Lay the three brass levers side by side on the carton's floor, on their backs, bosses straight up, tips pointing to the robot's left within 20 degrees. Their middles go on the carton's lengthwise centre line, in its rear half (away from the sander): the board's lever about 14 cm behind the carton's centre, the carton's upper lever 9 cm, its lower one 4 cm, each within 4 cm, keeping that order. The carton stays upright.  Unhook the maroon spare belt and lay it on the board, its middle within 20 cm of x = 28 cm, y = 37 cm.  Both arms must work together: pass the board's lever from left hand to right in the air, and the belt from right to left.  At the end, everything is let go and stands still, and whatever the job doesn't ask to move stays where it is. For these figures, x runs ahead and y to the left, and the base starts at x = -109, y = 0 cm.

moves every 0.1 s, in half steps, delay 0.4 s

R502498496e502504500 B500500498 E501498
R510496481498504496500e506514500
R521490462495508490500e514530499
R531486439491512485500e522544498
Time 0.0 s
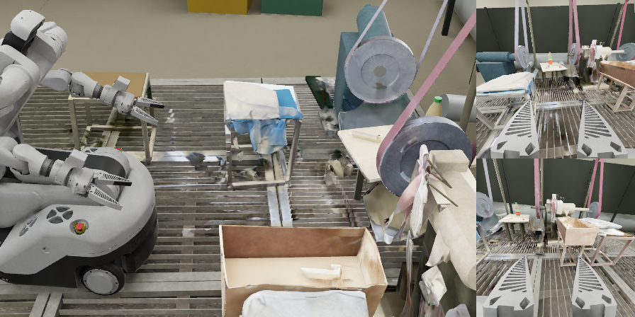C534 R412771596593537493494497400120e254718628 L424769727593536493492501400119e262716740 E500533

R541478418488516481500e532560497
R548468402488518477500e544572496
R551456385486522471500e554580496
R551446369485528467500e566586495
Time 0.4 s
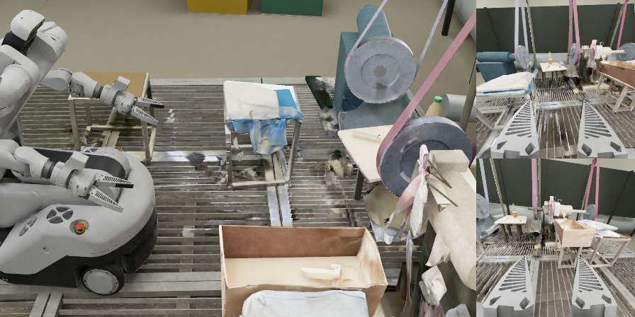C534 R415770591594533489490495401120e256722628 L424769727593536493492501400119e262716740 E500533

R548436356487530465500e580590493
R541424344489534461500e596590492
R528414335490538457500e610588493
R514410332492540454500e622582490
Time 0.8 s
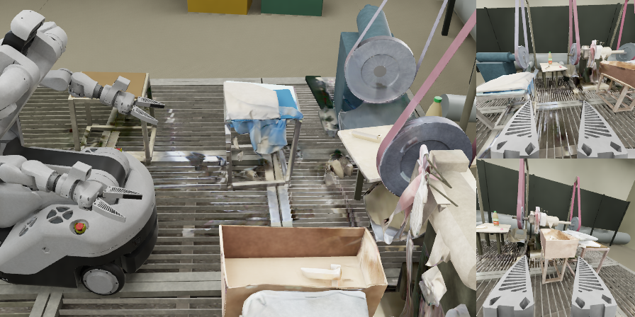C534 R423764570595516473474488404120e265736627 L424769727593536493492501400119e262716740 E500533

R500408329494542452500e634574489
R482410333498544450500e646564488
R467416338502546448500e653550487
R451430350506546447500e659534487
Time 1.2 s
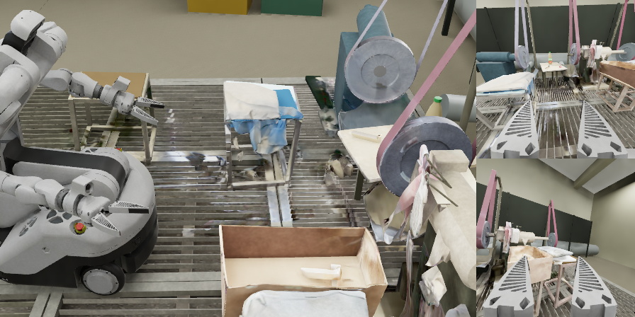C534 R429750537586488449448491415120e284753625 L424769727593536493492501400119e262716740 E500533

R441446364509546445500e663518486
R434466379513544445500e665502486
R433486397517542444500e663486486
R437506417521540444500e659470487
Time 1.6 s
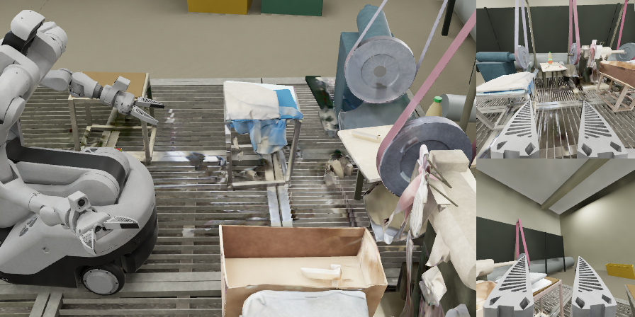C534 R422733500552461424422515439120e316764622 L424769727593536493492501400119e262716740 E500533

R447524436524538446500e651456487
R458540457526536448500e644444488
R476552478526532450500e634434489
R494558495528528452500e620426490
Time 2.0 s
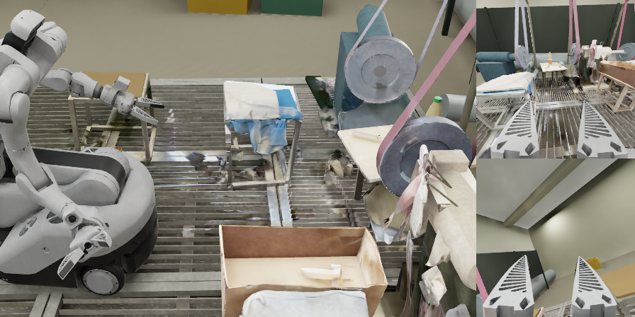C534 R408730478510459409420550468120e347763619 L424769727593536493492501400119e262716740 E500533

R509560509528524454500e608420493
R522558522526520456500e594420494
R533554533527516460500e580420495
R539546537525514464500e568424496
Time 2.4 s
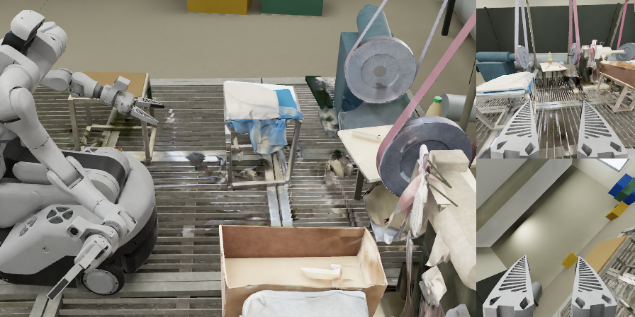C534 R401740471480476405435576494120e370753617 L424769727593536493492501400119e262716740 E500533

R544540541522512470500e556430493
R541530539518508474500e544438494
R537520531514506479500e532450497
R530516526513504485500e524462496
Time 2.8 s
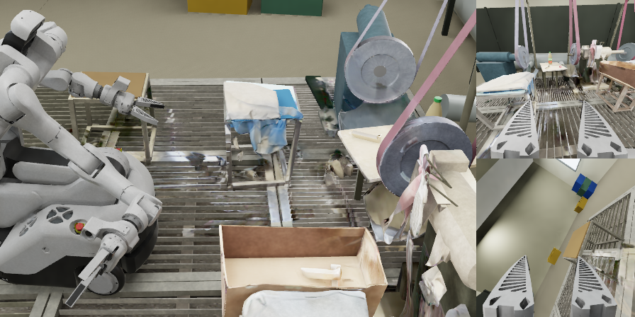C534 R404752476464502407459590518120e388739615 L424769727593536493492501400119e262716740 E500533

R515510515507504491500e514476497
R505502508e506490498
hold
hold
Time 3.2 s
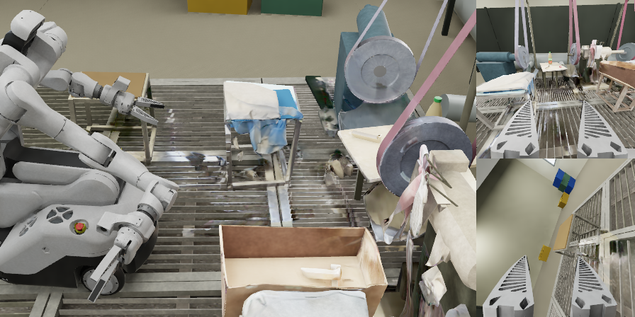C534 R412758483460519410475592531120e396728615 L424769727593536493492501400119e262716740 E500533

hold
hold
R498492498500502496500e502496502
R493476491499504490500e508486499
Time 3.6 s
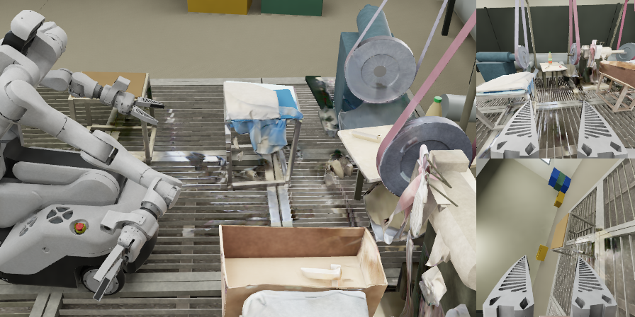C534 R413759484460522411478592533120e398725614 L424769727593536493492501400119e262716740 E500533

R482454481496512480500e516470495
R474436474498516470500e525450488
R459418469495522460500e531434485
R447410470494528452500e533416483
R430410476496534446500e532400477
R412414481497540440500e528388478
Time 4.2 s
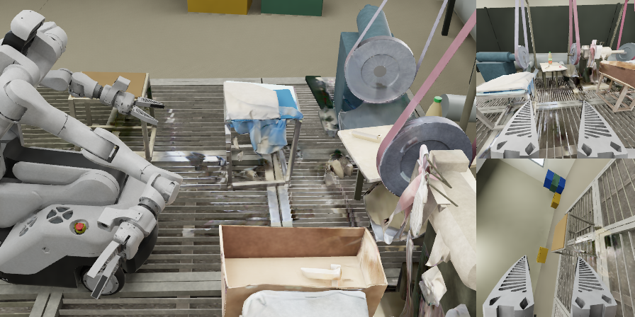C534 R409751481456526414492594533120e401719613 L424769727593536493492501400119e262716740 E500533

R401430494499542436500e522376478
R394450509502546432500e512366479
R398476529506548429500e502356478
R404502548510552431500e488352477
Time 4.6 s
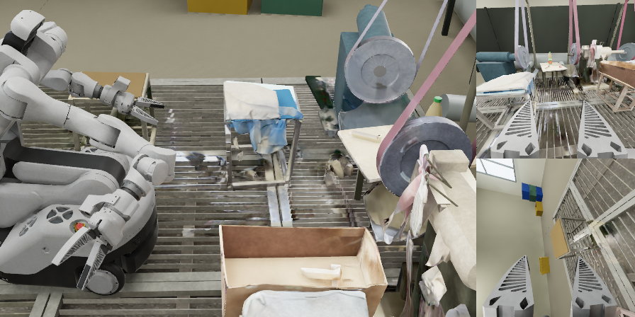C534 R396735476450541424533590527120e406701609 L424769727593536493492501400119e262716740 E500533

R418524571514552431500e474350478
R441544593520552432500e460352481
R469556613527550434500e446354482
R497562631531546435500e434362483
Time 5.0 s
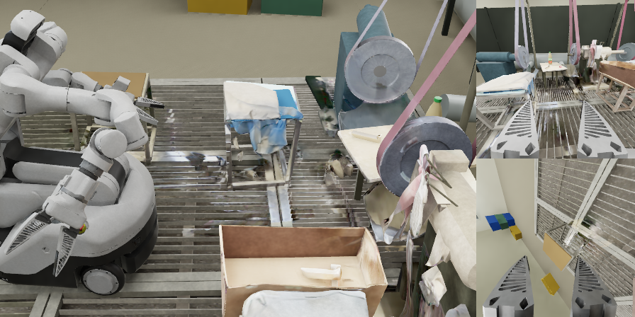C534 R375731481453568443577563511120e406675605 L424769727593536493492501400119e262716740 E500533

R524560645533542439500e425372488
R547550657537538443500e417382491
R564534663540532447500e411394489
R576518662540526453500e409408491
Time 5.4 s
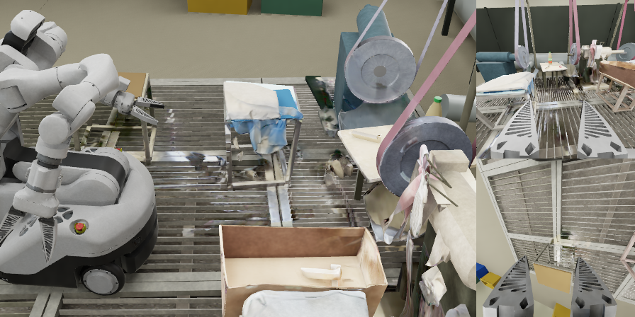C534 R367743503475592471597522488120e397648601 L424769727593536493492501400119e262716740 E500533

R581502658539522459500e409420493
R576488648537516463500e413434495
R569476635533512467500e421446496
R562472617528508472500e430458498
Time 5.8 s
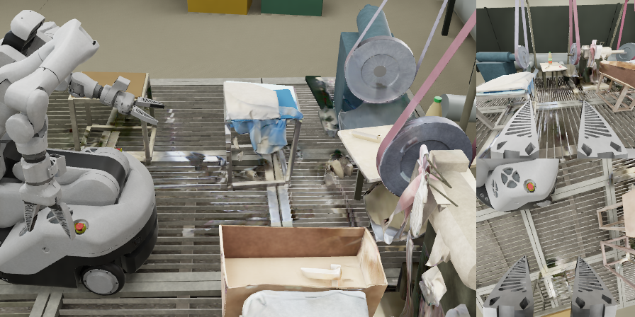C534 R378752535507600500594494467120e382627599 L424769727593536493492501400119e262716740 E500533

R548472596522506478500e442468499
R534476569517504485500e458478499
R518484543511502491500e474488498
R508492519506500498500e490496499
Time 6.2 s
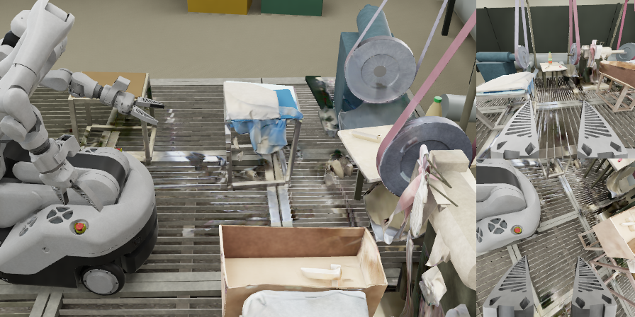C534 R392749563530593522588482456120e367616598 L424769727593536493492501400119e262716740 E500533

R503498508
R500500504
hold
hold
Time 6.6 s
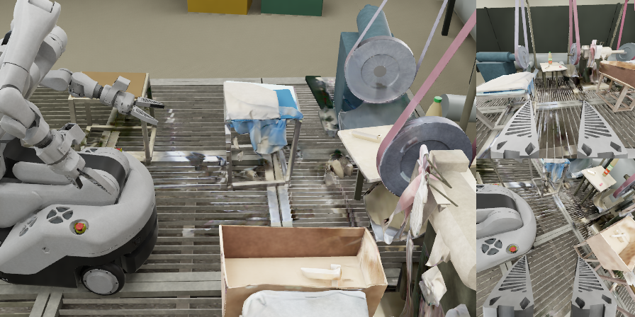C534 R397746571537589528586479453120e361612597 L424769727593536493492501400119e262716740 E500533

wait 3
B505499502
B510499504
B515498505
B519497506
B521496506
B521495507
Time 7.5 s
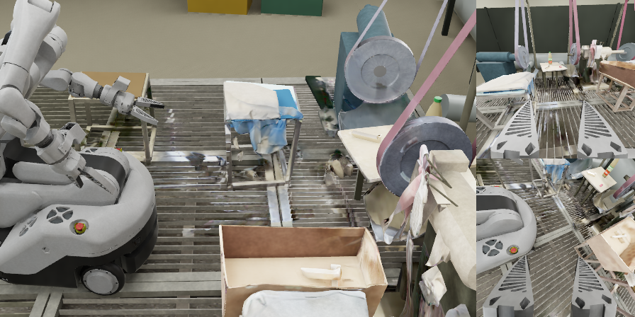C534 R397746572537589529586480453120e361612597 L424769727593536493492501400119e262716739 E500533

B521495507
B521495507
B522495507
B522495507
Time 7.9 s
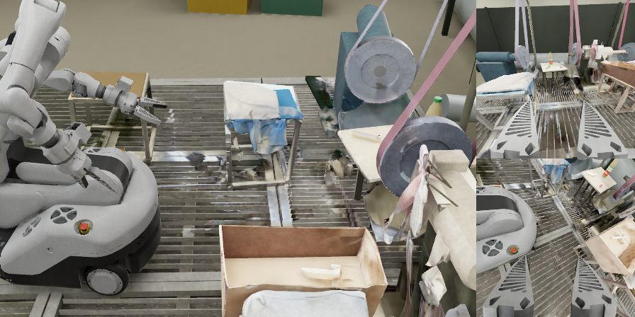C534 R402746572536589529586480454120e366612597 L428769727593536494493501400119e266716738 E500533

B522495507
B522495507
B522495507
B521495507
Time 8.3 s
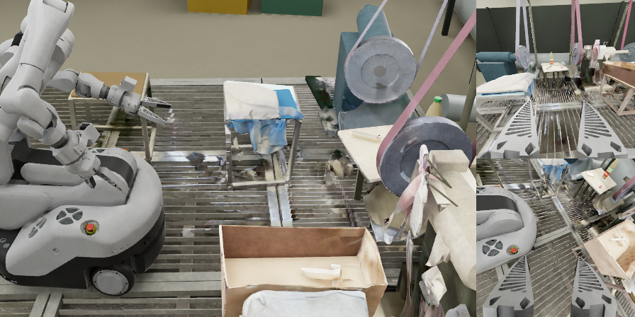C534 R408746572536589530587480455120e371612596 L431769727593536495494501400119e269716736 E500533

B521494507
B521494507
B521494507
B522495507
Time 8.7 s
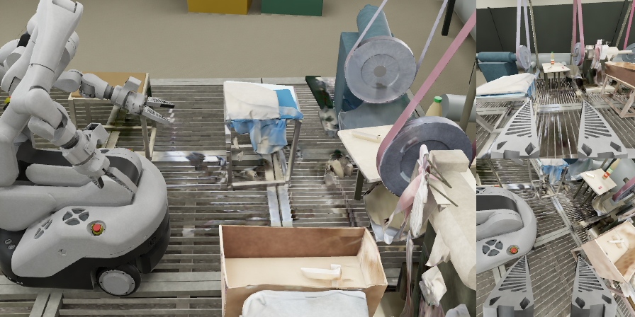C534 R415746572536589530588480456120e378612596 L436769728593536496496501400119e273716734 E500533

B522495507
B522495507
B522495507
B522495506
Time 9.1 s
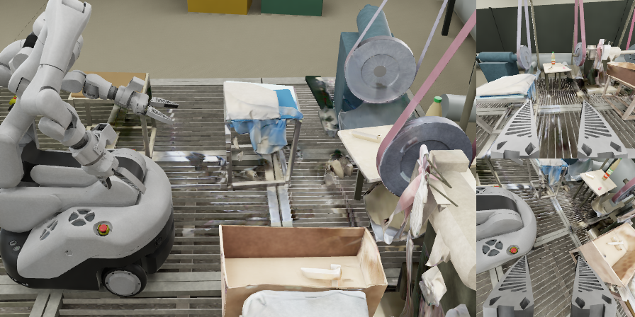C534 R421746572535589531588480458120e383612595 L440769728593536498497501400119e277716732 E500533

B521494507
B521494507
B521494507
B521495507
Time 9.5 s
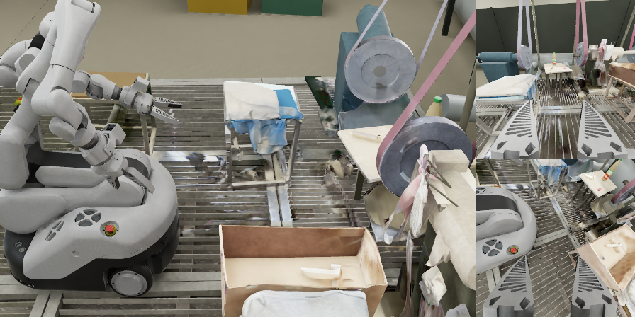C534 R427746572535589531589480459120e389612595 L444769728593536499499501400119e281716730 E500533

B522495507
B522495507
B522495507
B522494507
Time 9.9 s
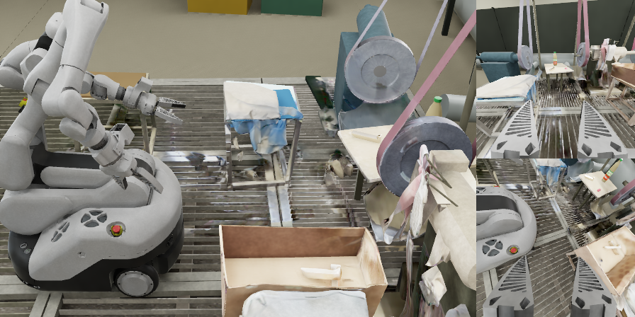C534 R433746572534589532589480460120e395612594 L448769728593536500500501400119e285716728 E500533

B521494506
B521494506
B521495507
B521495507
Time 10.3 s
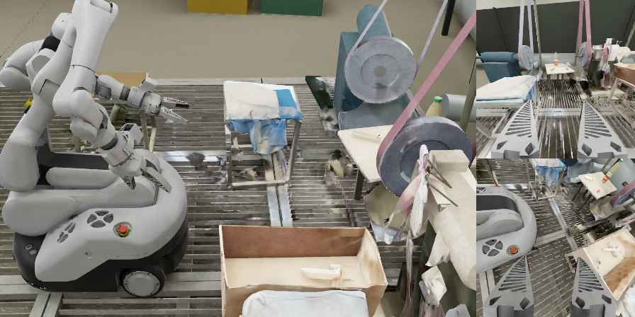C534 R439746572534589532590480461120e400612594 L452769729593536501501501400119e289716726 E500533

B522495507
B522495507
B522495507
B522494507
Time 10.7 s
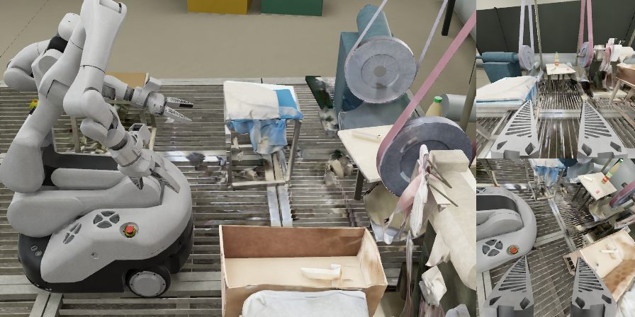C534 R446746572533589532590480462120e407612593 L456769729593536503503501400119e294716724 E500533

B521494507
B521494507
B521494507
B521495507
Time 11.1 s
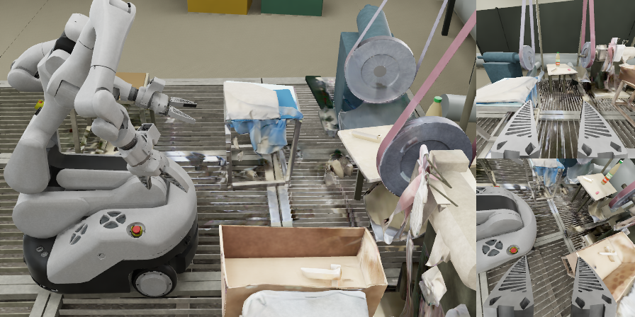C534 R452746573533588533591480464120e413612593 L460769730593536504504501400119e298716723 E500533

B521495507
B522495507
B522495506
B522495506
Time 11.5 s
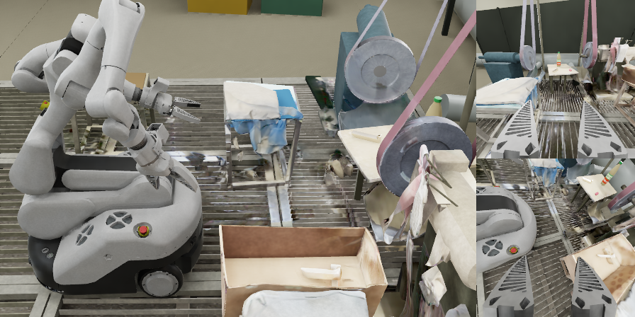C534 R458746573532588533591480465120e419612593 L464769730593536505506501400119e302716721 E500533

B521494507
B521494507
B521494507
B521495507
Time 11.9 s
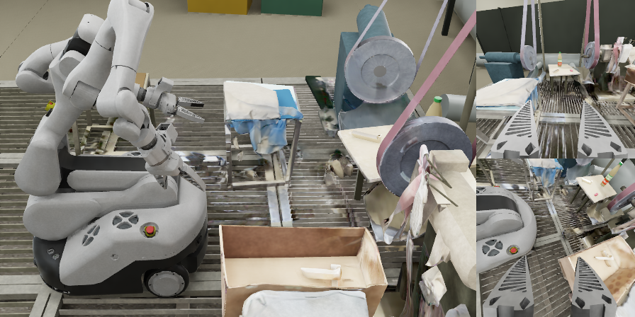C534 R464746573532588534592480466120e425612593 L469769731593536507507501400119e306716719 E500533

B521495507
B522495507
B521495507
B522495507
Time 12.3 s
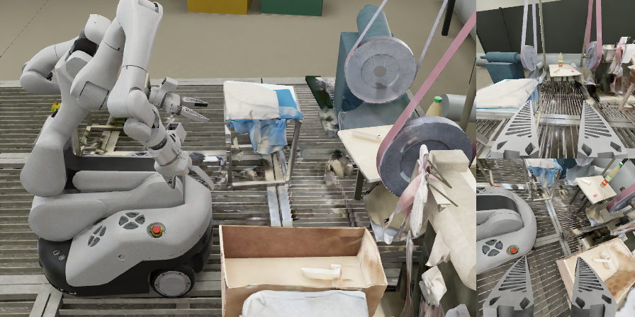C534 R471746574532588534592480468120e431612593 L472769731593536508508501400119e310716718 E500533

B522495507
B522495507
B521495507
B521495506
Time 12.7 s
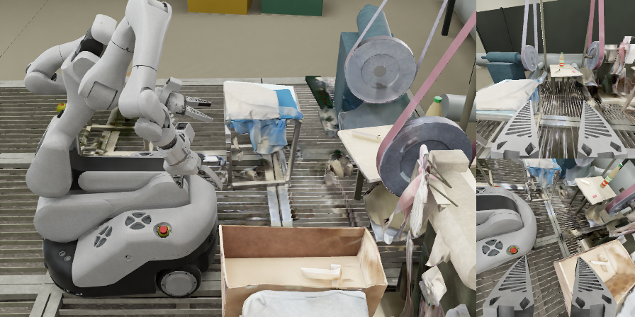C534 R477746575531588535593480469120e437612593 L476769732593536509510501400119e314716716 E500533

B521495507
B521495507
B522495507
B522495507
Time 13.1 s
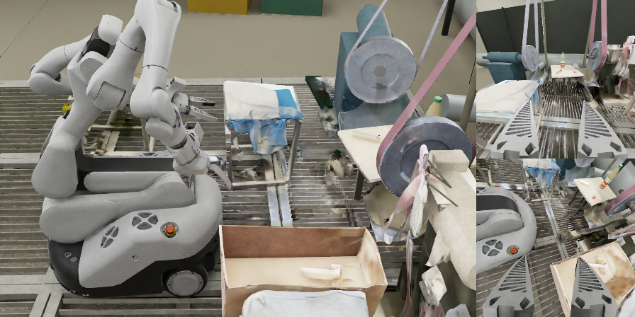C534 R483746575531588535593480470120e443612593 L480769733593536510511501401119e319716714 E500533

B522495506
B522495507
B521496507
B521496507
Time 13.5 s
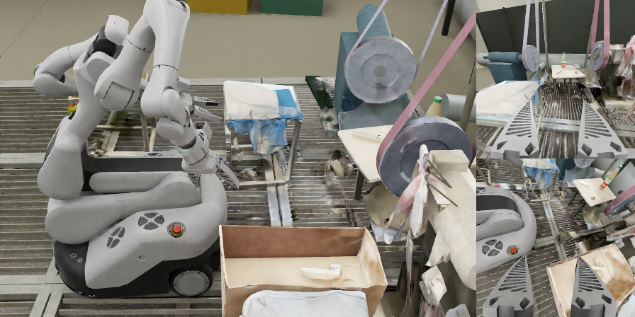C534 R489746576530588536594480471120e448612593 L484769733592536512512501401119e323716713 E500533

B521496507
B521496507
B522496507
B522496507
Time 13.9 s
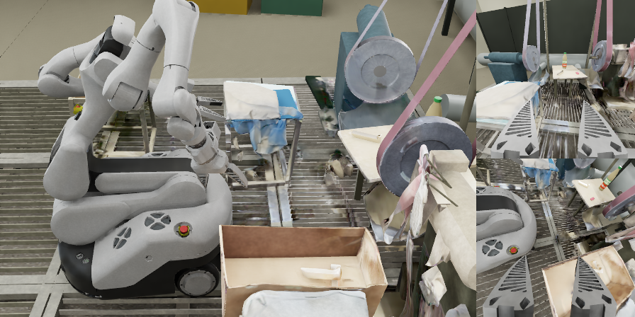C534 R495746577530588536594480473120e454612594 L488769734592536513514501401119e327716711 E500533

B522497507
B522497506
B522497507
B522498507
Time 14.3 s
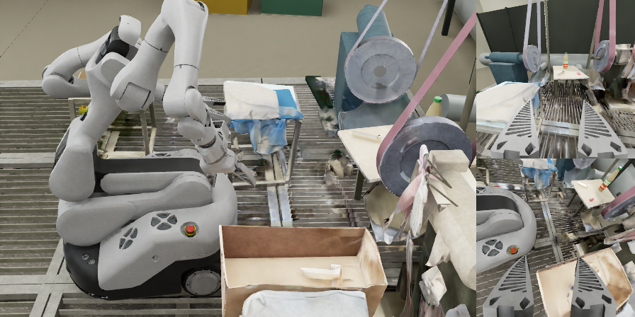C534 R501746578529588536594480474120e460612594 L492769735592536514515501401119e331716710 E500533

B522498507
B522498507
B522498507
B522498507
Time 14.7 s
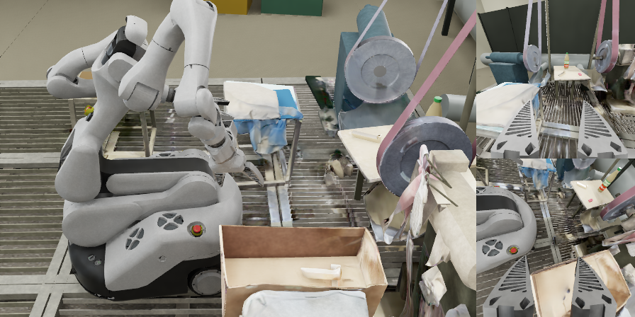C534 R507746578529588537595480475120e465612594 L496769735592536515516501401119e335716708 E500533

B522498507
B522498506
B522498507
B522498507
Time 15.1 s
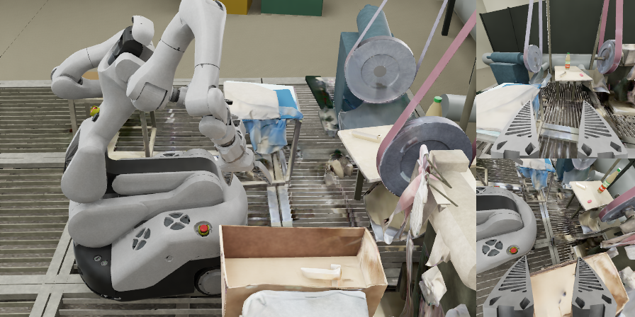C534 R513746579528588537595480476120e471612595 L500769736592536517518501402119e339716707 E500533

B522498507
B522498507
B522498506
B522498506
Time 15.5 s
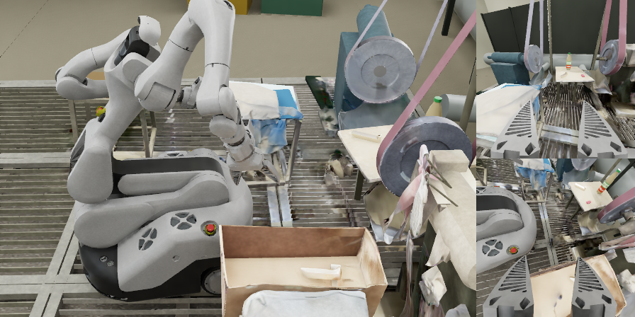C534 R520746581528588538595480478120e478612595 L504769737591536518519501402119e344716706 E500533

B522498507
B522498507
B522498507
B522497507
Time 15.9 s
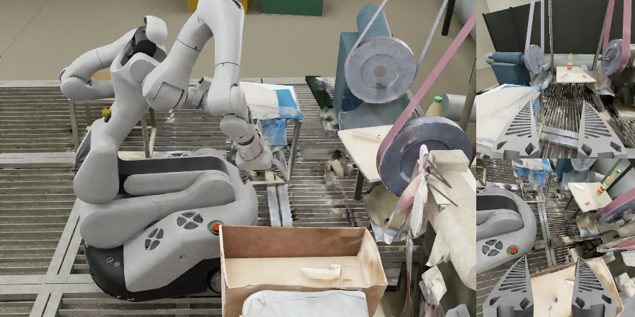C534 R526746582527588538596480479120e484612596 L508769738591536519520501402119e349716705 E500533

B522497507
B522497507
B522498507
B522498507
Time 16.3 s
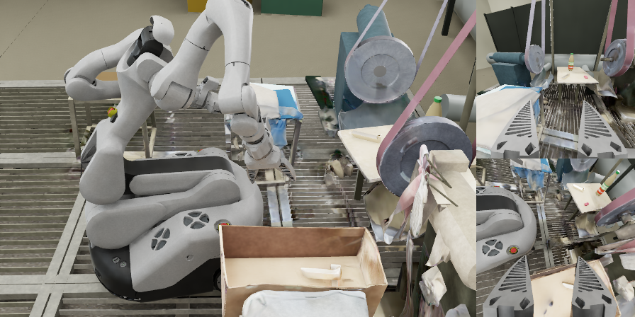C534 R531746583527588538596480480120e489612597 L511769740591536520522501402119e352716704 E500533

B522498507
B523498507
B523498507
B523498507
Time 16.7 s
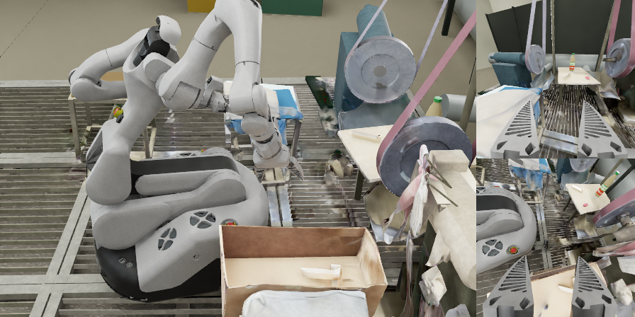C534 R538746585526588539596480482120e495612598 L516769741591536522523501403119e357716703 E500533

B522498507
B522498507
B522498507
B522498507
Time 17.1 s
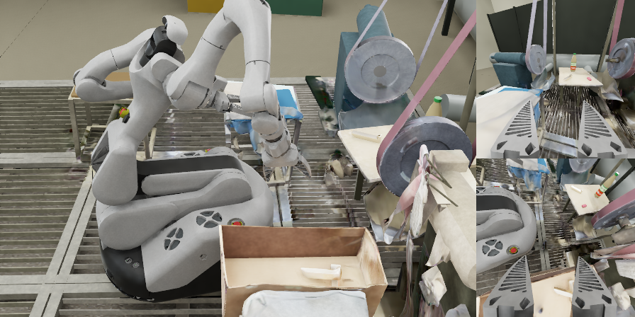C534 R543746586525588539596480483120e500612599 L519769742590536523524501403119e361716702 E500533

B522497506
B522497506
B522497507
B522498507
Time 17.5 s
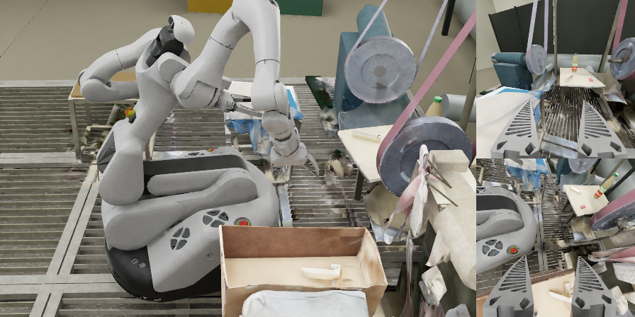C534 R550746588525588539597480485120e507612600 L523769744590536524526501403119e366716701 E500533

B522498507
B522498507
B522498507
B522498507
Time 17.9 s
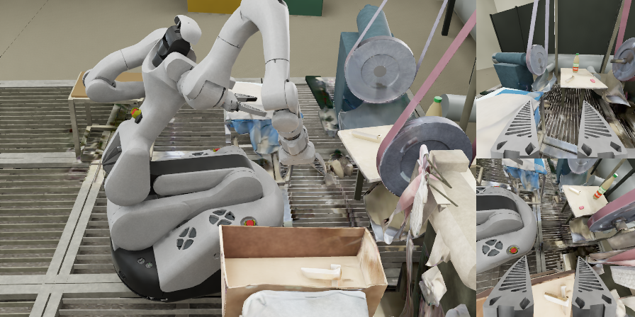C534 R555746590524588540597480486120e512612601 L527769745590536525527501404119e370716700 E500533

B518498505
B513499503
B508500501
hold
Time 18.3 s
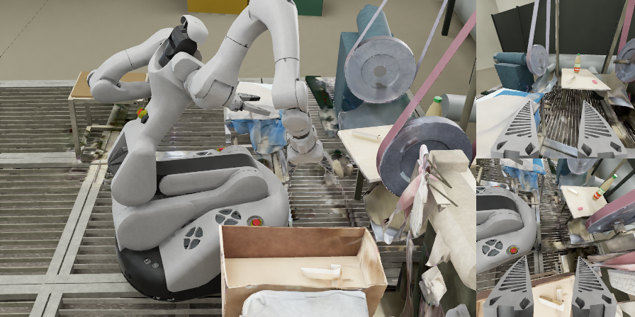C534 R561746592524588540597480487120e518612602 L531769746589536527528501404119e374716700 E500533

hold
hold
hold
L512500502499504502460
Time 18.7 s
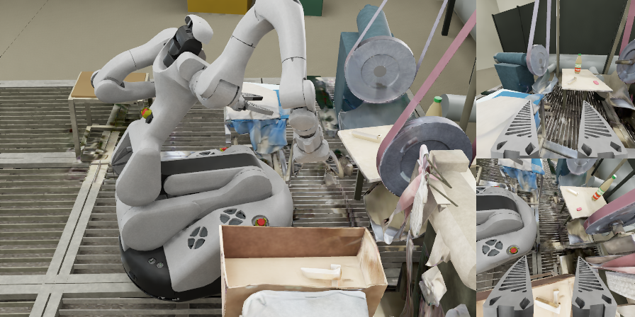C534 R564745593524588540597480488120e521612603 L533769747589536527529501404119e377716699 E500533

L524504503499506502460
L549504502501512504464
L567508506500516506488
L551498503501512502495
L553498503501512502500
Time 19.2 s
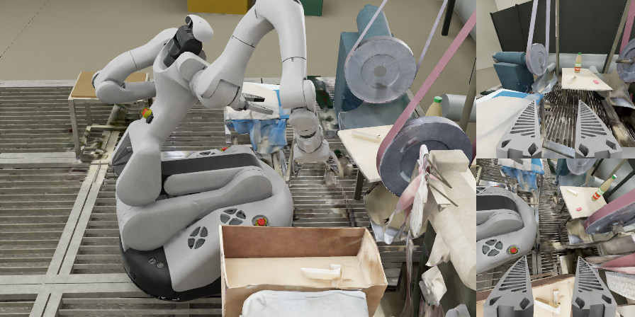C534 R565745593524588540597480488120e521612603 L535770747589538525527501404076e380721702 E500533

L563508504500516506500
L577506508500520506500
L551498505501512502500
L550498507501512502500
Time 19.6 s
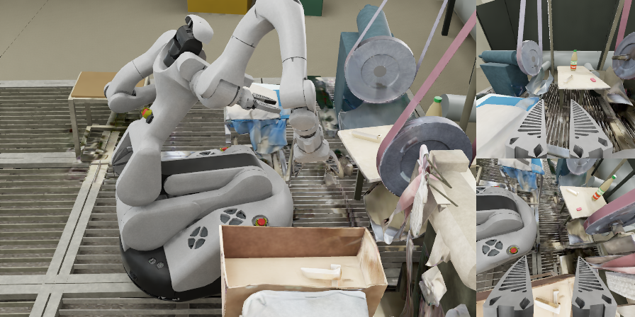C534 R565745593524588540597480488120e522612603 L545773748589542518518502402063e388735712 E500533

L563510506500516506500e577538586
L576508510502518507500
L548500508503512505500
L548500508501512504500
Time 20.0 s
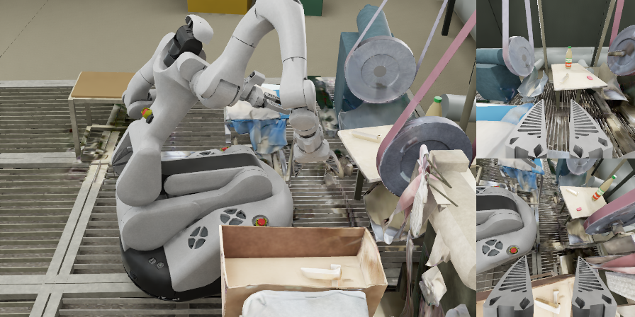C534 R565745593524588540597480488120e522612603 L556775749589546508508502400063e401746726 E500533

L563508506500516506500
L574508510502518507500
L548500508501512504500
L547500510501510504500
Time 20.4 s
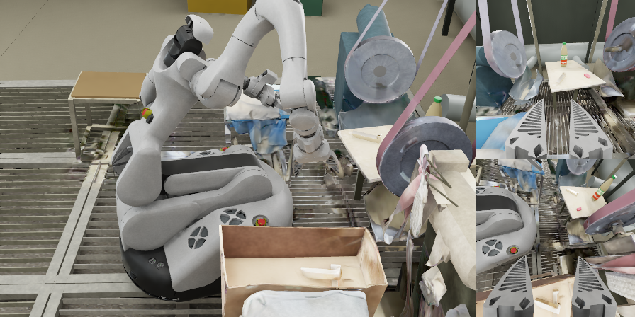C534 R565745593524588540597480488120e522612603 L568777751587550499498503400063e415751740 E500533

L561508506500516506500
L574506510502518507500e583464577
L548496513503510503500
L549496519503510503500
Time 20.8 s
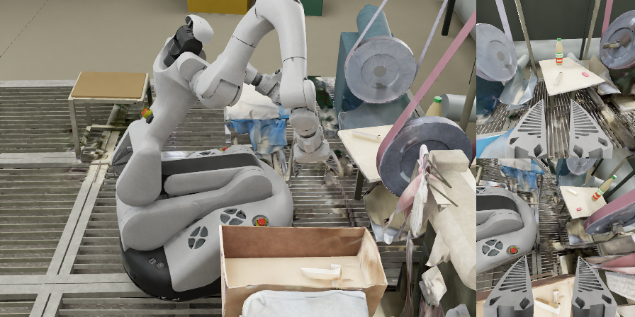C534 R565745593524588540597480488120e522612603 L578779752584553492489503401063e427750751 E500533

L562506510500516506500
L575502514502518507500
L552490516501510502500
L551492518502508501500
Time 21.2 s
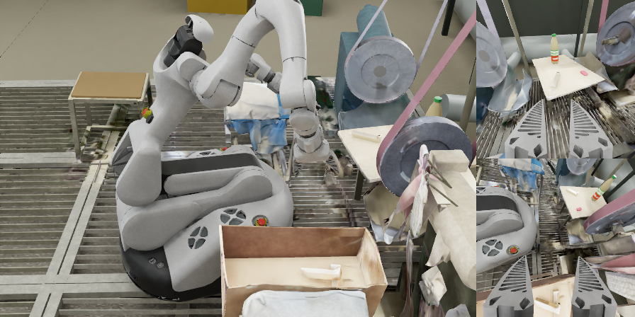C534 R565745593524588540597480488120e522612603 L589782753580558483478502403063e442745763 E500533

L561510504501514504500
L570506511501512504500
L572504511502508501500
L565512501502506499500
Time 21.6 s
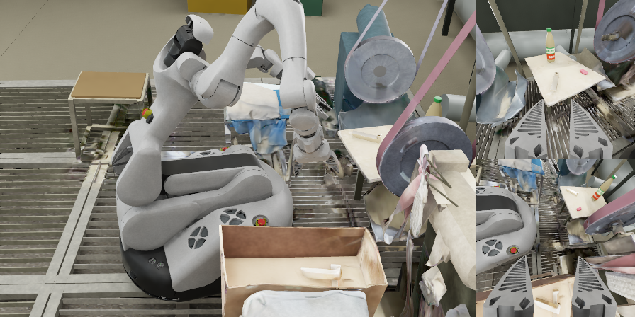C534 R565745593524588540597480488120e522612603 L600785754575562475468500405063e456738771 E500533

L554512493500506500500
L535502496
L528502496
L524512489
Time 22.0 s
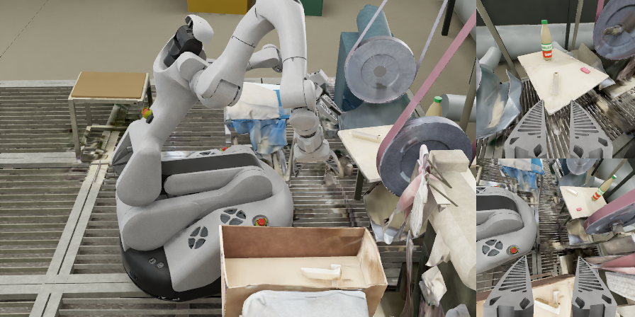C534 R565745593524588540597480488120e522612603 L613790754571564471461500408063e469733773 E500533

L523512486
L519508491
L516508494
L514506496
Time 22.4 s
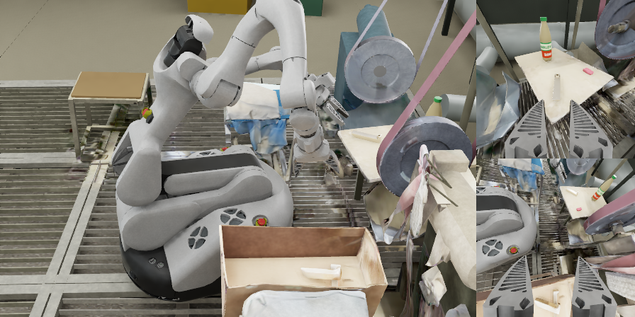C534 R565745593524588540597480488120e522612603 L618792753570565469460499408063e476732772 E500533

L512504495
L510504495
L510504495
L510504495
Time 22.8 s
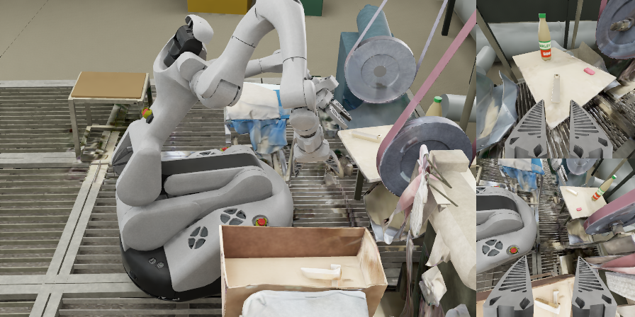C534 R565745593524588540597480488120e522612603 L621795752570565469460499408063e478733771 E500533

L509504497
L507502498
L505500497
L502498499
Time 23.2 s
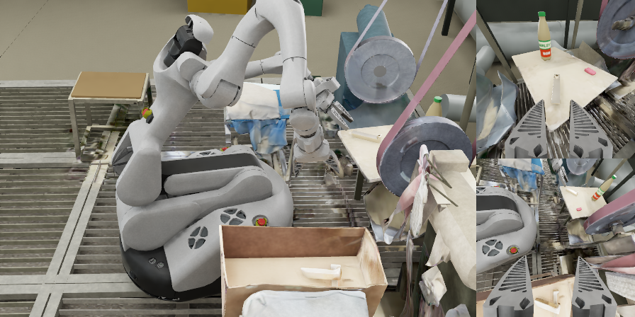C534 R565745593524588540597480488120e522612603 L623796751570565469460499408063e480733770 E500533

hold
hold
hold
hold
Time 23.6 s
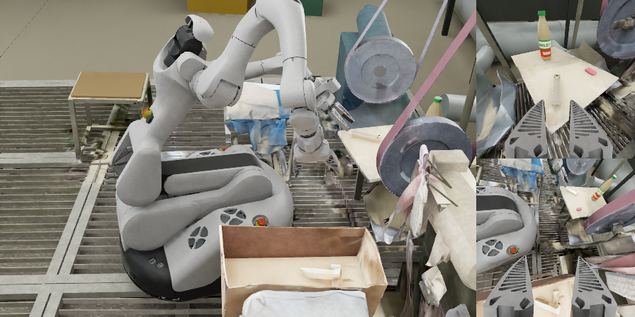C534 R565745593524588540597480488120e522612603 L623796751570564469460499408063e481733770 E500533

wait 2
L507504496500502500492
L512508495500502500492
L521512492500504500495
L528518490500506500500
L521510494
L519506493499504498500
L517512491
L517512491
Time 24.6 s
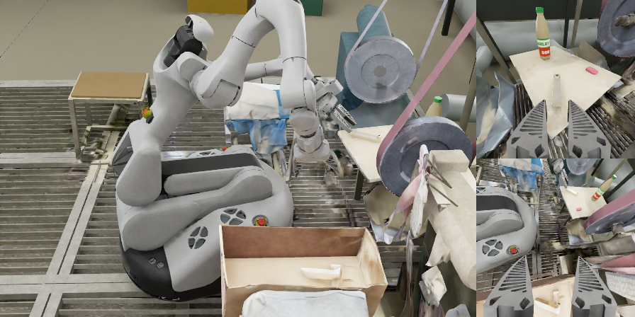C534 R565745593524588540597480488120e522612603 L627800750569565468458500409055e484732768 E500533

L515506492
L512506493
L510506495
L507506496500502500500
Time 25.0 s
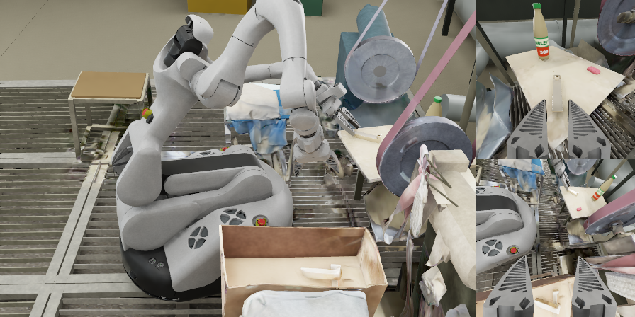C534 R565745593524588540597480488120e522612603 L631802749569564467456500410055e489731767 E500533

L507506496
L506504495
L506504493
L506504495
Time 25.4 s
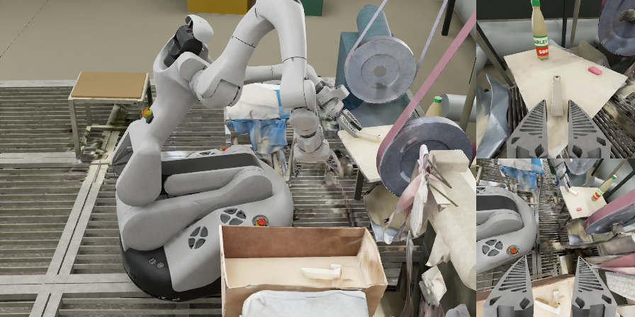C534 R565745593524588540597480488120e522612603 L633804748569564466456501410055e491731766 E500533

L503502497
hold
hold
hold
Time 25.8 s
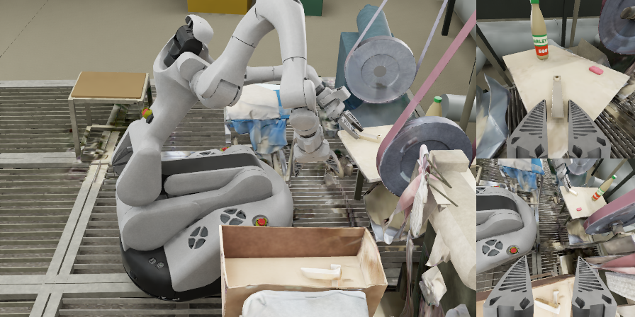C534 R565745593524588540597480488120e522612603 L634805747569564466455501411055e493731765 E500533

L500500500499500502460
L500500500500500500460
L498500499500500500465
L498500499500500500472
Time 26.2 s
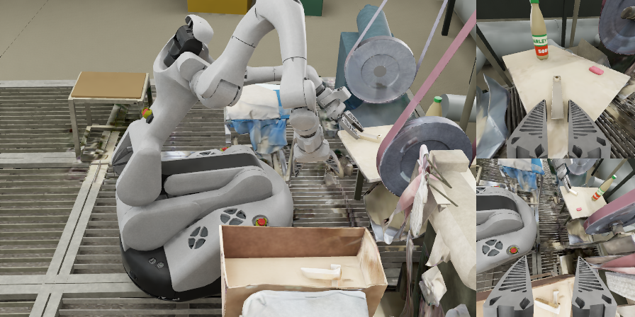C534 R565745593524588540597480488120e522612603 L634805747569564466455501410055e493731765 E500533

L499500502500500500472
L499500502500500500472
hold
hold
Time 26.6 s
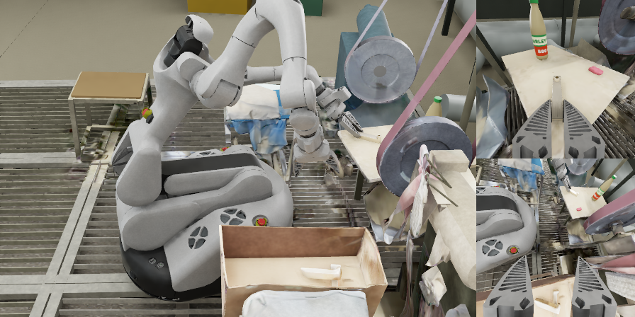C534 R565745593524588540597480488120e522612603 L634805746569564466455500411029e493731765 E500533

L498492499
L494484498
Re470486481 L490464491
Re460482473 L488450484
L482446470500506500490
L477448460502508499490
Re461486471 L483462466501506498490
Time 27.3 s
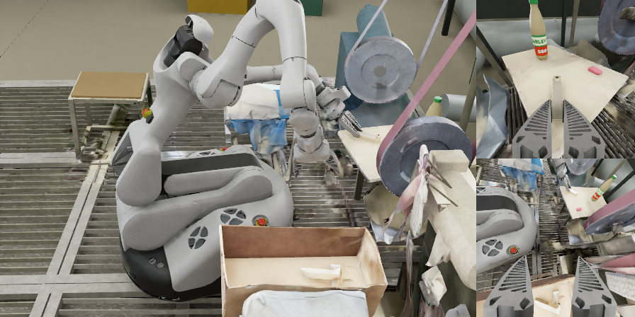C534 R564746593523589540597480488120e521612602 L633802746568564466455500411029e492731766 E500533

Re450484464 L481474459501510498490
R504498501 L474474446502514499490
R501500502 L473474438502514499490
Re464492473 L471478437502516499490
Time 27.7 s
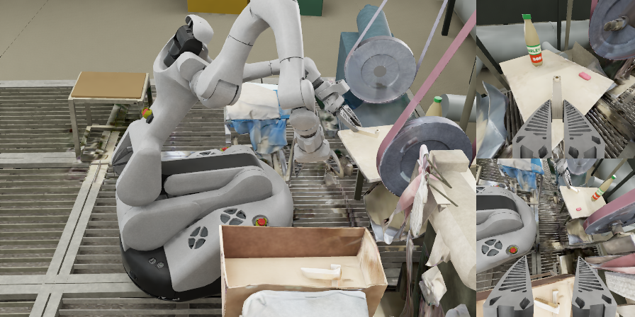C534 R564746593523589540597480488120e517610599 L629793739567565464452501413029e488731767 E500533

Re457490468 L470480433502518499490
L471480431502518499490
L482486457501510498490
L482486457502510499490
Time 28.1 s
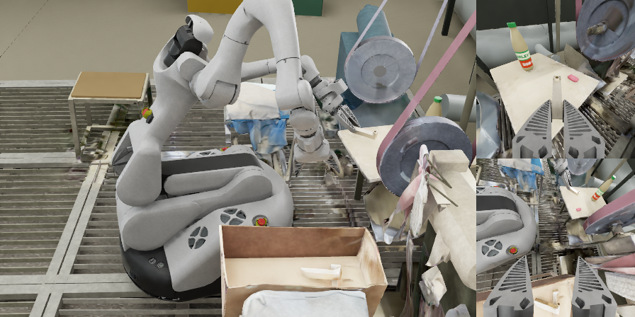C534 R565746593523589540597480488120e512609596 L624789729564565459444504418029e486731768 E500533

Re475496480 L474482442502514499490
Re475496480 L471478431503518497490
L483484459502510499490
L481486459502510499490
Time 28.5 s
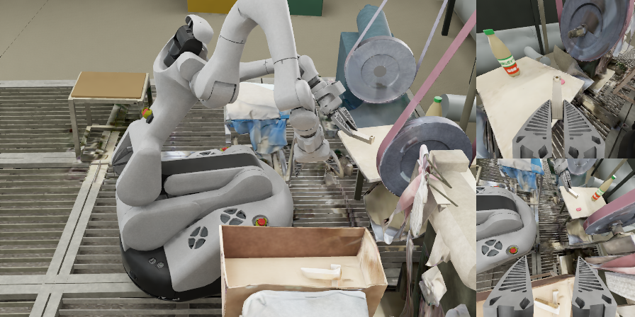C534 R565746593524588540597479488120e509608593 L620786719561565455437505423029e485731769 E500533

L477482445502514499490
L471478431502518499490
L483482459503510497490
Re486498490 L483480459503510497490
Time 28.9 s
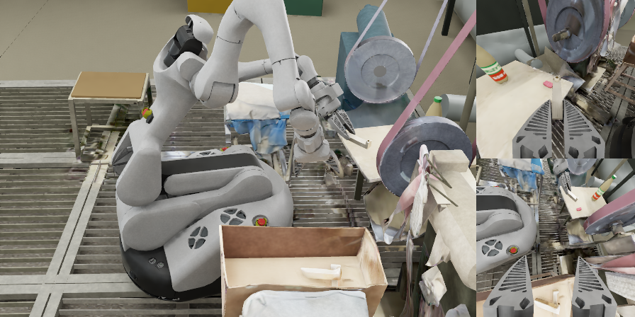C534 R565746593524588540597480488120e506607591 L615784708557566450430507429029e486731769 E500533

Re486498490 L477482445502514499490
L473478431503518497490
L485480458503510497490
L484480456502510499490
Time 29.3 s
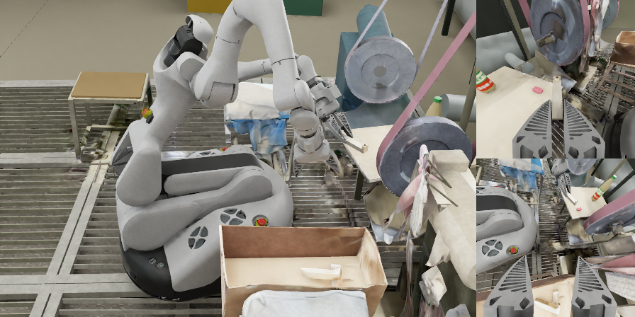C534 R565746593523589540597480488120e506607591 L610781698553566447424509436029e487730768 E500533

L477480443502514499490
L471474429503518497490
L484480456501512496490
R500498500500500500460 L484478456501512496490
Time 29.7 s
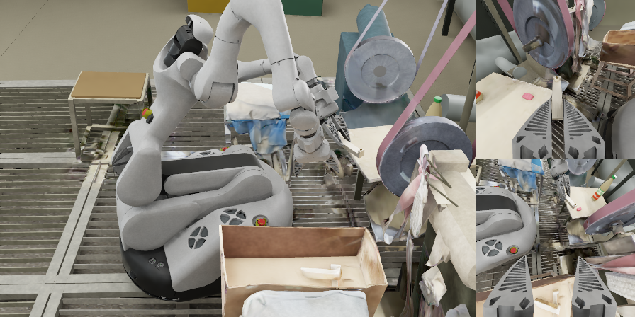C534 R565746593524588540597480488120e505607590 L605779688548568444419511443029e489730768 E500533

R500498500500500500460 L476478441503516497490
R500500500500500500460 L472474427502518499490
R500500500500500500477 L486478456501510498490
R501500498500500500487 L486478456501510496490
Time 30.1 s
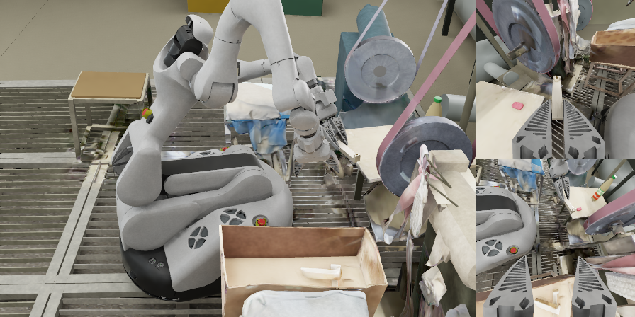C534 R565746593524588540597480488099e505607590 L601776678543568441414512451029e493729767 E500533

L476480443503514497490
L469474428503518497490
L484478456503512497490
L484478456502512499490
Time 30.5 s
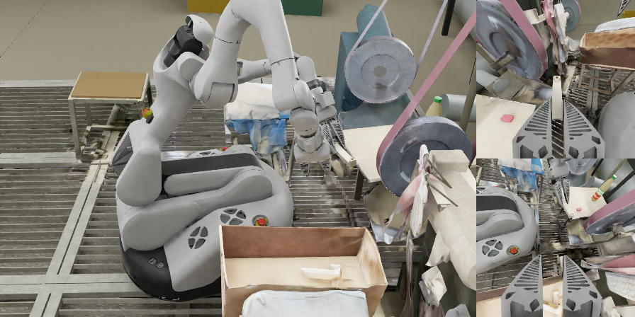C534 R565746593524588540597480488051e504607590 L596774667538569438410514459029e497727765 E500533

L477478443502514499490
L473474429503516497490
L484480456501510496490
L483478453501512496490
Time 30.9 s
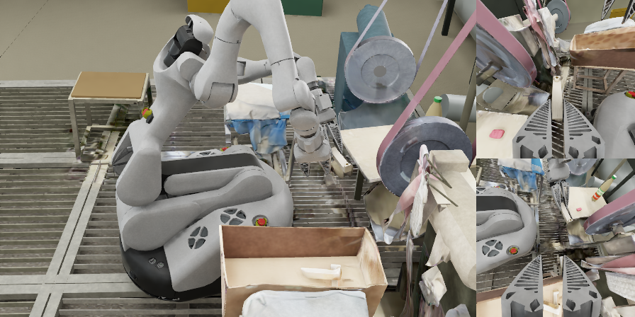C534 R565746593524588540597480488051e505607589 L591771657532570437406515469029e502725762 E500533

L476478443503516497490
L471474431502518499490
L486480456501510498490
L484480456501510496490
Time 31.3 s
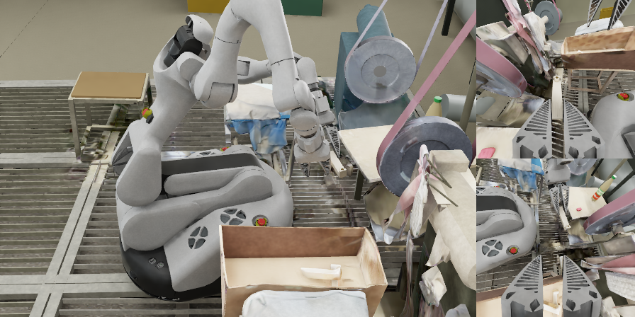C534 R565746593524588540597480488051e505607589 L587769647528571435404517477029e508723758 E500533

L476480443503514497490
L471476431502518499490
L484480456502510499490
L484480456503510497490e527470479
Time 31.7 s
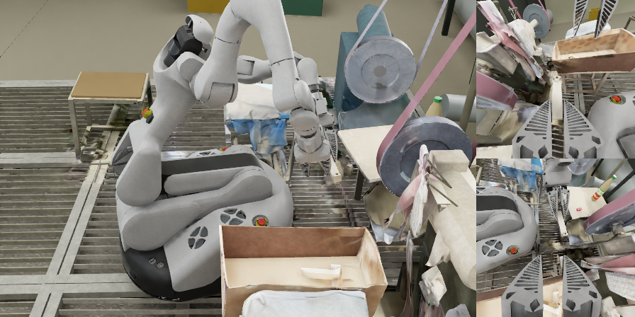C534 R565746593524588540597480488051e505607589 L582766636522572434402518486029e513720753 E500533

L476480443503514497490e532464470
L477474437501516496490
L487478454501512496490
L482482461501510498490
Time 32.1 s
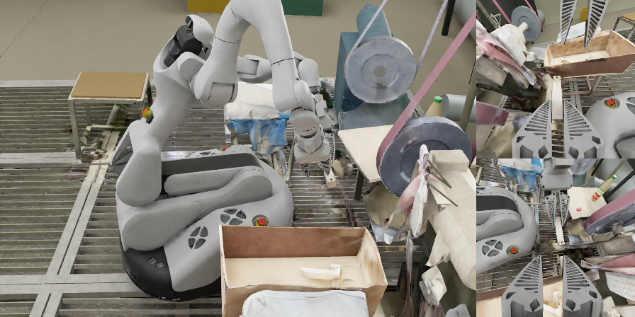C534 R565746593523588540597480488051e505607589 L577764626516574434402518496029e519716747 E500533

L482484463501510498490
L482486463501510498490
L485488468500508500490
L487488475500506500490
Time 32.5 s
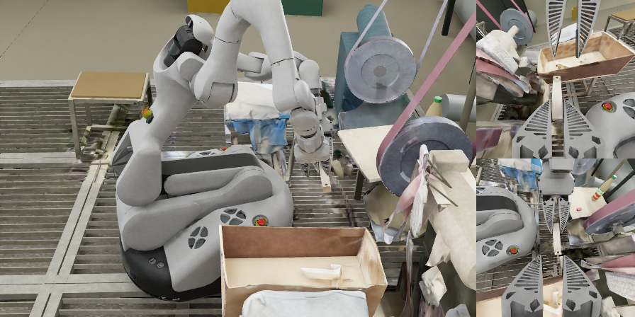C534 R565746593523588540597480488051e505607589 L574761617512574434402519504029e523712742 E500533

L489490480e509478492
L490492484501506498490e507478496
L499490489
L498492487
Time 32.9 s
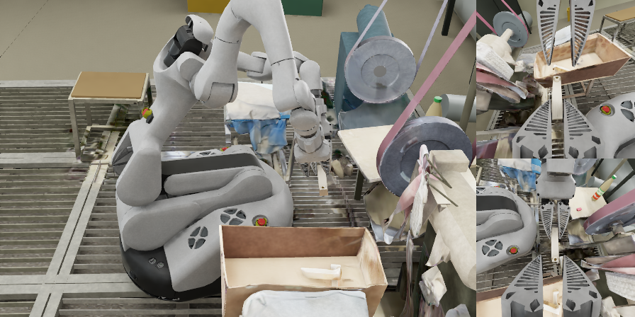C534 R565746593523588540597480488051e505607589 L572759612509575434402519508029e526709739 E500533

L494494486500504500490
L495494488
L493492488
L495494490
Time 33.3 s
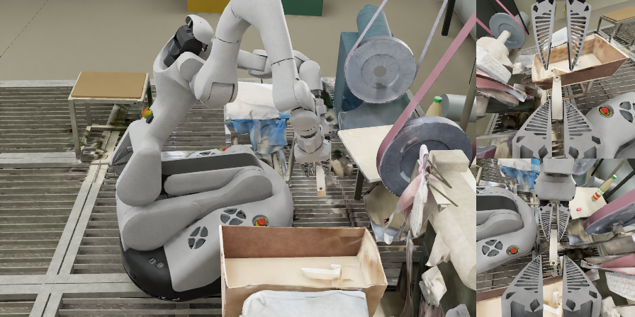C534 R565746593523588540597480488051e505607589 L570759610508575434402519510029e527707737 E500533

L495496494
L497498497
L497498497
L497498497
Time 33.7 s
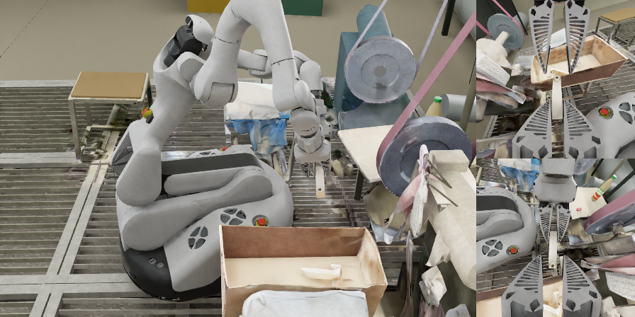C534 R565746593523588540597480488051e505607589 L570758608507575434403519511029e528706736 E500533

L499498498
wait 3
R501506504
R502514507
R506532516
R508544523
R501530517
R498526514499498502500
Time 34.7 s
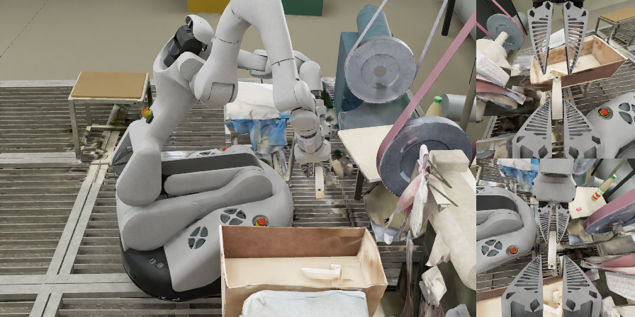C534 R566747593524588540597479487051e506608589 L569758608507575434403519512029e528706736 E500533

R502528515
R502530515
R499520510
R498516508
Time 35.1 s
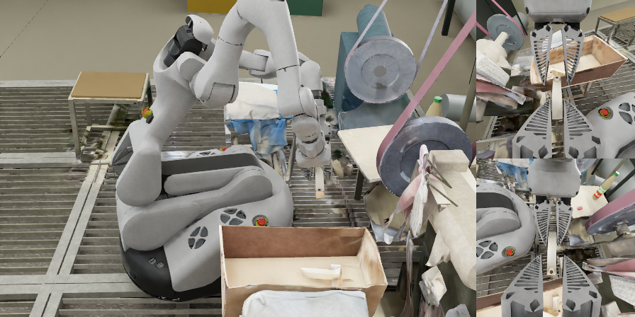C534 R567753596524588540597479488051e510609588 L569758608507575434403519512029e528706736 E500533

R500514508
R499514510
R500512508
R500512508
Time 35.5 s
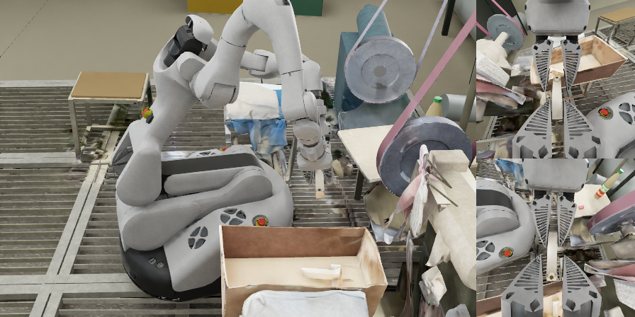C534 R568757598524589540597480488051e514611587 L569758608507575434403519512029e528706736 E500533

R500512508
R500512508
R498508506
R497504503500498500460
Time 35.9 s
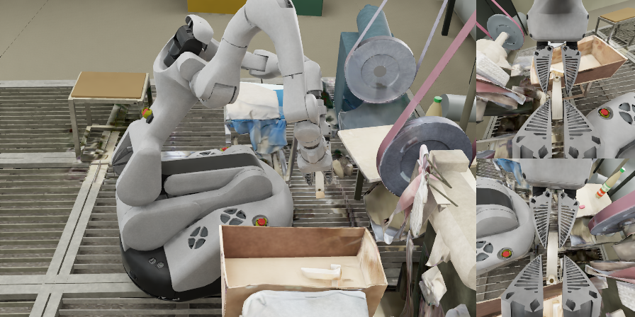C534 R569759599523589540597480488051e516612586 L569758608507575434403519512029e528706736 E500533

R497502503500498500460
R499502504500500500469
R499500504500500500474
R499500504500500500474
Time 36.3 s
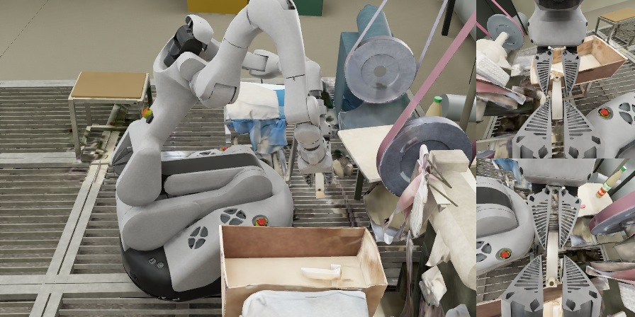C534 R569761600523589540597480488042e517612586 L569758608507575434403519512029e528706736 E500533

R499500502500500500474
hold
hold
hold
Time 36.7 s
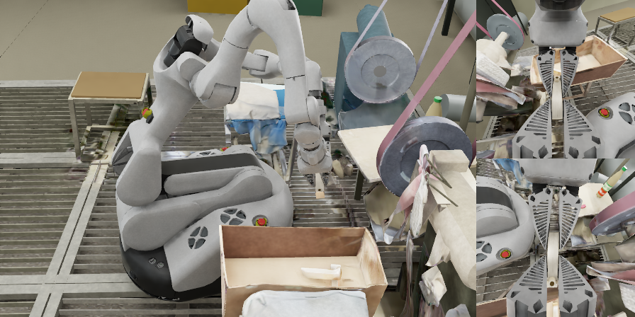C534 R569761600523589540597480488027e517612586 L569758608507575434403519512029e528706736 E500533

hold
L500498500500502500524
L500498500500502500524
L498498499500500500522
L498502501500500500505
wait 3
L500494508
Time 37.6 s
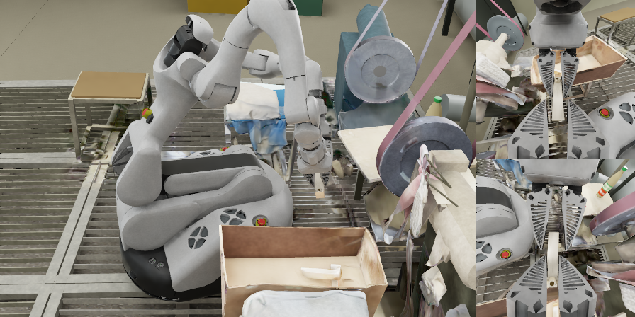C534 R569761600523589540597480488027e517612586 L569757607507575434403520512051e528706736 E500533

L498488512
R499500498 L497472524
R495500494 L495460536
R482500478498498501490 L503454545496494501500
R470500462497496503490 L508452548491488502500
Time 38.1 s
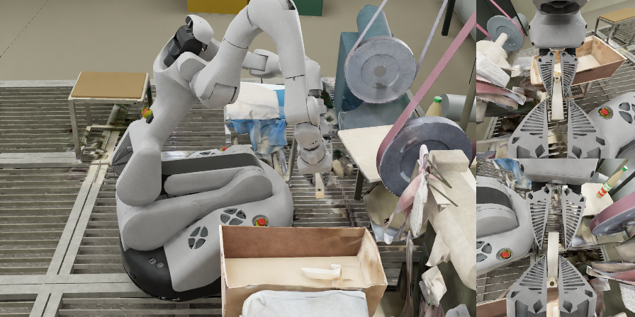C534 R569761600523589540597480488027e517612586 L569757608507575434403520513051e527705737 E500533

R465500450495496503490 L510464543487486502500e472516552
R460500446496498505490 L512476535484484504500e467528547
R464500447496498505490 L515480534485484502500
R463500449496496505490 L512484529484484504500
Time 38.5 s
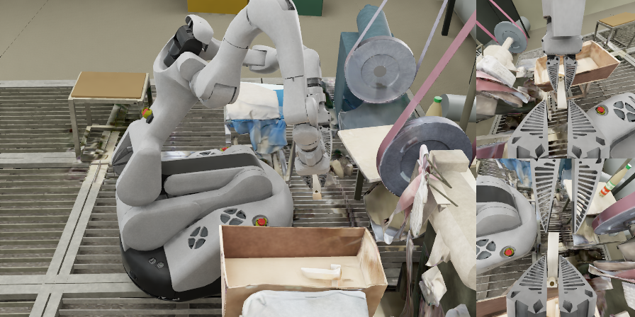C534 R564762596521590539598482490027e516612585 L570747616509572431402520508051e525705744 E500533

R459500450496496505490 L513486527482482503500
R457500447497496503490 L513486527482482503500
R474500467 L504496516489490503500
R477500466498498501490 L506496516489490503500
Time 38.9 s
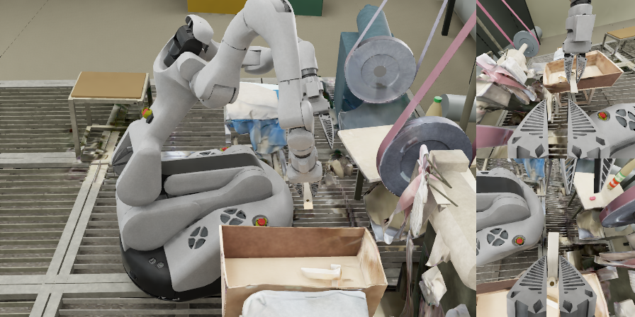C534 R556762585515592536599486493027e513613580 L573740622516564425402520495051e519711751 E500533

R464500452496498505490e490502484 L512482522484484504500e465532519
R457500443496496505490 L513484525482482503500e461536519
R471500466 L509494517491488502500
R472500467497498503490 L506494516489490503500
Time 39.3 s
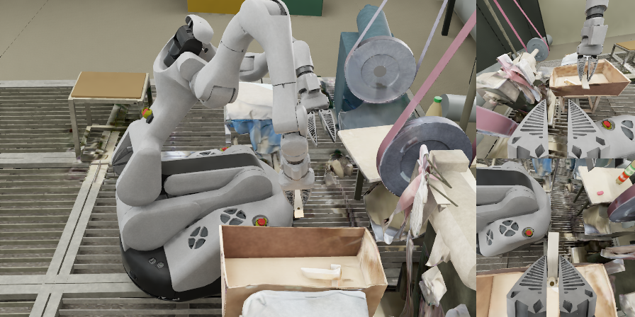C534 R548763576512593534599489496027e509613576 L576737626523556420403518484051e512720755 E500533

R462502453496498505490 L512482522484486504500
R454502444496496505490 L512484522482484503500
R472500467 L505492512489490503500
R474504467497498503490 L503492511487490502500e471524506
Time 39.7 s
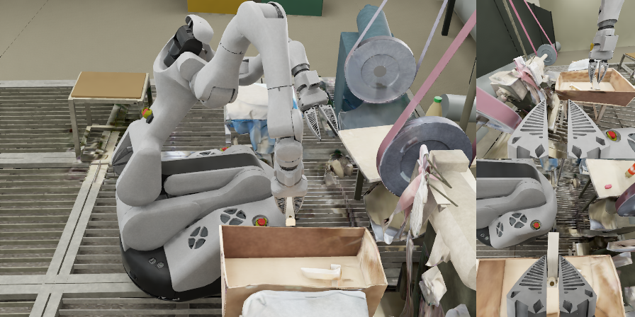C534 R541763567508595531600492498027e507614572 L578733631531548418405514473051e506726757 E500533

R461510455496498505490 L513480521483484501500e463530506
R454514444496496505490 L517480528482482503500
R473510465 L504492514489490503500
R478518468 L502496507491494502500
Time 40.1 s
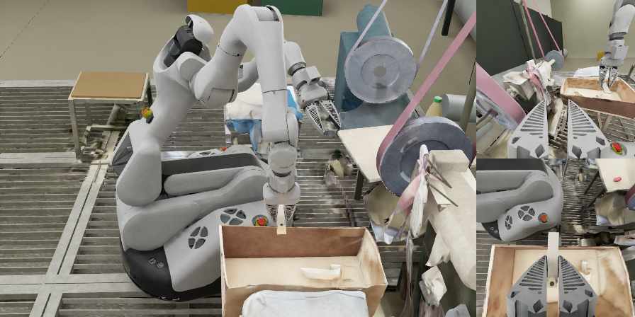C534 R533764558504596529600496501027e504615569 L581729634538539416408510463051e499734757 E500533

R467530457498500501490 L507488512489490501500
R465538450 L509482513487488502500
R467546457 L502490507491492503500e482508505
R470554460 L501496504493496502500e487496515
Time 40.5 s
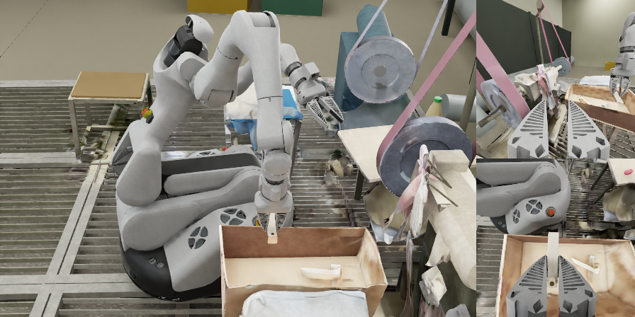C534 R526767550501596527600498503027e502618563 L583727639545532417412505454051e493739757 E500533

R474558463 L507496511496496499500
R484536478 L505498506
R486540483
R484556478e502540465
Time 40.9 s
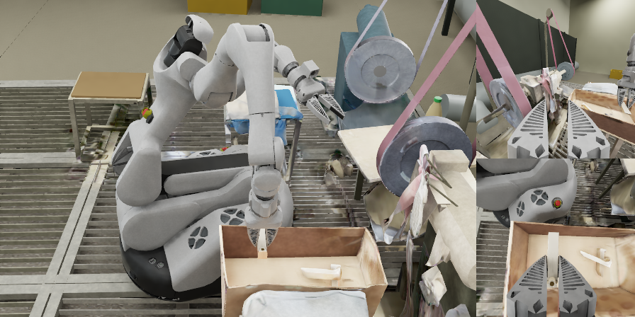C534 R518775540500597526600499503027e499623555 L584724641550527418414500448051e489742756 E500533

R483556480e503542468 Le499484516
R484556489 Le500482521
R488556490 L503502505
R491552495
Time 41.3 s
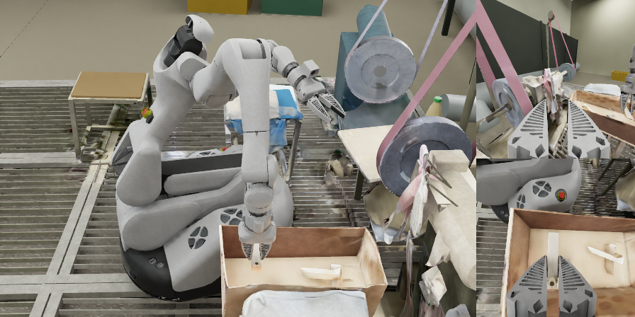C534 R515785536501597526600499503027e497631548 L585724641551526418415500448051e488742758 E500533

R495532496
R498526499
R501526498 Le501480519
R501526498 Le501478519
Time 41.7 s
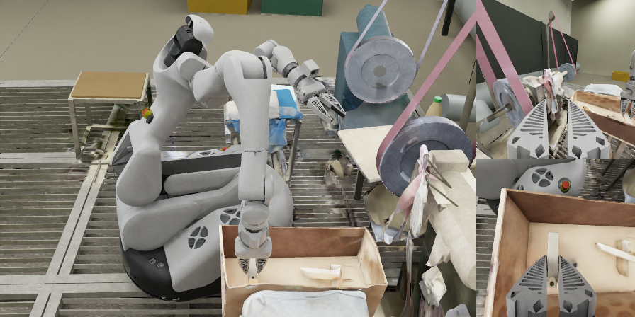C534 R513795534500597526600499502027e498638543 L585724642551526418415500447051e488740760 E500533

R502522499 L507498506
R502518499
R504514499
R504512499
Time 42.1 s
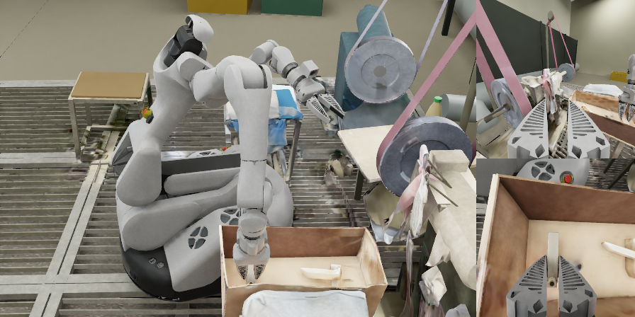C534 R512800534500596526600500502027e498642541 L585724641551526418415500447051e488739761 E500533

R504512499 Le500484515
R504512499 Le500482515
R504512499 L503500503
R504510499
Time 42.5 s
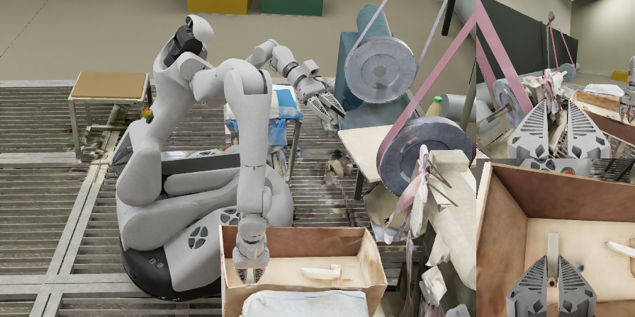C534 R512803534500596526600500502027e498644540 L585724641551526418415500447051e488738762 E500533

R505504497
R505502497
R504502499
R504500501
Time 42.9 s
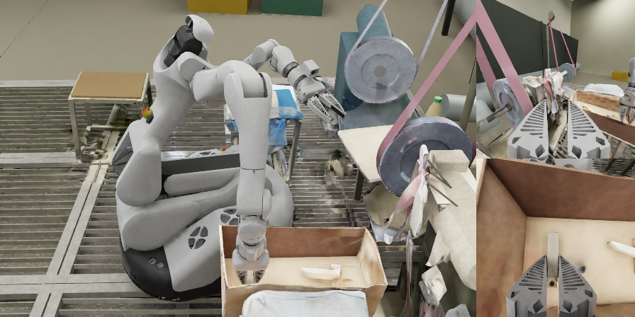C534 R511805534500596526600500502027e498646539 L585724641551526418415500447051e488736763 E500533

R504500499
hold
hold
hold
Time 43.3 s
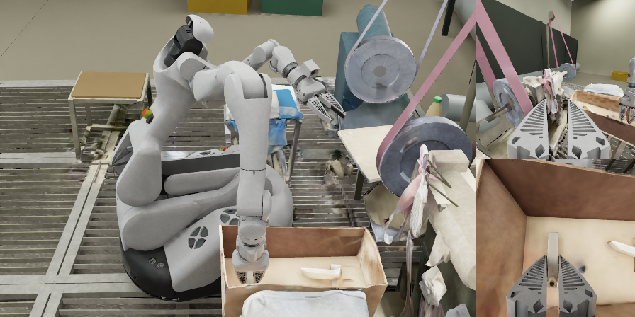C534 R512805534500597526600499502027e498646539 L585724641551526418415500447051e488736764 E500533

hold
R500504500
R500510500
R500508500
R499506498
R499506498
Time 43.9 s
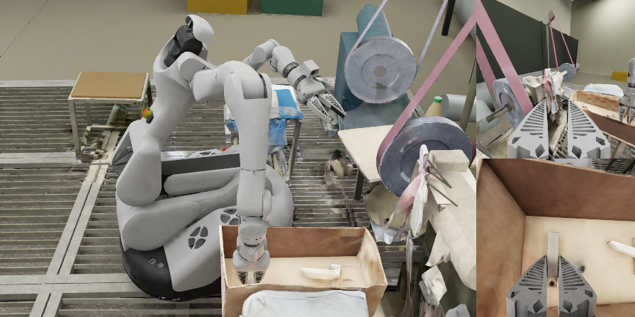C534 R512805534500597526600499502027e498646539 L585724641551526418415500447051e488736764 E500533

R499506498
R497506497
R499506498
R499508498
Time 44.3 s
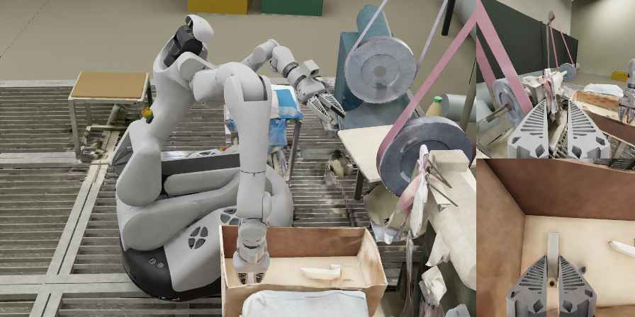C534 R512807534500596526600499503027e498647538 L585724641551526418415500447051e488736764 E500533

R499508498
R500500500
hold
hold
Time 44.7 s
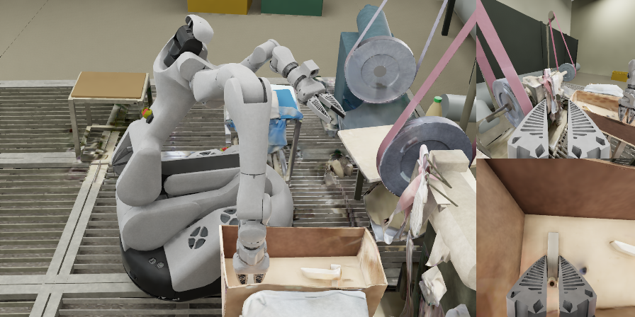C534 R512808534500596527600499503027e498648538 L585724641551526418415500447051e488736764 E500533

hold
hold
R500498500500500500518
R500498500500500500518
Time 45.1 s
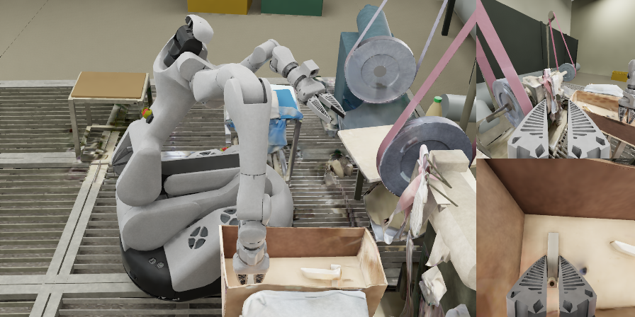C534 R512808534500596526600499503027e498648538 L585724641551526418415500447051e488736764 E500533

R498500499500500500517
hold
hold
hold
hold
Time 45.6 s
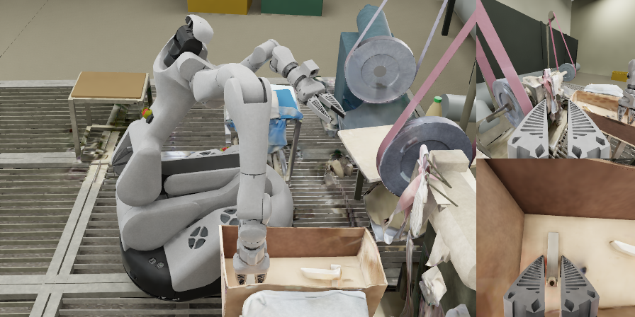C534 R512808534501597526600499503043e498648538 L585724641551526418415500447051e488736764 E500533

R500490500
R500478500
R504458501
R508444500500496500500
R521450500497486497506
R532460503495478496506
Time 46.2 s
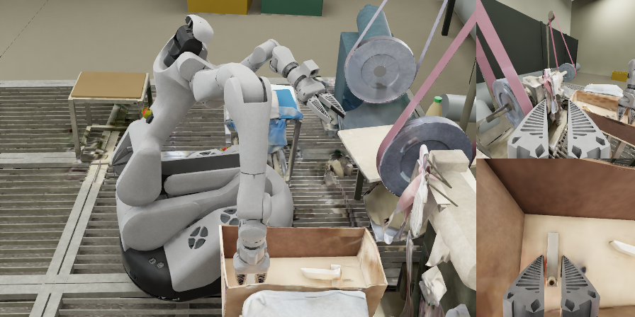C534 R512806534501597526600499503044e498646539 L585724641551526418415500447051e488736764 E500533

R547476504491472495500
R552486501489468495500
R553490504490466493500
R553492504488464492500
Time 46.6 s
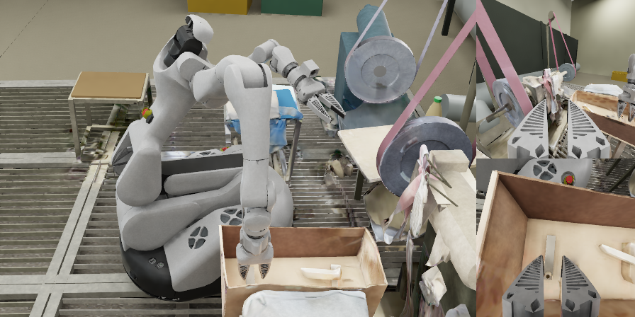C534 R516797535500597525599497511049e499640542 L585724641551526418415500447051e488736764 E500533

R556492502488464492500
R554492502489466495500
R554492502489466495500
R553492504490464493500
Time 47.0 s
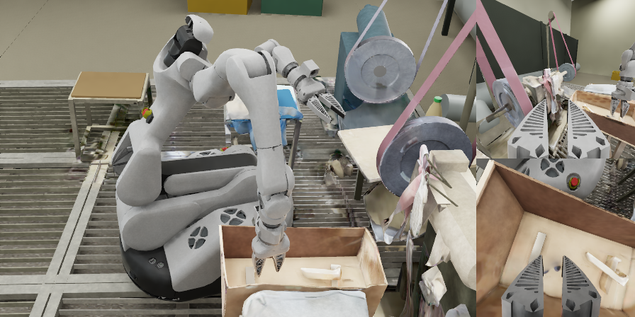C534 R528795536500598518593494536049e501637545 L585724641551526418415500447051e488736764 E500533

R551492503488464492500
R555492504488466492500
R555492504489466495500
R553492504489466495500e524496511
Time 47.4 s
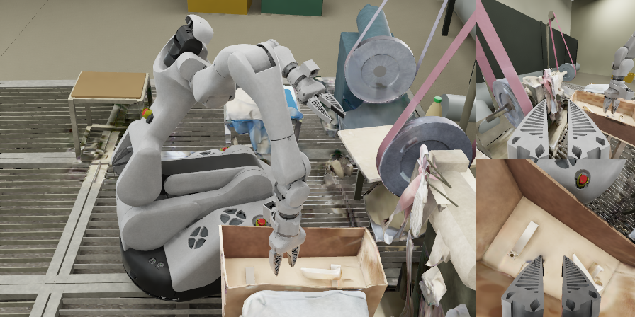C534 R539794538501599511581493559049e503635546 L585724641551526418415500447051e488736764 E500533

R550494500489468495500
R541494502491472495500
R531496501493478496500
R525498501493482496500
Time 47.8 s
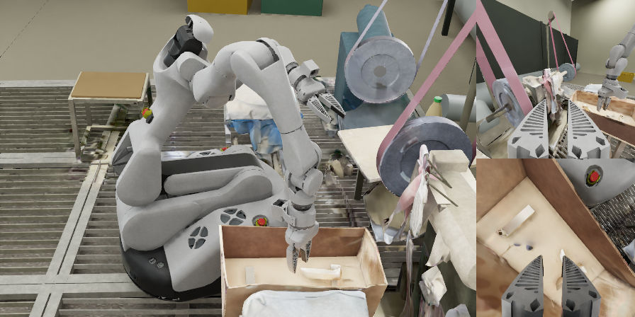C534 R550792539504600505565494576049e505635547 L585724641551526418415500447051e488736764 E500533

R523498501495484496500
R519496499496486499500
R517498499496490499500
R513498500496492499500
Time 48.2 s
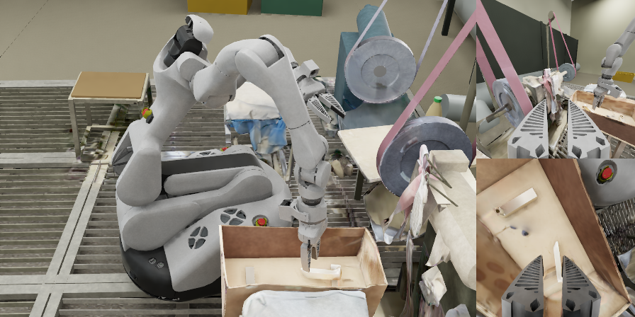C534 R559791540508600500549496587049e509634549 L585724641551526418415500447051e488736764 E500533

R509498498496494499500
R509498498498494499500
R509498497498492499500
R511498497496492499500
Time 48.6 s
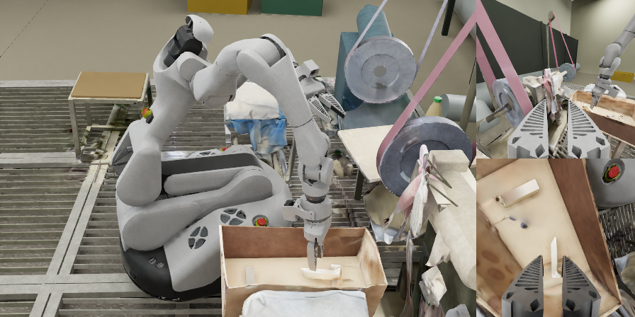C534 R562791541509600498542498591049e510635549 L585724641551526418415500447051e488736764 E500533

R506500500498494499500
hold
hold
hold
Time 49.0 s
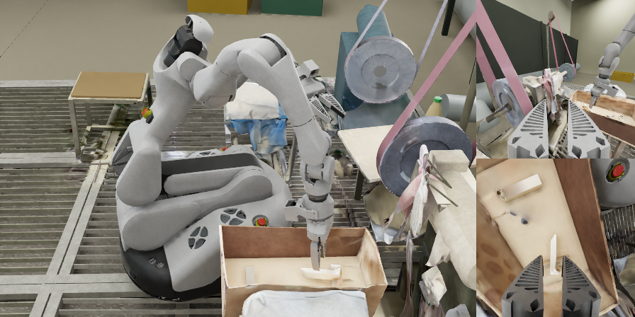C534 R564790541510599497538499593049e510635549 L585724641551526418415500447051e488736764 E500533

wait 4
R502508499
R504516499498500499500
R504526499
R501530498499502498500
R501528496
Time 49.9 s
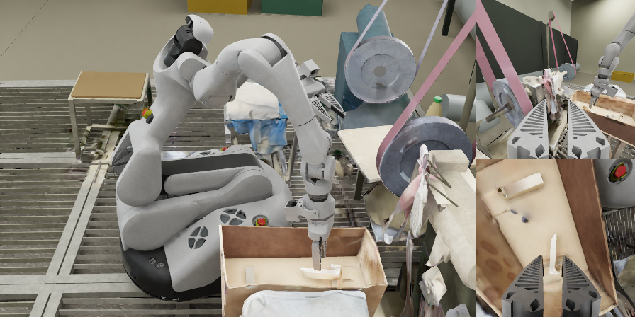C534 R565791541510599497536499593049e511635549 L585724641551526418415500447051e488736764 E500533

R494516498
R495514496
R499514496
R499514496
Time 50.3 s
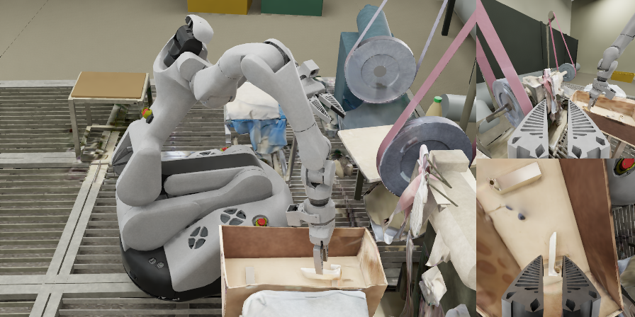C534 R566796541512599496537499593049e512638548 L585724641551526418415500447051e488736764 E500533

R501512496
R501512496
R501508498
R501508498
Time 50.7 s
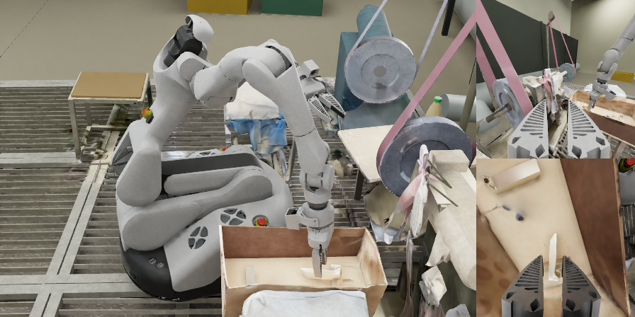C534 R566798541512599496537499593049e513640547 L585724641551526418415500447051e488736764 E500533

R501510496
R499506496
hold
hold
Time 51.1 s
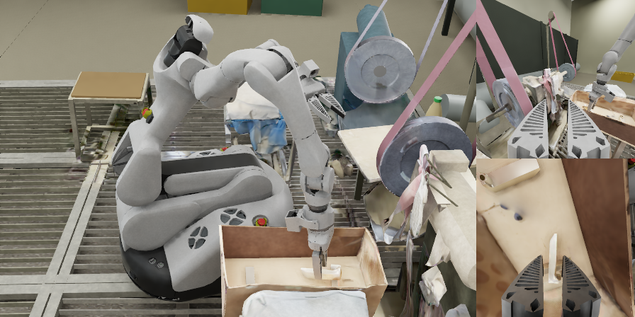C534 R566800541512599496537499593049e514642546 L585724641551526418415500447051e488736764 E500533

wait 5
R500500500498500499460
R500500500498500499460
R499500504500500500471
R499500502500500500482
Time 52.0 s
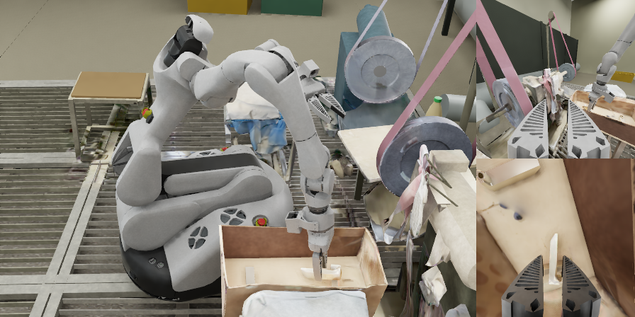C534 R566801540512599496537499593049e514642546 L585724641551526418415500447051e488736764 E500533

R499500502500500500482
R499500502500500500482
hold
hold
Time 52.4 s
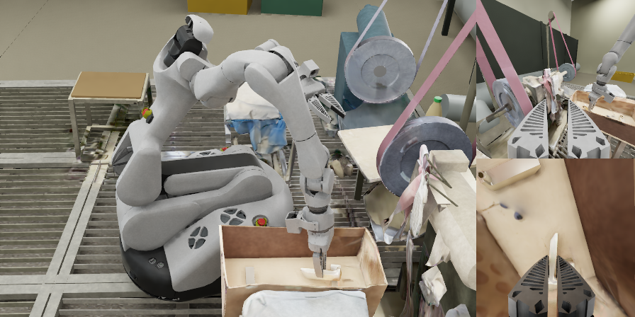C534 R566801540512599495537500593019e514642546 L585724641551526418415500447051e488736764 E500533

R499492502
R499484502
R496472499502504501490
R490464497502508501490
R481472494503518503490
R475482492505526504490
R466492488505532504490
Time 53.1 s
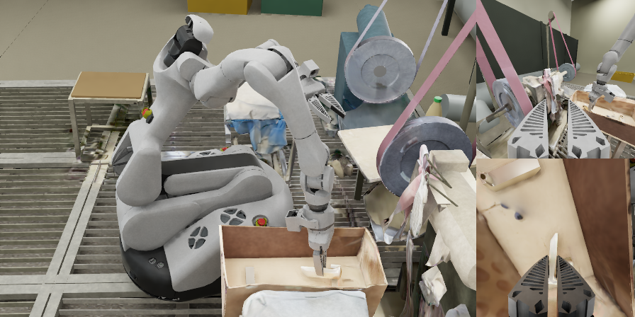C534 R566798540512599495537500593019e513640547 L585724641551526418415500447051e488736764 E500533

R465496485505536504490
R461500490507536506490
R463500491507536506490
R464498487507536504490
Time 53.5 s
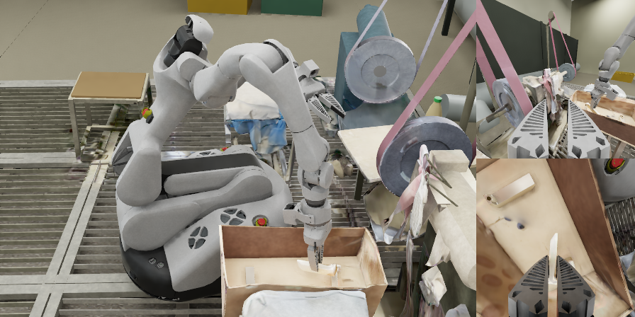C534 R561795540509600497553498585019e510637548 L585724641551526418415500447051e488736764 E500533

R464500487507536504490
R464500489507538504490
R464500489505536504490
R464500489507536504490
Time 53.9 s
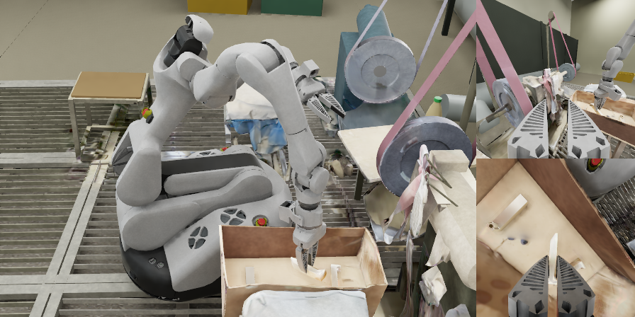C534 R552795538504600501573496568019e508636547 L585724641551526418415500447051e488736764 E500533

R463500491507536504490
R464500489507536504490e498496501
R463500491507536506490e498496501
R462500488507536506490
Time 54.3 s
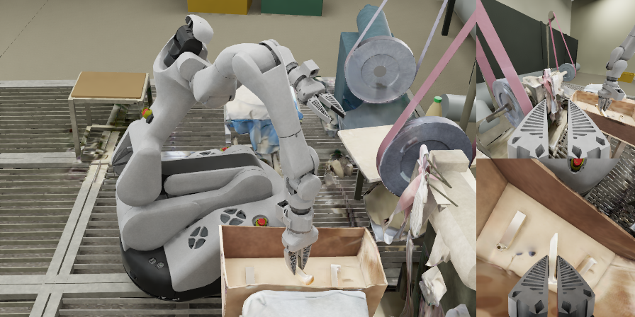C534 R545795537502600505589496546019e505636546 L585724641551526418415500447051e488736764 E500533

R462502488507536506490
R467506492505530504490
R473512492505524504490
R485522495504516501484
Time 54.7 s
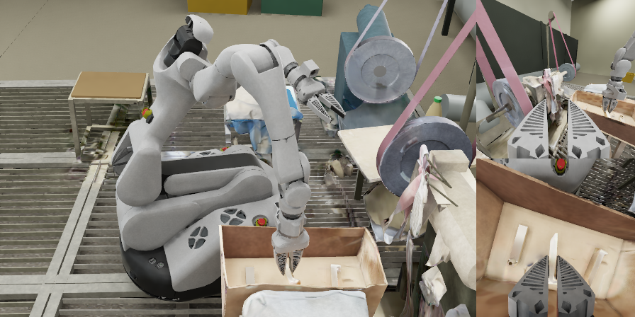C534 R538795536501600509597497524019e504635546 L585724641551526418415500447051e488736764 E500533

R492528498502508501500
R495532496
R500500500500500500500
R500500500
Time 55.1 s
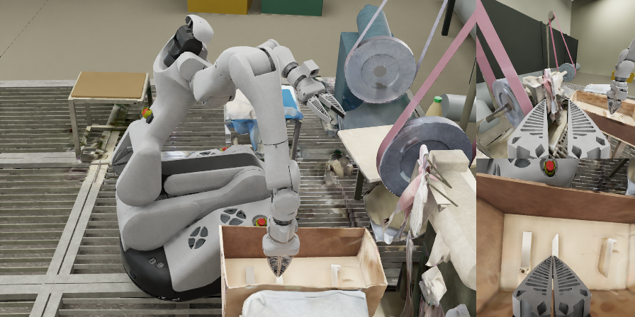C534 R532798535500599513600500504000e503637545 L585724641551526418415500447051e488736764 E500533

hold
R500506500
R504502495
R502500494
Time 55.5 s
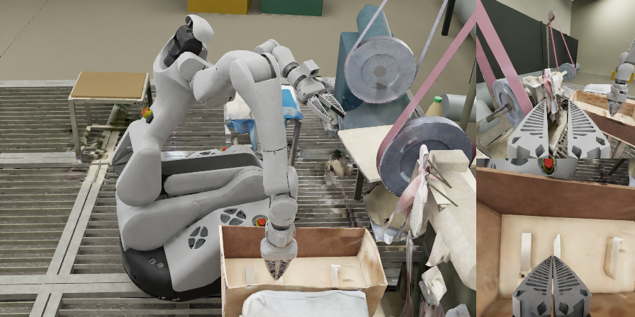C534 R531800535500599514600500503000e503639544 L585724641551526418415500447051e488736764 E500533

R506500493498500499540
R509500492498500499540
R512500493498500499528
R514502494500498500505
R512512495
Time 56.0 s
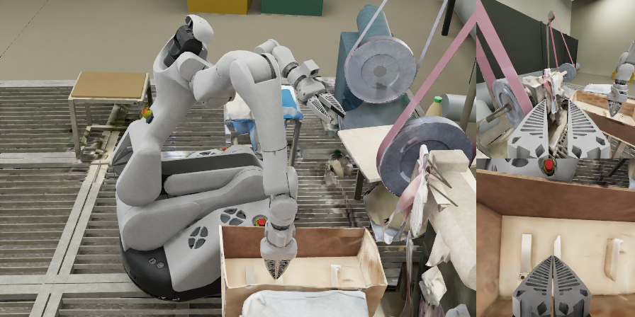C534 R531801536500599514600500503007e503639543 L585724641551526418415500447051e488736764 E500533

R507520498
R500522500
R497520497
R487512496
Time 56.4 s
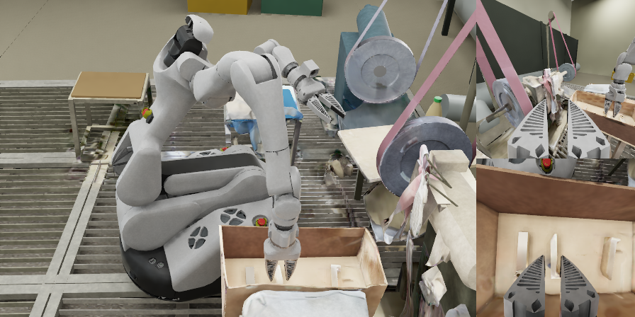C534 R534801534500599514600499504040e503640543 L585724641551526418415500447051e488736764 E500533

R478506496
R475498494
R480490496
R480488496
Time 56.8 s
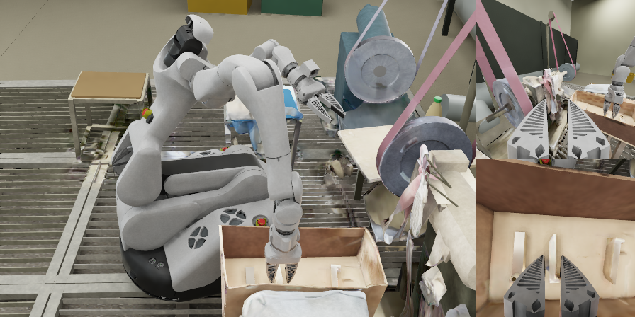C534 R534805535500599514600499505040e504643542 L585724641551526418415500447051e488736764 E500533

R479490500
R479492500
R479494500
R483496501
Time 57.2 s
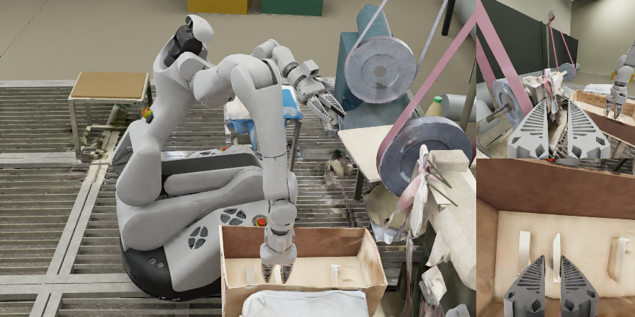C534 R530804534500599514600499504040e503642542 L585724641551526418415500447051e488736764 E500533

R487498502
R489498501
R487498500
R487496500
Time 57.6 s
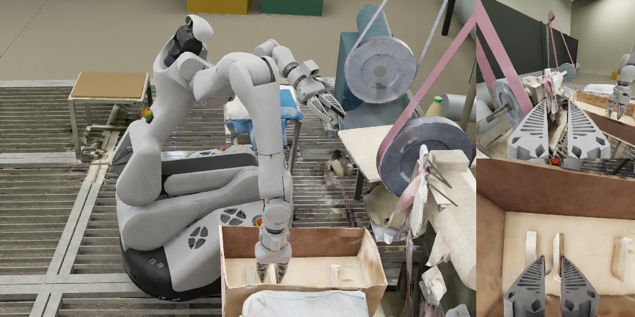C534 R526803534500599514600500504040e502640543 L585724641551526418415500447051e488736764 E500533

R489498501
R494498500
R498498501
hold
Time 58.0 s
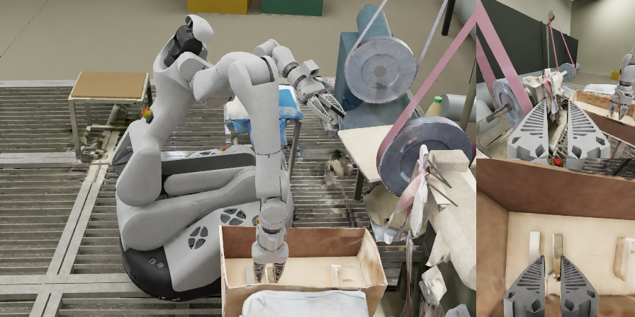C534 R525803534500599514600500504040e502640543 L585724641551526418415500447051e488736764 E500533

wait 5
R502492501
R504484501
R523474501498502499500
R539470501
R560478503496504501511
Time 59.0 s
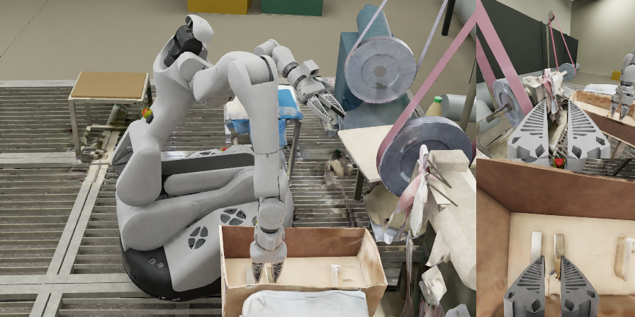C534 R524802534500599514600500504040e501638544 L585724641551526418415500447051e488736764 E500533

R568488502494504500511
R558494495492504500506
R556496494491504502500
R566498497493504502500
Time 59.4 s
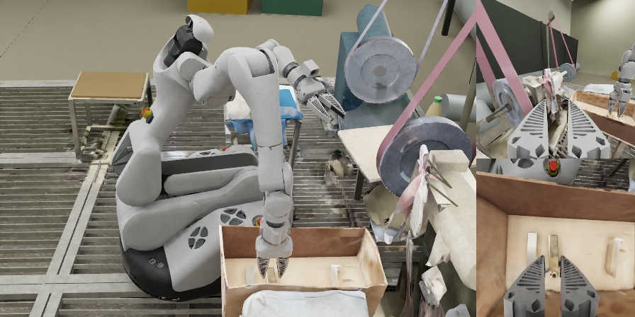C534 R531797535500599513600499503044e503636546 L585724641551526418415500447051e488736764 E500533

R566498495493506502500
R564500496491506502500
R566502497491506502500
R564502496494506500500
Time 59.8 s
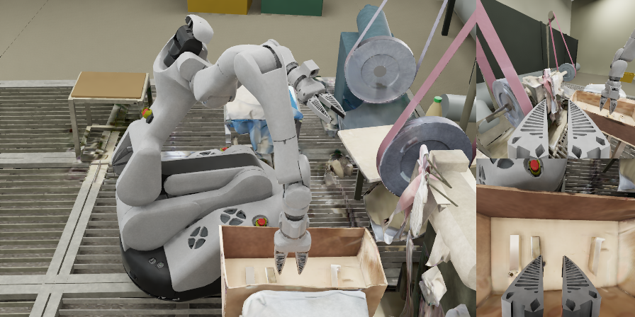C534 R545795536501600509600499500050e508636547 L585724641551526418415500447051e488736764 E500533

R535502494e529506509
R528502496496504501500e530504511
R536502498
R535500496495502503500
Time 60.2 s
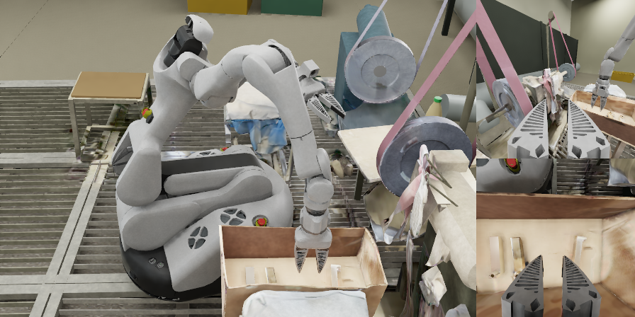C534 R559795537501600505600499497050e513638548 L585724641551526418415500447051e488736764 E500533

R528502496
R522502496496504501500
R516502496
R513502498
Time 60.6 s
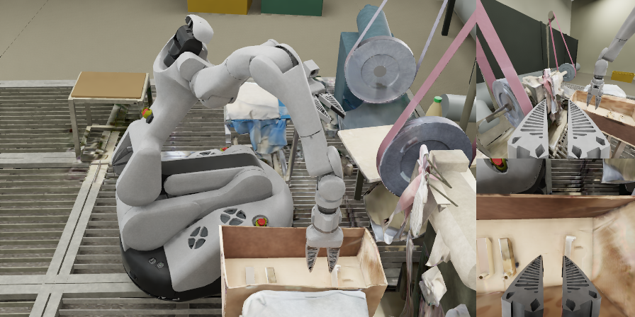C534 R565795538501600503600499495050e517639549 L585724641551526418415500447051e488736764 E500533

R513500498
R511502497
R511502499
R511502499
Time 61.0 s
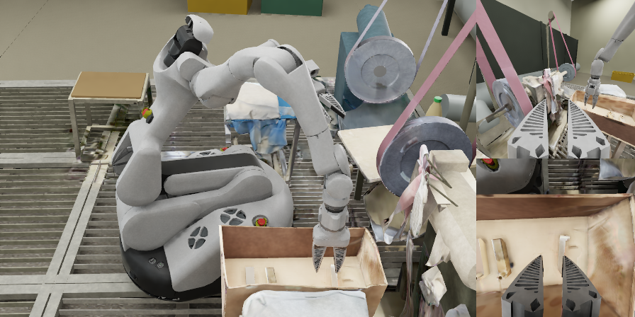C534 R570795538501600501600499494050e520641550 L585724641551526418415500447051e488736764 E500533

R513502500498504501500
R507502498
R501500496
R501500496
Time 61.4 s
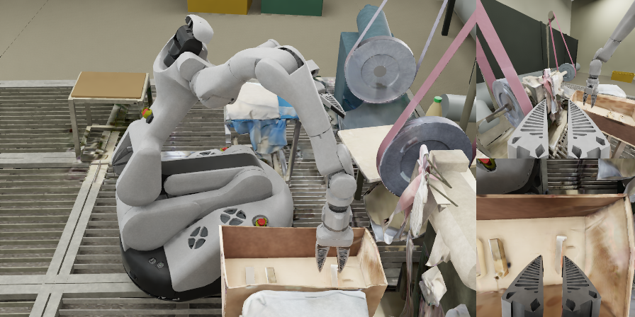C534 R572795538501600501600499494050e521641550 L585724641551526418415500447051e488736764 E500533

hold
hold
hold
hold
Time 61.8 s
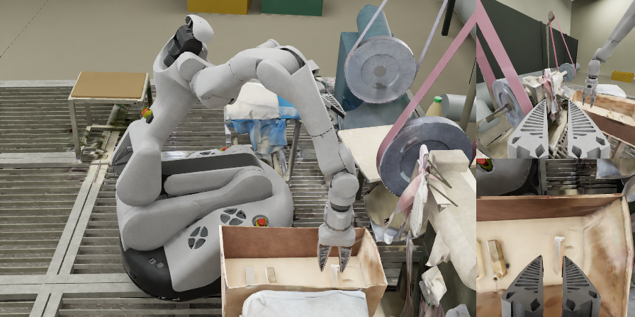C534 R573795538500600500600500493050e522642550 L585724641551526418415500447051e488736764 E500533

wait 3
R502512499
R506524500500504500500
R504538499
R503546497500504500500
R499538498
R497526497
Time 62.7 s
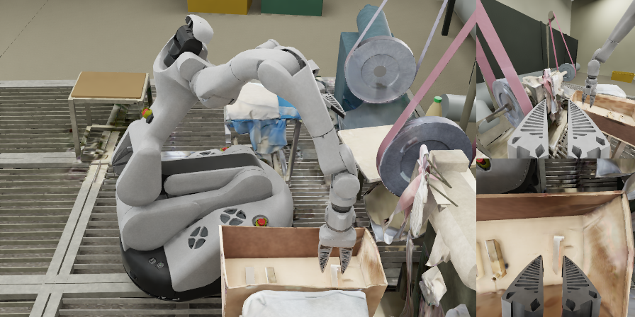C534 R574797538500600500600500492050e523644550 L585724641551526418415500447051e488736764 E500533

R490514499
R483506501
R477496501
R484486499
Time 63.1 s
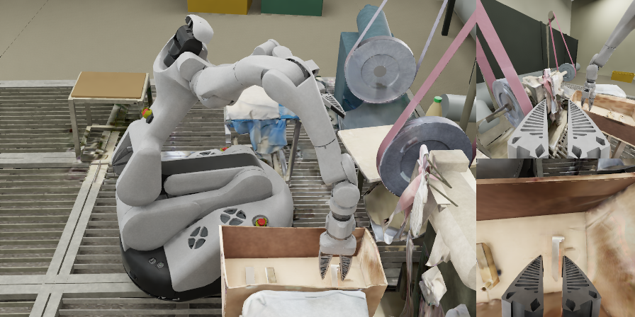C534 R574804538500600500599500490050e525648549 L585724641551526418415500447051e488736764 E500533

R485486500
R483490501
R480492502
R476494503
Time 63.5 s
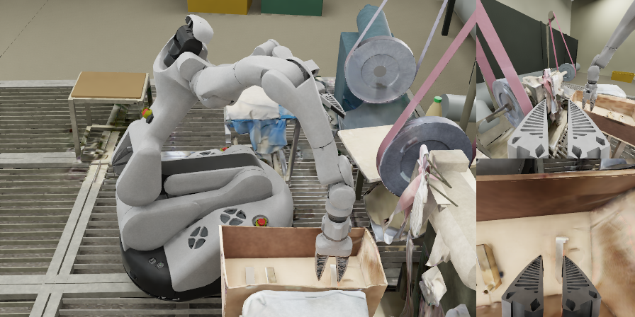C534 R571804538500600500599500489050e525648549 L585724641551526418415500447051e488736764 E500533

R475496505
R475496505
R491498502
R508502500
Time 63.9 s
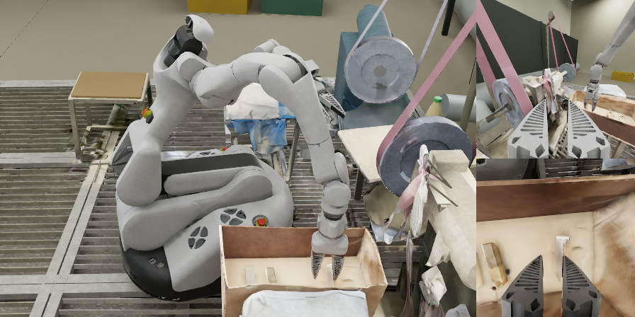C534 R567803538500600500599500489050e523645549 L585724641551526418415500447051e488736764 E500533

R521506498
R521510498
R517510499
R509512498
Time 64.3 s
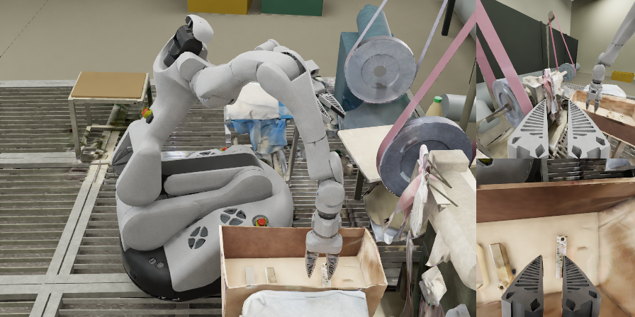C534 R566802538500600500599500489050e522644549 L585724641551526418415500447051e488736764 E500533

R505514497
R502512499e511508503
R502512499e511506503
R504506501
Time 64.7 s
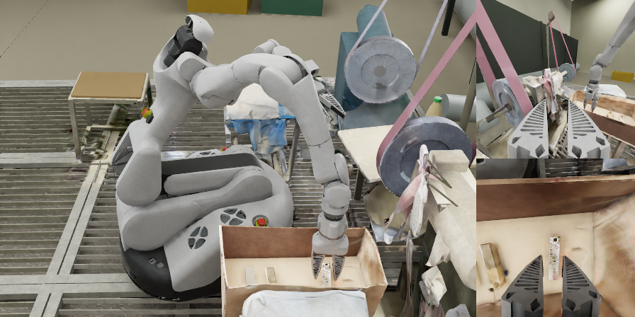C534 R570804538500600500599500490050e524647549 L585724641551526418415500447051e488736764 E500533

R503508503
R503510505
R501510504
R501504502
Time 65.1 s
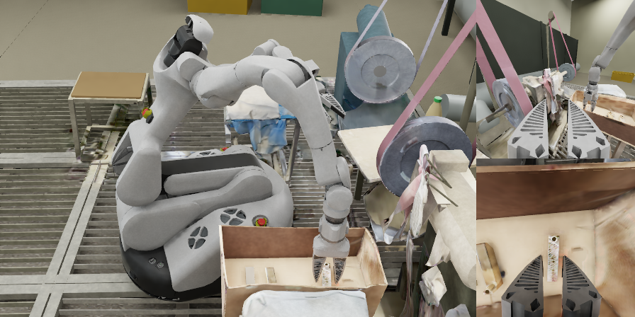C534 R570806537500600499599500490050e526648549 L585724641551526418415500447051e488736764 E500533

hold
hold
hold
R502500501501500498460
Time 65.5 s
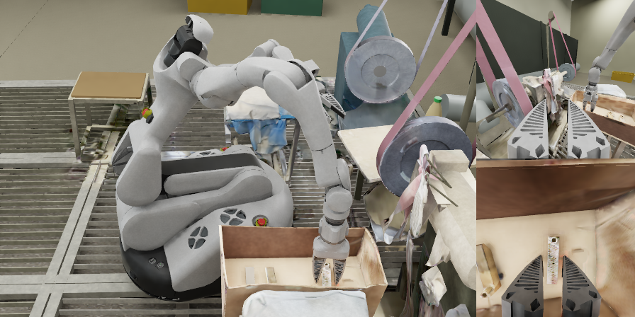C534 R570808538500600500599500490050e526649549 L585724641551526418415500447051e488736764 E500533

R502500501501500498460
R498500501500500500471
R498500501500500500475
R499500502500500500475
R499500502500500500475
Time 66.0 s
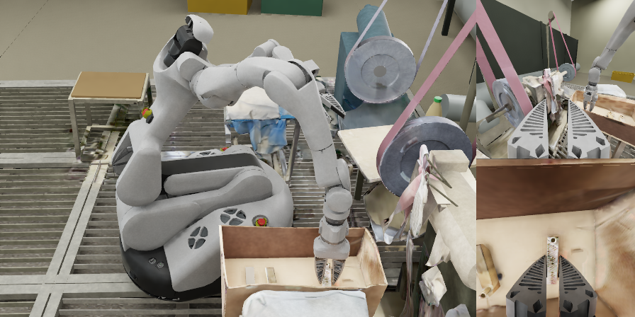C534 R570808538500600500599500489027e526649549 L585724641551526418415500447051e488736764 E500533

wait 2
R498488499
R498476499
R490466499500490500490
R481462501501480498490
R469466499501472498490
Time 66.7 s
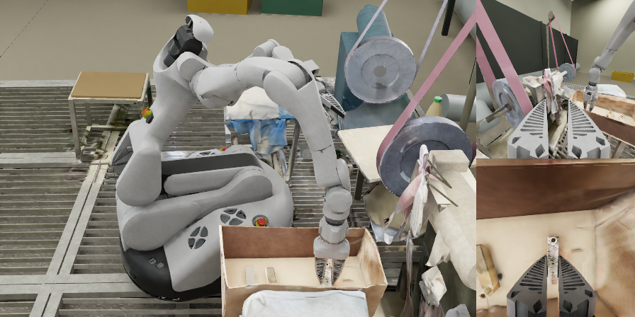C534 R570807538500600500599500490027e525648549 L585724641551526418415500447051e488736764 E500533

R465472500502466499490
R460476501502462499490
R460476501501462498490
R470480502500472500490
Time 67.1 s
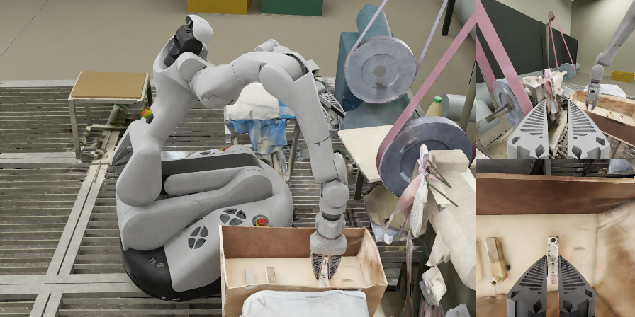C534 R566802537500600500600500499027e523644550 L585724641551526418415500447051e488736764 E500533

R479484502500480500490
R490492499501460498490
R496496501500438500490
R502498501500420500490e512500508
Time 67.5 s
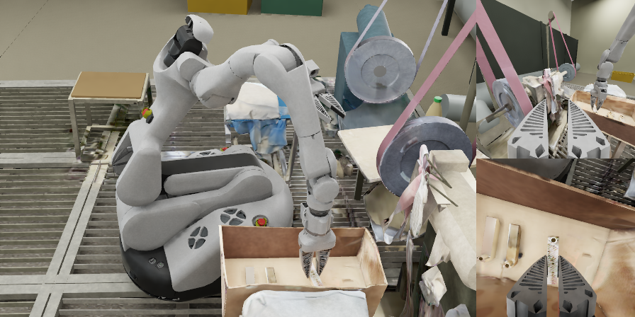C534 R557797536500600500596500527027e519638551 L585724641551526418415500447051e488736764 E500533

R505498504500406500490
R500498500500400500490
R501498502500400500490
R505498504501402498490
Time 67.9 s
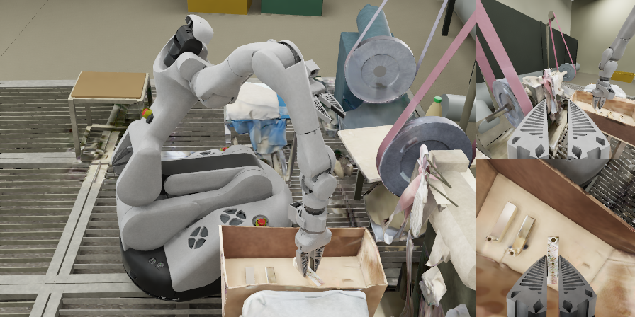C534 R556796536501600500576499565027e519636552 L585724641551526418415500447051e488736764 E500533

R508498507501402498490
R509498505501400498490
R508498507501400498490
R505498504501400498490
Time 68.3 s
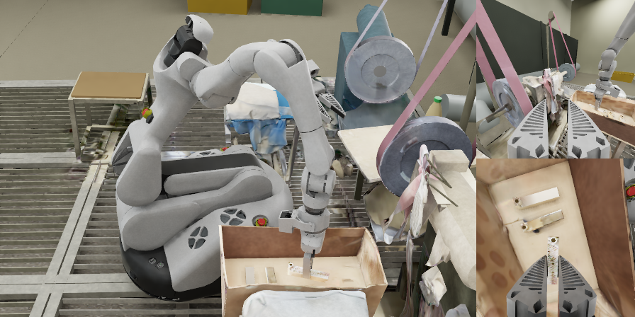C534 R555796536500600500512500599027e520636553 L585724641551526418415500447051e488736764 E500533

R503498505500402500490
R503500505500414500490
R501500504502428501490
R494500498500456500490
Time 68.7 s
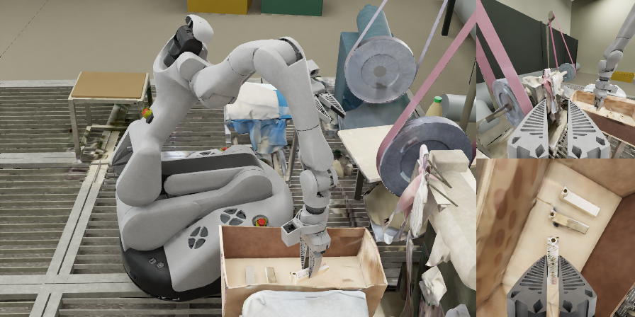C534 R556796536501600500441501580027e520635554 L585724641551526418415500447051e488736764 E500533

R492502493501478498490
R475504494501476498490
R468506497501470498490e499496504
R465508500500468500490e501496504
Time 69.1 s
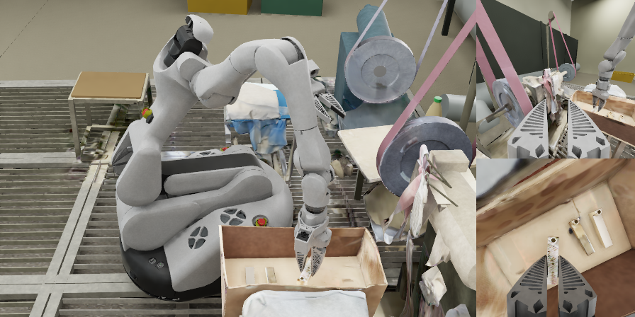C534 R555796537500600500410500543027e520634555 L585724641551526418415500447051e488736764 E500533

R463508497500466500490
R463508497500468500490
R465510500500470500490
R475518501500480500490
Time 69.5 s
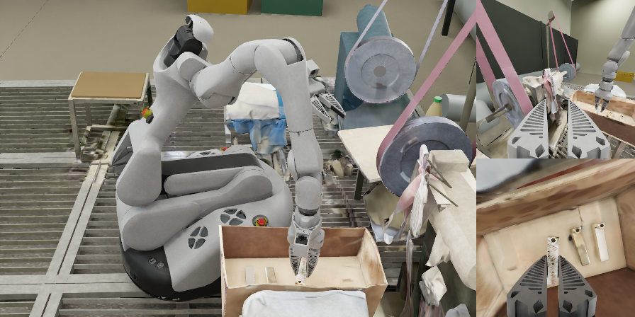C534 R549798536500600500402500521027e520634555 L585724641551526418415500447051e488736764 E500533

R483524501502490501490
R492518500
R499514496
R503516497
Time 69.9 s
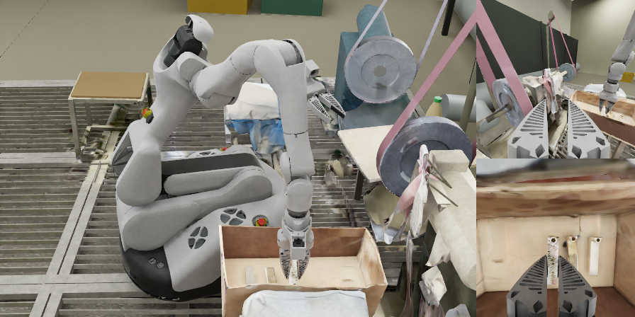C534 R543799535501600499400501501027e519634555 L585724641551526418415500447051e488736764 E500533

R504516495
R504514495
R504510495
R504510495
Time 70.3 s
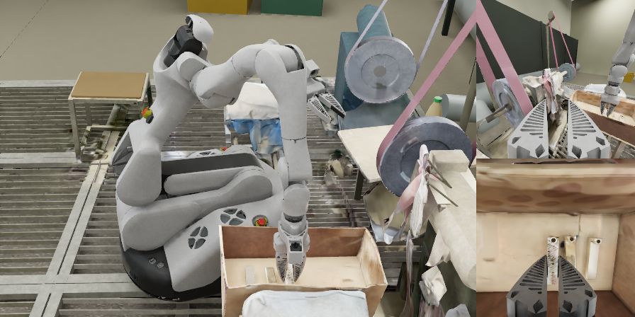C534 R541803536500600501400500498027e520636553 L585724641551526418415500447051e488736764 E500533

R504512495
R505512497
R503506497
R504502495
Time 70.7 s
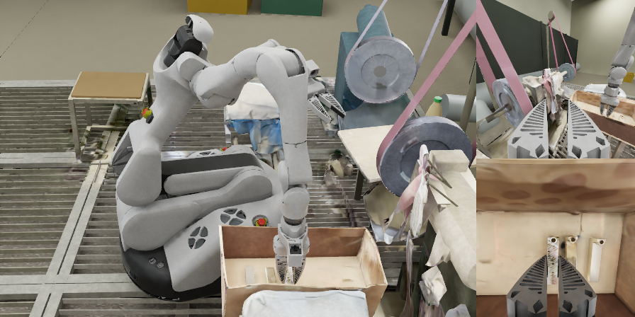C534 R541805536500600501400500498027e521638552 L585724641551526418415500447051e488736764 E500533

R504500493
R504500495
R504500495
R503500497
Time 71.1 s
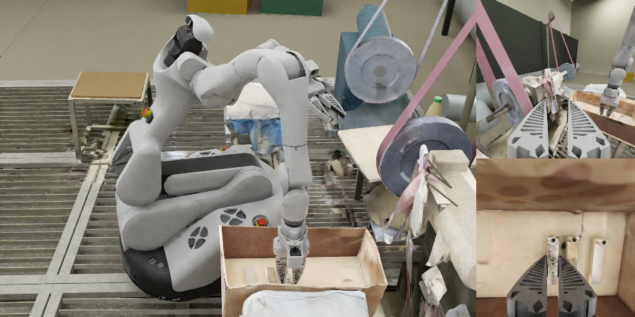C534 R541807536500600501400500498027e521640551 L585724641551526418415500447051e488736764 E500533

R503500497
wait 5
R500500500500500500515
R500500500500500500515
R500500500500500500514
hold
hold
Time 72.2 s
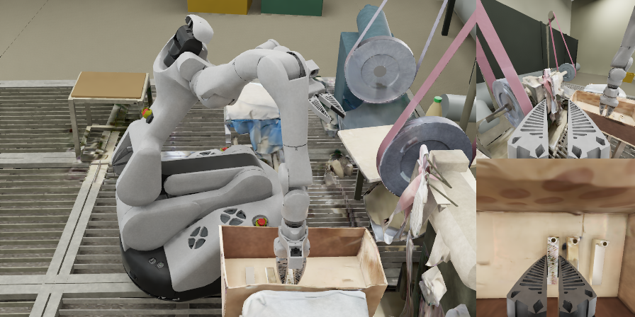C534 R542807535500600500400500498027e521640551 L585724641551526418415500447051e488736764 E500533

hold
hold
R500490500
R500482500
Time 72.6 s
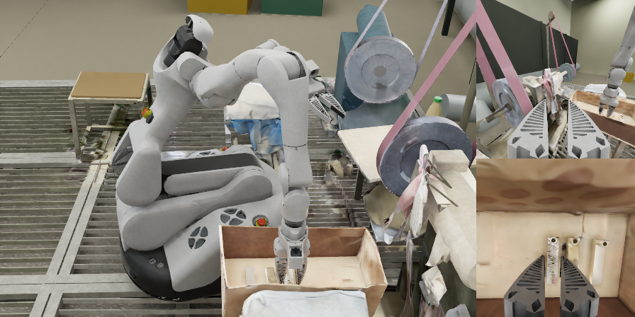C534 R542807535500600500400500498040e521639552 L585724641551526418415500447051e488736764 E500533

R499464502500504500500
R498448506502510501500
R507432506504518499500
R511422505504524499500
R517416507505532497500
R519416508505536497500
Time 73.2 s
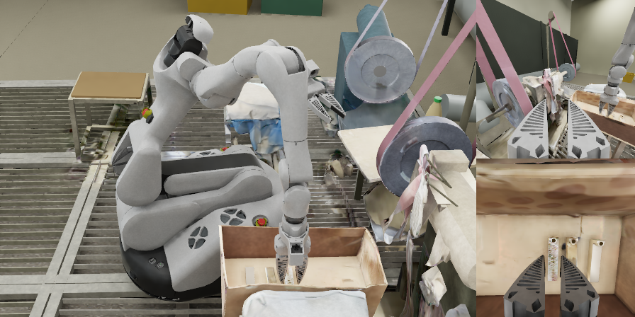C534 R542801535500600500400500501040e519635554 L585724641551526418415500447051e488736764 E500533

R522416511505536497500
R524418511507534496500
R530422517511534493533
R539426522511532491533
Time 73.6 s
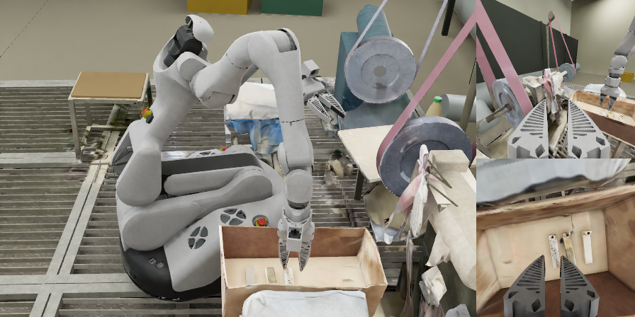C534 R544785535501600502403500523040e514625560 L585724641551526418415500447051e488736764 E500533

R547428531514530488517
R550430534517530486500
R554432537517532484500
R554432535517532484500
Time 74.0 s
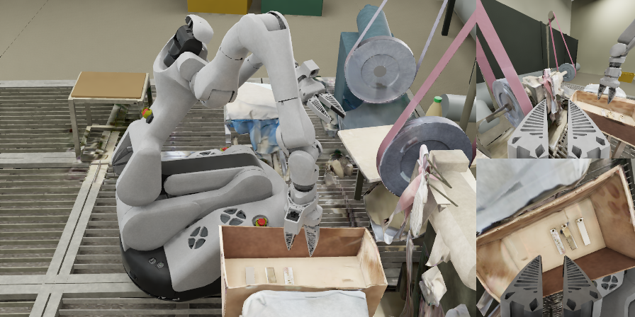C534 R550770538506600508411501546070e507618566 L585724641551526418415500447051e488736764 E500533

R549434531517532486500
R549434531517530486500
R554434535515530486500
R559434539515530484500
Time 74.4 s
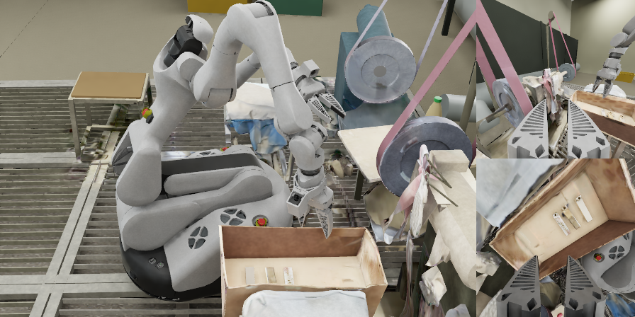C534 R560758544517597516422503563071e501614569 L585724641551526418415500447051e488736764 E500533

R563438542513528483500
R568442545512528483500
R563454542507524483500
R554462535504520487500
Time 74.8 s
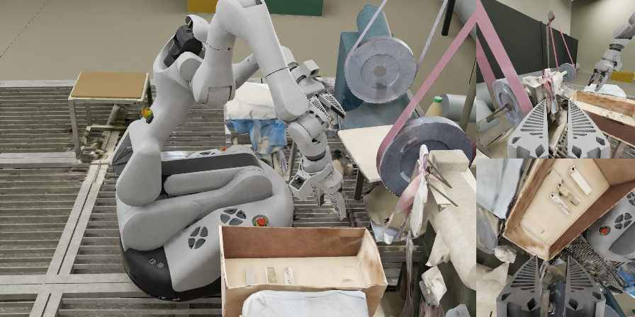C534 R573744552533592522441502581071e494610574 L585724641551526418415500447051e488736764 E500533

R552466535504520487500
R530478519502512492500
R529480521502510492500
R548470529504516487500
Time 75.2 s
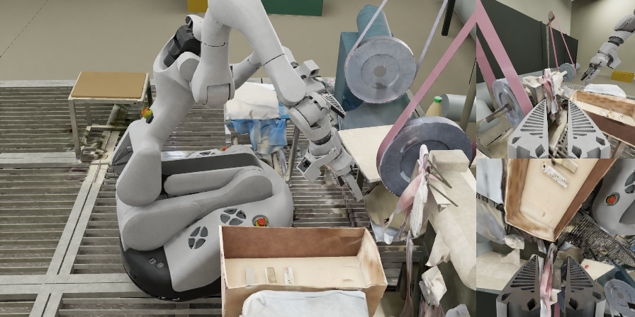C534 R587734561547586521456502590071e490608580 L585724641551526418415500447051e488736764 E500533

R554466535505520485500
R530480519502512492500
R530480519502510492500
R548470529505516489500
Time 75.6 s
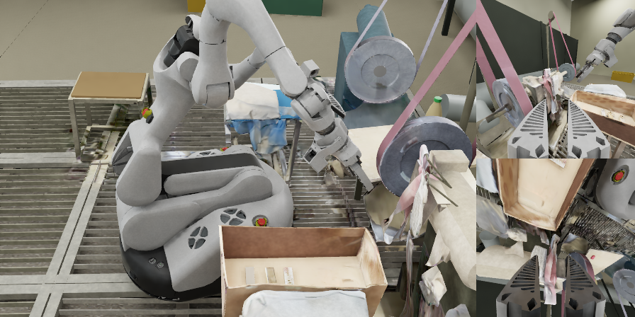C534 R596729566555582517466504594071e490606584 L585724641551526418415500447051e488736764 E500533

R552468535506518487500
R528480517502512492500
R530480517502512492500e501496519
R546472528504516487500
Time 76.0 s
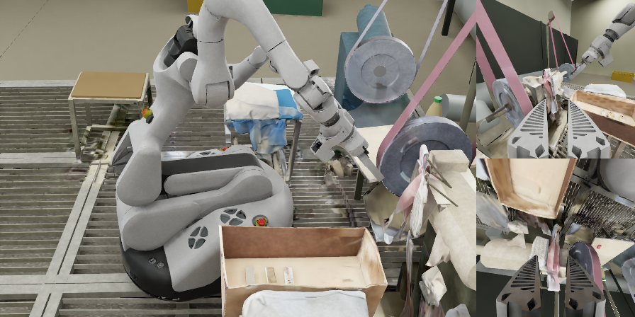C534 R605724572562577513476503597071e489605587 L585724641551526418415500447051e488736764 E500533

R548472529504516487500
R530480517502512492500
R527480514500510492500
R527480514502510492500
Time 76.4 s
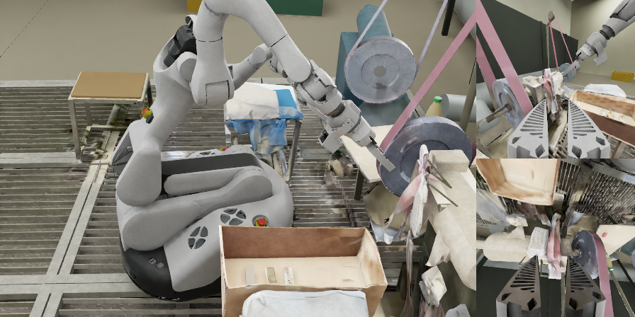C534 R613720577569572508486502599071e490605590 L585724641551526418415500447051e488736764 E500533

R525482514502508492500e500500494
R522484509502506494500e498502491
R519484508502506494500
R515486507501506496500
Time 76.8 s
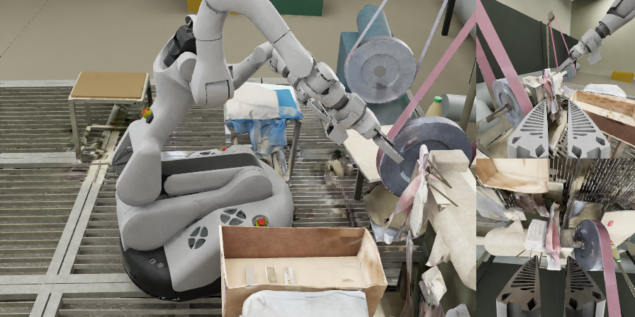C534 R619717580573569504493501600071e491605592 L585724641551526418415500447051e488736764 E500533

R511488505
R510490503501504496500
R510490503
R510492503501502496500
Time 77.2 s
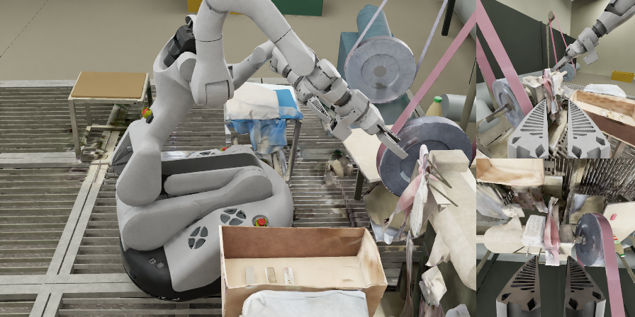C534 R623714583575566501498501600071e492605592 L585724641551526418415500447051e488736764 E500533

R511492503501504496500e499502489
R510492503e499502489
R506492502
R502492499
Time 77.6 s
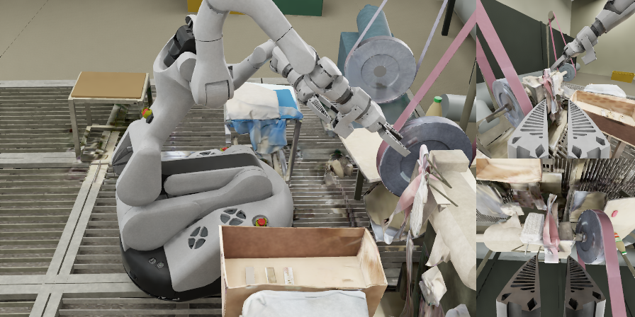C534 R625713584576565500499500600071e492605592 L585724641551526418415500447051e488736764 E500533

R502494501
R502494501
R501496498
hold
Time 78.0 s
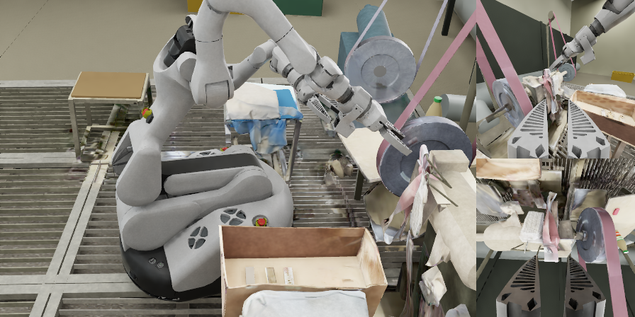C534 R626713584576565499500500600071e493605591 L585724641551526418415500447051e488736764 E500533

hold
hold
R507504498501502498500
R513508498501502496500
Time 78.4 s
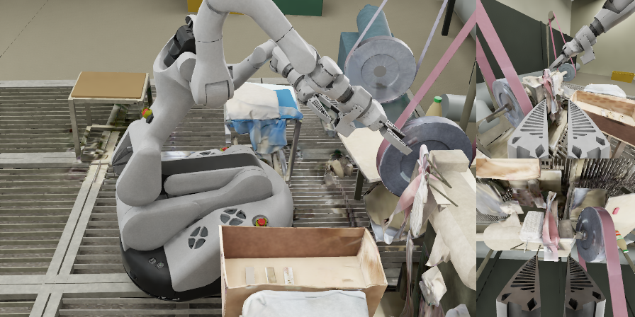C534 R626712584577564499501500600071e493605591 L585724641551526418415500447051e488736764 E500533

R523522499500504494500
R534532498498506491500
R538540499500506492500
R534538500500504494500
R521528500
R516524501
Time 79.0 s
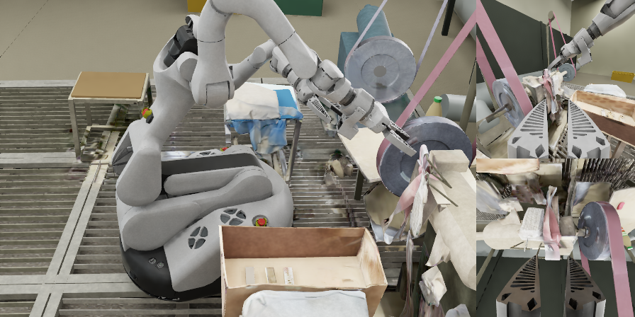C534 R631714583580560497504500600071e498606590 L585724641551526418415500447051e488736764 E500533

R521518500501502498500
R521514500
R512510502
R510508501
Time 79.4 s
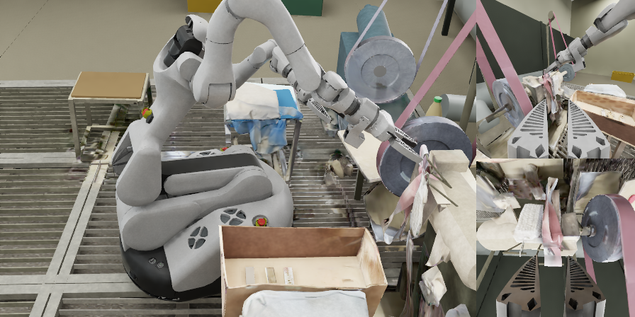C534 R636720583581558495506500600071e507608589 L585724641551526418415500447051e488736764 E500533

R510508501
R512508502
R512506502
R508504502
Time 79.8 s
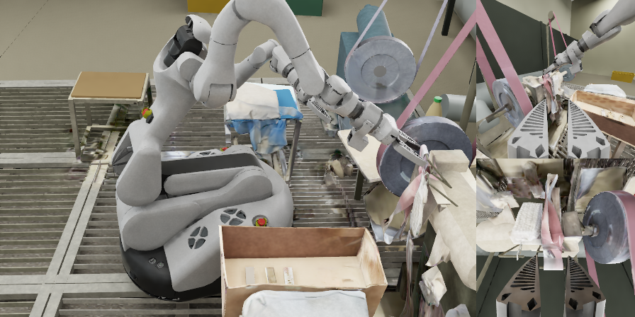C534 R639722582582557495507499600071e511610589 L585724641551526418415500447051e488736764 E500533

R508506502
R510506501
R506504502500500500495
R503502503500500500495
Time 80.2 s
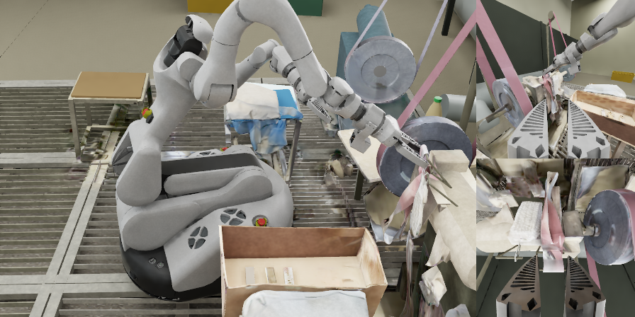C534 R641723582582557495507499600071e513611588 L585724641551526418415500447051e488736764 E500533

R501500502500498500492
R501500502500498500492
R502502501500500500492
R500502500498500499492
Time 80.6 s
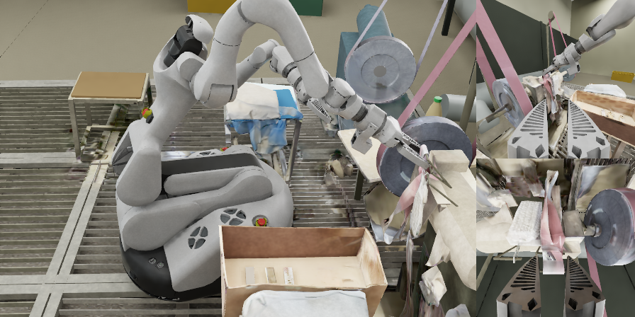C534 R642724582582557495507499600066e515611588 L585724641551526418415500447051e488736764 E500533

R499502502498500499492
R499500502500498500492
R499500502500500500492
R500500500500500500495
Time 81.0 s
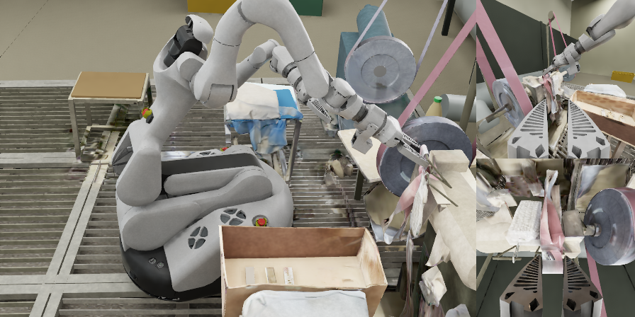C534 R642724582582557494507499600053e515611588 L585724641551526418415500447051e488736764 E500533

R500500500500500500495
R500500500500500500506
hold
hold
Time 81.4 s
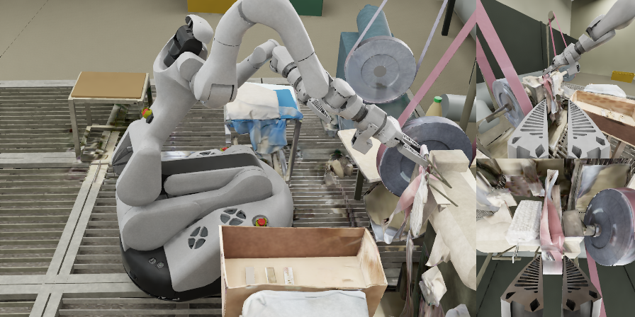C534 R642724583582557495507499600052e515611588 L585724641551526418415500447051e488736764 E500533

hold
R498500499501500504500
R498500499500500506500
R496498501500500513500
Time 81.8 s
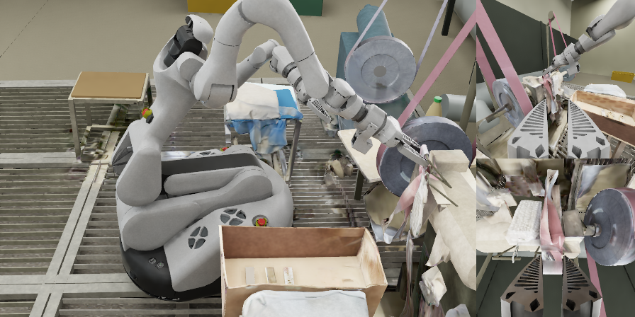C534 R642724583582557495507499600052e515611588 L585724641551526418415500447051e488736764 E500533

R494496500501500517500
R495496503502500520500
R494494505502500521500
R498494514501500517500
R499494523501500511500
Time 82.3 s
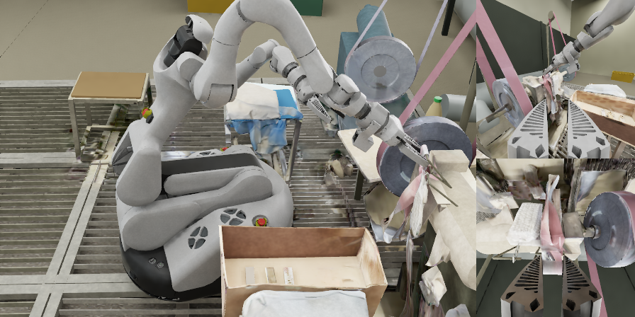C534 R641724582577563495507500600052e514610589 L585724641551526418415500447051e488736764 E500533

R502498530
R502498536
R502498540
R501500540
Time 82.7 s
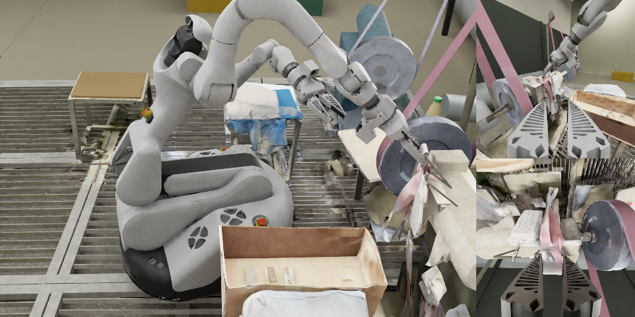C534 R641723585569572496507499600052e513610592 L585724641551526418415500447051e488736764 E500533

R499502539e503498539
R499502539e504496543
R487502538499494502500
R476500530500490500500
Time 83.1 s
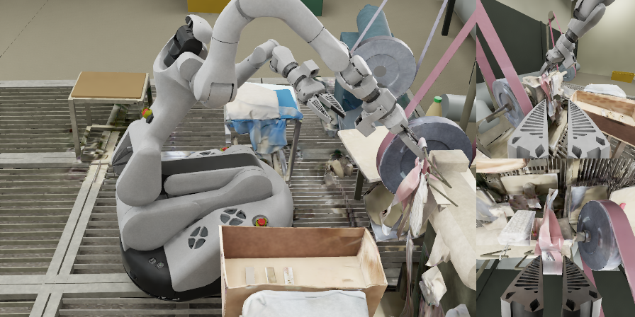C534 R642723593569572496507499600052e514609595 L585724641551526418415500447051e488736764 E500533

R459494525499484498500
R451486523499480496500
R443484523502478494500
R440484526502478492500
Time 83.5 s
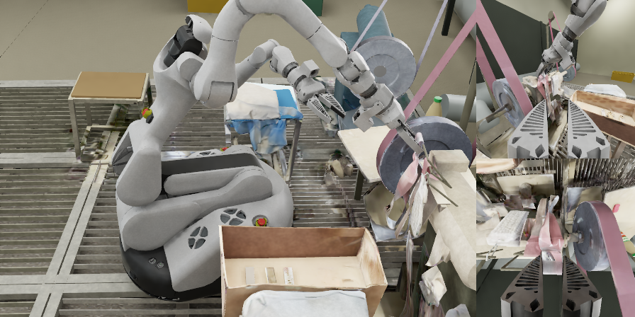C534 R639724600568573498504499600052e512608599 L585724641551526418415500447051e488736764 E500533

R438486532502476492500e441488488
R440486534502474494500
R462488522501484496500
R461488524502484494500
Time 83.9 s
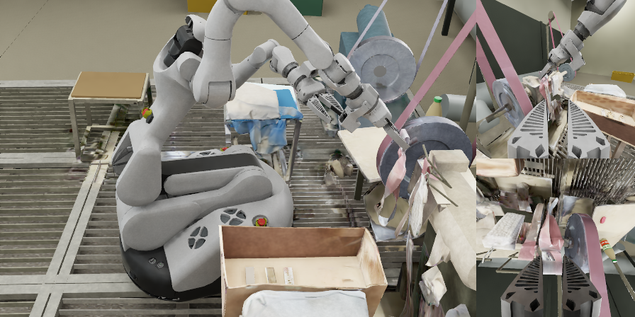C534 R628723605570571509488499599052e503606598 L585724641551526418415500447051e488736764 E500533

R447490532502478494500
R460492523501484496500
R462490522502484494500e464502473
R456492527502480494500e461502470
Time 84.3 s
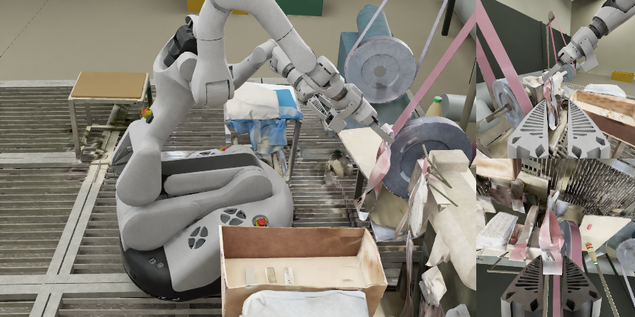C534 R618721611570569520474499596052e494605595 L585724641551526418415500447051e488736764 E500533

R460492530504484495500
R468490524503488497500
R469492520501488496500
R475492515501490496500
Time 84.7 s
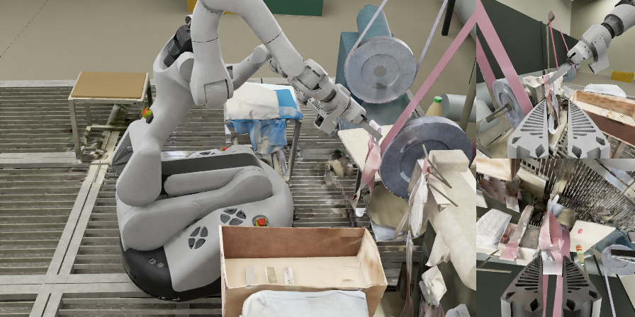C534 R608721616568567529461500592052e488604592 L585724641551526418415500447051e488736764 E500533

R479494513501492498500
R484494510501492498500e484504483
R489494507501494498500e487504479
R492494506
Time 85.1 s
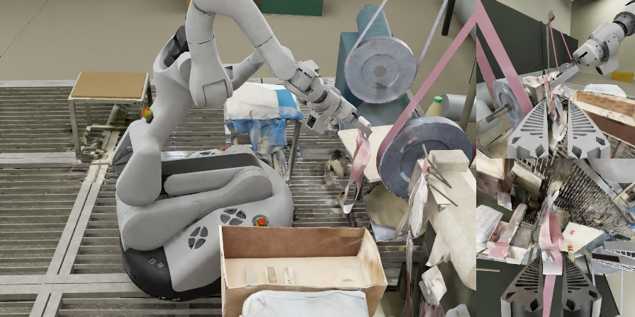C534 R602720621566566536453499588052e483605590 L585724641551526418415500447051e488736764 E500533

R490496505501496498500
R490498505
R491496508502496499500
R489496507
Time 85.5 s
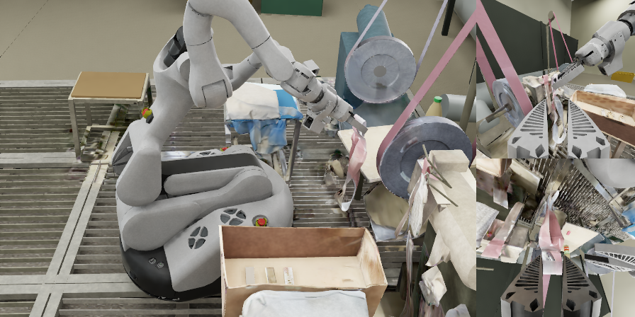C534 R599720622565565538450499586052e481605588 L585724641551526418415500447051e488736764 E500533

R494496505
R497498503
R499498502
hold
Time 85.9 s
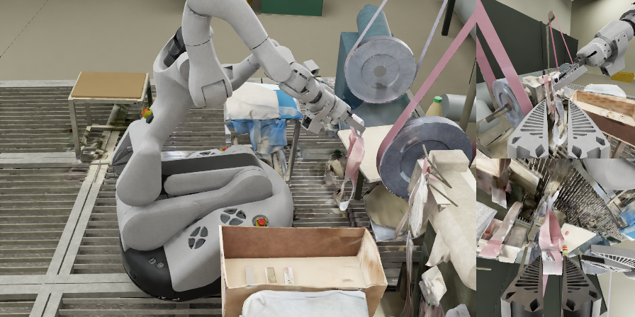C534 R597720623564565540448499585052e479605587 L585724641551526418415500447051e488736764 E500533

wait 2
L504504493504500501500
L508508486505500504500
L520514468510500507500
L528520456514498508500
L530516449516500509500e581458466
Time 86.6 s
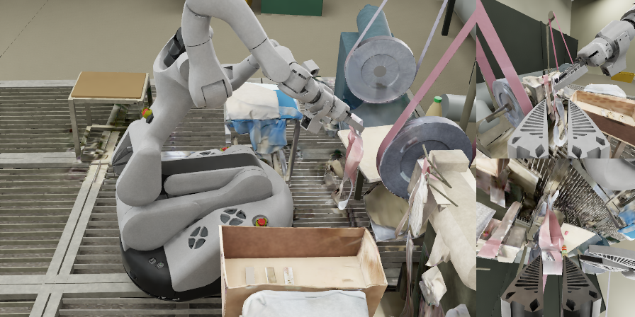C534 R597720623564565541447499585051e479606587 L585724641551527418415500447051e490735762 E500533

L528514450512500508500e573450472
L526504475508498502500
L518504476504500501500
L514510473504500501500
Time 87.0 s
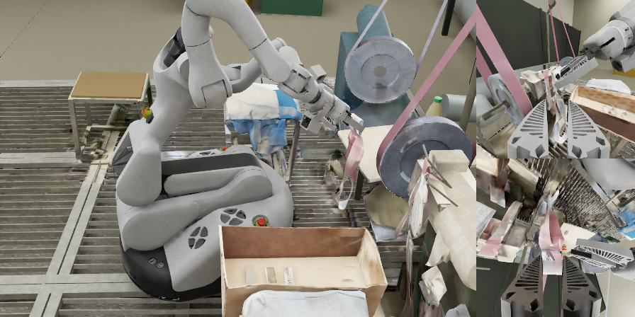C534 R597720623565565541447499585051e479606587 L589729634549536421415499447051e499733758 E500533

L518510476e524468497
L510504486e516464511
L517498499
L512502493
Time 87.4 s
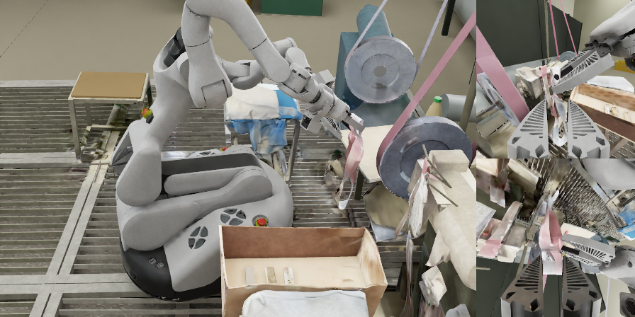C534 R597720623565565541447499585051e479606587 L594732627548541423415500447051e509726754 E500533

L509504490
L508502488e512478502
L507502490e511476505
L513496500
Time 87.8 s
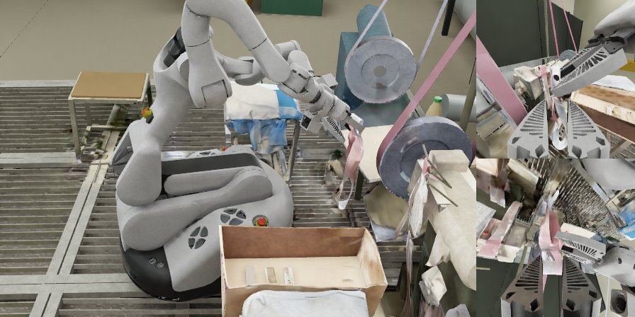C534 R597720623565565541447499585051e479606587 L596734625548542423416500446051e511722754 E500533

L507500498
L504502493
L507502492
L506500495500500500495e508486500
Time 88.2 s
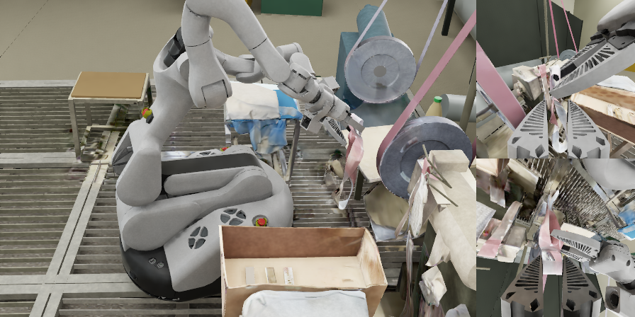C534 R597720623565565541447499585051e479606587 L597734623549542423416500447051e512720754 E500533

L501498496500500500495e506486502
L504496501500500500492
L502498501500500500492
L500498500500500500492
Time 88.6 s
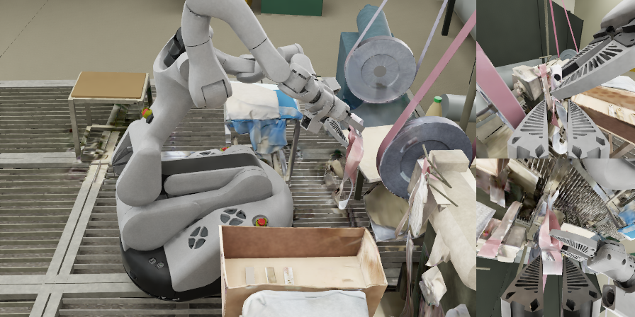C534 R597720623565565541447499585051e479606587 L597735621548542423415500447050e513719754 E500533

L498500499500500500492
L500500500500500500492
L500500500500500500492
L500498500500500500492
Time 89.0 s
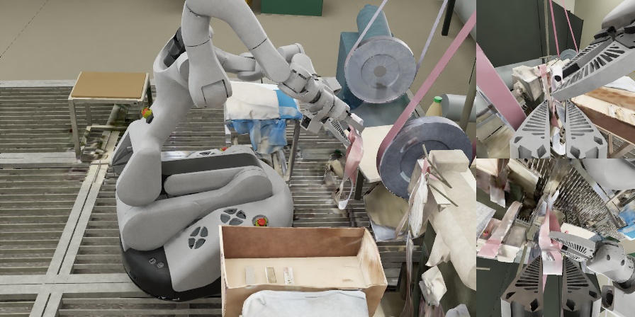C534 R597720623565565541447499585051e479606587 L598735622548542423415500447037e514718754 E500533

L500500500500500500492
L500500500500500500492
L500500500500500500492
L500500500500500500493
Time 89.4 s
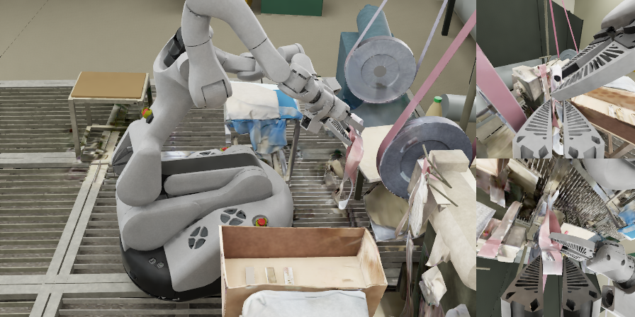C534 R597720623565565541447499585051e479606587 L598735621548542423415500447025e514718754 E500533

L500500500500500500494
L500500500500500500495
L498498499500500500495
L499498498500500500495
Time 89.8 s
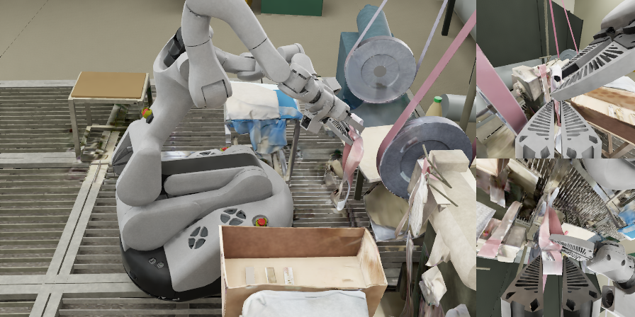C534 R597720623565565541447499585051e479606587 L598735621548542423415500447012e514718754 E500533

L497498497500500500495
L497498497500502500506
L497498497
L497498497
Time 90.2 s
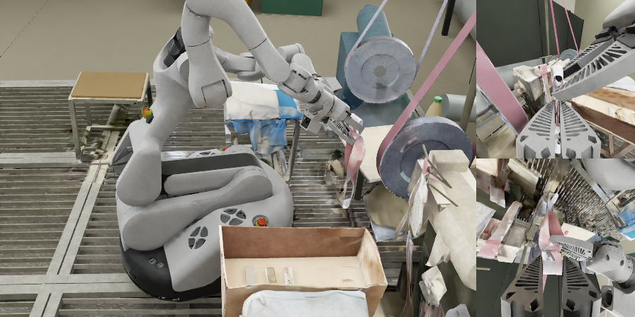C534 R597720624564565541447499585051e479606587 L598735622549542424416500446009e514718754 E500533

L497500497
L497500497
L497498497
L497498497
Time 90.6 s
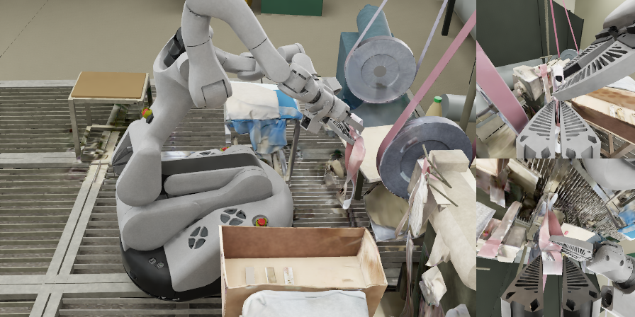C534 R597720623564565541447499585051e479606587 L598735622549542424416500446008e514718754 E500533

L497498497
L497500497
L497500497
R500498500500498500526 L497498497
R500498500500498500526 L497498497
R502498501499500498515
L498498499500500500506
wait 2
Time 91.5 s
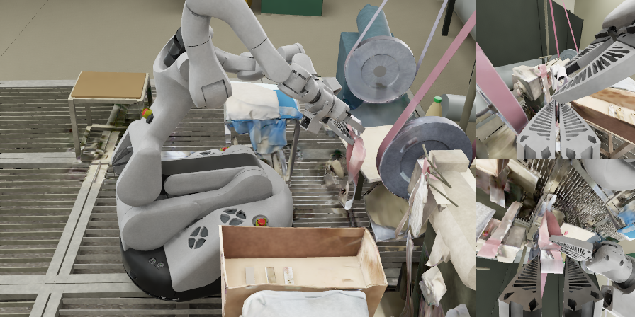C534 R597720623564565541447499585068e479606587 L598735622548542423415500447007e514718754 E500533

hold
R493494496
R488488492
R474478484 L501500504
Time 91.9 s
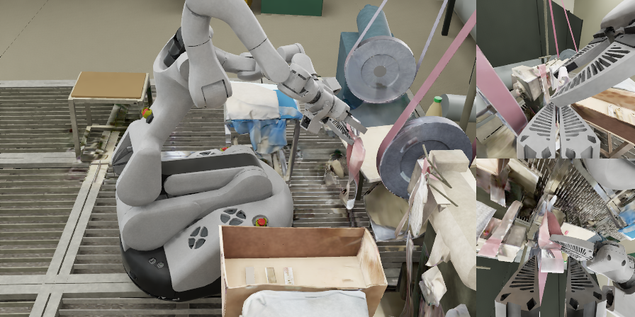C534 R597719623565564541447500585076e478606587 L597735621548542423415500447006e514718754 E500533

R463468476 L502500507500498500500
R457458468e409522489 L506498529500492500500
R454454465e402530485 L510500551500488500500
R468460476 L511502566498486499500e466504538
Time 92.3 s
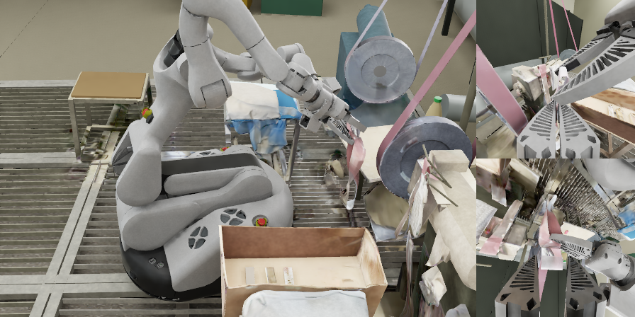C534 R595717622565564541447500584076e473607587 L598734622548542423415500447006e513718755 E500533

R482470482 L512504572498484499500e461504540
R486480485 L515498574499484498500
R491488489e479512487 L514500571500484500500
R496494493e489510482 L514500573498484499500
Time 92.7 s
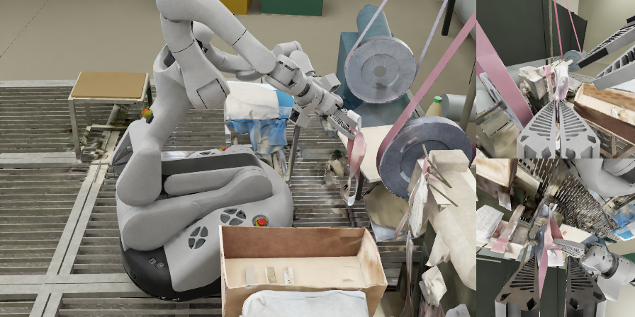C534 R586709617565564541446500584076e458610586 L599733629553541426419500441006e510719758 E500533

R499496498 L513502575500484500500
L508504550500490500500
L508504550500490500500
L511498566498486499500
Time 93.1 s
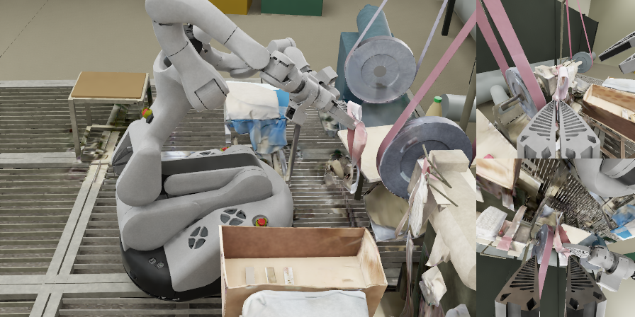C534 R584707616565564541447500585076e453612586 L602731644562540432426500433006e503720765 E500533

L515498575498482499500
L508504548500488500500
L513504546498488501500
L524498559496484501500
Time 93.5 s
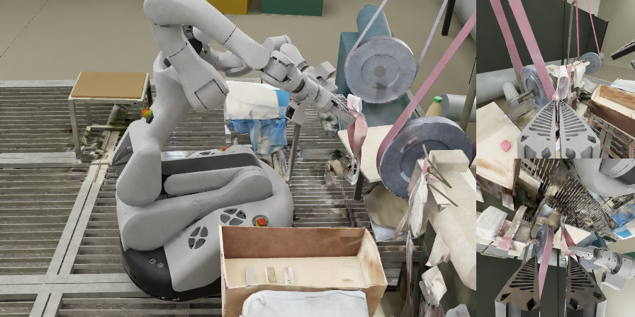C534 R584707616565564541447500585076e452613585 L604730656568539438432500426006e496721769 E500533

L529500569496482501500
L539502564493480502500
L549504559491478503500
L551502553491480503500
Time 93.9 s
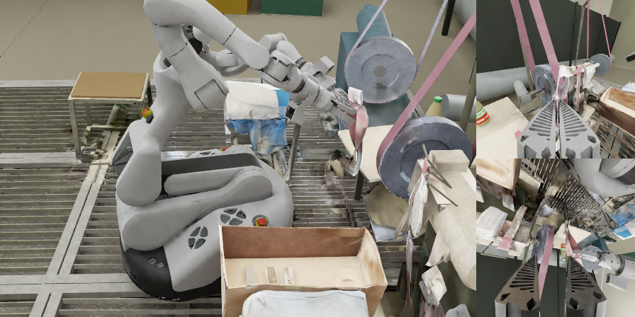C534 R584707615565564541447500585076e452613585 L608730667574538444440499420006e491721772 E500533

L555502548490480505500
L559500547488478505500
Re499502489 L560496543489478503500
Re499502489 L540498527491486502500
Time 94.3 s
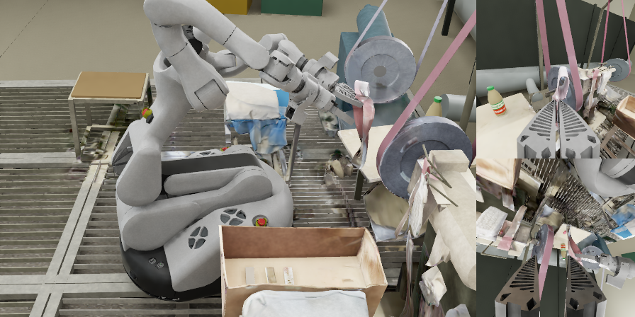C534 R584707615565564541447500585076e452613585 L616730680581537454452494412006e490723772 E500533

L540498527491488502500
L553500539491482503500
L561500546488478505500e528516469
L539498524491486502500e520514477
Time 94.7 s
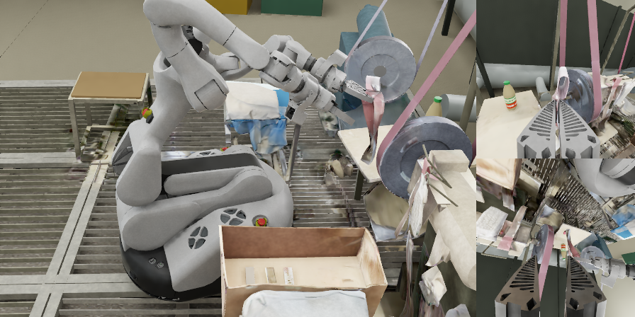C534 R584707615565564540447500585076e452613585 L626730687585536462464487408006e492725769 E500533

L539504522491484502500
L552510535489478503500
L548506529489480503500
L547506525485476500500
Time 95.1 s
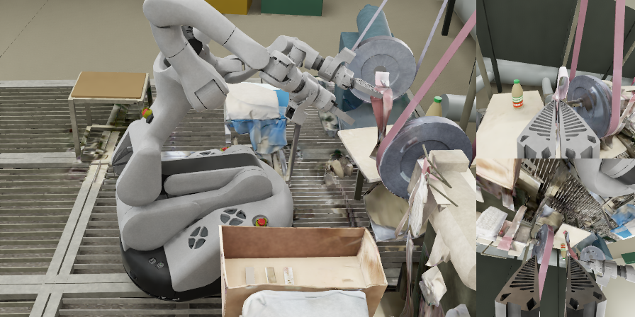C534 R584707616565564541447500585076e452613584 L636730695589536470476480405006e497727765 E500533

L553510526482470499500
L550520521478468497500
L547520518478468497500e519542429
L543522515478466497500e522540421
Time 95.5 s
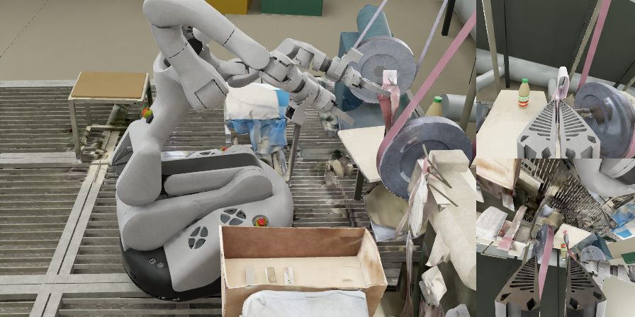C534 R584707615565564541447500585076e452613584 L646731702592535482492472404006e501730759 E500533

L543522509475468499500
L543522509478468497500
L545520516478466497500
L546518514478468497500
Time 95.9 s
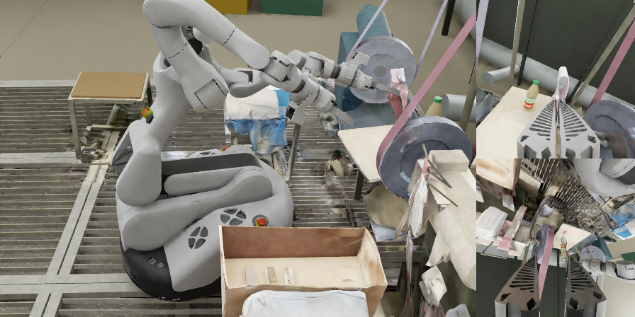C534 R584707615565564541447500585076e452613584 L655734707595531497511460409006e505735749 E500533

L546514514478468496500e536488415
L538518513480472496500e529486423
L531528501480478496500
L520534508485484495500
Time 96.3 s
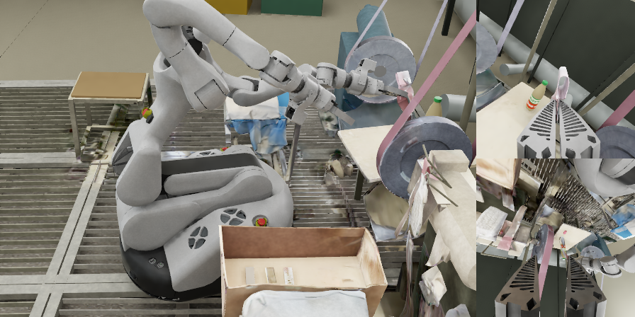C534 R584707616565564541447500585076e452613584 L665739712593531517533445423006e511737733 E500533

L509540511489490495500
L494552521493494496500
L481562528493498496500
L471566539494500498500
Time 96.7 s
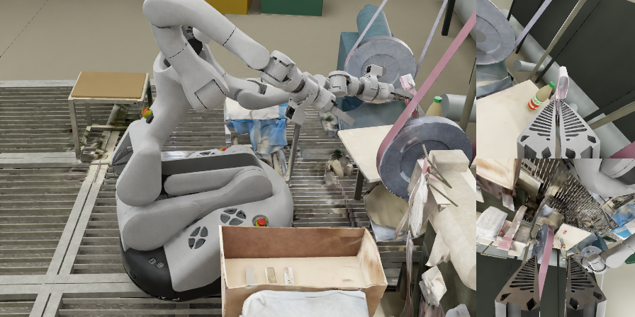C534 R584707616565564541447500585076e452613584 L671744715590532529543436436006e516736722 E500533

L468564545494500498500
L475546534
L473548534496500499500
L472552538494502498500
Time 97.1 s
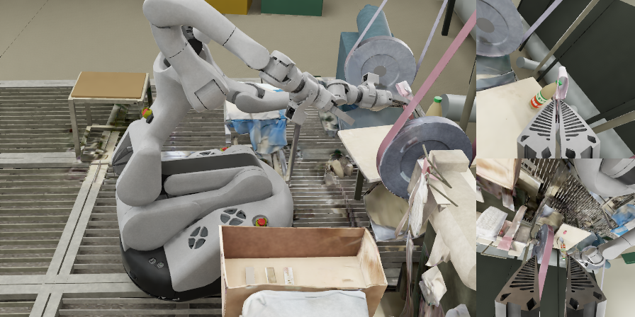C534 R584707616565564541447500585076e452613584 L670753719590531530542431442006e513739721 E500533

L474550536e465524527
L475552534496502499500
L473556536
L475552534496500499500
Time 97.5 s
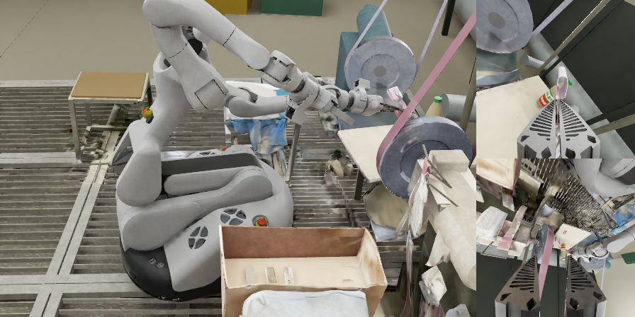C534 R584707616565564541447500585076e452613584 L664763727591530528541427445005e504746726 E500533

L479556529494500498500
L479560529495500496500
L480554525
L483556522498502499500
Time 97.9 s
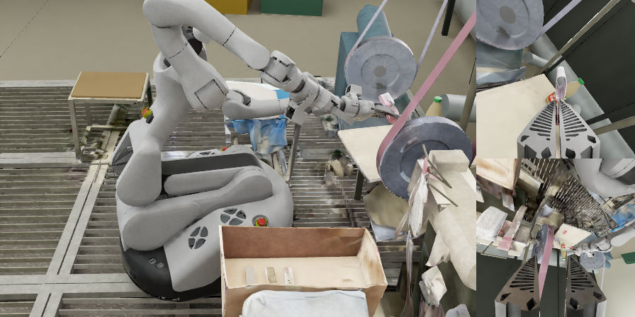C534 R584707616565564541447500585076e452613584 L660774733592531526540426446005e498751729 E500533

L485558523496502499500
L485546521
L490536514498500499500
L492536512
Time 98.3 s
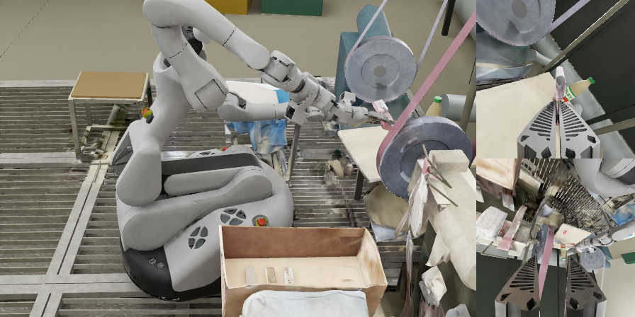C534 R584707616565564541447500585076e452613584 L657782736593529524538423448005e494753731 E500533

L490536512
L493524510498500499500
L495520509
L496520507
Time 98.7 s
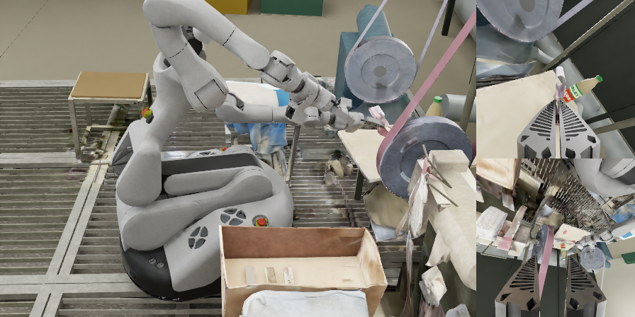C534 R584707616565564541447500585076e452613584 L655791739593529522537422449005e491754732 E500533

L496518507
L496512505
L499510504
L499506504
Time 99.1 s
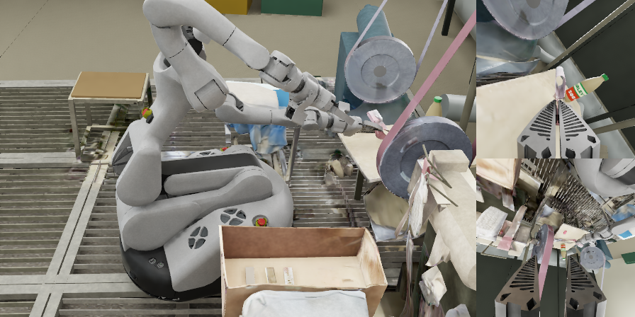C534 R584707616565564541447500585076e452613584 L654795740593529522537422450005e491754732 E500533

L499506504
L499506504
L499508504499498498500
hold
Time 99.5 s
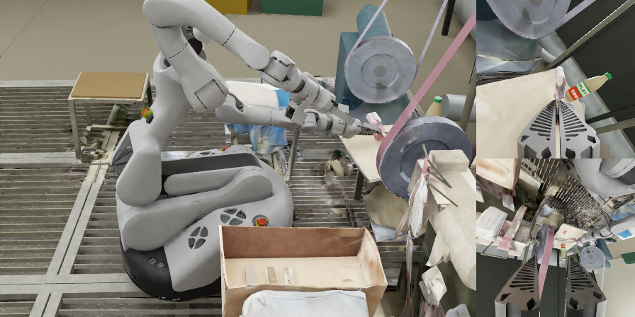C534 R584707616565564541447500585076e452613584 L653798741593530522537422450005e491754732 E500533

hold
hold
hold
hold
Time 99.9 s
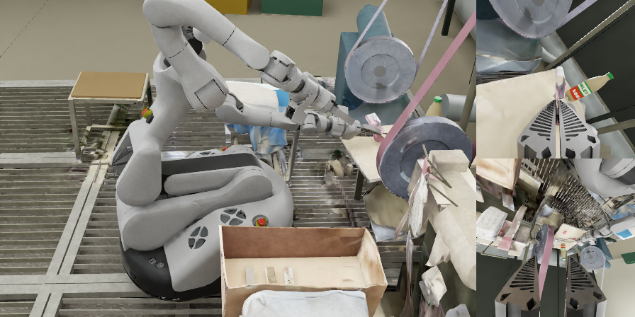C534 R584707616565564541447500585076e452613584 L653800741593529522537421451005e491754731 E500533

hold
hold
L500498500500500500531
L500498500500500500531
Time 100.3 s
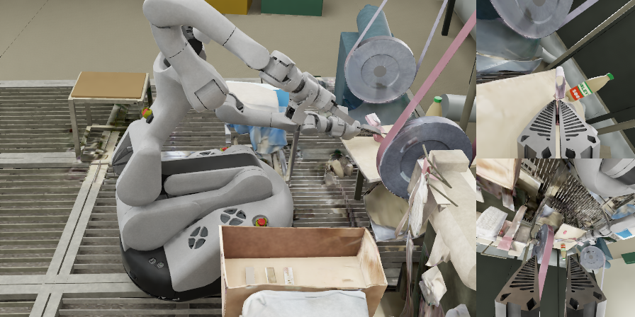C534 R584707616565564541447500585076e452613584 L653800741593529523536421451005e491754731 E500533

L500500500500500500518
hold
hold
hold
hold
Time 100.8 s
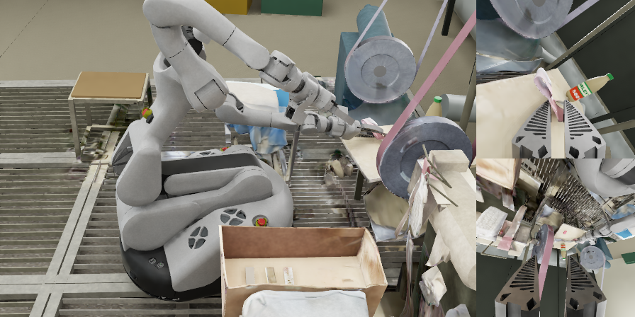C534 R584707616565564541447500585076e452613584 L653800741593529523536421451035e491754731 E500533

L493498502
L486496506
L467498513
L453500517
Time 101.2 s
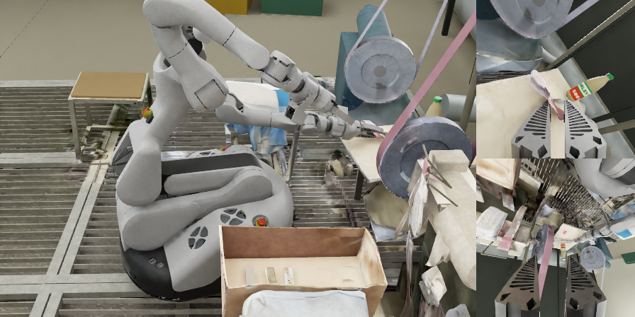C534 R584707616565564541447500585076e452613584 L653800741593529523536421451035e490755731 E500533

L444502519
L440502519
L440500519
L440500519
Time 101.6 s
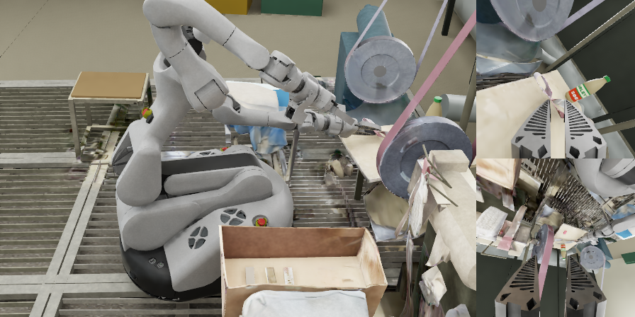C534 R584707616565564541447500585076e452613584 L649797744593528523536420451035e485757733 E500533

L442486514
L443474508
L449454497
L450442491
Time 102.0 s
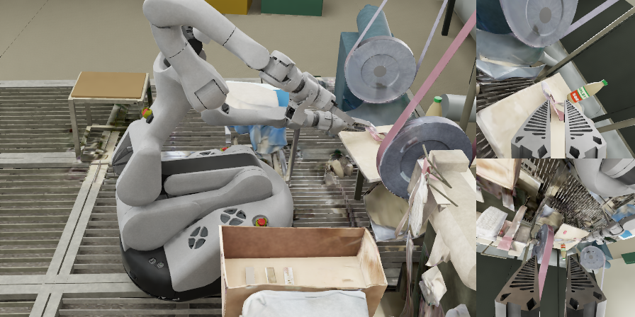C534 R584707616565564541447500585076e452613584 L638795748593528523536420451035e473760736 E500533

L453436488
L456438487e460506494
L468456488e471506491
L478472489
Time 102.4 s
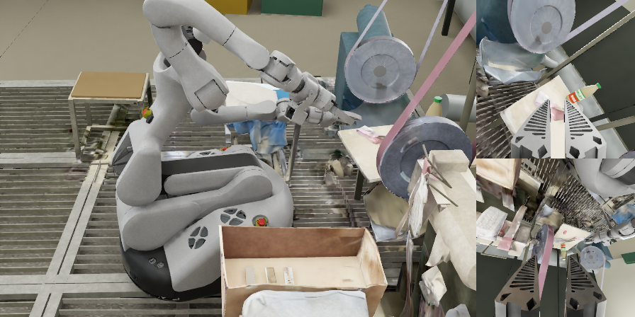C534 R584707615565564541447500585076e452613584 L628785748593528523536420451035e463762738 E500533

L489490495
L495500496
L497506497
L497504497
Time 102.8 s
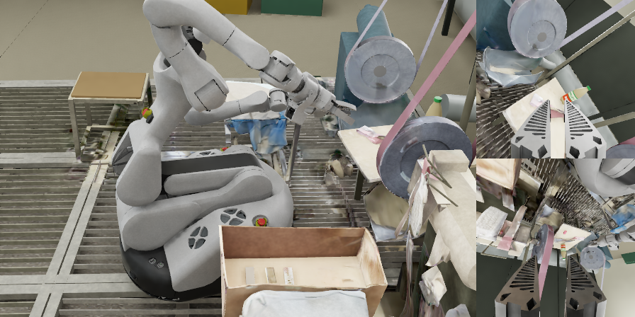C534 R584707615565564541447500585076e452613584 L621774747593528523536421451035e458762738 E500533

L499504498
L499506498
L498504499
hold
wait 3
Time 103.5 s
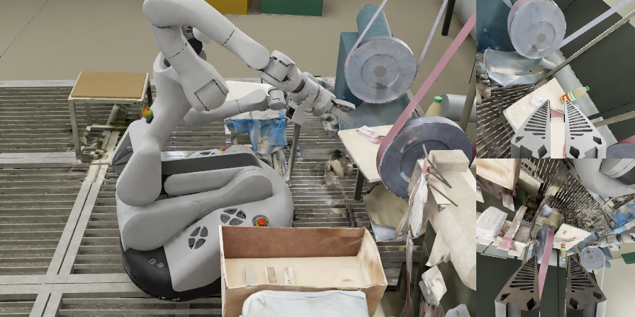C534 R584707615565564541447500585076e452613584 L621774747593529523536421451035e457762738 E500533

hold
hold
hold
hold
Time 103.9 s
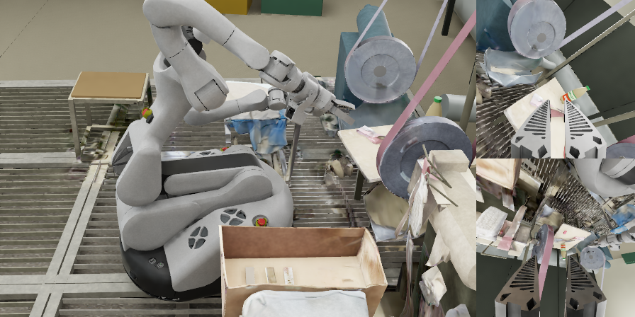C534 R584707615565564541447500585076e452613584 L621774747593529523536421451035e457762738 E500533

hold
hold
hold
hold
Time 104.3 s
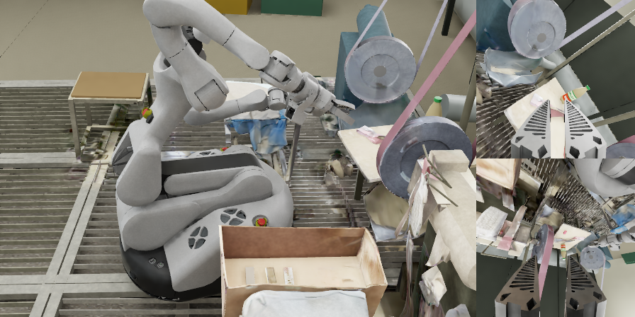C534 R584707615565564541447500585076e452613584 L621774747593529523536421451035e457762738 E500533

hold
hold
hold
hold
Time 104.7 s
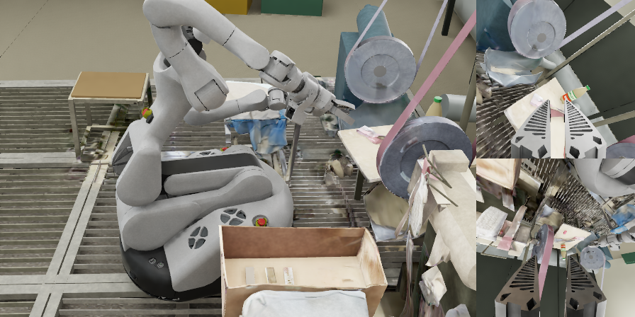C534 R584707615565564541447500585076e452613584 L621774747593529523536421451035e457762738 E500533

done
